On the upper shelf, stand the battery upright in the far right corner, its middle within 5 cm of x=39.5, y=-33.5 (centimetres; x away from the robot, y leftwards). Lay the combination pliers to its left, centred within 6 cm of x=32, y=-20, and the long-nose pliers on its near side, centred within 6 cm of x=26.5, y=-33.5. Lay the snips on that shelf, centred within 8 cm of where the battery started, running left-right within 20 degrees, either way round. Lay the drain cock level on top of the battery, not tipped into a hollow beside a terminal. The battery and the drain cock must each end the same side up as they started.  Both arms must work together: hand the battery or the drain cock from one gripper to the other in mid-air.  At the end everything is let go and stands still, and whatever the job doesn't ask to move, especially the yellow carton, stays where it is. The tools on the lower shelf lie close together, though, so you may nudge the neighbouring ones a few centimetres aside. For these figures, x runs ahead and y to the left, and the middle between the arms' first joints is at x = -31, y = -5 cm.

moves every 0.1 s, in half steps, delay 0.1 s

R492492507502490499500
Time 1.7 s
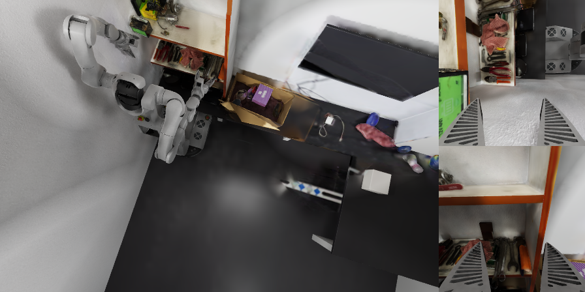C581 R472859436528539588595502469119e404813289 L348844476509595530471532410118e361701397

R483484513506480500500
R471476521509472502500
R466470525509466502500
R460464527508462500500
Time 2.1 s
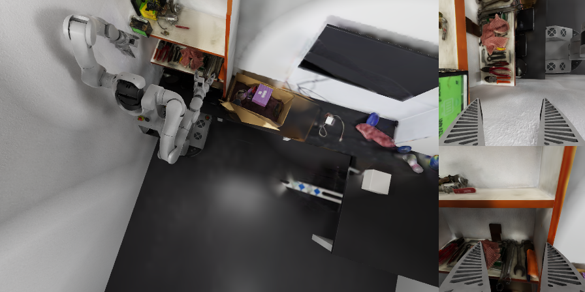C581 R467854439511535593599503487119e412818289 L348844476509595530471532410118e361701397

R456466528506462500500e587548505
R451460531504462499500e603554515
R445456533501460498500
R438448537499460498500
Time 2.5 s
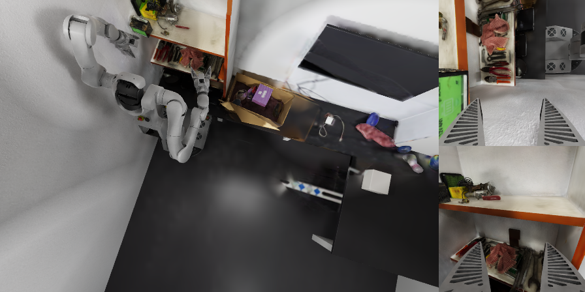C581 R459848444488533594599503511119e428827291 L348844476509595530471532410118e361701397

R435444540499460496500
R426438547498460492500
R421436551497460489500
R430444544498466488500e644522624
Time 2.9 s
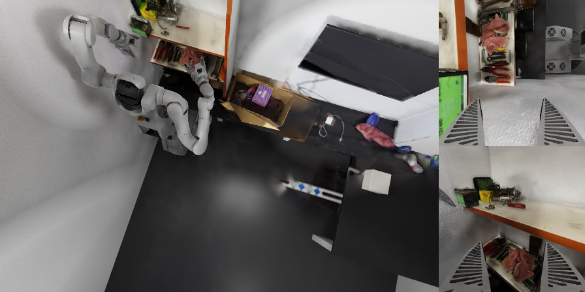C581 R442836453461536584591502542119e456838309 L348844476509595530471532410118e361701397

R447452539500474487500e619500610
R450460536499478490500
R468472526500486492500
R471470528500488492495e571472575
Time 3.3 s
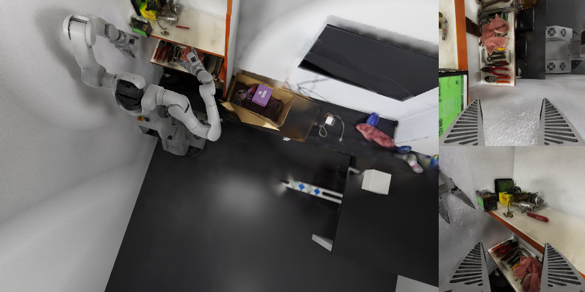C581 R433829458451539578584498554119e476839329 L348844476509595530471532410118e361701397

R452468529498484492495e583456588
R452464535498482488500
R473472527500488492500
R475466528502490493500e558440555
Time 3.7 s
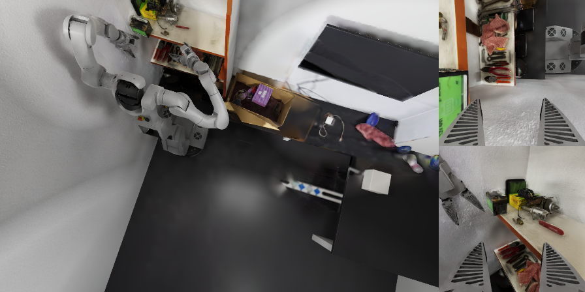C581 R423824463444543571577496564114e490832346 L348844476509595530471532410118e361701397

R452468529498488494500e567418561
R453462537499488490500
R478464532502494493500
R477456534505496494500e536428550
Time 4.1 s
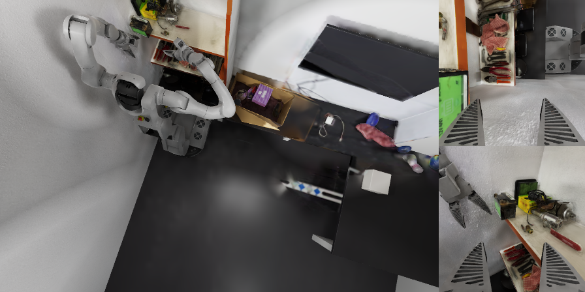C581 R413819469440547565571494570114e501818361 L348844476509595530471532410118e361701397

R450466530499494496500e532424572
R456448542502496493500
R472448533507498494500
R466452533507496494500
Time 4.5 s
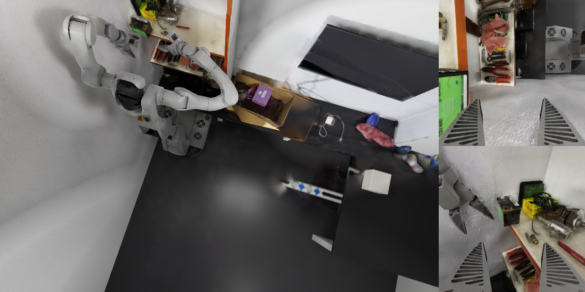C581 R404814474439550561568494573114e503808376 L348844476509595530471532410118e361701397

R447472533498496494500e481466596
R439458539501496496500e477454603
R464458532505496496500
R459470529503496495500
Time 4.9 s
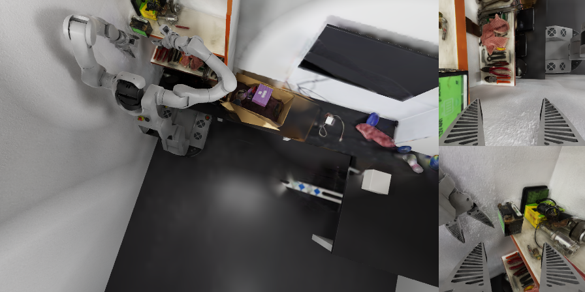C581 R394810480439553559566493575114e499802394 L348844476509595530471532410118e361701397

R448486535497496490500
R437474540499494490500e459440585
R456476528500496494500e481444548
R460470533502498493500
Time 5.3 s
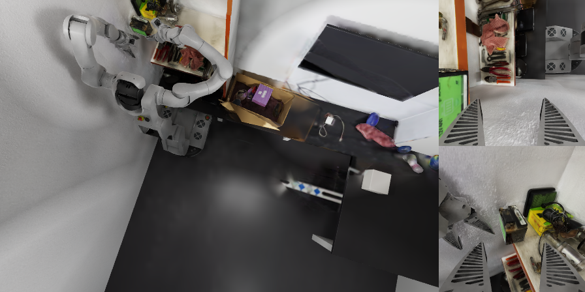C581 R385810485441559555564492577114e493796406 L348844476509595530471532410118e361701397

R449484540501498489500
R437486542500494485500
R454488526499494490500e466442540
R457490532502494487500e463428536
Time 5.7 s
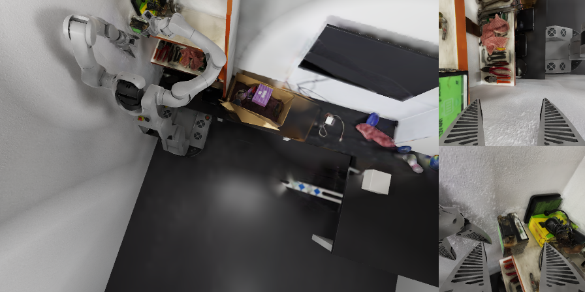C581 R376809493444564553561488578114e483786418 L348844476509595530471532410118e361701397

R459484546503496482500
R455484539501494483500
R461492529500494485500
R477498513500496492500e480444508
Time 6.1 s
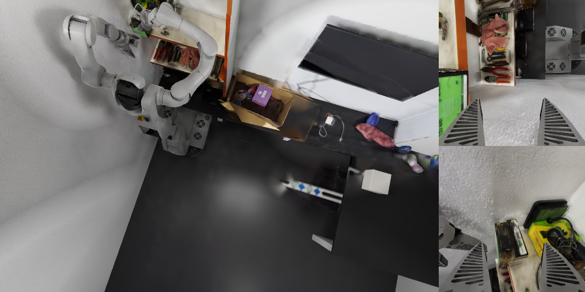C581 R367808501450570551557482580114e473773425 L348844476509595530471532410118e361701397

R483498512499496490500e484436503
R485482521501496489500
R480488518501496489500
R484500511499498490500e471450502
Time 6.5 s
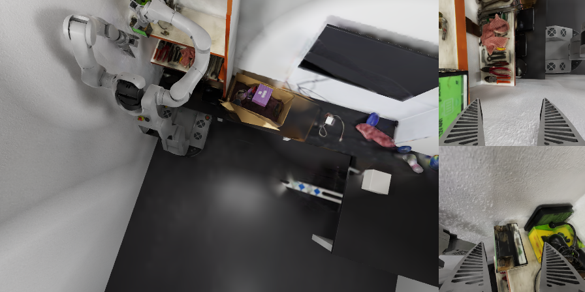C581 R364808503454574549553479582114e468763427 L348844476509595530471532410118e361701397

R488500510500498492500e480448498
R486484510501498496500
R490492509500498494500
R494498508500498494500
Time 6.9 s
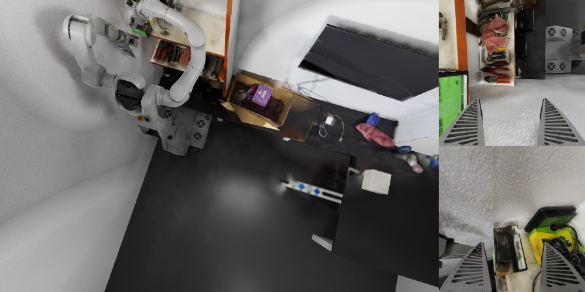C581 R362808505456576548551478583114e464757427 L348844476509595530471532410118e361701397

R493500506500498494500e486462494
R496502507500498494500e487458491
R491486505
R494492502
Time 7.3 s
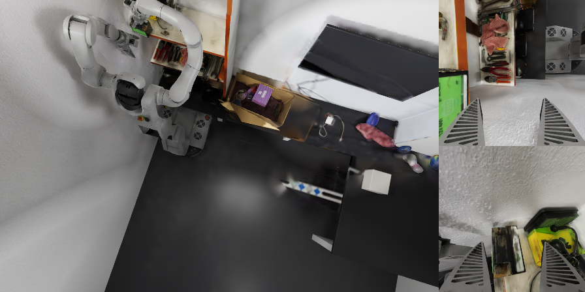C581 R361808506459578547549476584114e461752427 L348844476509595530471532410118e361701397

hold
hold
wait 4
R494524502498502494500
R491542505497502490500
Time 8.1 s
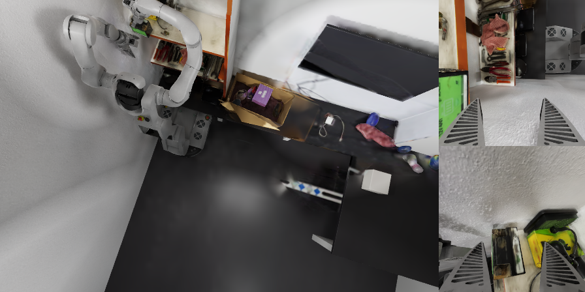C581 R361809507460578547549475583114e459751427 L348844476509595530471532410118e361701397

R491540498495500491500
R494534500496500493500
R497532503498500492500e479488500
R496528501498500494500e482484497
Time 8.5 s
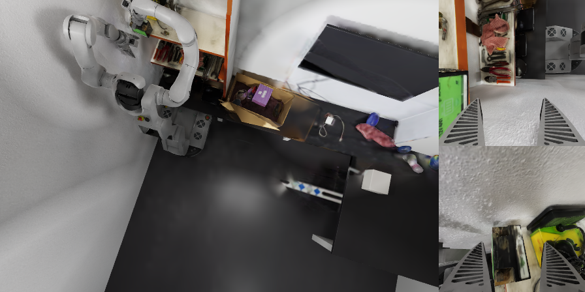C581 R359816507465582545548475584114e454751429 L348844476509595530471532410118e361701397

R489510499499500498500
R493512498499500496500
R496512499
R498512499
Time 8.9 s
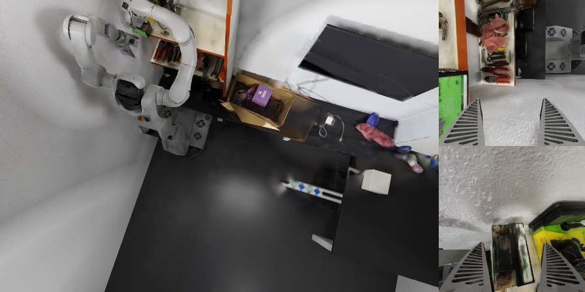C581 R358819508467583545548474584114e451750428 L348844476509595530471532410118e361701397

R499512498497500497500e491486497
R500514500e488484495
R491502498
R495504497
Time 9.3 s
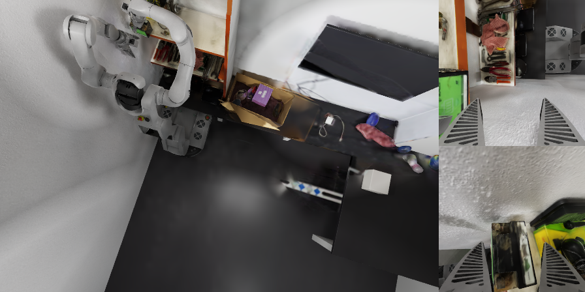C581 R358822508468584544547474584114e450748428 L348844476509595530471532410118e361701397

R497502497
R499502498
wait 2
R499502498499502498460
R499502498499502498460
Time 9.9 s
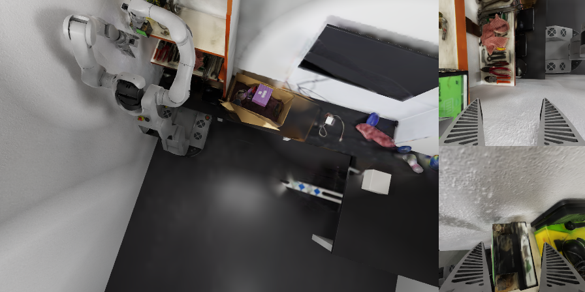C581 R358822508468584544547474584104e449748428 L348844476509595530471532410118e361701397

R502502499499500498460
R502500499500500500460
R502500499500500500460
R502500499500500500460
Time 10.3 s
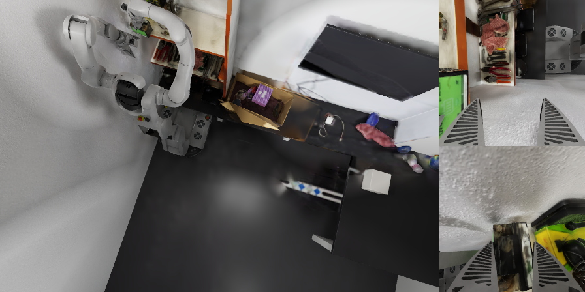C581 R357822508468584544547474584077e449748428 L348844476509595530471532410118e361701397

hold
R500498500
R500494500
R500490500
R500484500
R497476503
R493468506e493472490
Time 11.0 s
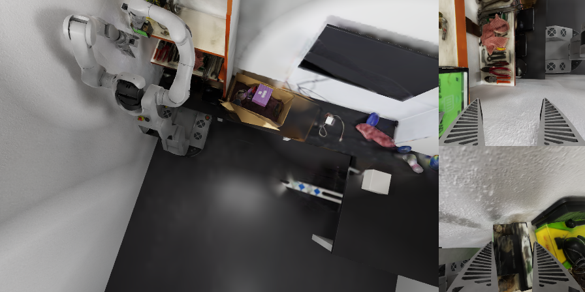C581 R359822507469585543547475584077e449747428 L348844476509595530471532410118e361701397

R492462509e493470490
R490462509
R490468507
R489474505
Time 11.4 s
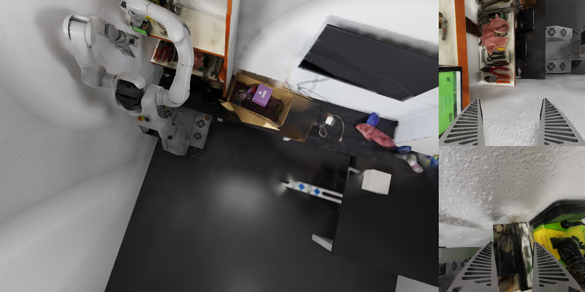C581 R359818507470585543547474584077e448743427 L348844476509595530471532410118e361701397

R489476505
R489478505
R491482505e496486495
R491484505
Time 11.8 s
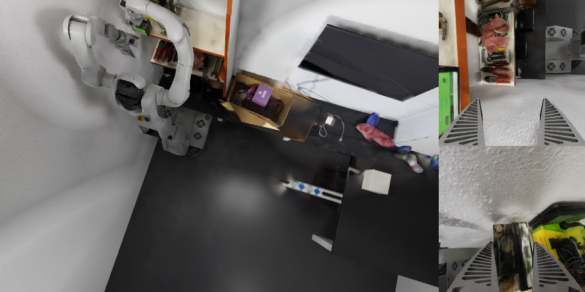C581 R359817507470585543547475584077e447742426 L348844476509595530471532410118e361701397

R489486505
R487488504
R489488503
R491490505
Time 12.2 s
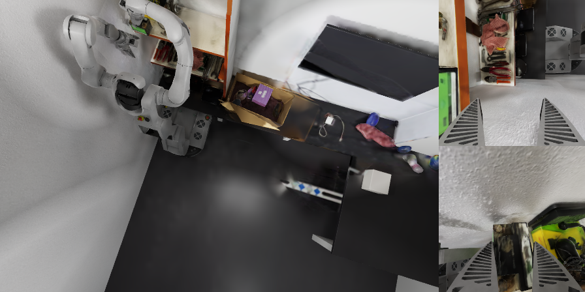C581 R359816507469585543547474584077e447741426 L348844476509595530471532410118e361701397

R494492502
R496494501
R498496501
hold
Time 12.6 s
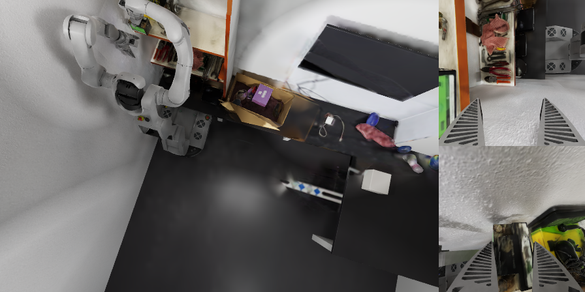C581 R358815507469584544547474584077e448741426 L348844476509595530471532410118e361701397

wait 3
R512496498500502500490
R525494494500504500490
R543490491499508498490
R553488488499510498490
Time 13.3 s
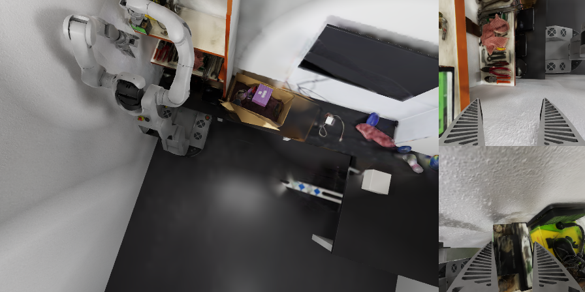C581 R362814506470584544550474583077e451740424 L348844476509595530471532410118e361701397

R563486487501512498490
R571482487500514500490
R578484487500514500490
R580488488501514498490
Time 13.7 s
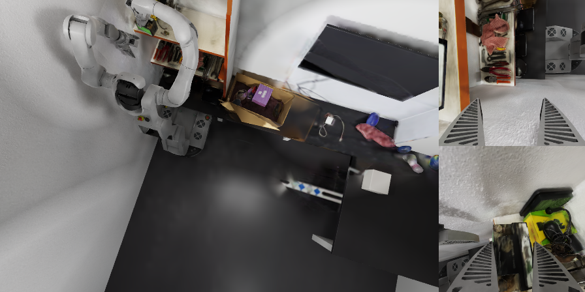C581 R374810503473584547557474578077e460737421 L348844476509595530471532410118e361701397

R566496491499512498490
R566500491499514498490
R575502486499516498490
R571500487499514498490
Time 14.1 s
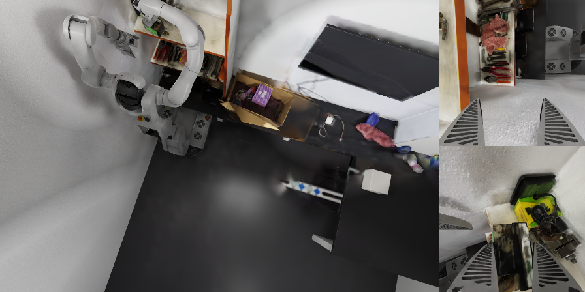C581 R387810500479584549564474572077e469735416 L348844476509595530471532410118e361701397

R570496489500516500490
R574500488500518500490
R572500489502516499490
R570500489502516499490
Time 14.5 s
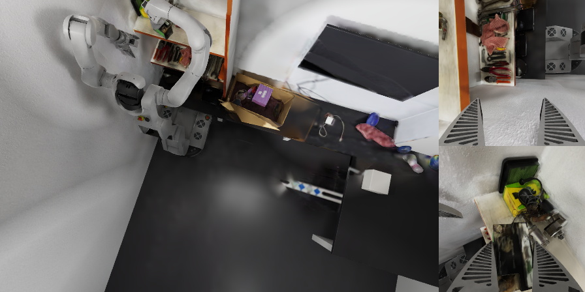C581 R399809497483584551571474566077e476734411 L348844476509595530471532410118e361701397

R573500486500518500490
R569500487500516500490
R570498489502518499490
R573500486500520500490
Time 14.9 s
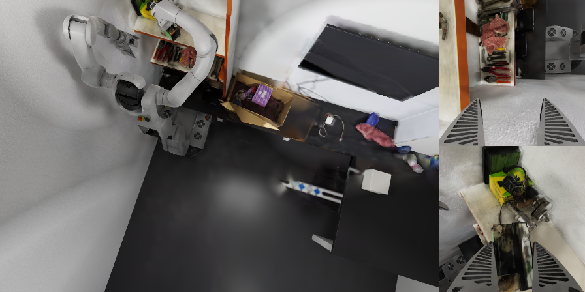C581 R412809495489584553578474557077e484733404 L348844476509595530471532410118e361701397

R569498487500518500490
R571496493500518500490
R575498494499520498490
R569498494501520498490
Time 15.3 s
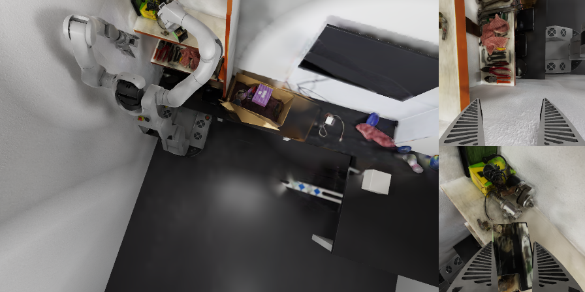C581 R429809492498584554586474544077e490733397 L348844476509595530471532410118e361701397

R566500499502520499490e520508477
R572500503500520500490e519510480
R572504503500520500490
R571504508500522500490
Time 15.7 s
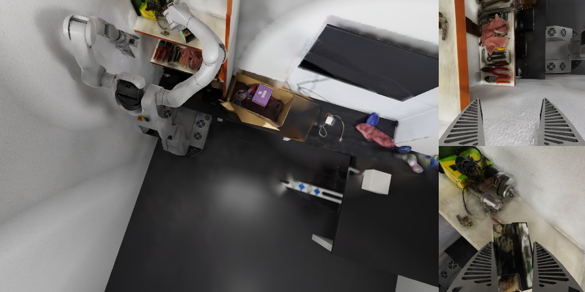C581 R442809492505584554591474531077e493734393 L348844476509595530471532410118e361701397

R573506514500524500490
R569506515500522500490
R568506517500522500490e495484489
R571510520499522498490e491478492
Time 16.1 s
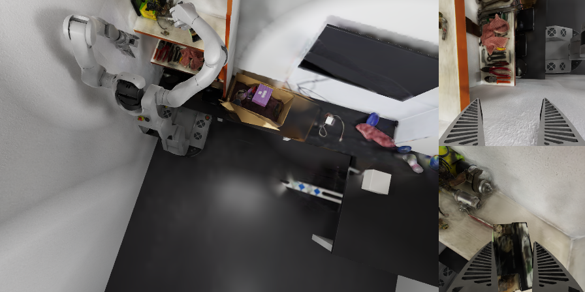C581 R456811495514584552595475516077e494734391 L348844476509595530471532410118e361701397

R561500523501520498490
R558504526502522499490
R569512527502524499490
R564514525501522498490e485484507
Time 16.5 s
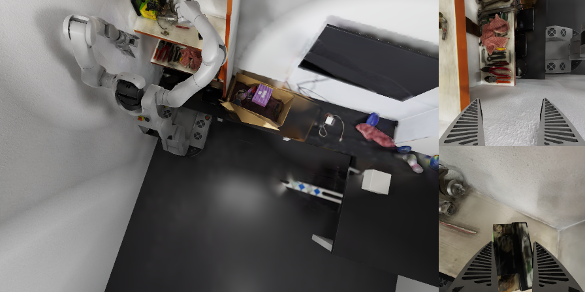C581 R469811501522583551597474500077e493732391 L348844476509595530471532410118e361701397

R560518526499522498490e479480513
R557506535502522499490
R554506534504520499490
R554520528499522498490
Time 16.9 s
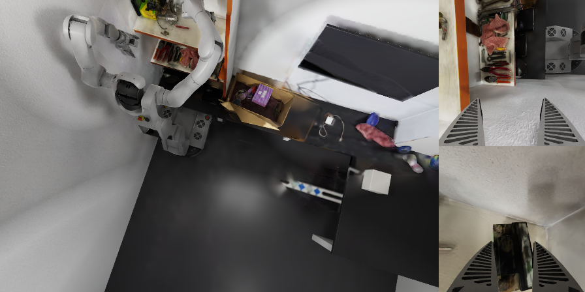C581 R479813506529583548596474486077e490731394 L348844476509595530471532410118e361701397

R550522529496522499490e467496537
R548520527498520499490e467494535
R527510521499512498490
R520512517498510499490
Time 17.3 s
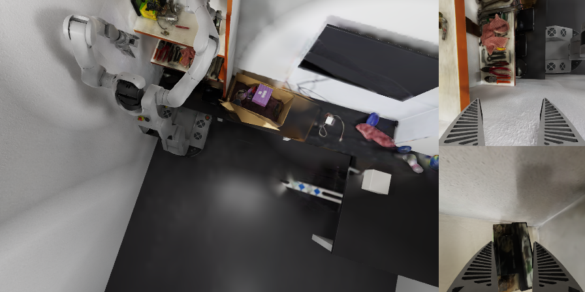C581 R488815511536583543593474473077e486731400 L348844476509595530471532410118e361701397

R524518511496510499490
R525518507496510499490
R522516504496508499490
R518514503497506497490e486500515
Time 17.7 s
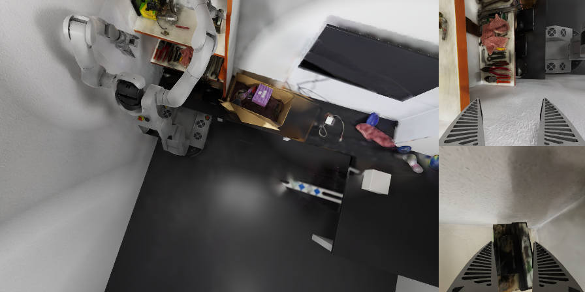C581 R491817515538584540591475467077e483733404 L348844476509595530471532410118e361701397

R517514501497506497490e484498511
R510506505
R511504507500504500490
R513510502
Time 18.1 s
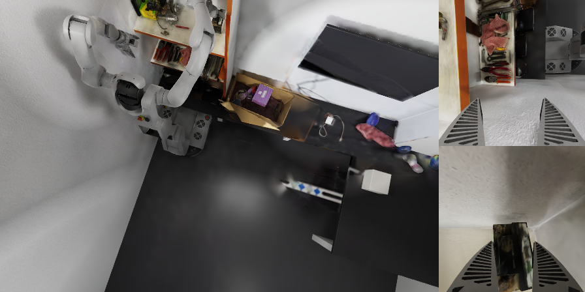C581 R493818516540584538589475463077e481734407 L348844476509595530471532410118e361701397

R513512502498504499490
R512510498
R509508495
R507506494
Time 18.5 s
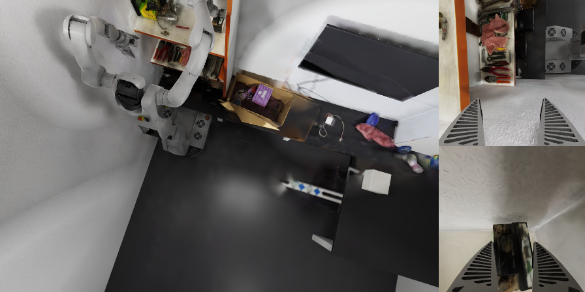C581 R494819517540584537589475462077e481735408 L348844476509595530471532410118e361701397

R507506494
R507506496
R507506496
R505504496
R503502497
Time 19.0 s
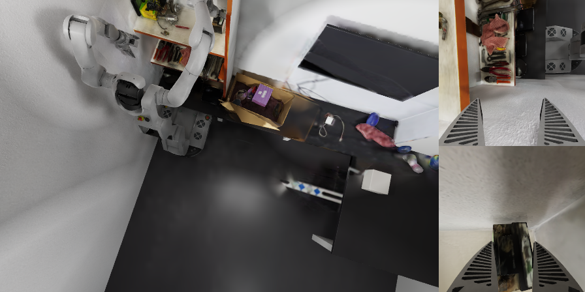C581 R495819516540584537589474462077e481735408 L348844476509595530471532410118e361701397

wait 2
R502504499
R502510499
R500512500 Le465484500
R502510501 Le454480501
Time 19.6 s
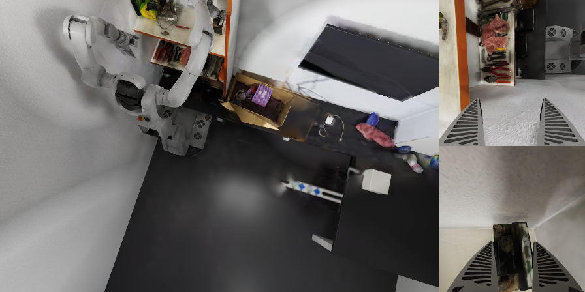C581 R495821516540584536589474462077e481735408 L348844476509595530471532410118e360701397

R503506503500500500526
R503502503500500500526
R501502502500500500524
R496506499500500500505
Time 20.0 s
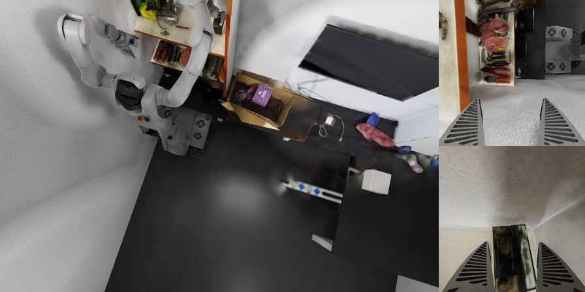C581 R496821516541584536588473461100e481735408 L348844476510595530471532410118e356699397

R496506499
R495506497
R496504499
R490478486508500500500 L511476501500500500468
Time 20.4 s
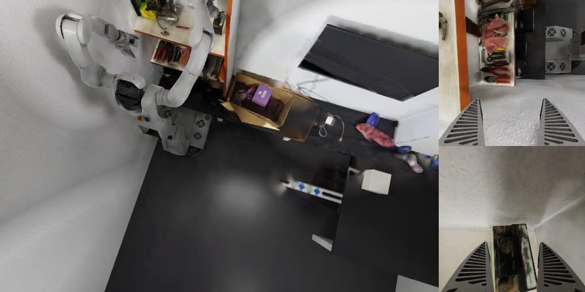C581 R495821516541584536588473461101e481734407 L348844476510595530471532410118e355699396

R484452474518500497500 L520452502500500500469
R487426464527500494500 L529430512502498499460
R484414461531500493500 L533422513504498499461e478490435
R489442476520500496500 L519450513504498499476e476490461
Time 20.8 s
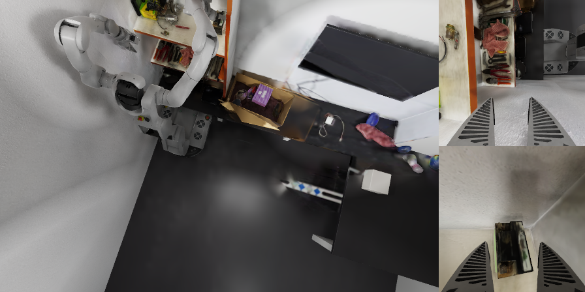C581 R492813511543577547588476459101e485728397 L352835475509595529470530409059e355698389

R498476492506500498500 L507480508
R504494499 L504498501
R504498499
hold
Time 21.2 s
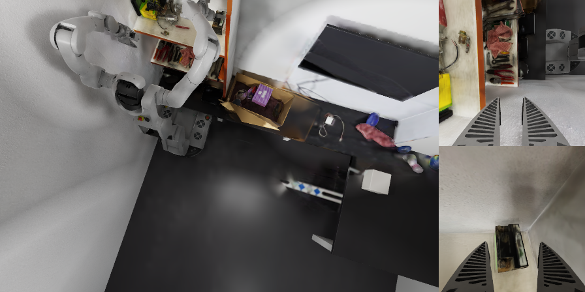C581 R491807509544574551587477457101e487724391 L354830477509595530470531410044e352697384

hold
hold
hold
L506500505e500500508
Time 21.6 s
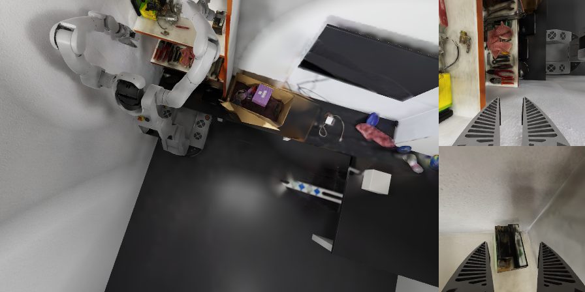C581 R491807509544574551587477457101e487724391 L354830477509595530471532410044e352697385

L517496516495500497500e509502524
L535494531490502495500e519508549
L558496545486504494500e529516569
L574498551483506493500e537524581
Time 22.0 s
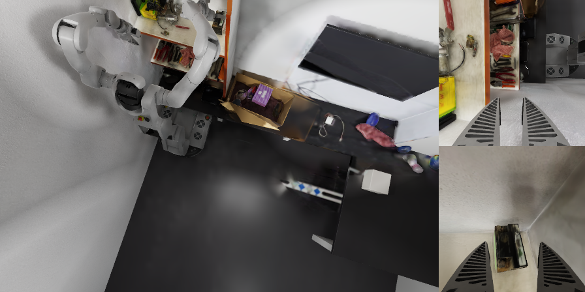C581 R491807509544574551587477457101e487724391 L359829481512596526472528408044e355698390

L585502554481508493500e541532588
L595506551481512493500e542540592
L601510545481516491500e542548592
L598514535481520491500e541554586
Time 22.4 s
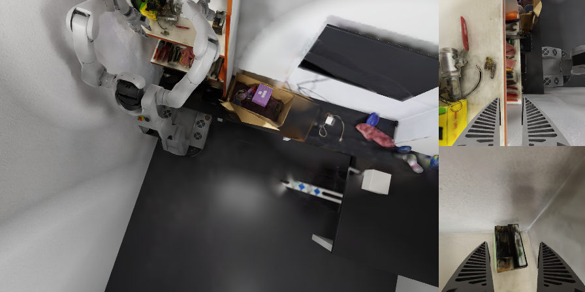C581 R491807509545574551587477457101e487724391 L378827492519597513467518407044e362704407

L590518523484520494500e535556575
L577520512486520496500e529550560
L560518505488516495500e523542547
L536514502493510498500e513528529
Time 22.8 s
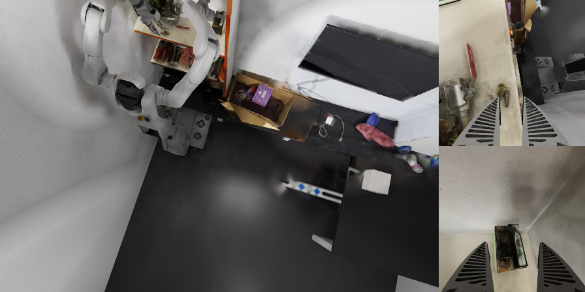C581 R491807509545574551587477457101e487724391 L396829497525597498456510411044e368714420

L515510500496506501500e506512513
L504504499
L499504498
L498504499
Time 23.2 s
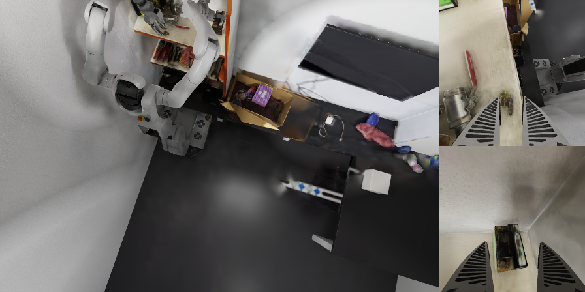C581 R491807509545574551587477457101e487724391 L398830497525597496453509412044e370716423

L498504499
hold
hold
hold
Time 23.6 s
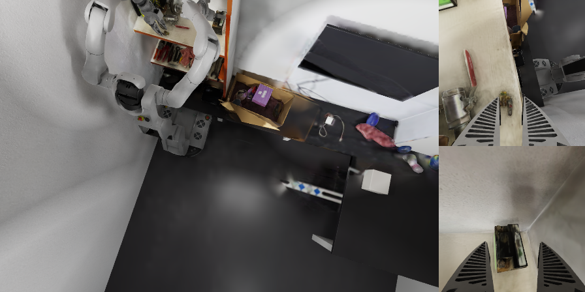C581 R491807509545574551587477457101e487724391 L398831497525597496453508412044e370717423

hold
L499502502
L499502504
L499502504
L499502504
L500502506502498499500
L500502506
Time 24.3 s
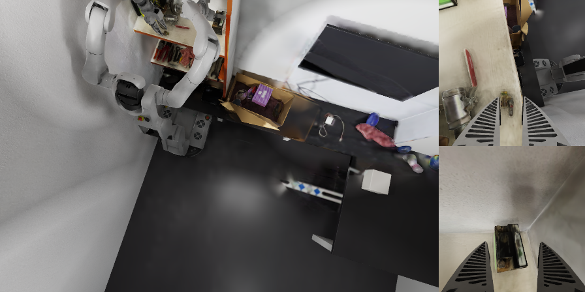C581 R491807509545574551587477457101e487724391 L399831497525597496453509412044e370717424

L499502504
L500500506
L500502506
L500502506
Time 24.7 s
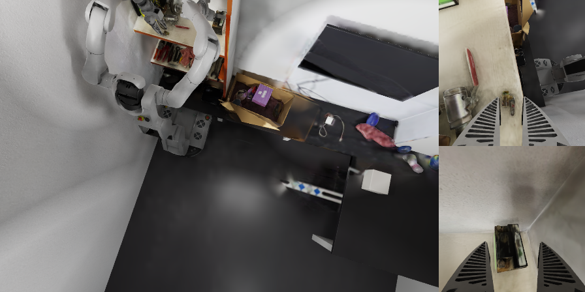C581 R491807509545574551587477457101e487724391 L399831498525597497454509412044e370717424

L500502506
L500500506
L500500506
L502502506
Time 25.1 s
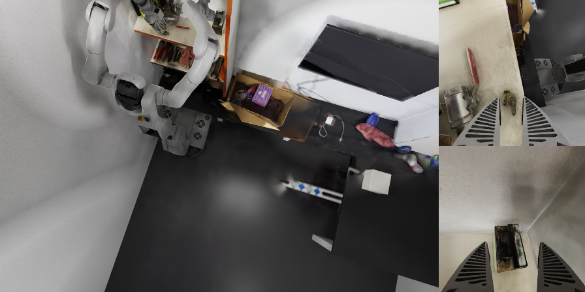C581 R491807509545574551587477457101e487724391 L399832499525597497454509412044e370718425

L502502506
L502502506
L500500506
L499502504
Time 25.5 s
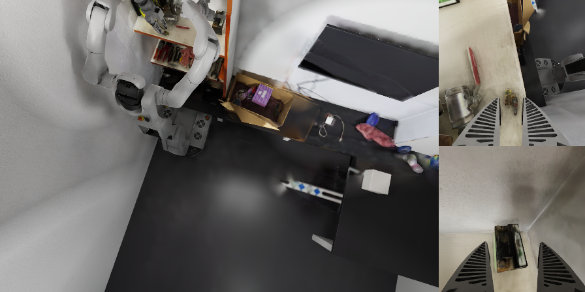C581 R491807509545574551587477457101e487724391 L399832500525597497453509412044e370718426

L501504502
L501504502
L501504502
L501506502
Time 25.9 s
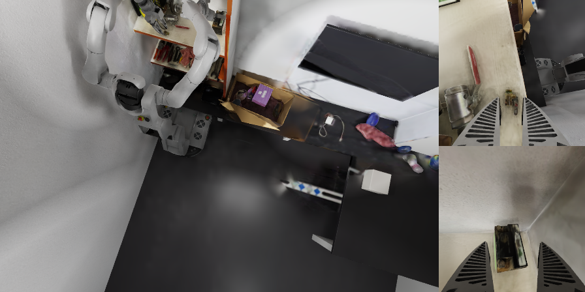C581 R491807509545574551587477457101e487724391 L399833500525597497454509412044e370719426

L501506502
L500506500
L500506500
L499506498
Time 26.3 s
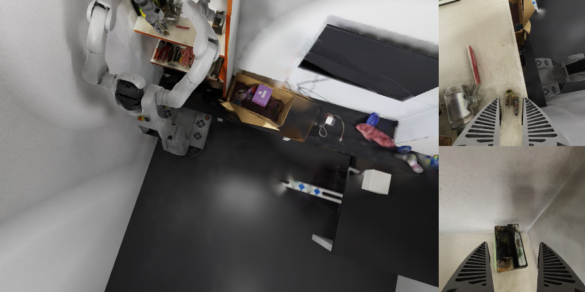C581 R491807509545574551587477457101e487724391 L399834500525597497454509412044e370719427

L499506498
L500506500
L500508500
L500508500
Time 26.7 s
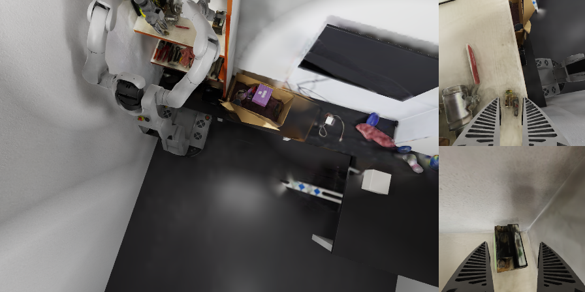C581 R491807509545574551587477457101e487724391 L399835500525597497454509412044e370720427

L499506498
L498506499
L498506499
L499506498
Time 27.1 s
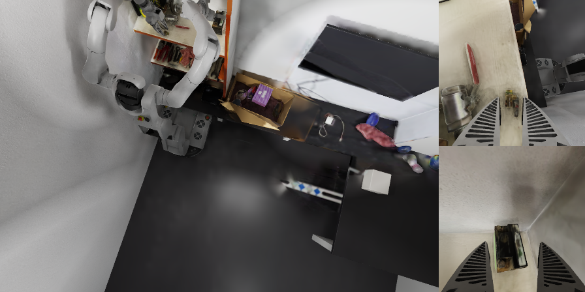C581 R491807509545574551587477457101e487724391 L399835501525597497454509412044e370720427

L499508498
L499508498
L499508498
L498506499
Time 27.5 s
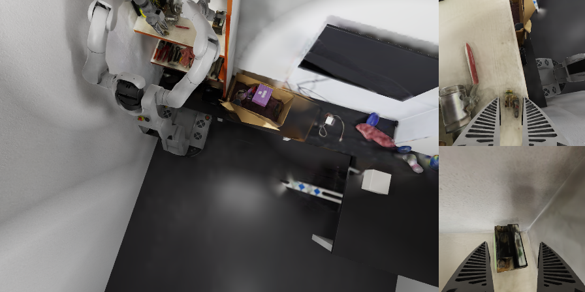C581 R491807509545574551587477457101e487724391 L399837501525597497454509412044e370720427

L498506499
L499506498
L499508498
L499506498
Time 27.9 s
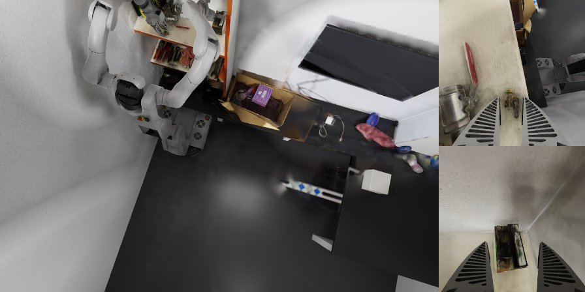C581 R491807509545574551587477457101e487724391 L399837501525597497454509412044e371721428

L499504498
L499504498
L500500500
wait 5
L500502500500500500495
L500502500500500500495
L500502500500500500494
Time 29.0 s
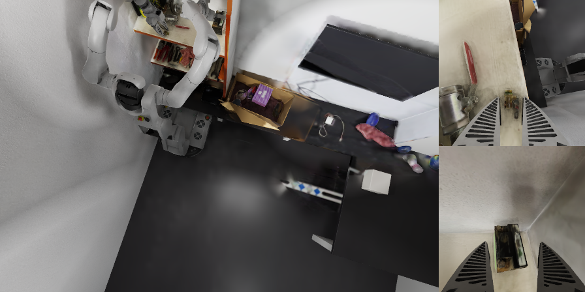C581 R491807509545574551587477457101e487724391 L399838500525597497454509412042e371721428

L501500502502500499494
L501500502502500499494
L501500504502498499494
L502498506502498499494
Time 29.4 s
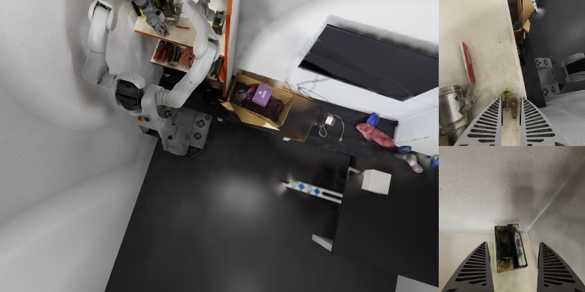C581 R491807509545574551587477457101e487724391 L399838500525597496454508412035e371721428

L504496505502498499494
L503496503502500499494
L503498503502500499495
L503498503499500498494
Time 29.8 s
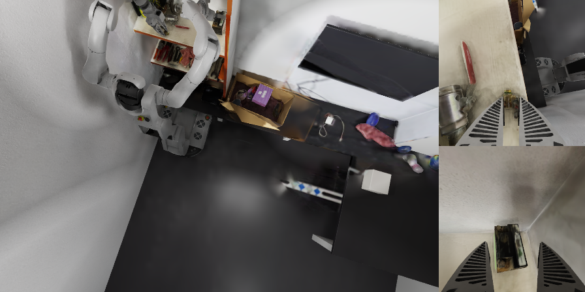C581 R491807509545574551587477457101e487724391 L399838500525597497454509412029e371721428

L501496502499500498495
L501498502500500500495
L502498499500500500507
hold
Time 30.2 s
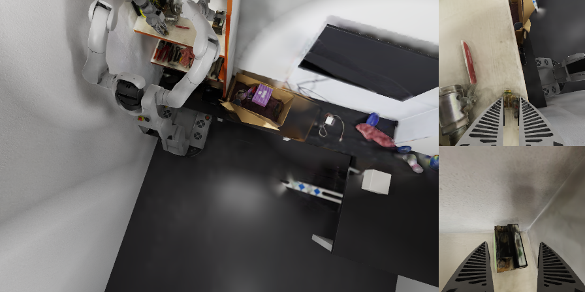C581 R491807509545574551587477457101e487724391 L399838500525597497454509412028e371721428

L500488500
L501480502500502500500
L504476505502510499500
L504476505502516499500
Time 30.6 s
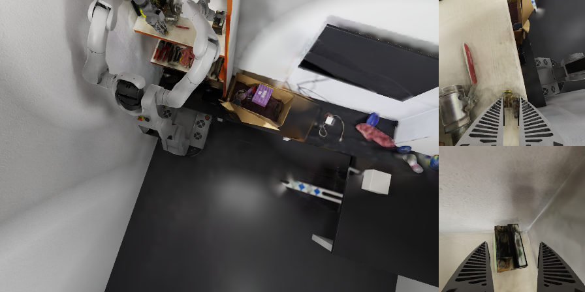C581 R491807509545574551587477457101e487724391 L399836500525597496452509413028e370720428

L502474506500520500500
L500474506498524501500
L500472506498528501500
L500470506500532500500
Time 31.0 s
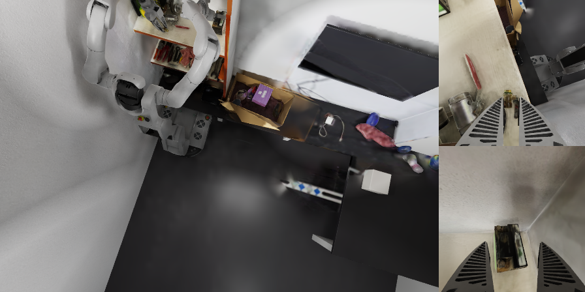C581 R491807509545574551587477457101e487724391 L400829501524597491437508423028e368721431

L500484506500520500500
hold
L498504499
hold
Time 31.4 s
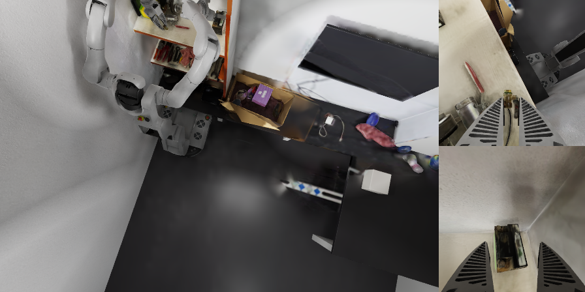C581 R491807509545574551587477457101e488724390 L400826502523597490431509428028e366722434

hold
R485502498503492503500
R470504497506482505500
R456500499506474507490
R446494500509470508490e524500455
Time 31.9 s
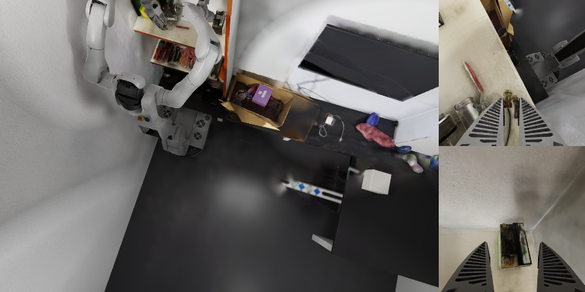C581 R487808508538574556591479465099e490725387 L400826502523597489431509428028e366722434

R436494496509466508486e527504452
R428492497509464508492
R427498495509466508487
R427500493509466510491
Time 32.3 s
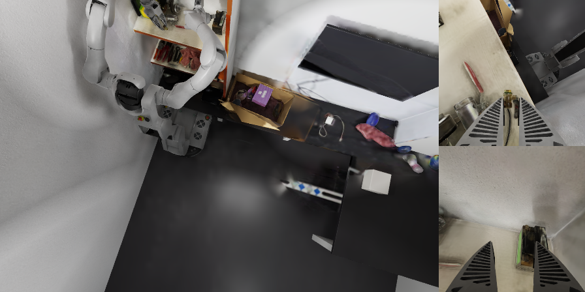C581 R473807508520571567598485487079e495726379 L400827502523597489431509428028e366722434

R452500494506478507500
R453506491506480507491
R435512492507472510490e532546480
R450510494505480509500e527542486
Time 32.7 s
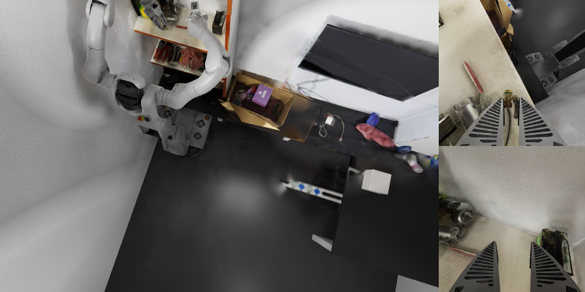C581 R460807507500567574599491508062e500732373 L400827502523597489431509428028e366722434

R449516490505480509491
R432520489507472510491
R449518490505480509500
R449518490505480509490
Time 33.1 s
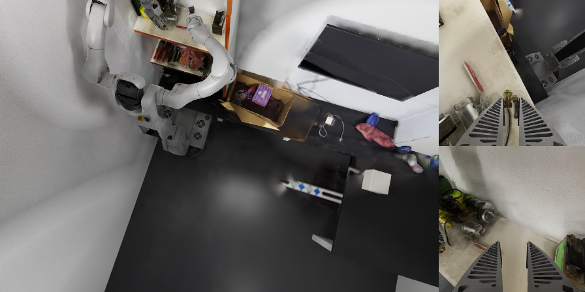C581 R450810505486565575598496522053e505740370 L400827502523597489431509428028e366722434

R434520491507472510490
R451520490505480509500e517544493
R450520488507480508491e517548493
R435522484509472510490
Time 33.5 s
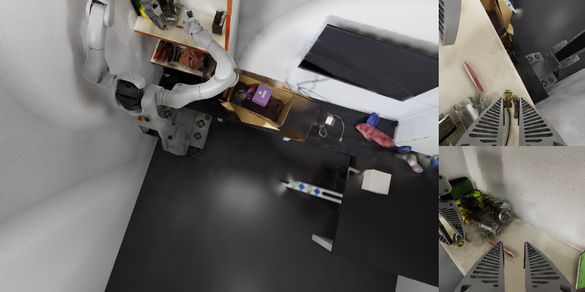C581 R439814504470560575593499538038e507747369 L400827502523597489431509428028e366722434

R448518486505478509500
R450520486505478509500
R438522483511472509500
R457518488507480508500
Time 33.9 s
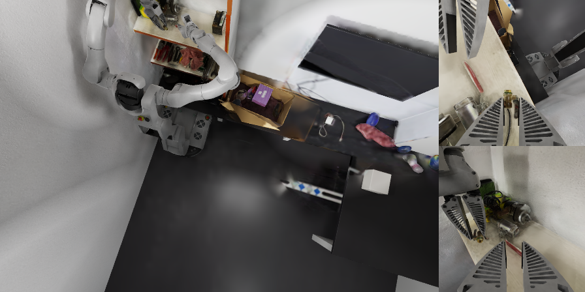C581 R428817501453553571584501554032e509753368 L400827502523597489431509428028e366722434

R456518486506482507500
R454516487510478505500
R456518484506480507500
R476512490503490503500
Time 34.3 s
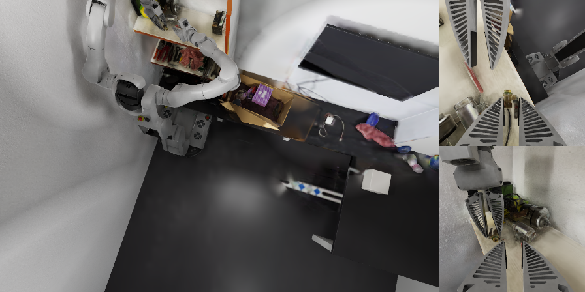C581 R420820498443548567577502564032e510757369 L400827502523597489431509428028e366722434

R479508492504490501500e502518506
R474508491505488503500
R476508490506488505500
R479504494505490503500
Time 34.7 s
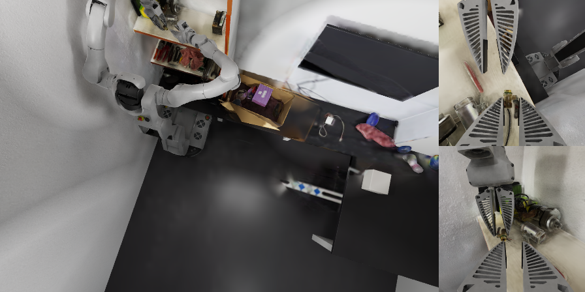C581 R415822496437545563571501570032e510760371 L400827502523597489431509428028e366722434

R484502496502492501500
R486502496502494501500
R486502496504494501500
R486500496504494501500
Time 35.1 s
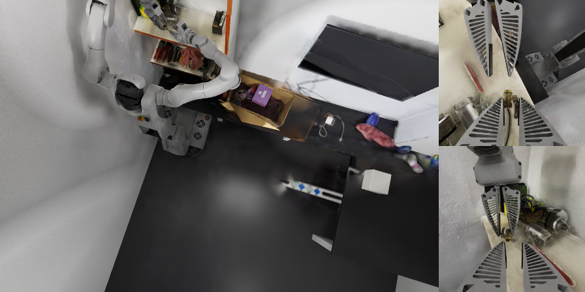C581 R413823496434543562569501573032e510761372 L400827502523597489431509428028e366722434

R486500496502494501500
R486500496502494501500
R491500498
R496498499
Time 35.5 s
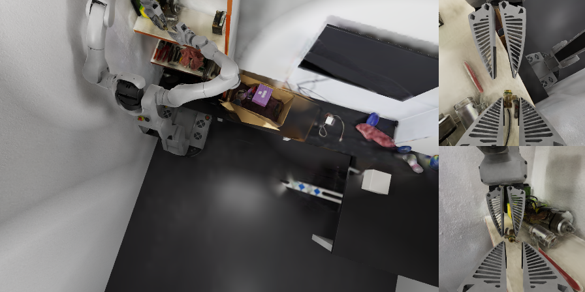C581 R411823495432542560566500575032e510762372 L400827502523597489431509428028e366722434

R496496499
R496496499
R496496499
hold
hold
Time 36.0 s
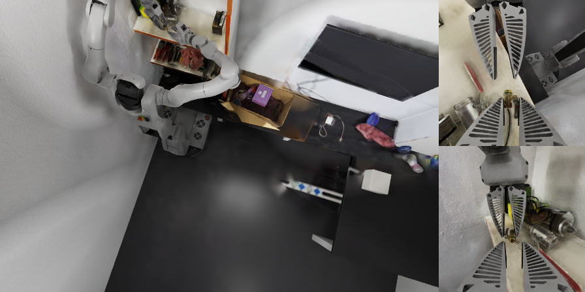C581 R411823495432542560566500575032e510762373 L400827502523597489431508428028e366722434

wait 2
R497500503
R493502504
R493504506
R494504508
R495502510
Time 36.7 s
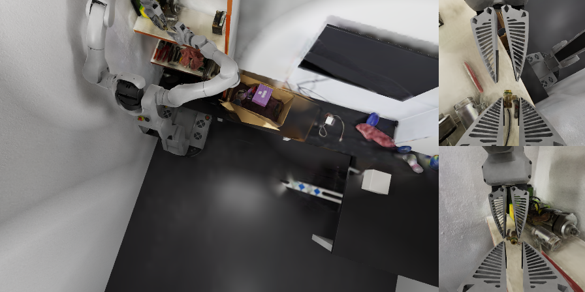C581 R409823496431542559565499576032e510762375 L400827502523597489431508429028e366722434

R495502510
R495502510
R496504507
R496504507
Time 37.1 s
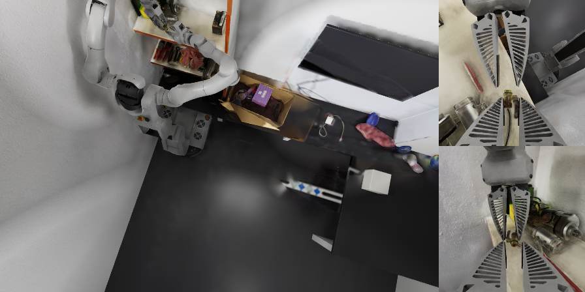C581 R407824497431542559565499576032e509761377 L400827502523597489431508429028e366722434

R495502510
R495502510
R494504508
R494502508500504500500
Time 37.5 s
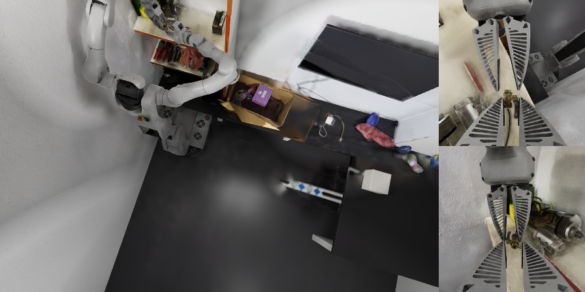C581 R406824498431542559565499576032e509761379 L400827502523597489431508429028e366722434

R495502510
R492502507
R493504506
R500502506
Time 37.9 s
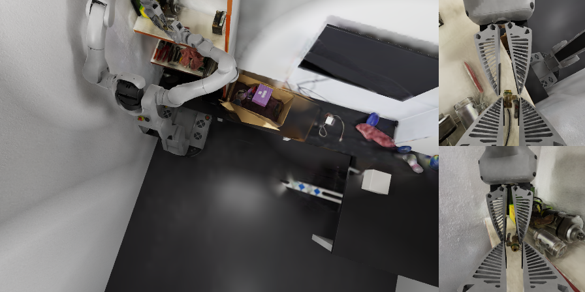C581 R404825499432542560565498576032e508761380 L400827502523597489431508429028e366722434

R501500504
R503500503
R503500503
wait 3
R501500502498502501495
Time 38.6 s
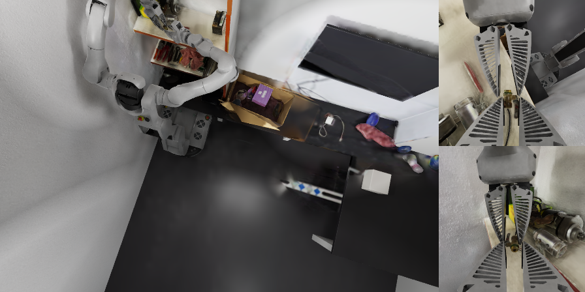C581 R404825500432542560566499575032e508761381 L400827502523597489431508429028e366722434

R500500500498502501495
R499500498500500500492
R499500498500500500492
R500500500500500500492
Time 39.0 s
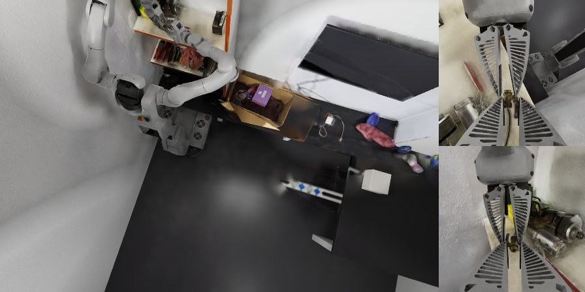C581 R404825500432542561567500575020e508761381 L400827502523597489431508429028e366722434

R500500500500500500492
R500500500500500500493
R499500498500500500494
R499500498500500500495
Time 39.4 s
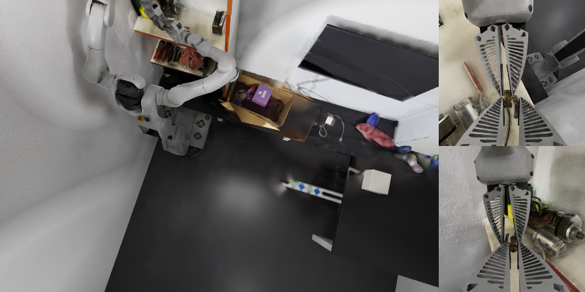C581 R404825500432542561567500574015e508761381 L400827502523597489431508429028e366722434

R500500500500500500495
R500500500500500500506
hold
hold
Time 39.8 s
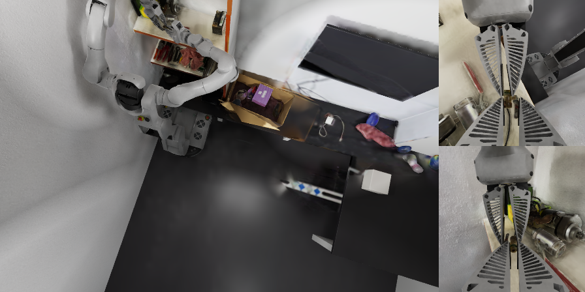C581 R404825500433542561567500574014e508761381 L400827502523597489430508429028e366722434

hold
L501500502500498500522
L501500502500498500522
L500500500500500500513
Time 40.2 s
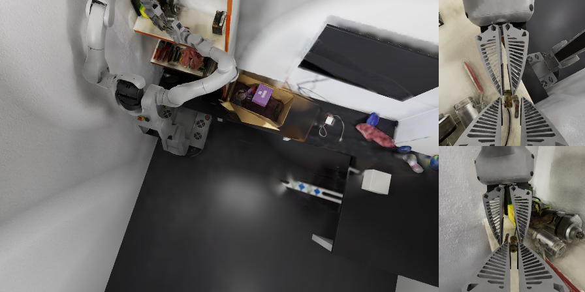C581 R404825500432542561567500574014e508761381 L399827502523597489431508428047e366722434

hold
hold
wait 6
R521496481
R543492462
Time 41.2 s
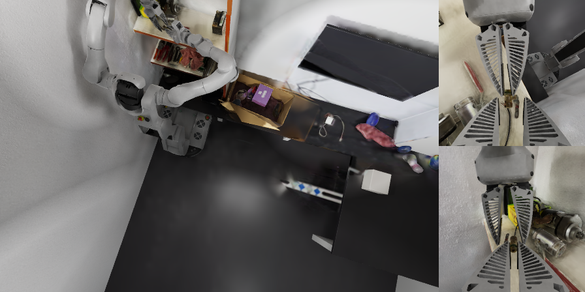C581 R405825498432542561567500574014e509762377 L400827502523597489431508428048e366722434

R559480468500508500500
R567470480502518501500
R541478492504514501500e507522446
R538474514502522501500
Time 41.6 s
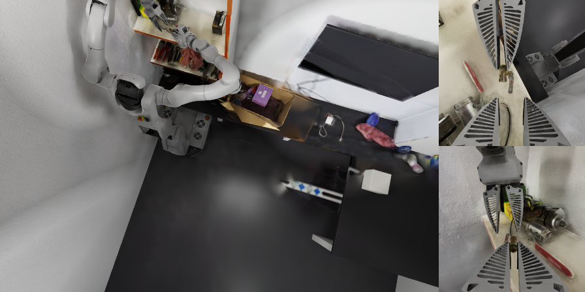C581 R415822493436542565571500570014e511764366 L400827502523597489431508428048e366722434

R549474525500532500500
R556470525500536500500
R557468523500538500500
R560470519500538500500
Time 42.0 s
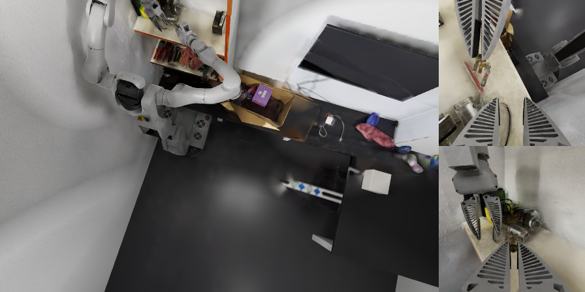C581 R426817498453541578586499552014e511766360 L400827502523597489431508428048e366722434

R560470519500536500500
R562470519500536500500e499474502
R564470518500536500500e497464511
R535476512502522499500
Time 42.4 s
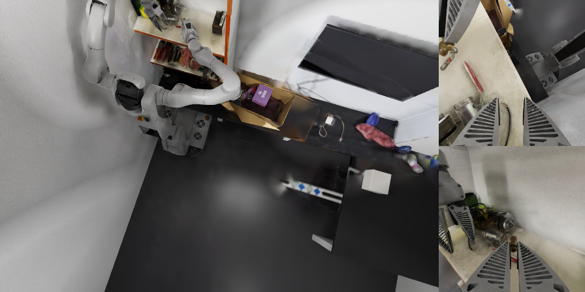C581 R439811502476542588596500526014e511764359 L400827502523597489431508428048e366722434

R536482510500520500500
R558482514500530500500
R541482513502522499500
R538490509500520500500
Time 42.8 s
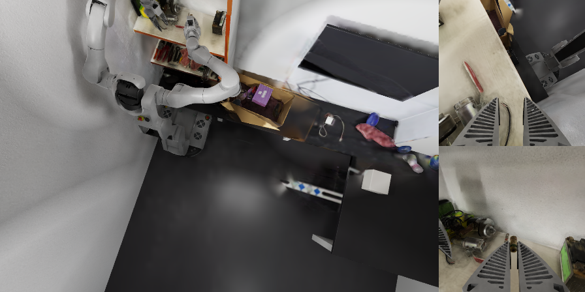C581 R450807505494541591600499507014e510759362 L400827502523597489431508428048e366722434

R560490511498528501500
R551492510498522501500
R553494511500520500500
R569492513500522500500e496480507
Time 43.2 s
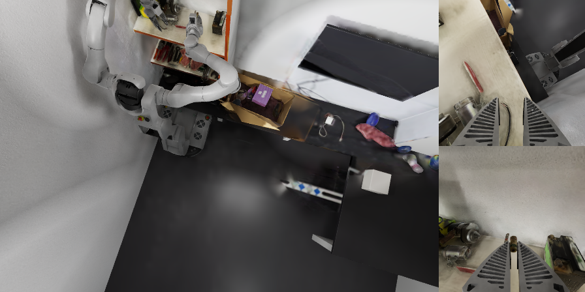C581 R461805507509542590600499491014e510755365 L400827502523597489431508428048e366722434

R575494513498522501500e494478508
R548492508500514500500
R549496504500512500500
R568502498500516500500
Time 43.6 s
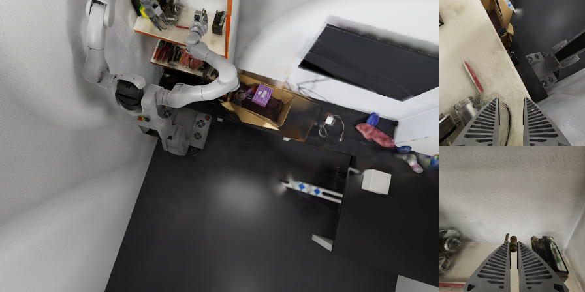C581 R472804508518542589598499480014e509753366 L400827502523597489431508428048e366722434

R580502497501518502500
R550500500501510502500e499492490
R548506492500512500500e499492490
R550506487502514499500
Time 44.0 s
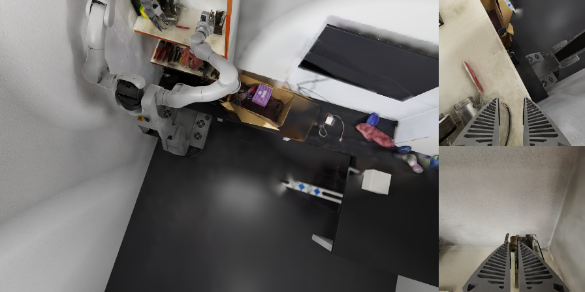C581 R482805507525543587596500472014e510754364 L400827502523597489431508428048e366722434

R551514483502514499500
R529506491502508499500
R518510497500506500500
R520518498500506500500
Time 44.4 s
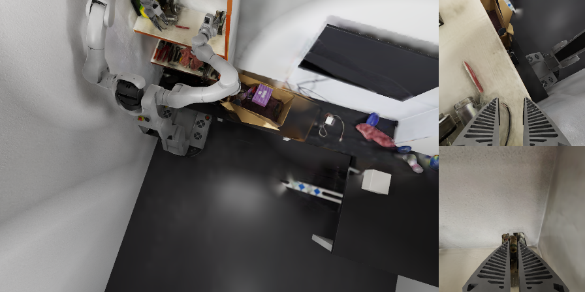C581 R490807505532542585594500465014e510756362 L400827502523597489431508428048e366722434

R520522498501506498500
R518518499
R511518501
R509514503e499494504
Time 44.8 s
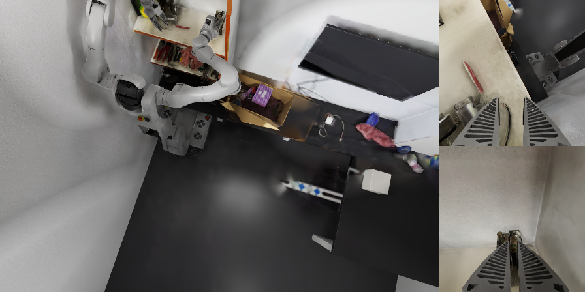C581 R493810505535541584593499462014e510756363 L400827502523597489431508428048e366722434

R507514504e498492507
R504508507
R504508507
R506512505
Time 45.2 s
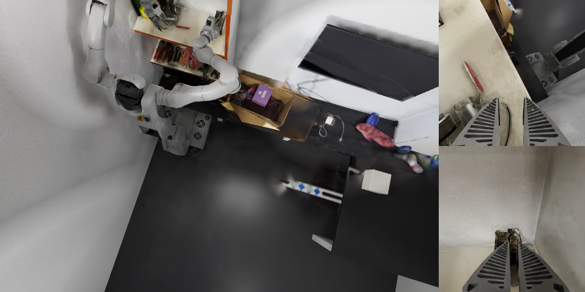C581 R494812505535542584592499462014e510756364 L400827502523597489431508428048e366722434

R506508505
R503506503
R502504501
hold
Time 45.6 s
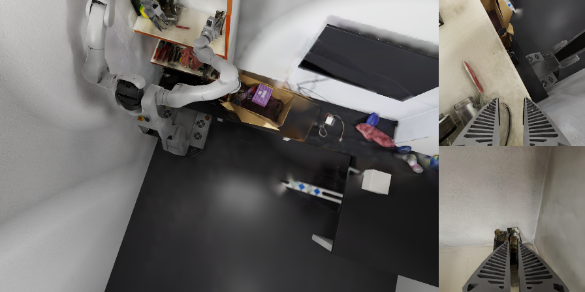C581 R494813506535541584592499462014e510756364 L400827502523597489431508428048e366722434

hold
hold
hold
hold
R500502500500500500515
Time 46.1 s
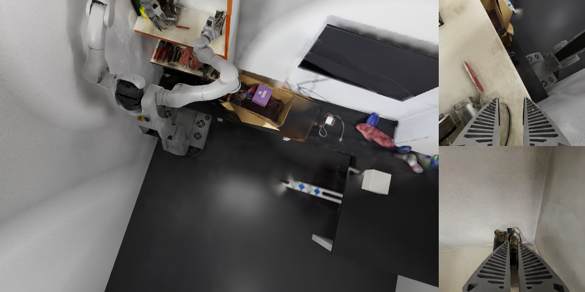C581 R494813506535541584593499462014e510756364 L400827502523597489431508428048e366722434

R500502500498500501515
R500500500500500500509
hold
hold
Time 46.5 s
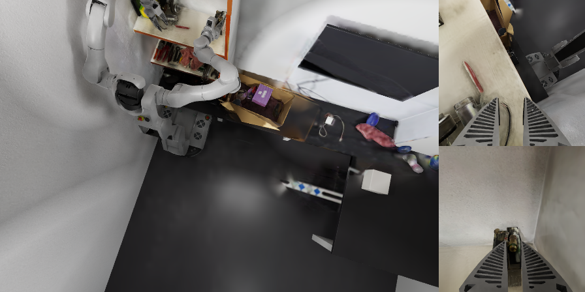C581 R494814506535541584593499462026e510756363 L400827502523597489431508428048e366722434

hold
R493486485
R487474471
R484460461
R482452453
R488466472
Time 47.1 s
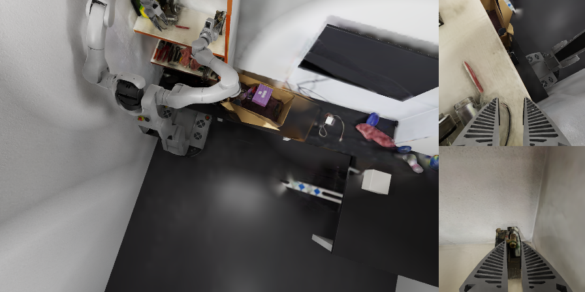C581 R491808498535542584593498462026e510757359 L400827502523597489431508428048e366722434

R496482493
hold
R501504496
R501506496
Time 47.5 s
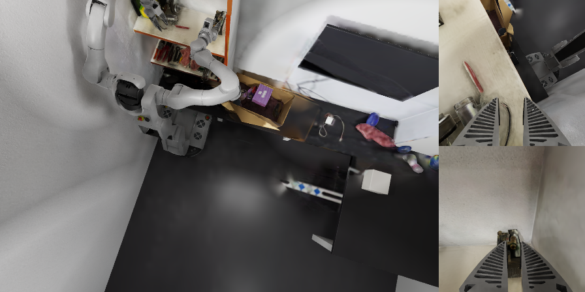C581 R491806497535541584593499462026e510758356 L400827502523597489431508428048e366722434

R499504498
hold
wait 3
R471500494495492504500
R443500490489484505500
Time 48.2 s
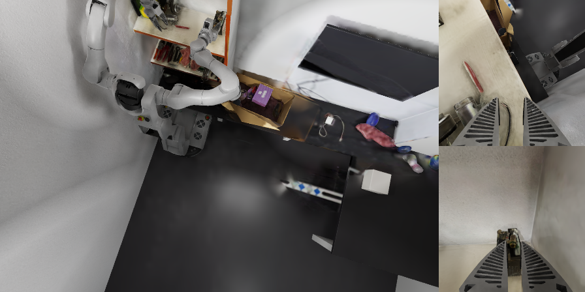C581 R490807497534542584593499463026e510758356 L400827502523597489431508428048e366722434

R428492490491480505500
R428494488491478505500
R429498488490480507500
R433500485492482507500
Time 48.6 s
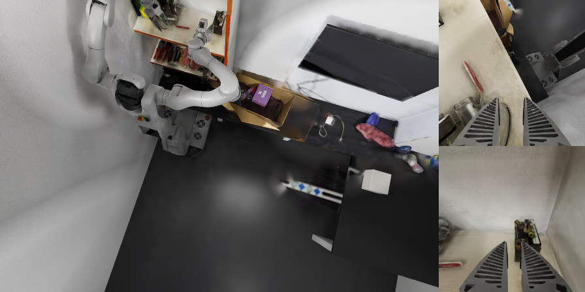C581 R474808494519552583597501477026e510755354 L400827502523597489431508428048e366722434

R434510480493484504500
R430514477493484504500
R454508485495490504500
R456512484497492503500
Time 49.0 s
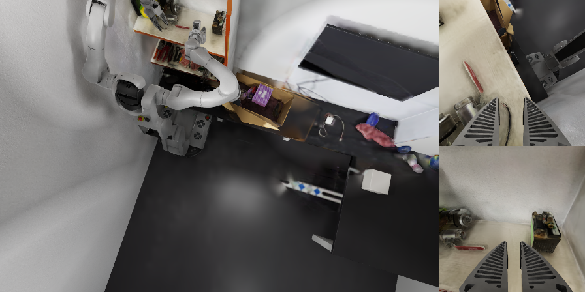C581 R464810490510556582599503485026e509754354 L400827502523597489431508428048e366722434

R443520476495488504500
R436526469493488504500
R457516482496492501500e497482505
R459520481497494503500e496482507
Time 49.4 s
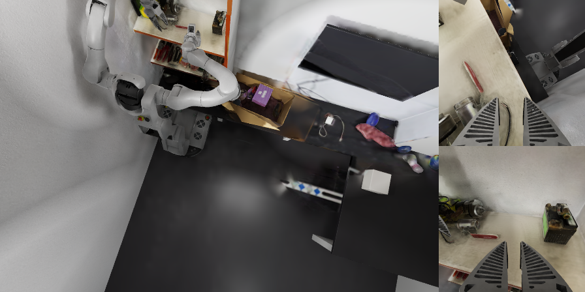C581 R453814485504559580600504492026e509753355 L400827502523597489431508428048e366722434

R448528472495492504500
R440534466493490504500
R460522479495494504500
R463526480497494503500
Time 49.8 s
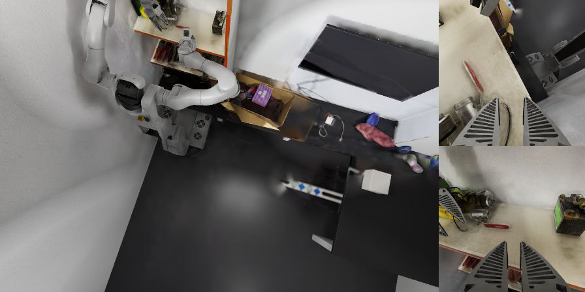C581 R443820479498563578600506497026e509750358 L400827502523597489431508428048e366722434

R451532475497492503500
R445538471495492504500
R466524483497494503500
R466530485497494503500
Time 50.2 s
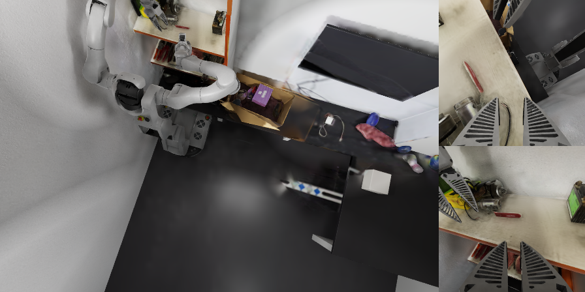C581 R435826475493565576600509501026e509749362 L400827502523597489431508428048e366722434

R455538482497492503500
R447548478495490504500
R464534486497494503500
R467538493497496503500
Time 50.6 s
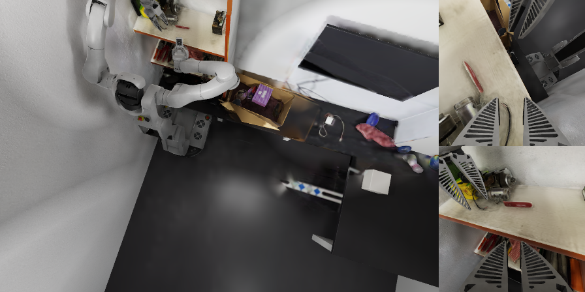C581 R426834470488567573599511506026e508750369 L400827502523597489431508428048e366722434

R461548497497494505500
R456564492495492506500
R472542496497496503500
R473544502497496503500
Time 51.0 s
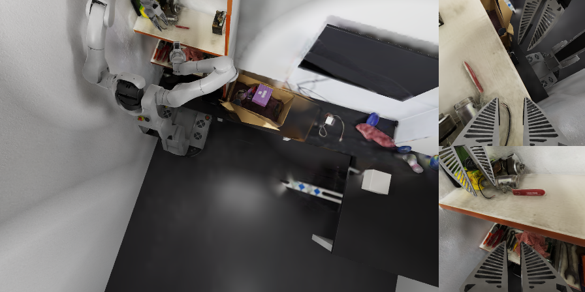C581 R419843469483569571599514509026e507752379 L400827502523597489431508428048e366722434

R468554512499496504500e482512564
R464566511497496505500e478520573
R474546504
R473544508499496502500
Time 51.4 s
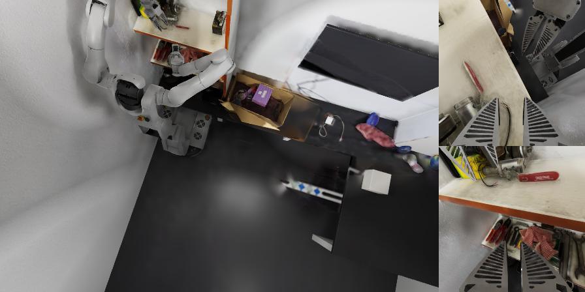C581 R414853471481570569598516511026e504755389 L400827502523597489431508428048e366722434

R468552518501496504500
R465564517499496504500
R478544509e476518545
R476544511e473520548
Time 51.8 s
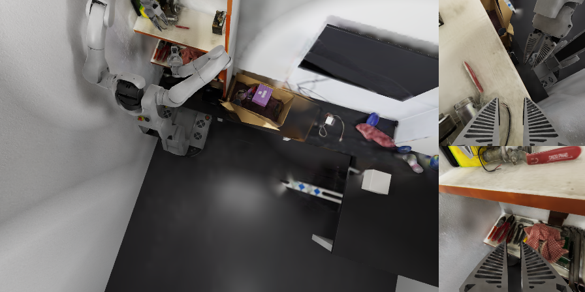C581 R408864473478569568597519513026e500763400 L400827502523597489431508428048e366722434

R472556519499500502500
R467564521
R477542513
R475542516
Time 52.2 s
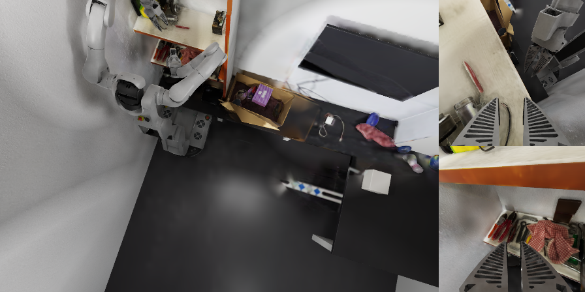C581 R404874476477570567597520512026e494770409 L400827502523597489431508428048e366722434

R471550528502502501500
R469560528e455548545
R475540516e464524534
R477538521500502500500
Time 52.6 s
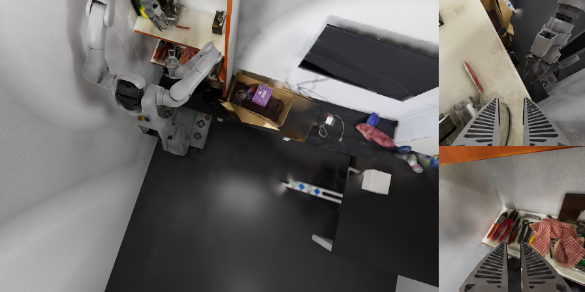C581 R399883481478569569597520511026e487778415 L400827502523597489431508428048e366722434

R476550532500506500500
R469558536500506500500
R482542522
R483538526500504500500
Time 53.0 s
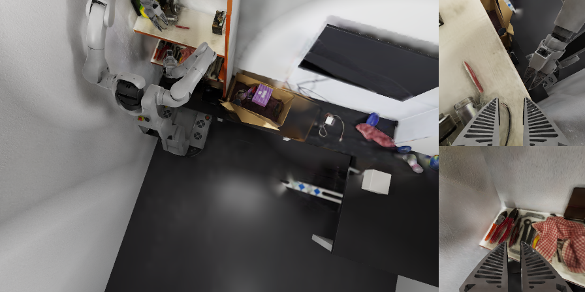C581 R395893488481570569598519508026e480786420 L400827502523597489431508428048e366722434

R477542540499506498500e449530526
R469552543499508498500e439536527
R470528532
R474530531500504500500
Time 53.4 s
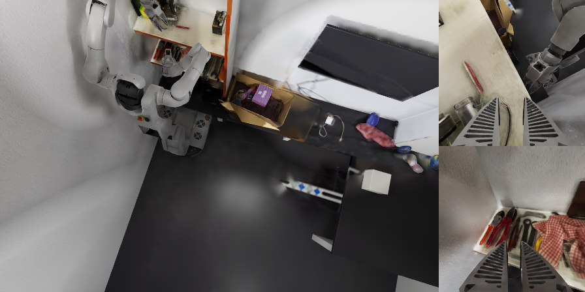C581 R391901495485570570598518503026e471793424 L400827502523597489431508428048e366722434

R476538547499508498500
R471546549499508496500
R477532528e455522509
R476530530498506499500e452520508
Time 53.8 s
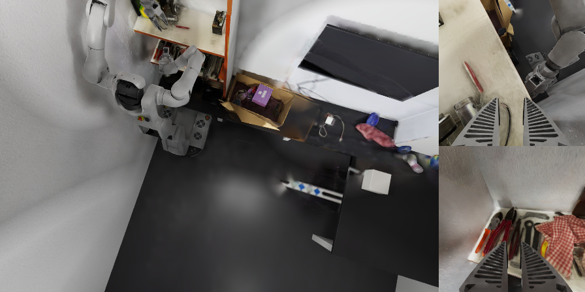C581 R387907503490571570599516497026e463799425 L400827502523597489431508428048e366722434

R478534551499510498500
R469538551499508498500
R476532530499506498500
R478524525500506500500
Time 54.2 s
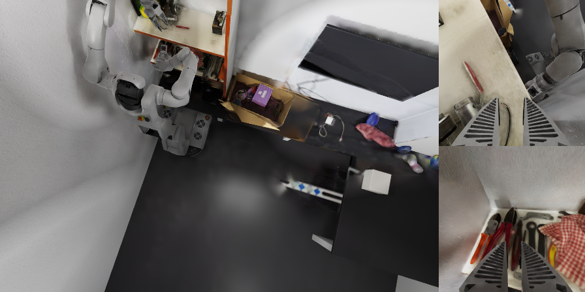C581 R384914512496572570599514491026e453805425 L400827502523597489431508428048e366722434

R481522527500506500500
R483520526500506500500
R483518520
R486514517500502500500
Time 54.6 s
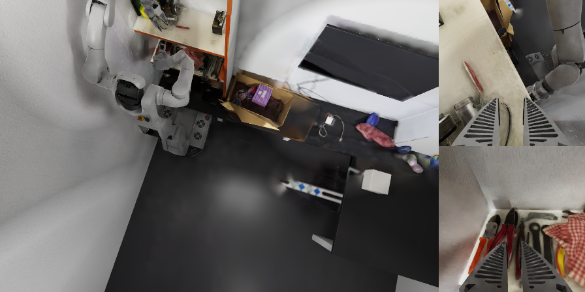C581 R382918517500572570598514486026e446811424 L400827502523597489431508428048e366722434

R489510514498502501500
R489508512498502501500
R493506511
R492506507500502500500
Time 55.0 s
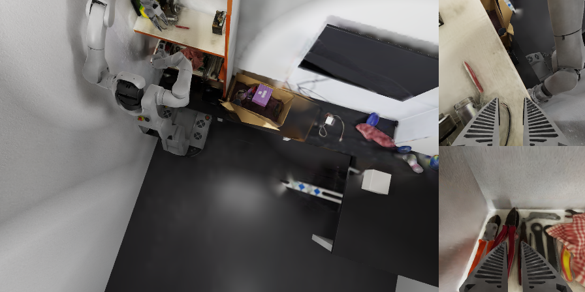C581 R380920520502572569598513484026e441814423 L400827502523597489431508428048e366722434

R492506509
R492506509
R494504508500502500500
R495502504e495516491
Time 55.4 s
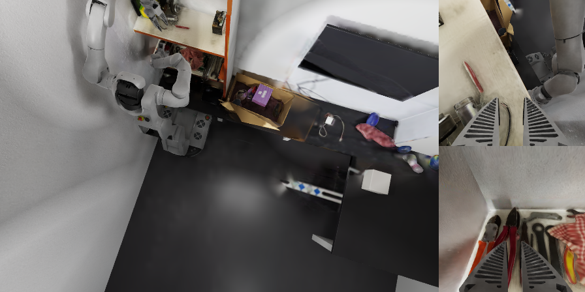C581 R379922521503572569598512482026e439816421 L400827502523597489431508428048e366722434

R494500502e500512494
R506504500
R506500505
R504498505
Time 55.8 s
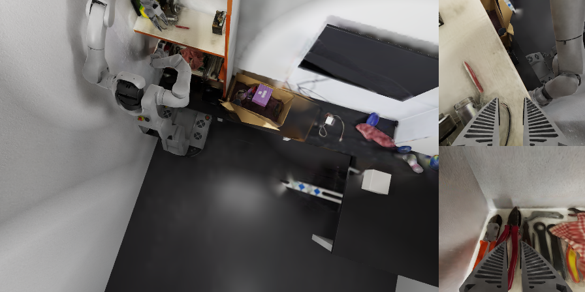C581 R378922521503573569597513482026e438817421 L400827502523597489431508428048e366722434

R501498504
R501498504
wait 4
R500504500
R501508502
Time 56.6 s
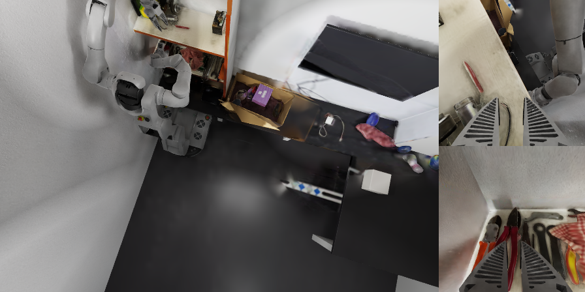C581 R379922522503572569598513482026e438817420 L400827502523597489431508428048e366722434

R499510502
R496510501
R496512501
R494512502
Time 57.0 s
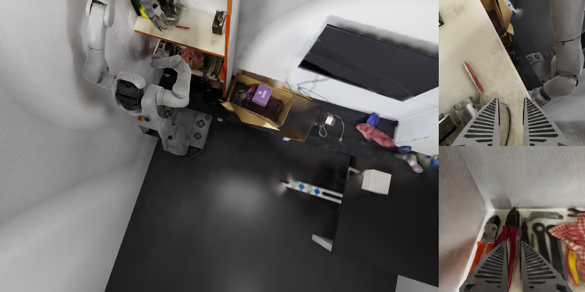C581 R380924523504572569597513481026e437819419 L400827502523597489431508428048e366722434

R496510499e496520487
R496510499e496520487
R506518498
R501512502
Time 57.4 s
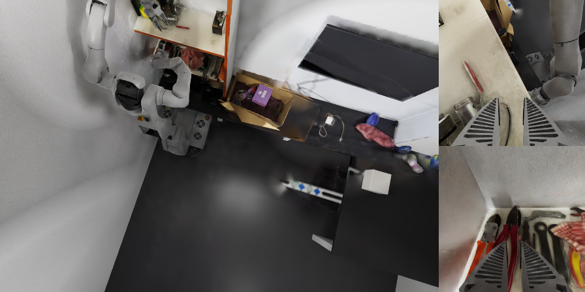C581 R380926523504572569598512482026e435822417 L400827502523597489431508428048e366722434

R492508502
R492508500
R494508502
R494510502
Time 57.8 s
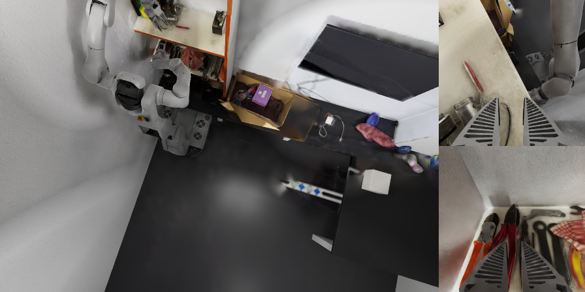C581 R380928524504572569598512482026e434824416 L400827502523597489431508428048e366722434

R494510502e488520483
R494510500e488520483
R506518492
R503510497
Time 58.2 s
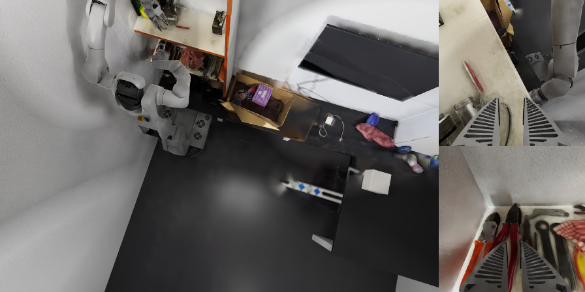C581 R379930524504572569598512482026e432826414 L400827502523597489431508428048e366722434

R498504501
R494502500
R494502500
R494502500
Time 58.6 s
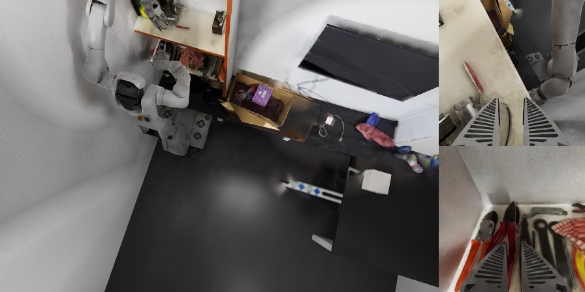C581 R380930524504572569598512482026e431827413 L400827502523597489431508428048e366722434

R496502499e493510492
R496500499e495510491
R505508494
R501504498
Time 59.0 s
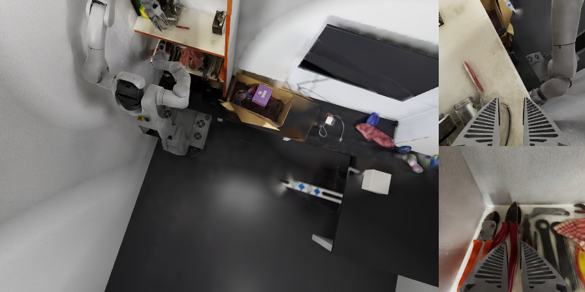C581 R379930524503572569598513482026e431828412 L400827502523597489431508428048e366722434

hold
hold
R499500498501502502474
R499500498501502502474
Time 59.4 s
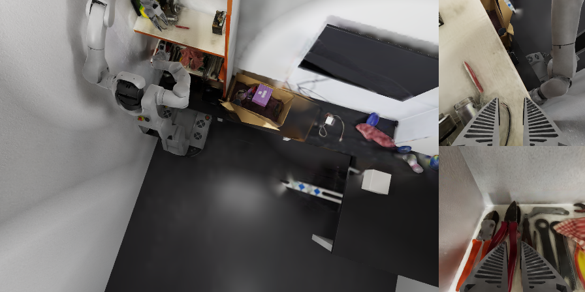C581 R379930524503572569598513482018e431828411 L400827502523597489431508428048e366722434

R499500498500502500483
R500500500500500500483
R498500501500500500483
hold
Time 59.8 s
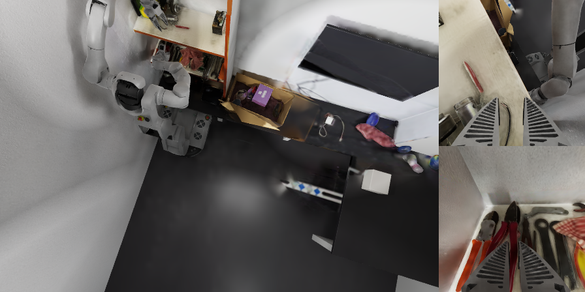C581 R379930524504572569597513481018e431828411 L400827502523597489431508428048e366722434

hold
R499488498
R499476496
R500456492
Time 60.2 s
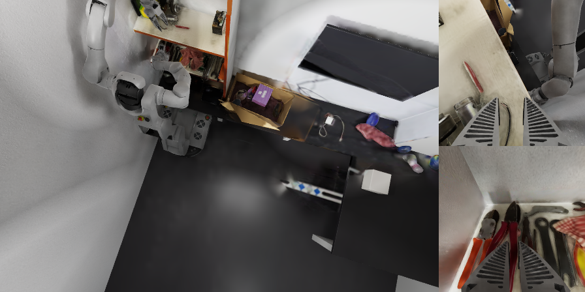C581 R378930522503573568598512482018e433827413 L400827502523597489431508428048e366722434

R503442489
R504458499
R505478511
R503488510
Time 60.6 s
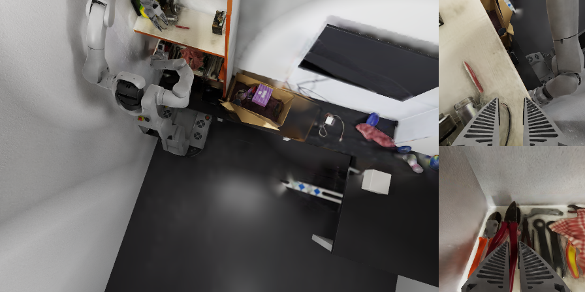C581 R379923520503573568597513482018e439824416 L400827502523597489431508428048e366722434

R500490508
R501490510
R502492508
R501496504
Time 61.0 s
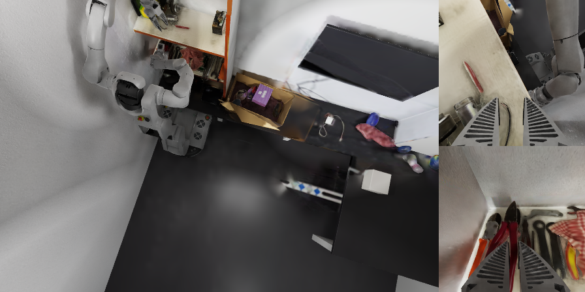C581 R379923520504573569597513482018e439824416 L400827502523597489431508428048e366722434

hold
hold
hold
R501486477500490500490
R503472455501480502490
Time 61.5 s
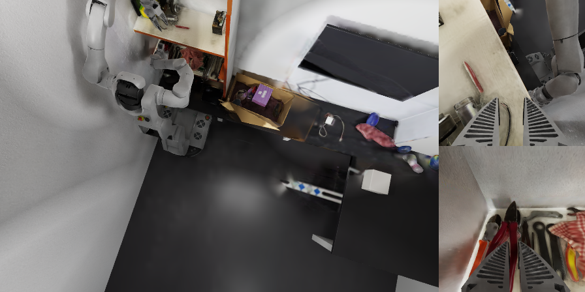C581 R378922520502572569598513483018e441823416 L400827502523597489431508428048e366722434

R517456438500472500490
R525444430500468500490
R526434421502466499490
R526428419502468499490
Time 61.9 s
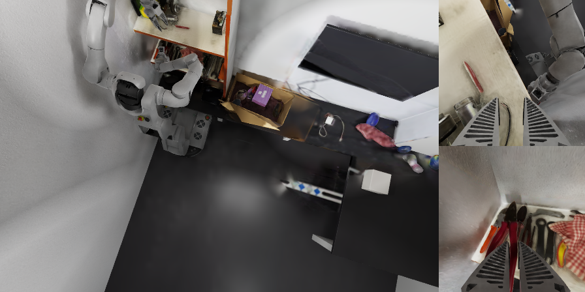C581 R379913505487572568599514504018e461813419 L400827502523597489431508428048e366722434

R524422420500470500490
R522418420500472500490
R524416422499474498490
R523416424499476498490
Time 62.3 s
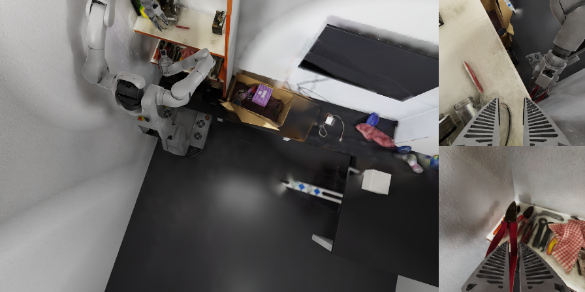C581 R382897488473572564596514525018e480796417 L400827502523597489431508428048e366722434

R524412428500478500490
R525410430500478500490
R526406434502480499490
R525404436502484499490
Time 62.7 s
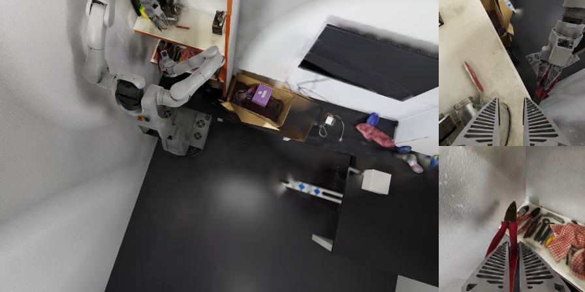C581 R387877471462572558590513542018e495777406 L400827502523597489431508428048e366722434

R525402438500486500490
R528402439500486500490
R536402445499492498490e549454391
R537398449499496498490e543470380
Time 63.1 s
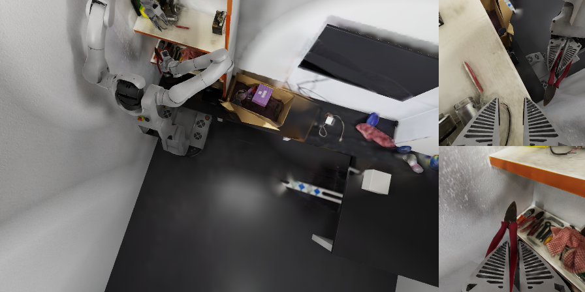C581 R392858458458573554586512550018e505764389 L400827502523597489431508428048e366722434

R542396460500500500490
R546392472502504501490
R558396493504514501490
R565400508504518501490
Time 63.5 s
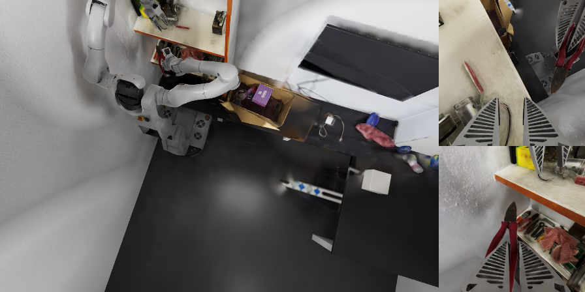C581 R401841452459573555587512548018e510761370 L400827502523597489431508428048e366722434

R565426522502520501490
R560450532502520501490
R557462531501518502490
R536478516499512502490
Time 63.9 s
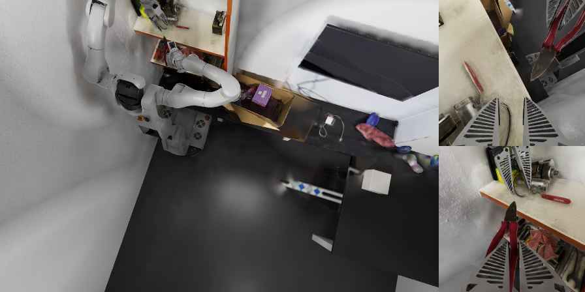C581 R415826457468572562593511535018e511764357 L400827502523597489431508428048e366722434

R538482522498512501490
R549484529498516501490e497490490
R559482537498518501490
R537484526501512502490
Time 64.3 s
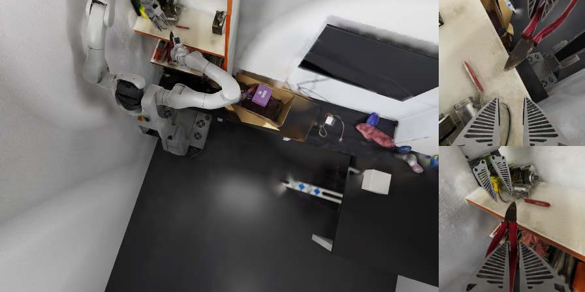C581 R423823462473572564596512527018e511765355 L400827502523597489431508428048e366722434

R539494526498512501490
R549498531498514501490e499486496
R557496537499516502490
R538488528501510502490
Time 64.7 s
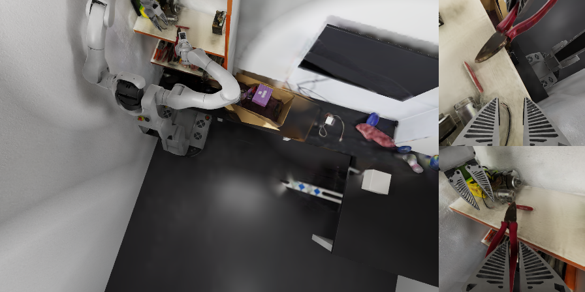C581 R435821470481572567598512516018e510762355 L400827502523597489431508428048e366722434

R538498528499510502490e498476501
R546506536498514501490e497468505
R556498548502516499490
R536504529500510500490
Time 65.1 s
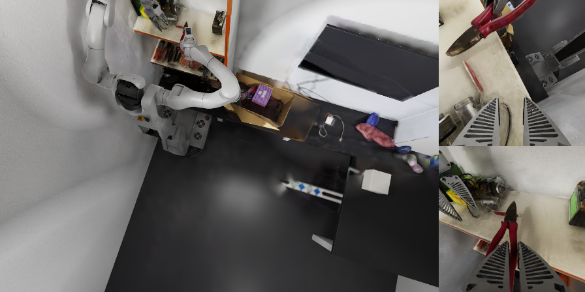C581 R444821477487571569599512507018e510759355 L400827502523597489431508428048e366722434

R536514529498510501490
R545520539499512502490e496470516
R551522545499514502490e496470520
R535510531500508500490
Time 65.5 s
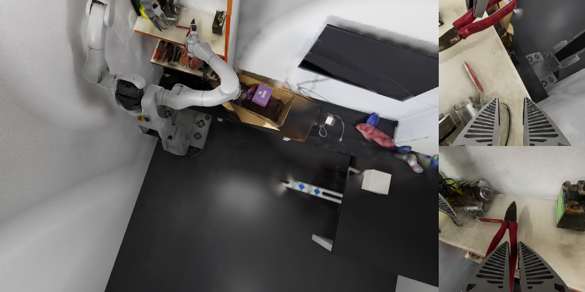C581 R453823485492571570599513498018e510755358 L400827502523597489431508428048e366722434

R530520531498508501490
R537528539498510501490
R539530540498510501490
R521522521
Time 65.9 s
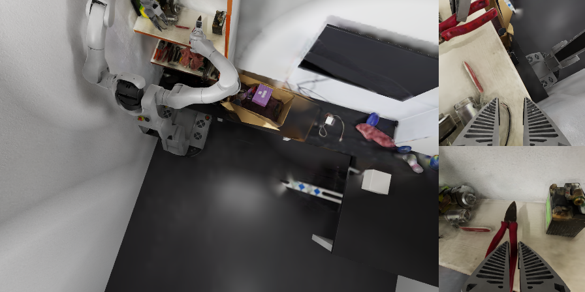C581 R461827492497572570599512491018e509753362 L400827502523597489431508428048e366722434

R513524517
R510526520499502502490
R510526520
R507524515
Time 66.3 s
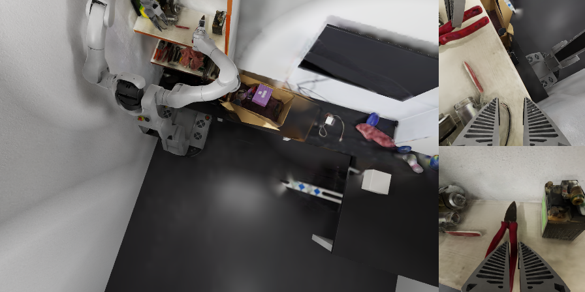C581 R464831496498572569599513490018e509752365 L400827502523597489431508428048e366722434

R502514508
R500512506
R498512509
R500514508
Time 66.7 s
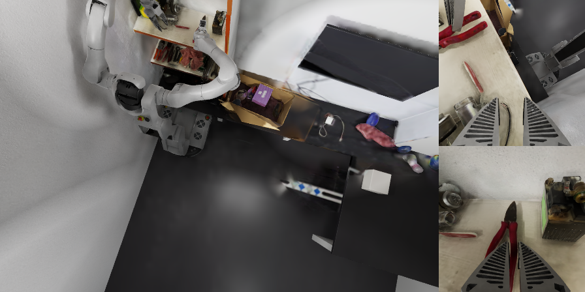C581 R465834498498572569599513490018e509752367 L400827502523597489431508428048e366722434

R500512506
R499510504
R498510507
R498510507
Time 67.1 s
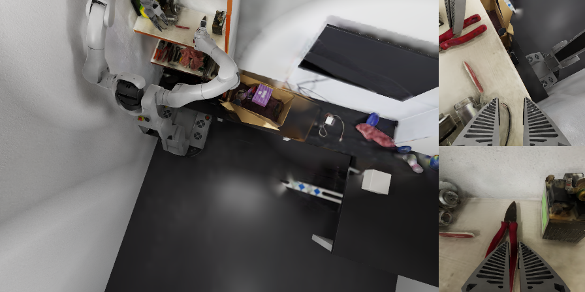C581 R465836499498572569599513490018e509753369 L400827502523597489431508428048e366722434

R499508504
R499504502
hold
hold
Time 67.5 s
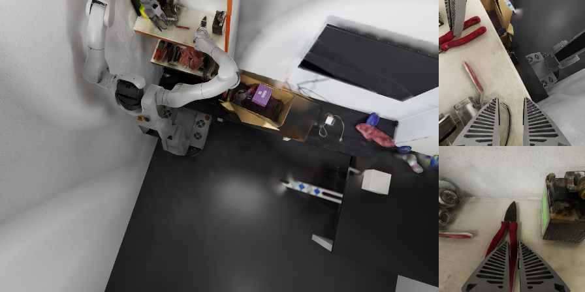C581 R465837499498572569599513490018e509753370 L400827502523597489431508428048e366722434

hold
hold
R498500501500502500517
R498500501500502500517
R499502496500500500515
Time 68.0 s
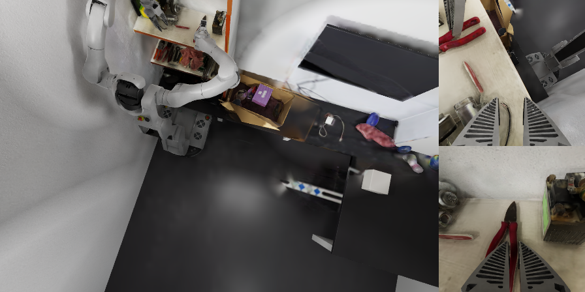C581 R465836501498571570599513489030e509753370 L400827502523597489431508428048e366722434

R498508492
R500506494
R501504498
R501504498
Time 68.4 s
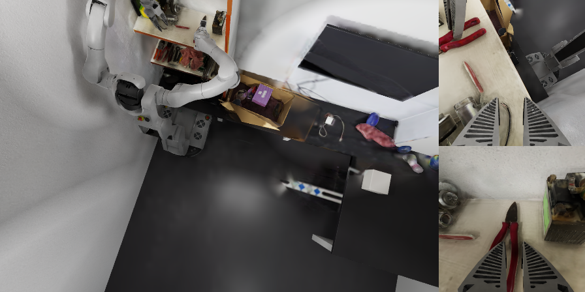C581 R465836500498572570599513490032e509753369 L400827502523597489431508428048e366722434

R499484490
R497464482
R493448477
R492442475
R493462485
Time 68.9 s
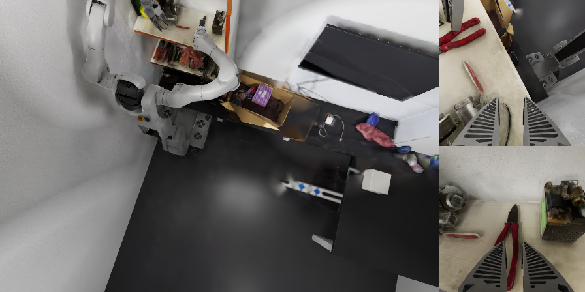C581 R464828495498572569599513490032e509752366 L400827502523597489431508428048e366722434

R497484497
hold
hold
hold
R476490482499498498500
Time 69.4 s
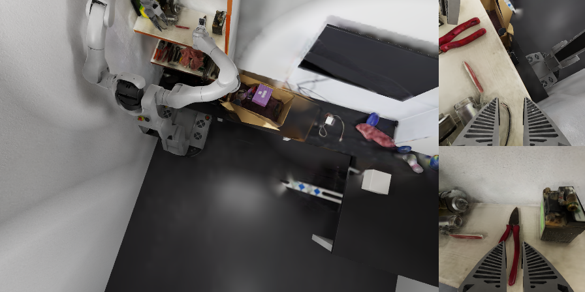C581 R464826495498572570599513490032e509751364 L400827502523597489431508428048e366722434

R452482466501496496500
R439478464503492497500
R437480465501492498500
R440482466501492498500
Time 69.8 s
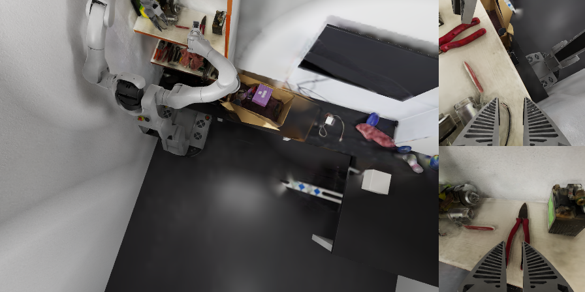C581 R453824487497572569599510494032e508749363 L400827502523597489431508428048e366722434

R440492466501492496500
R439502464499492496500
R437508463499492498500
R459506475
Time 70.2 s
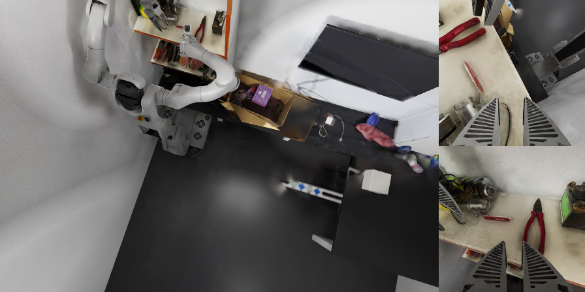C581 R441824480495572569600507500032e507746365 L400827502523597489431508428048e366722434

R460514477498494499500
R448524472498492499500e488472522
R442532465498490499500
R460522477498494501500
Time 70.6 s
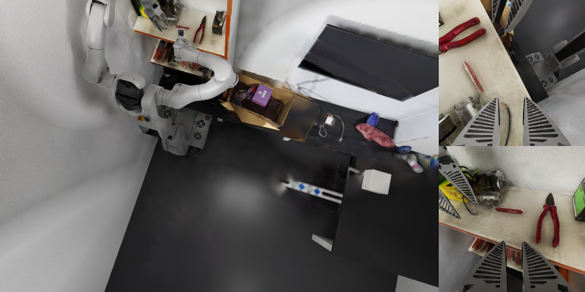C581 R433827475493573568600506504032e506743368 L400827502523597489431508428048e366722434

R460528485498494501496
R452538485498492501500e482478545
R446550481498490499500e477478555
R462534486498492501500
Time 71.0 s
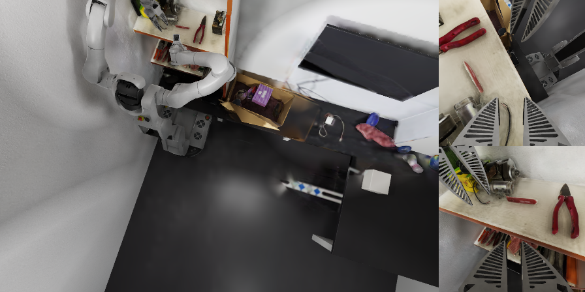C581 R423835471489575566599506509029e503740376 L400827502523597489431508428048e366722434

R465538494498494501500
R457548503500492500500e476500566
R452562500498492501500
R466544500498494501500
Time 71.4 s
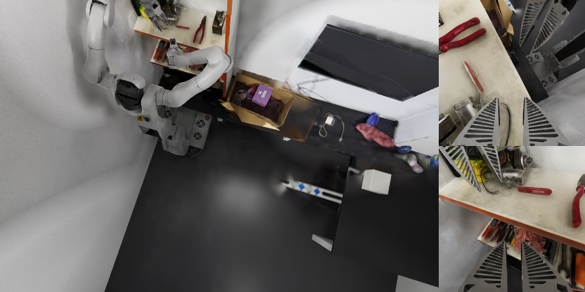C581 R417842470487575565599507513029e500739386 L400827502523597489431508428048e366722434

R471544507499496502500
R465550515499496502500e469516564
R460562512498496501500e460520575
R467542508
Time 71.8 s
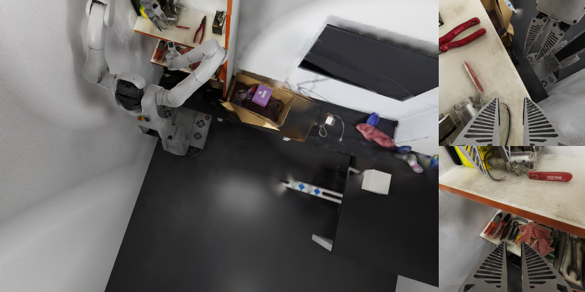C581 R410854472484576563599508515029e494743399 L400827502523597489431508428048e366722434

R469544509
R466552519501496502500
R459562517e458538561
R469542509e461518545
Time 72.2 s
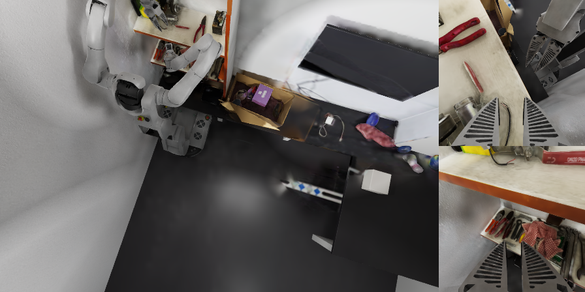C581 R404864474484576563598508517029e488749409 L400827502523597489431508428048e366722434

R469544509
R468556518
R462564518
R470542511
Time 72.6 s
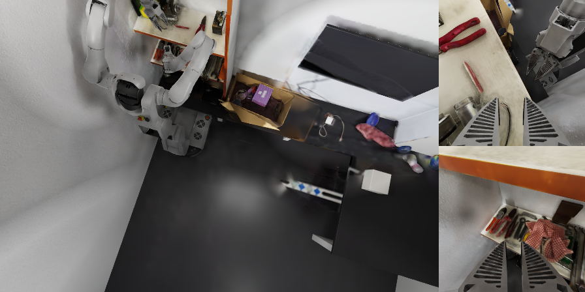C581 R400873477483576562598508517029e481755417 L400827502523597489431508428048e366722434

R471542513500502500500e454530535
R466550525e443538540
R459560525502502501500
R469540514
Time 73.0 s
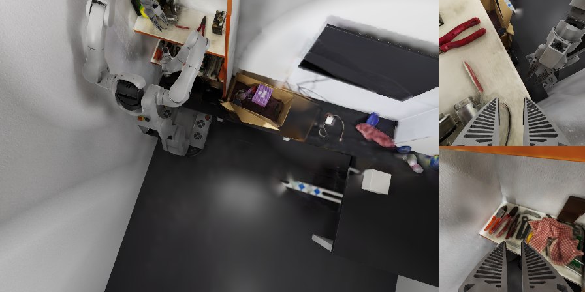C581 R394884482485576563599507515029e472764424 L400827502523597489431508428048e366722434

R471542515500504500500
R469550530500506500500e451546523
R467562529498508501500e446552522
R472540519
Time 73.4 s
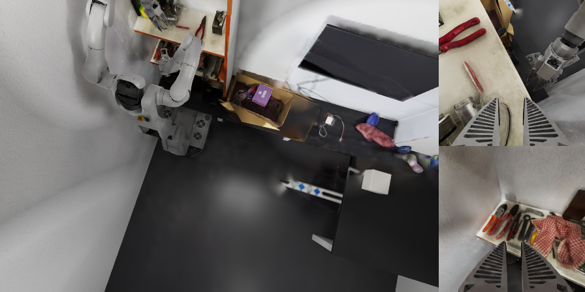C581 R390894487489576564599506511029e465773428 L400827502523597489431508428048e366722434

R472540519501504502500
R471552528501508502500
R467562529501510502500
R477544515500508500500e460538506
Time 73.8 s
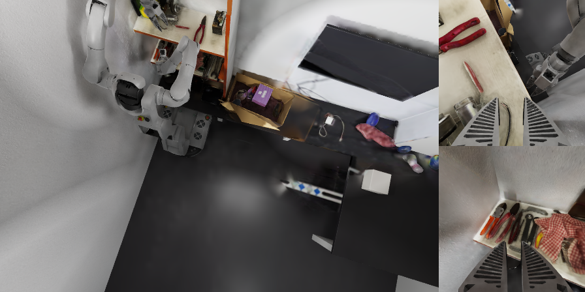C581 R387902492491576565600506507029e458781430 L400827502523597489431508428048e366722434

R479544515498508501500e459540502
R478552530500510500500
R477562528500510500500
R475546514498508501500
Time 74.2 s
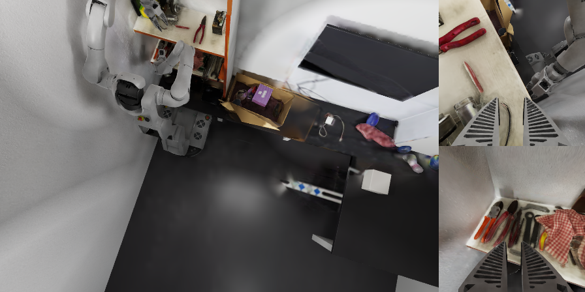C581 R384913498497576565600505499029e450792430 L400827502523597489431508428048e366722434

R481540508498508501500
R486536510501506502500
R490536507498506501500
R493532506498506501500
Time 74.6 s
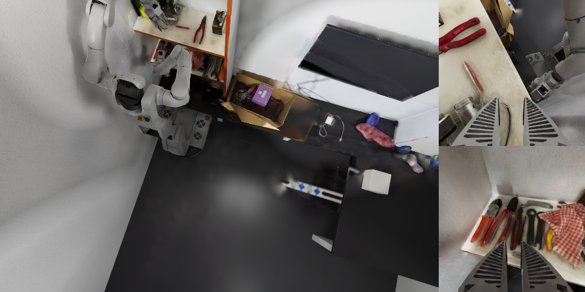C581 R382920501501576565600505493029e445801428 L400827502523597489431508428048e366722434

R491524505e493538485
R490520503501504502500e496534487
R497518503
R492512502
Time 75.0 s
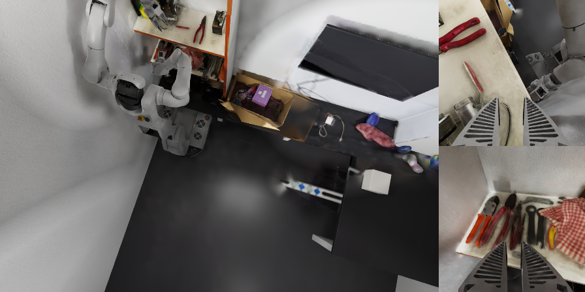C581 R382925502503576565599505490029e443806426 L400827502523597489431508428048e366722434

R492510502500502500500
R493510504
R492510502
R494510502
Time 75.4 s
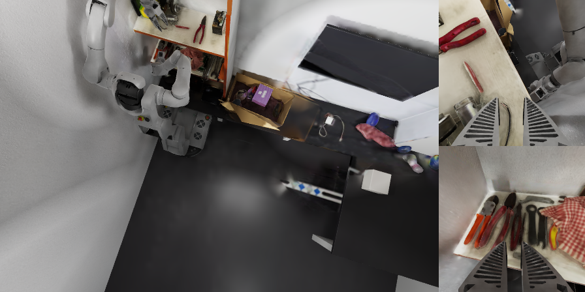C581 R381926503504576565599505489029e442809425 L400827502523597489431508428048e366722434

R494506500
R495504497e503512495
R495502497e503512495
hold
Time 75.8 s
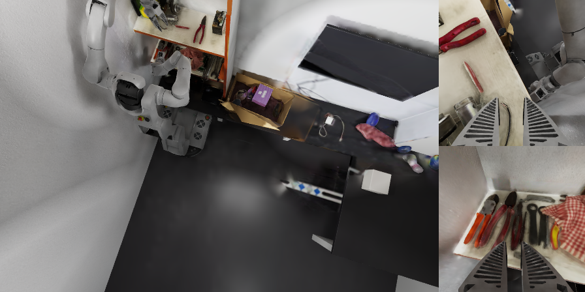C581 R381927503503576565599505489029e442810425 L400827502523597489431508428048e366722434

R496500501
R494498502
R494498502
R496498501
hold
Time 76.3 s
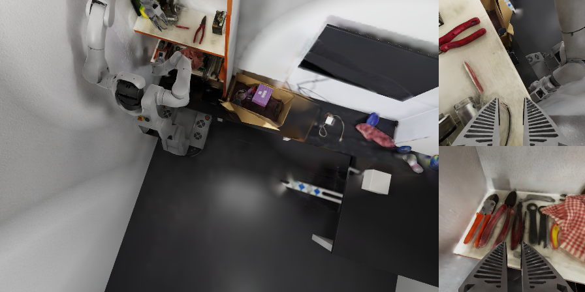C581 R381927503503576565599505489029e442811424 L400827502523597489431508428048e366722434

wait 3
R501504502
R501508504
R499510504
R497510503
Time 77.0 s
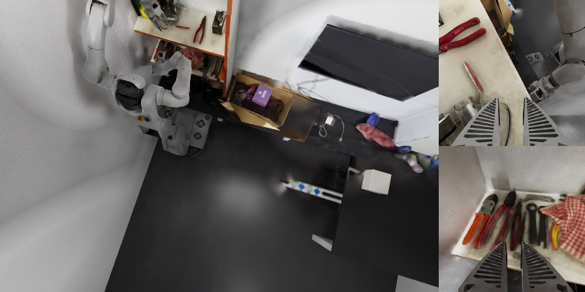C581 R381928503504576565599505489029e442811424 L400827502523597489431508428048e366722434

R497510503500500500500
R499512504
R499512502
R501512502
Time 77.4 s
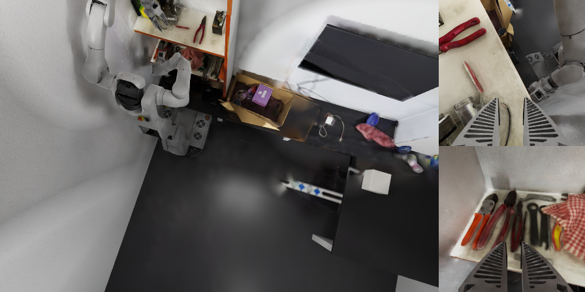C581 R381930505504576565599505488029e441814423 L400827502523597489431508428048e366722434

R501512502e501520489
R501514502e502522487
R507516502
R505512503
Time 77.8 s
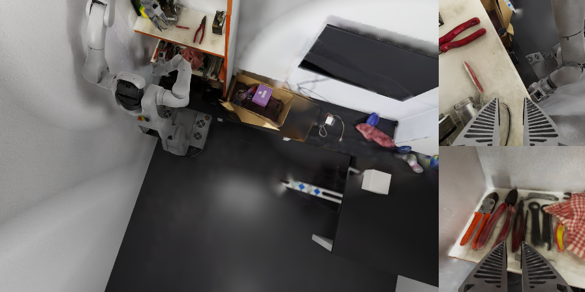C581 R381932505504576565599505489029e441816421 L400827502523597489431508428048e366722434

R499508502500502500500
R494508502
R496510499
R498510499
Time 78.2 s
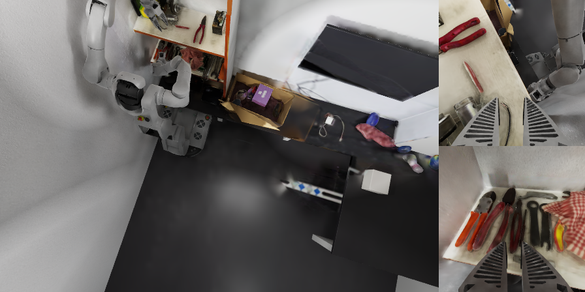C581 R381934506505576565599504488029e440818420 L400827502523597489431508428048e366722434

R498510499
R498508499e503514491
R498508499e505516490
R505510496
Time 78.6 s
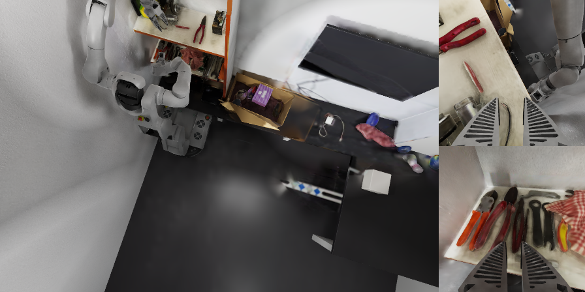C581 R380934506504576565599505488029e439820419 L400827502523597489431508428048e366722434

R503508497
R502504499
R500504500
R500504500
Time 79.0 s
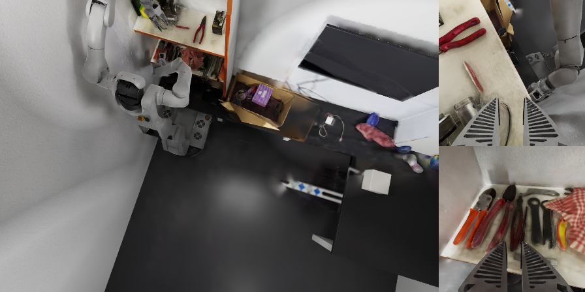C581 R381936506505576565599505488029e439821418 L400827502523597489431508428048e366722434

R498504501
R498504501
R496504499
R496502499
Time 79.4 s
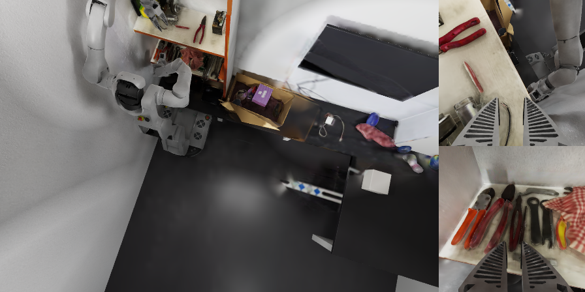C581 R381937506505576565599505487029e439822417 L400827502523597489431508428048e366722434

hold
Re507506496
Re507506496
R506504498
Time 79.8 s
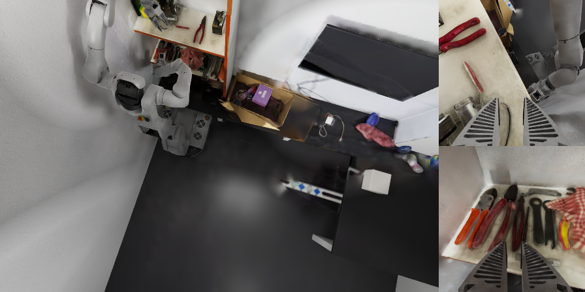C581 R380936506504576565599505488029e439822417 L400827502523597489431508428048e366722434

R504500501
R500500500
hold
hold
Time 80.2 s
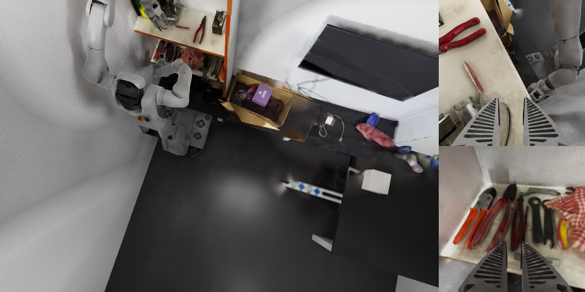C581 R381937506504576565599505488029e439823417 L400827502523597489431508428049e366722434

R499498498
R499496498
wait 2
R499496502500500500472
R499496502500500500472
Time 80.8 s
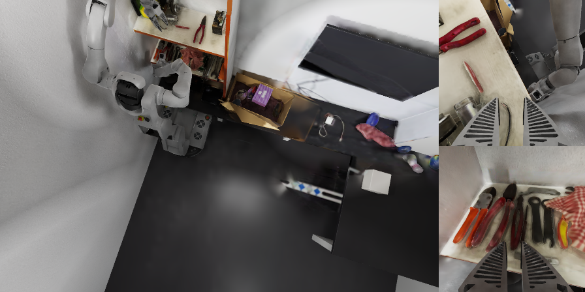C581 R381937505504576565599504488015e439822417 L400827502523597489431508428049e366722434

R498498501500500500486
R500498500500500500486
R498498501501500502486
hold
hold
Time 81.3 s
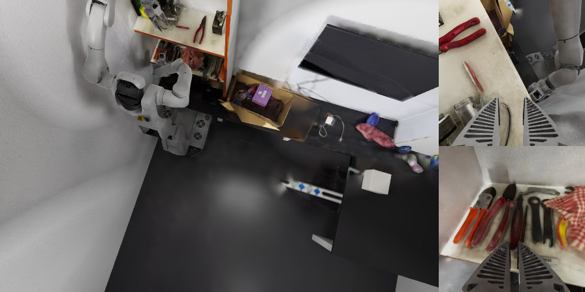C581 R381936505504576564599505488015e440822417 L400827502523597489431508428049e366722434

R498486501
R498474499
R502458491
R501448483
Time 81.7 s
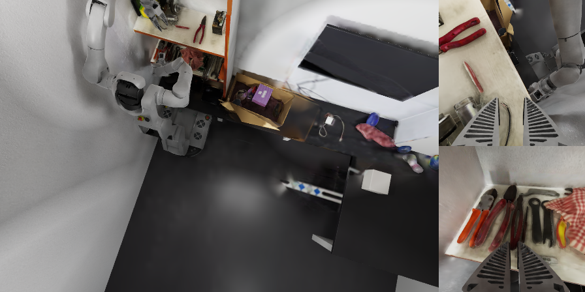C581 R380933504504576564599505488015e441820418 L400827502523597489431508428049e366722434

R502466491
R502486501
R503496503
hold
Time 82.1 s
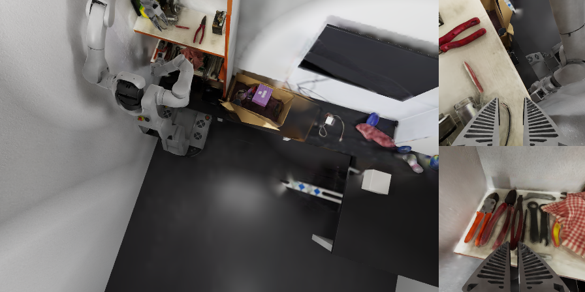C581 R380928502504576565599505488015e444816421 L400827502523597489431508428049e366722434

hold
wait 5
R504480484500490500490
R506460471498480501490
R518438461500472500490
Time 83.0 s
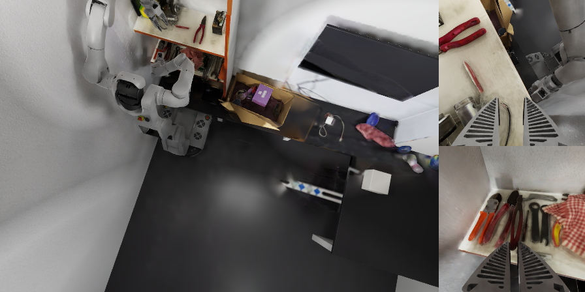C581 R379925500500576564600506493015e448812422 L400827502523597489431508428049e366722434

R516424457500466500490
R517412453500464500490
R519404451500464500490
R521402446499468498490e566378499
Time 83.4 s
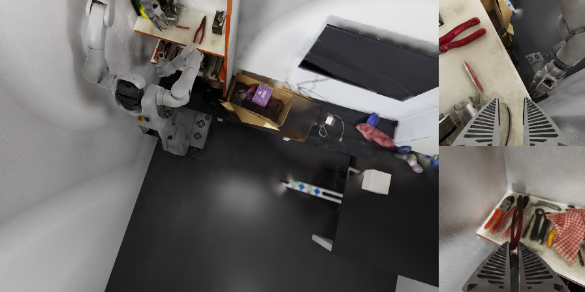C581 R381907488482577562598507520015e465791426 L400827502523597489431508428049e366722434

R521402444501470498490e559380488
R516402441502470499490
R518404440499474498490
R519404440499476498490
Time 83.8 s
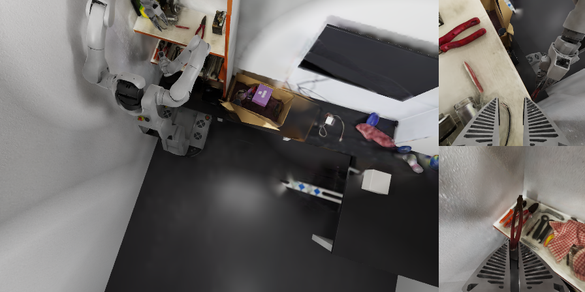C581 R384887475470577557591506540015e477769422 L400827502523597489431508428049e366722434

R521406437501476498490
R523406437501480498490
R521406439499482498490e559422419
R524404441499484498490e563430406
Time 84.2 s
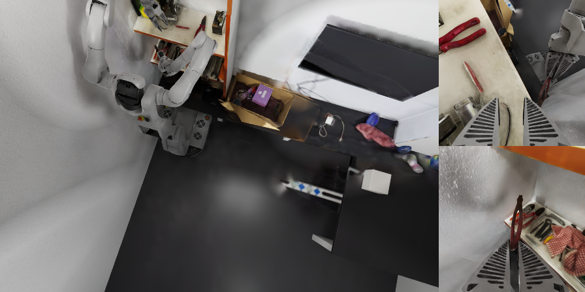C581 R386871463463577552585505552015e485751412 L400827502523597489431508428049e366722434

R526402442500486500490
R532402447500490500490
R537402451
R547398461502504499490
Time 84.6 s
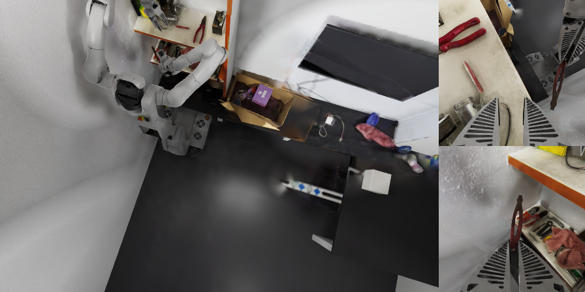C581 R393849449459578548580505560015e497738387 L400827502523597489431508428049e366722434

R551398470502508499490e542488347
R561400486502518499490e538514355
R571406493502526501490
R577424506504532501490
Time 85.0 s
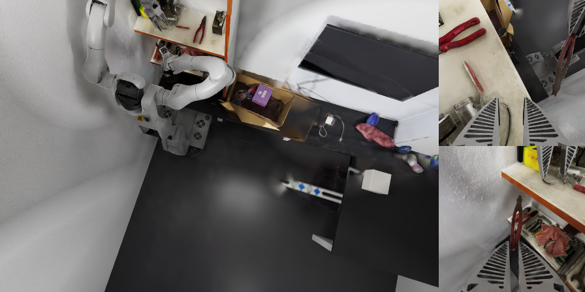C581 R406831445466578552587505550015e503735362 L400827502523597489431508428049e366722434

R574436517504536501490
R569456521502536499490
R568468523502534499490e509528481
R547482517502524499490e510530491
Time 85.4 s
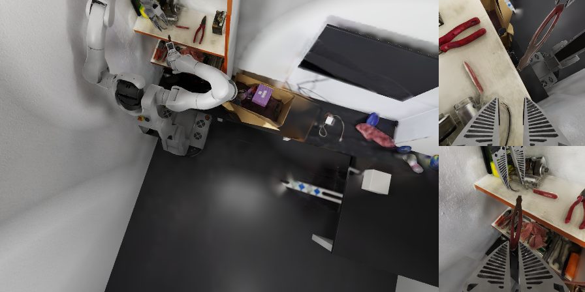C581 R421821449481577561596502526014e505739350 L400827502523597489431508428049e366722434

R544488514501524502490
R558490518500530500490
R546494513500524500490
R550498512500524500490
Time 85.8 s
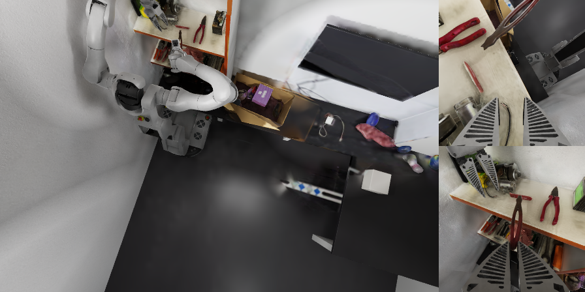C581 R431818453492576565599501510014e505741348 L400827502523597489431508428049e366722434

R564502512502530499490e491474490
R548502508502524499490e486466489
R552504505499524498490
R566514505500532500490
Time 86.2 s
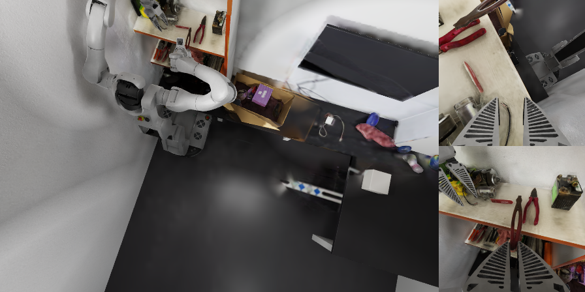C581 R442817456505574567600500492014e504737347 L400827502523597489431508428049e366722434

R549516502498524501490
R546522499498524501490e481456508
R561528501499534502490e475448516
R545524497499524502490
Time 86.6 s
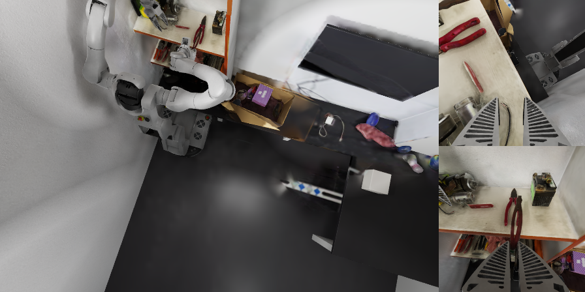C581 R454820457519573566596502471014e502732349 L400827502523597489431508428049e366722434

R545532497495524504490
R557538502495532506490e485470546
R559542507495538506490e480468566
R554538513497536503490
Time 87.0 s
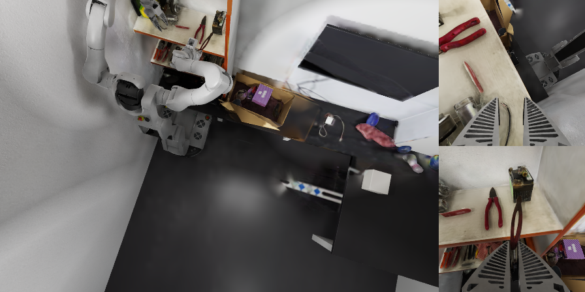C581 R462824458527574561589504455014e499728355 L400827502523597489431508428049e366722434

R550546514495526504490
R543544516495516504490
R529530514497510503490
R521524515
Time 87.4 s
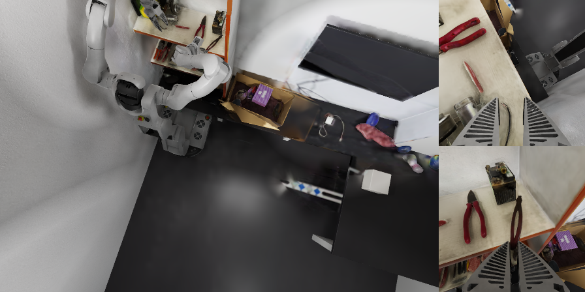C581 R471830462535576555581505441014e498727366 L400827502523597489431508428049e366722434

R519522515e495496512
R519520515e495494512
R512514507
R509514503
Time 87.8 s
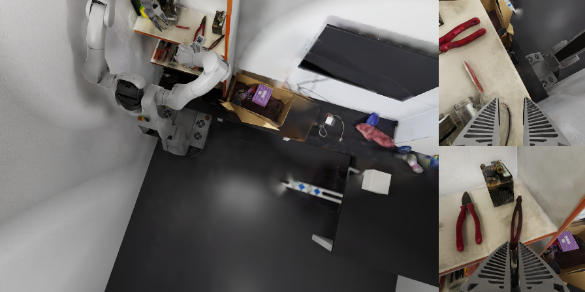C581 R474833465536576555580505440014e498727368 L400827502523597489431508428049e366722434

R510514505
R511514507
R508512506
R507512504
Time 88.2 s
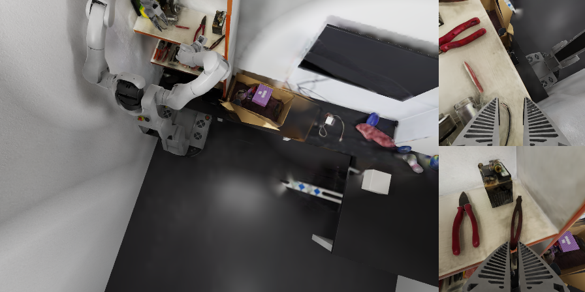C581 R476835467536576555580505440014e498727369 L400827502523597489431508428049e366722434

R507512504
R507514504
R505512503
R504508499
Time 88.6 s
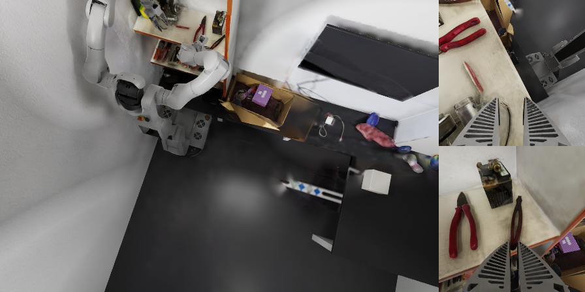C581 R477836468536576555580505440014e498727369 L400827502523597489431508428049e366722434

R501506498
R501506498
R502504499
R502506499
R502504499
hold
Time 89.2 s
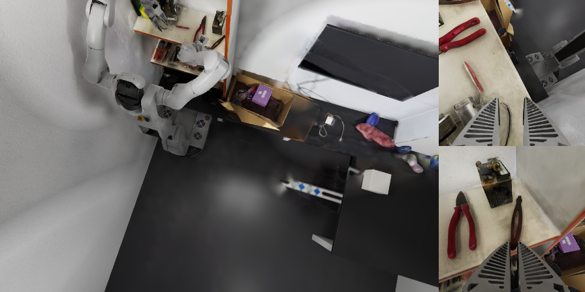C581 R477836468536576554580505440014e498728370 L400827502523597489431508428049e366722434

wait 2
R499502498500500500516
R499502498500500500516
R500500500500500500514
hold
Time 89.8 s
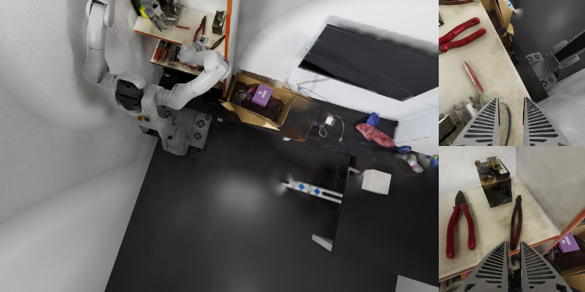C581 R478837468536576554580505440027e498727369 L400827502523597489431508428049e366722434

hold
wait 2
R488468487500500500509
R476436476500500500509
R462414463500500500540
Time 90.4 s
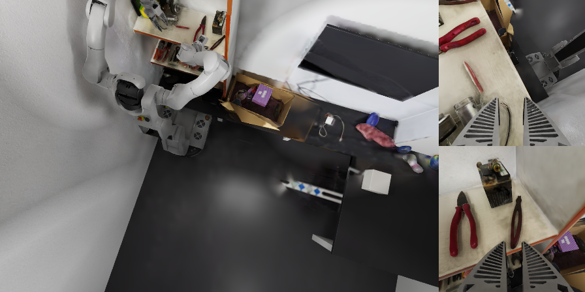C581 R476833466536576554580505440033e498727367 L400827502523597489431508428049e366722434

R455408455502500499540
R473444473502500499531
R491480492500500500515
R499498496498500501507
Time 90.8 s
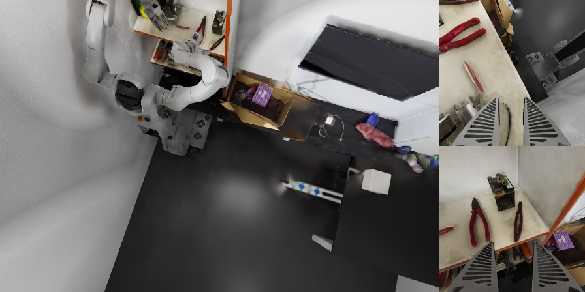C581 R469820460536576554580505441082e497724359 L400827502523597489431508428049e366722434

hold
hold
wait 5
L494502495500502500500e499496496
L478510482503510503500e499488490
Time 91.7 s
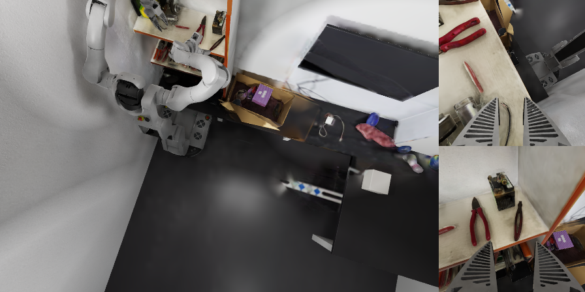C581 R469820460536576554580505440083e497724359 L400827502523597489430509429049e366722433

L452518460504522507500e497478478
L439518431502530508500e497472470
L433518401497536505500e495468464
L431514375490536503500e494466460
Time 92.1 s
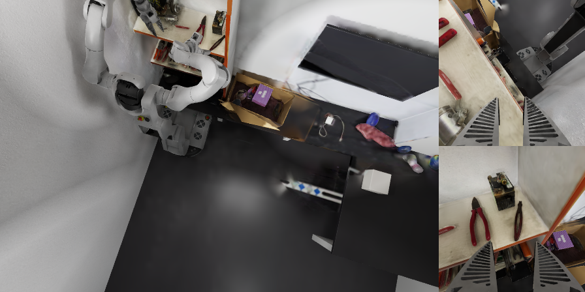C581 R469820460536576554580505440083e497724359 L387832488515598487417505444049e365718429

L436506356484532501500e494468460
L444498356481528499500e495472462
L455492378482522497500e497478470
L472490421489512497500e498486480
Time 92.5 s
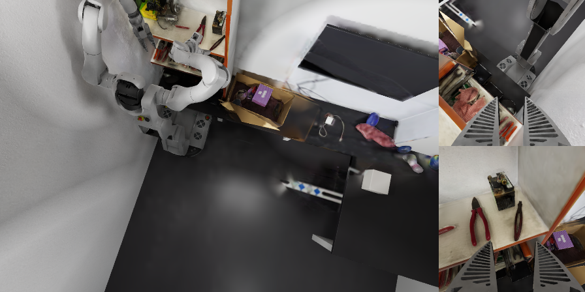C581 R469820460536576554580505440083e497724359 L375833461511595472407500462049e365713423

L490494466496504499500e499494490
L498498492
hold
hold
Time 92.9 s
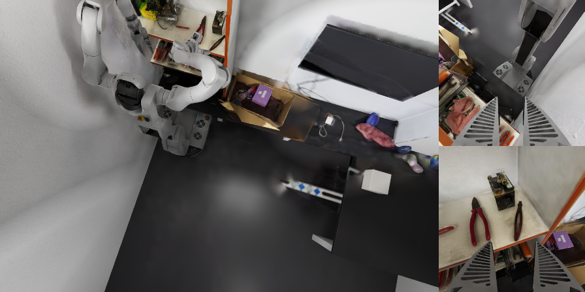C581 R469820460536576554580505440083e497724359 L374832457511595470407500464049e365712421

hold
L498506501e501502502
L497524509501496502500e503506510
L496552520503490503500e506514519
L488578529507486504500e510522526
L479600535510486505500e514530533
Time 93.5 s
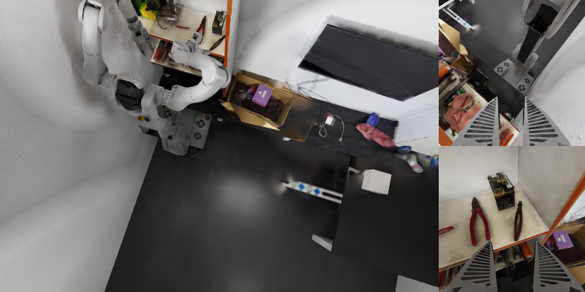C581 R469820460536576554580505440083e497724359 L374841461512596474409500458049e366714424

L472616544512486507500e516540539
L464628546515488508500e517546543
L456634547519494507500e518552545
L456636547521500506500e518556545
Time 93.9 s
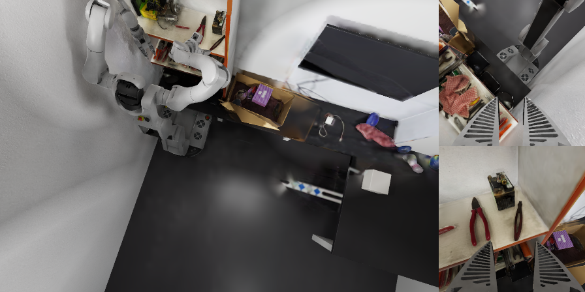C581 R469820460536576554580505440083e497724359 L368866472510599488412503452049e369722431

L458630542522506504500e517560543
L466622533523514499500e517562541
L479610521520520496500e515564537
L494598508519522492500e514564533
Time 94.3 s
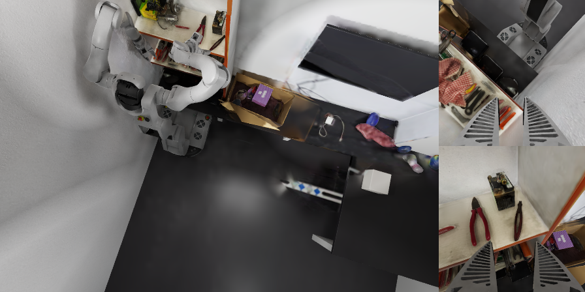C581 R469820460536576554580505440083e497724359 L362889481511599504409512461049e372734439

L507586496516526489500e512560528
L516572483511526488500e511556524
L524556476509524487500e510550518
L526544469505522488500e507540515
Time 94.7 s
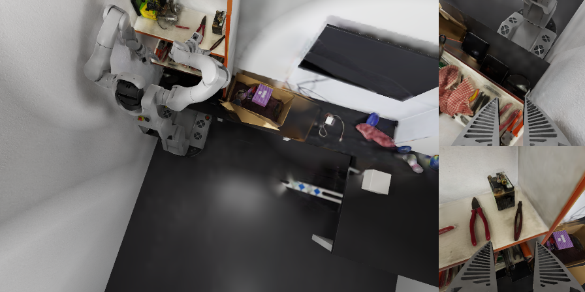C581 R469820460536576554580505440083e497724359 L366902481521597511405523478049e374743444

L521532473503516491500e505532511
L513518481502510493500e504520505
L503510489e501510504
L498504494
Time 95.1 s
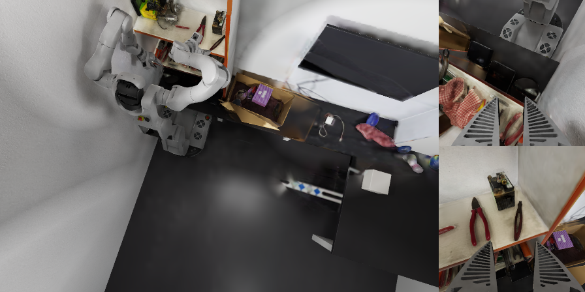C581 R469820460536576554580505440083e497724359 L370907477529595511405530488049e375748445

L497502497
hold
hold
L494512514503502503500e501508504
L479536554512508513500e503530510
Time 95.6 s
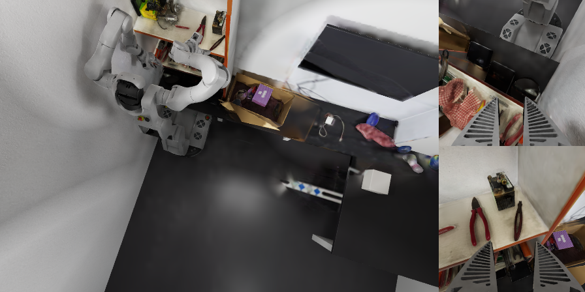C581 R469820460536576554580505440083e497724359 L370907477528595511405529489049e375750446

L466564608526516524500e507558515
L465580648536522529500e509584516
L475580673543522531500e508602514
L486568682549518529500e507608508
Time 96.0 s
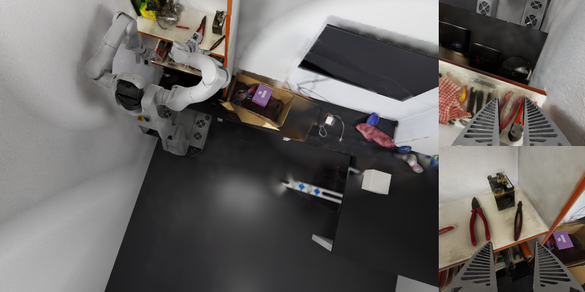C581 R469820460536576554580505440083e497724359 L362921507511594532401510507049e376764448

L501548669549514525500e505608503
L511528639546508520500e503596495
L514514602537504512500e502578491
L514508554523502506500e500550494
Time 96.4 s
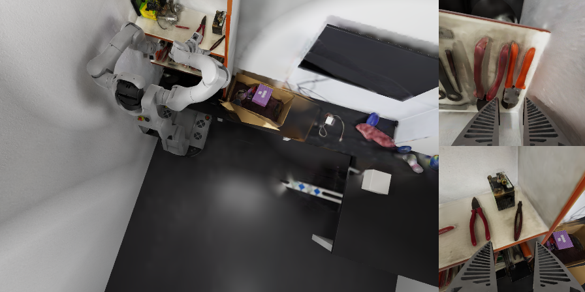C581 R469820460536576554580505440083e497724359 L363927535502581558401493513049e377780449

L506506519507500504500e499522496
L503504503
hold
hold
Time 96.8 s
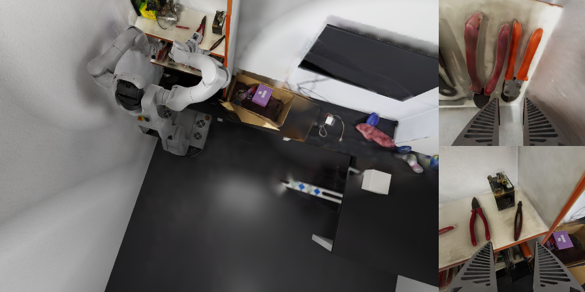C581 R469820460536576554580505440083e497724359 L364927540500577564401490513049e377785448

hold
L500504500500500500475
L500504500500500500475
L500504500500500500489
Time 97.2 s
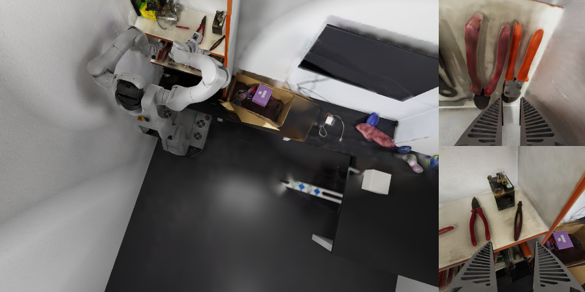C581 R469820460536576554580505440083e497724359 L364928540500577563401490513022e377786448

L498504501
L498506501
L498506501
L498506501
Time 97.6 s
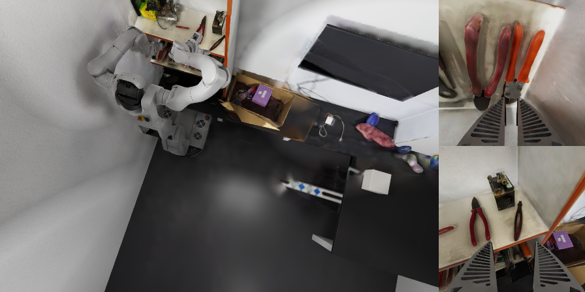C581 R469820460536576554580505440083e497724359 L364929540500577563401490513022e377786448

L498506501
L498506501
L498506501
L498504501
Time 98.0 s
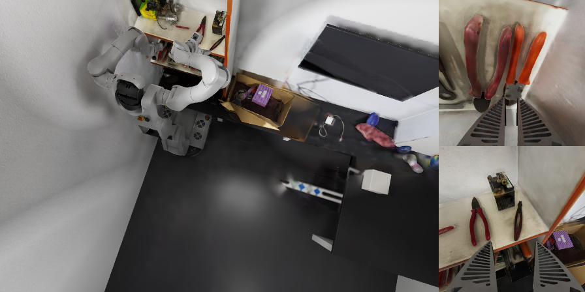C581 R469820460536576554580505440083e497724359 L364930539500577563401490513022e377787448

L498504501
L498506501
L498506501
L498506501
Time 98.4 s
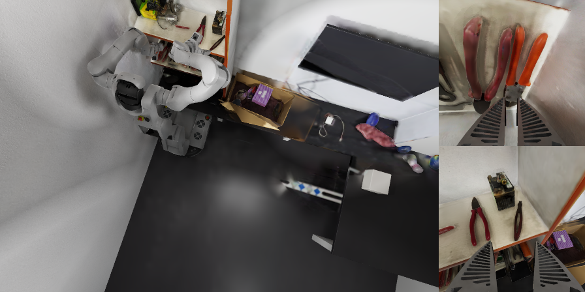C581 R469820460536576554580505440083e497724359 L364931539500577563401490513022e377788448

L498504501
L498504501
L497504503
L497506503
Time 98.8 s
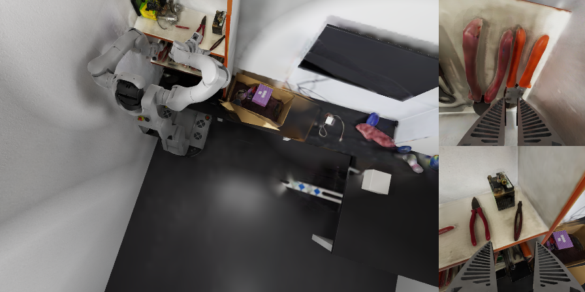C581 R469820460536576554580505440083e497724359 L364932539500577563401490513022e376789448

L498504501
hold
hold
L498500501500502500540
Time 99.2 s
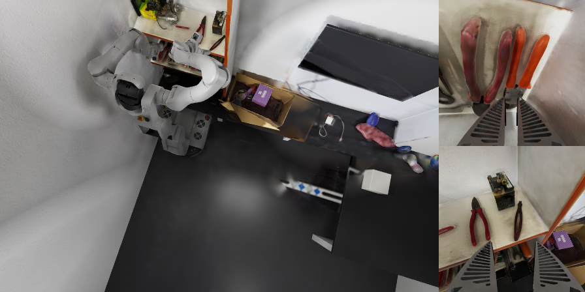C581 R469820460536576554580505440083e497724359 L364932539500577563401490513022e376790448

L498500501500502500540
L499502498499500498531
L501502496499500498514
L503504495500500500507
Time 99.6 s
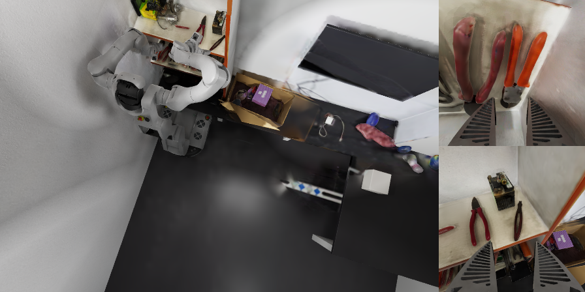C581 R469820460536576554580505440083e497724359 L364932540501577564401490513068e376790448

L503504495
L503504495
L503504495
L505504494499500498509
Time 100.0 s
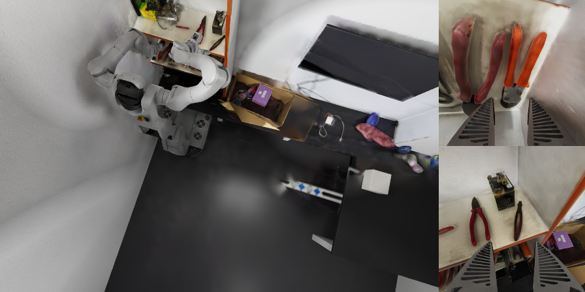C581 R469820460536576554580505440083e497724359 L364932540501577564401490513069e376790448

L507504494499500498509
L507504494499500498506
L505502494
L503502495
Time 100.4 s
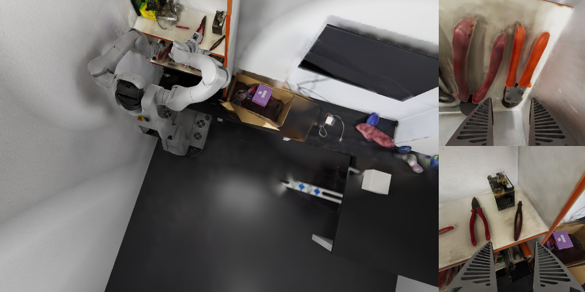C581 R469820460536576554580505440083e497724359 L365932540501577564401490514076e376790448

L503502495
L501502496498500501480
L497502497498500501480
L496500501500498500491
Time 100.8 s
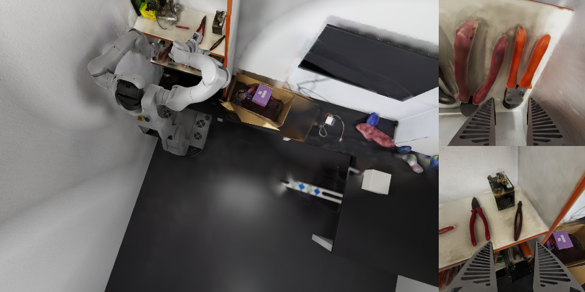C581 R469820460536576554580505440083e497724359 L365932539501577563401490514055e376790448

L495498504
L493498504
L491498505
L491498505
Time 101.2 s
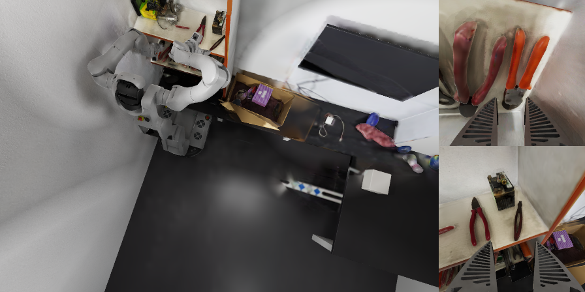C581 R469820460536576554580505440083e497724359 L364932539501577563401490513055e376790448

L491498505
L491498505
L491498505
L493500504
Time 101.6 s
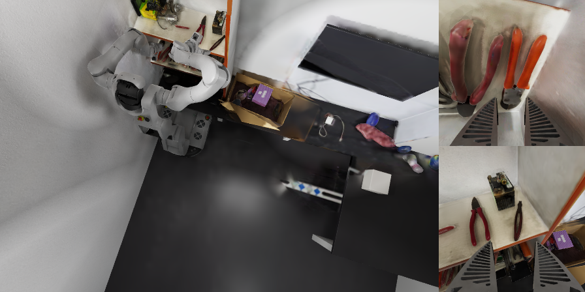C581 R469820460536576554580505440083e497724359 L363932540501577563401490513055e376790448

L496500501
L499500502
L499502502
L499504502
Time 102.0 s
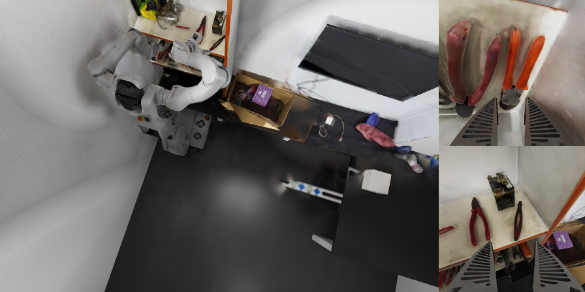C581 R469820460536576554580505440083e497724359 L363933539501577563401490513055e375790448

L497504503
L497502505
L499502504
L499504502
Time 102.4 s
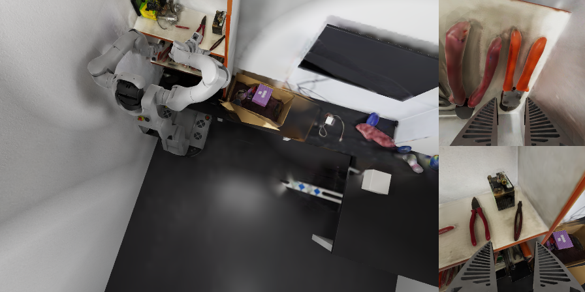C581 R469820460536576554580505440083e497724359 L363934540501577563401491513055e375791448

L497504503
L497504503
L497504503
L496506501
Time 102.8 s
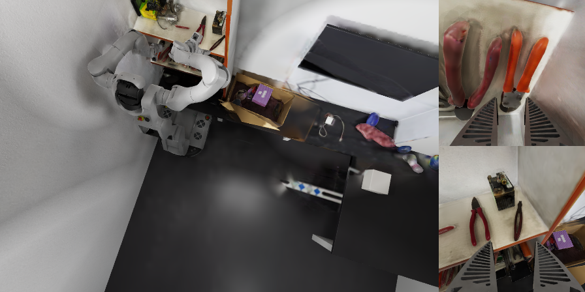C581 R469820460536576554580505440083e497724359 L363934540501577564401491513055e375792448

L497502503
L499502502
L499504502
L498506501
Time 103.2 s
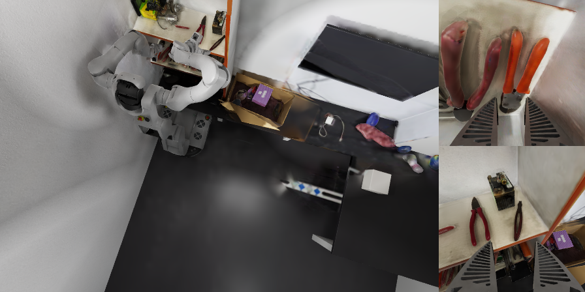C581 R469820460536576554580505440083e497724359 L363935540501577564401491513055e375793448

L498506501
L498504501
L496502501
hold
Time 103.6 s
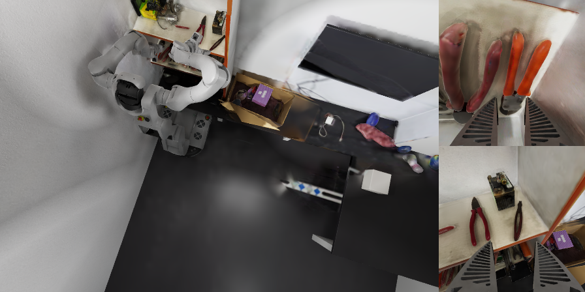C581 R469820460536576554580505440083e497724359 L363936540501577564401491513055e375794448

hold
hold
hold
L500502500500500500460
L500500500500500500460
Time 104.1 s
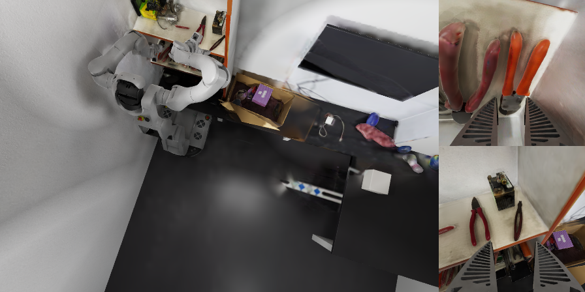C581 R469820460536576554580505440083e497724359 L363936540501577564401490513051e375794448

L502500499500502500460
L502500499500502500460
L500500500500500500460
hold
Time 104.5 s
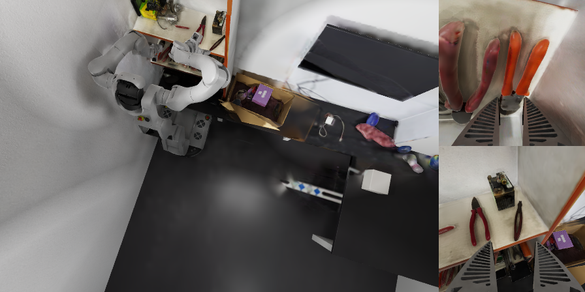C581 R469820460536576554580505440083e497724359 L363936540501577564401490513047e375793448

hold
L501490496
L500478492
L503460491
L503442497
L503458503
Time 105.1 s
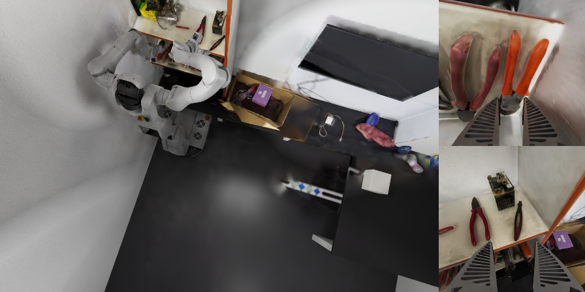C581 R469820460536576554580505440083e497724359 L363931536501578562402490514047e376789448

L501478510
L502490508
L502492508
L500492508
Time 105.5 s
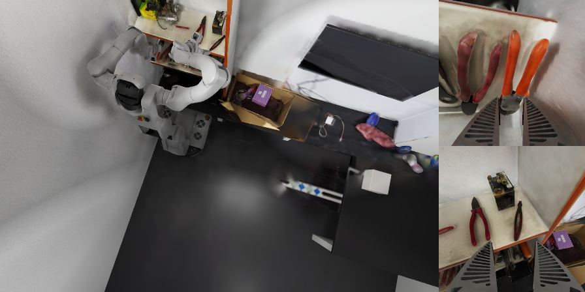C581 R469820460536576554580505440083e497724359 L363929536501578563402490514047e377786448

L500492508
L502494506
L501496504
hold
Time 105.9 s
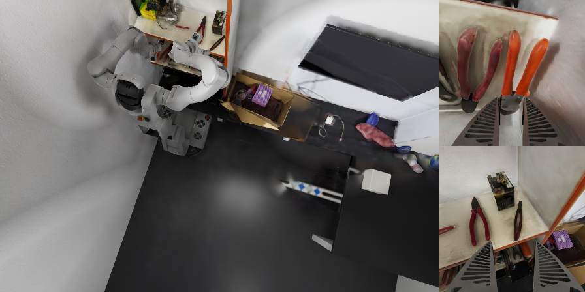C581 R469820460536576554580505440083e497724359 L363928537501577563401490514047e377785448

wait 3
L501494489498504499490
L504488480493508498490
L505486475493510498490
L503486476493510498490
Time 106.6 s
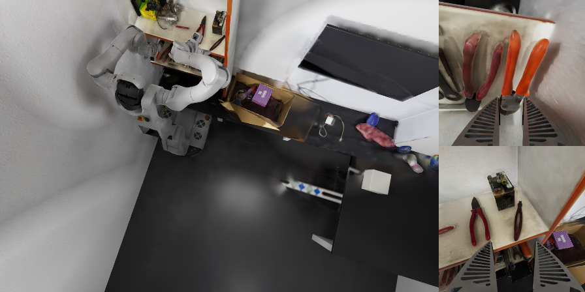C581 R469820460536576554580505440083e497724359 L364927534505579561402492517047e377782448

L501486475493510498490
L503486476492512500490
L503488474492512500490
L504488472491510498490e487470512
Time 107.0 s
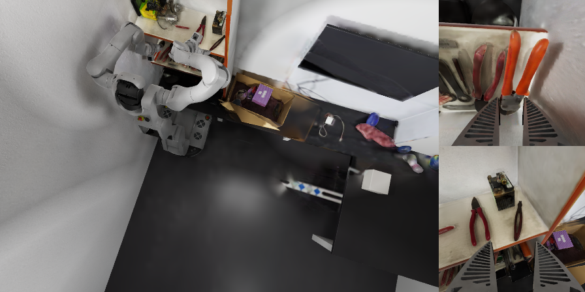C581 R469820460536576554580505440083e497724359 L364924529509582557403494524047e377778449

L501488470491510498490e483470513
L499486475493508498490
L500492485496506499490
L501494483496506499490
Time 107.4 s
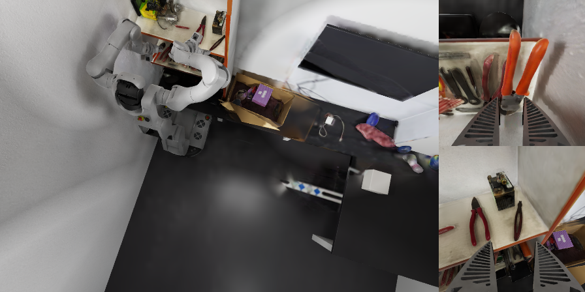C581 R469820460536576554580505440083e497724359 L365921524514584552405497530047e375772450

L502494472492508500490
L501494468492510500490
L503492470492510500490e488476508
L503494468492510500490e486474508
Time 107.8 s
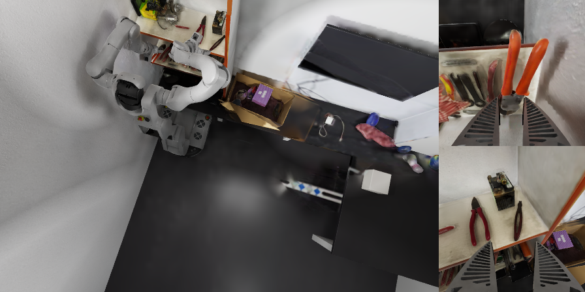C581 R469820460536576554580505440083e497724359 L366920519518587547407499536047e375769450

L500492471492508500490
L501494468492508500490
L501494470490508501490
L503494468490510501490
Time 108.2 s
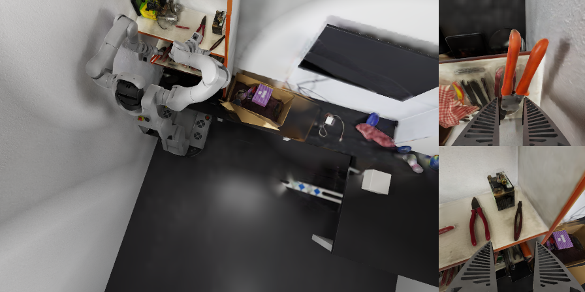C581 R469820460536576554580505440083e497724359 L367918513520589541409502541047e374765451

L503494468490510503490
L502496466490510503490e490478503
L502496466490510501490e487478506
L499494469490506501490
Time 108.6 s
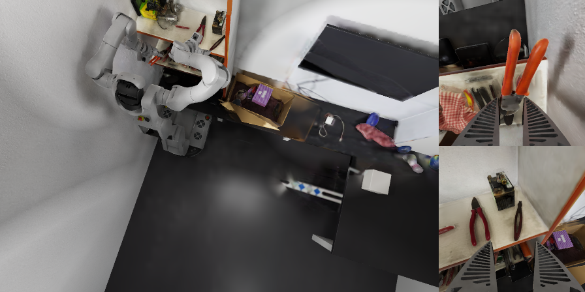C581 R469820460536576554580505440083e497724359 L368917508522591534412504547047e374762450

L500496471492506502490
L501496470492510502490
L502496466490512503490
L498494467490510503490e490482503
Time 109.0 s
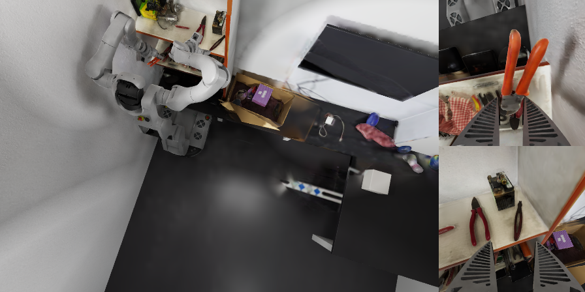C581 R469820460536576554580505440083e497724359 L369916502523593528414505551047e373759450

L500494465490510503490e487480504
L498494467490510503490
L500496466490510503490
L500494466490512501490
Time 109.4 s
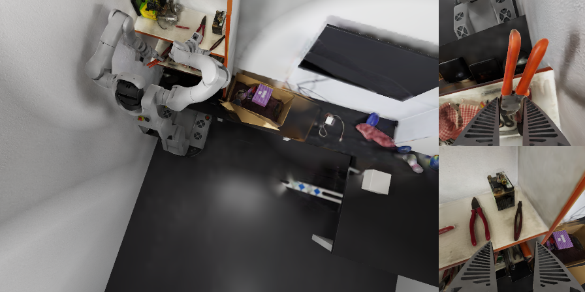C581 R469820460536576554580505440083e497724359 L370915496523595521418507557047e373756450

L498492467490512501490
L497492468490512503490
L498492465490514503490e492484500
L496492466490514503490e489482503
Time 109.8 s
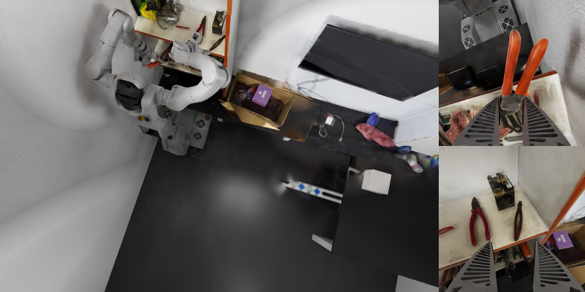C581 R469820460536576554580505440083e497724359 L370913491524596514423510563047e373754449

L497494476492508502490
L499492475492510502490
L500488473492514500490
L498486473492514502490
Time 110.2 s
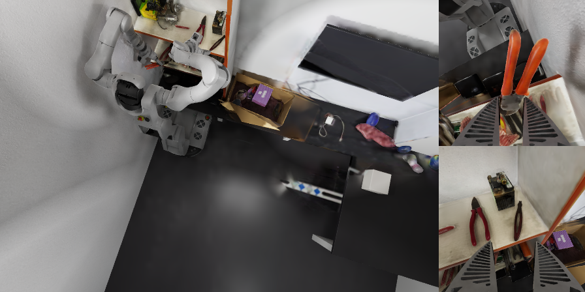C581 R469820460536576554580505440083e497724359 L371911485525597506428514568047e372751449

L496488472492514502490
L498488471492516502490e490486501
L494478460490524501490e489478499
L496464453487532500490
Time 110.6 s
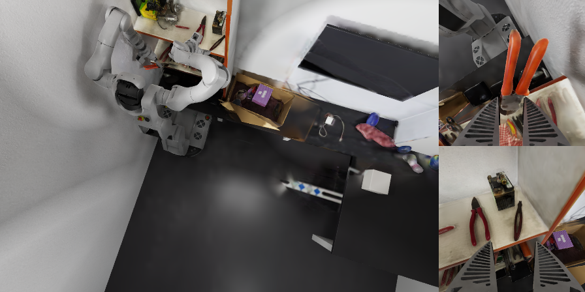C581 R469820460536576554580505440083e497724359 L371908480524597499436517575047e372749448

L494458452487536500490
L492456452487536500490
L492452459491536498490
L492448465493538498490e490462488
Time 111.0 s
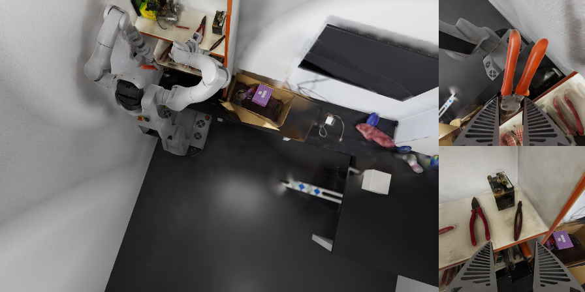C581 R469820460536576554580505440083e497724359 L371900470523596484457525587047e373744445

L491444469496538495490e484456488
L494440475498536494490
L494438481498538494490
L493436490501540496490
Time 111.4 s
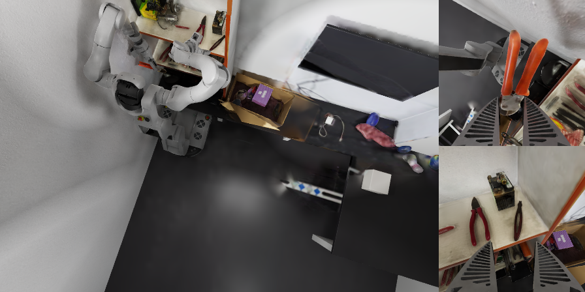C581 R469820460536576554580505440083e497724359 L370888463521594475483529594047e371736442

L493432498503538495490e481450479
L495430504505538494490e473448481
L498424515507536494490
L498420521508538493490
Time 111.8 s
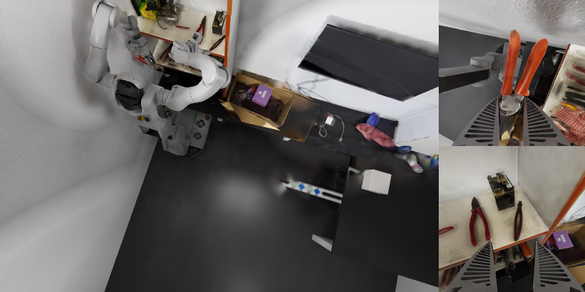C581 R469820460536576554580505440083e497724359 L369873463517594471514527595047e368726436

L496414528513536494490
L497410532515536493490
L499402538519534494490
L501396546523532493490e473442445
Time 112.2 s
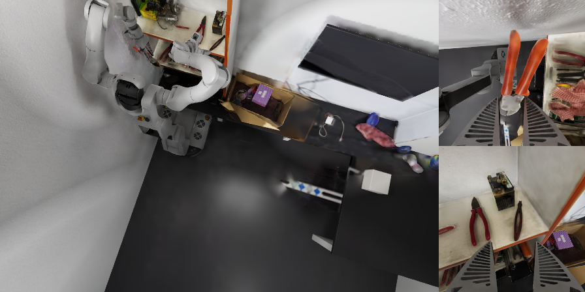C581 R469820460536576554580505440083e497724359 L369857467515596475537519591047e366718429

L505394553525528494490e471446444
L514394561527524492490
L516398568527516492490
L518402572527508492490
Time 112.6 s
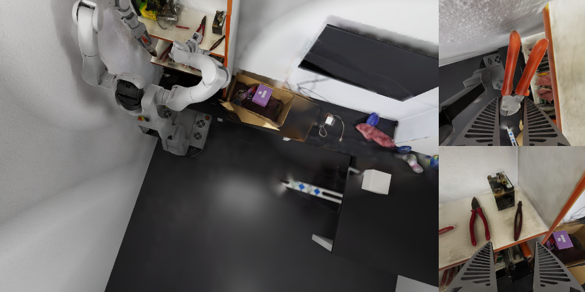C581 R469820460536576554580505440083e497724359 L372834479517598491554498584047e361708418

L521418575525492492490
L524432579520478490490
L517462562512476492490
L506488542505480496490
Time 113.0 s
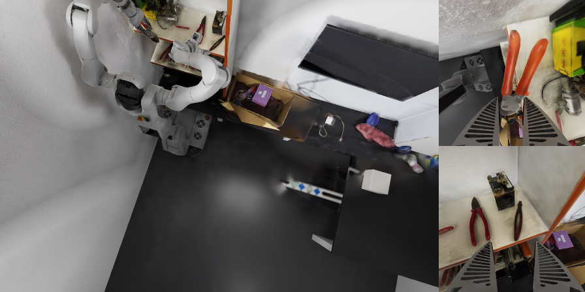C581 R469820460536576554580505440083e497724359 L377822492524597505547484587047e359705413

L503500532501480496490
L505504530501482496490
L504510526499480496490
L504514528496478495490
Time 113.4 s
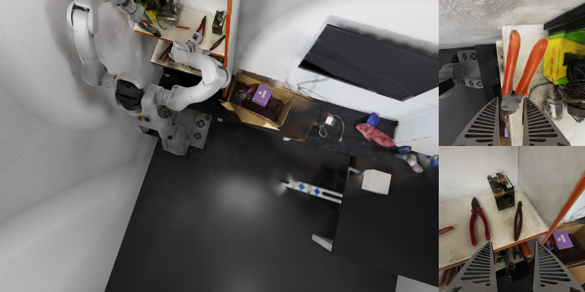C581 R469820460536576554580505440083e497724359 L379821499527596510532481593047e360705414

L502518527496476495490
L499514517497484497490
L498518513498488499490
L501522516497486497490
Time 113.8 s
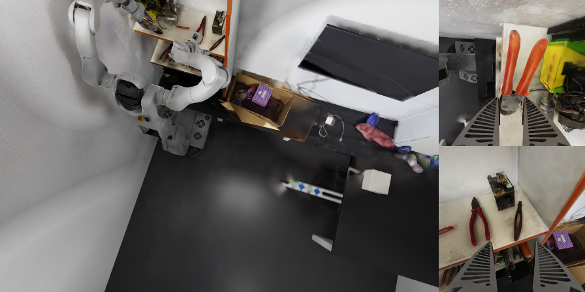C581 R469820460536576554580505440083e497724359 L380823502529595511521482596047e360707416

L500526515497486497490
L500522513498488499490
L498522507498492499490
L495522506e493504512
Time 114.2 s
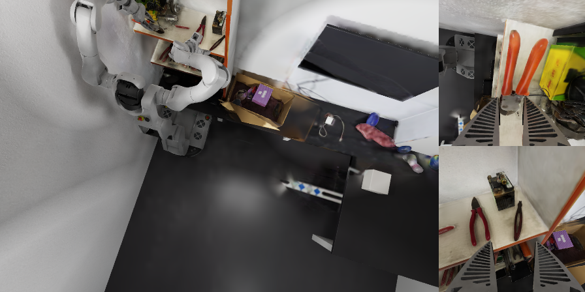C581 R469820460536576554580505440083e497724359 L380826505530595512512484598047e360708419

L496522501
L493522498
L491520498
L493518498
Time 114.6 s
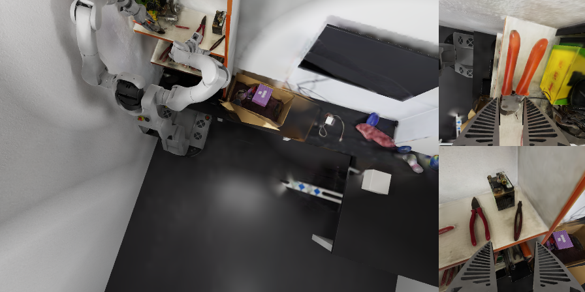C581 R469820460536576554580505440083e497724359 L381829506531594513511483598047e360709421

L493518498
L493516498
L493514496
L493516496
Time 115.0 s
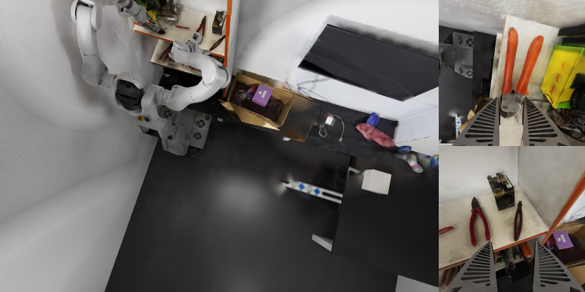C581 R469820460536576554580505440083e497724359 L381831506531594513511483598046e360709421

L494516495
L493516496
L493514496
L494514495
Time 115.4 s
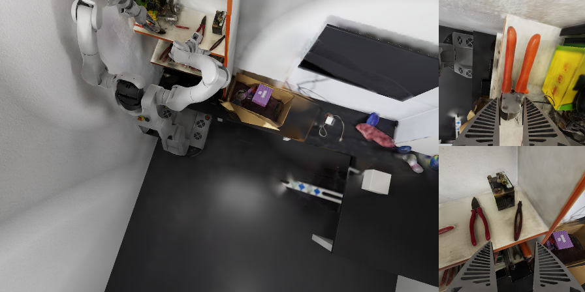C581 R469820460536576554580505440083e497724359 L381833506531594513511483598046e360710422

L494512495
L493512498
L495514497
L493514498
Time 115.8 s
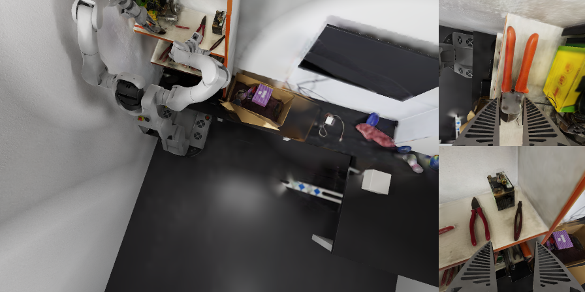C581 R469820460536576554580505440083e497724359 L381834506531594513510484598046e360710423

L493512498
L493512496
L493512496
L493512496
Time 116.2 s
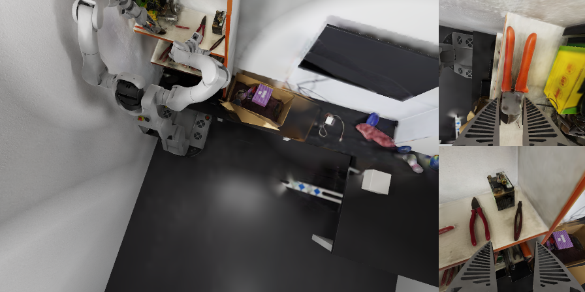C581 R469820460536576554580505440083e497724359 L381835506531594513511483598046e361710423

L493512496
L493512496
L493510496
L493510496
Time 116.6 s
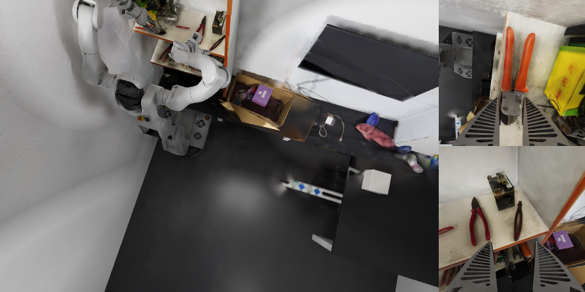C581 R469820460536576554580505440083e497724359 L381835506531594513511483598045e361711423

L493508496
L493508496
L495506497
L495504497
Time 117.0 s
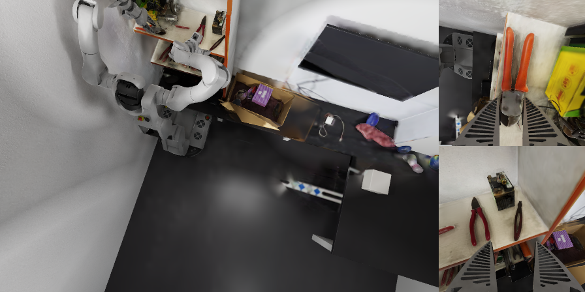C581 R469820460536576554580505440083e497724359 L380836506531594512511484598045e361711423

L498504499
hold
hold
hold
L498502501500500500521
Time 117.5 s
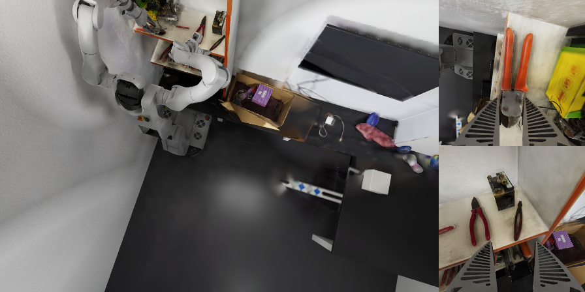C581 R469820460536576554580505440083e497724359 L380836505530594512511484598045e361711424

L498502501500500500521
L498502501500500500519
L501498502500498500505
hold
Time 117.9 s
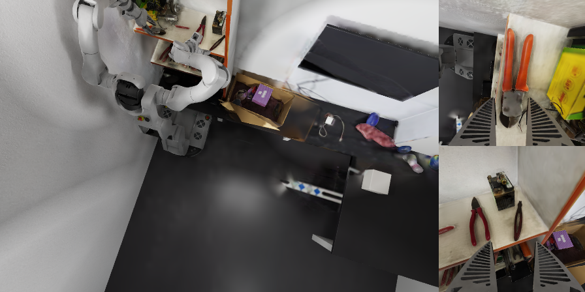C581 R469820460536576554580505440083e497724359 L380837505530595512511484598063e360711423

hold
L502498501
L501464489
L498428480
L494412458502500499519
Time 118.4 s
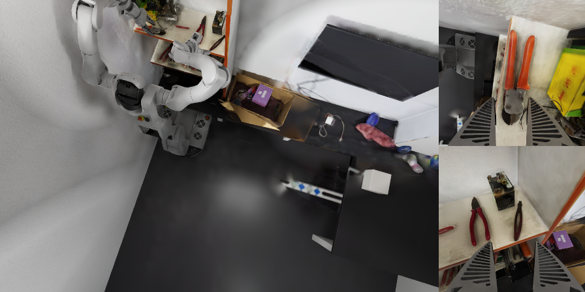C581 R469820460536576554580505440083e497724359 L379833503530595511511485598064e360709421

L492412438502500499519
L494444460502500499510
L500476492
L500496500
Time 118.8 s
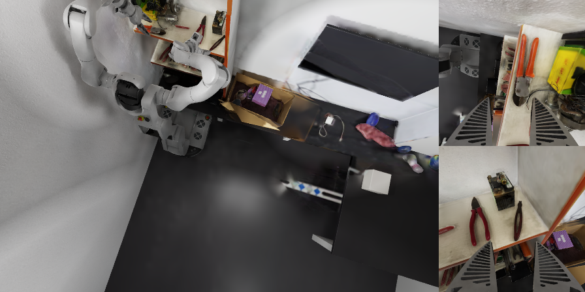C581 R469820460536576554580505440083e497724359 L378820495530595512511484598081e358703409

hold
hold
hold
hold
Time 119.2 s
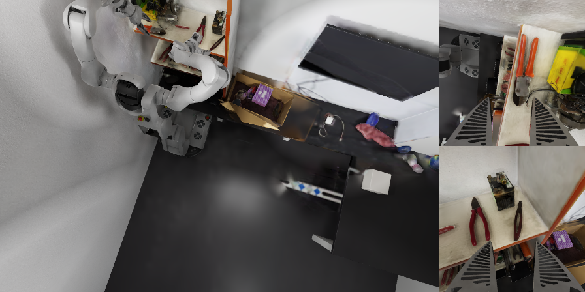C581 R469820460536576554580505440083e497724359 L378820495530595512511484598081e358703409

hold
hold
hold
hold
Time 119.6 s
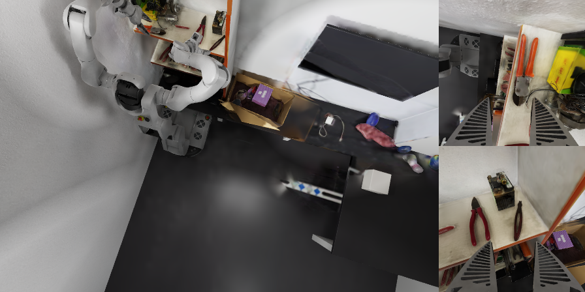C581 R469820460536576554580505440083e497724359 L378820495530595512511484598081e358703408

hold
hold
hold
hold
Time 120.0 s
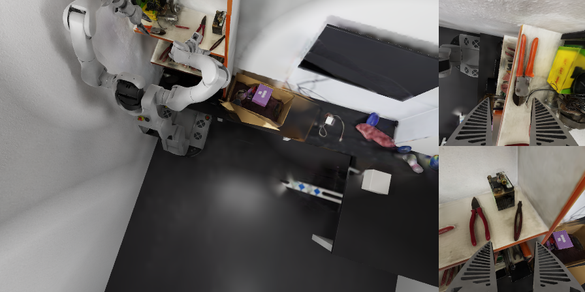C581 R469820460536576554580505440083e497724359 L378820495530595512511484598081e358703408

done
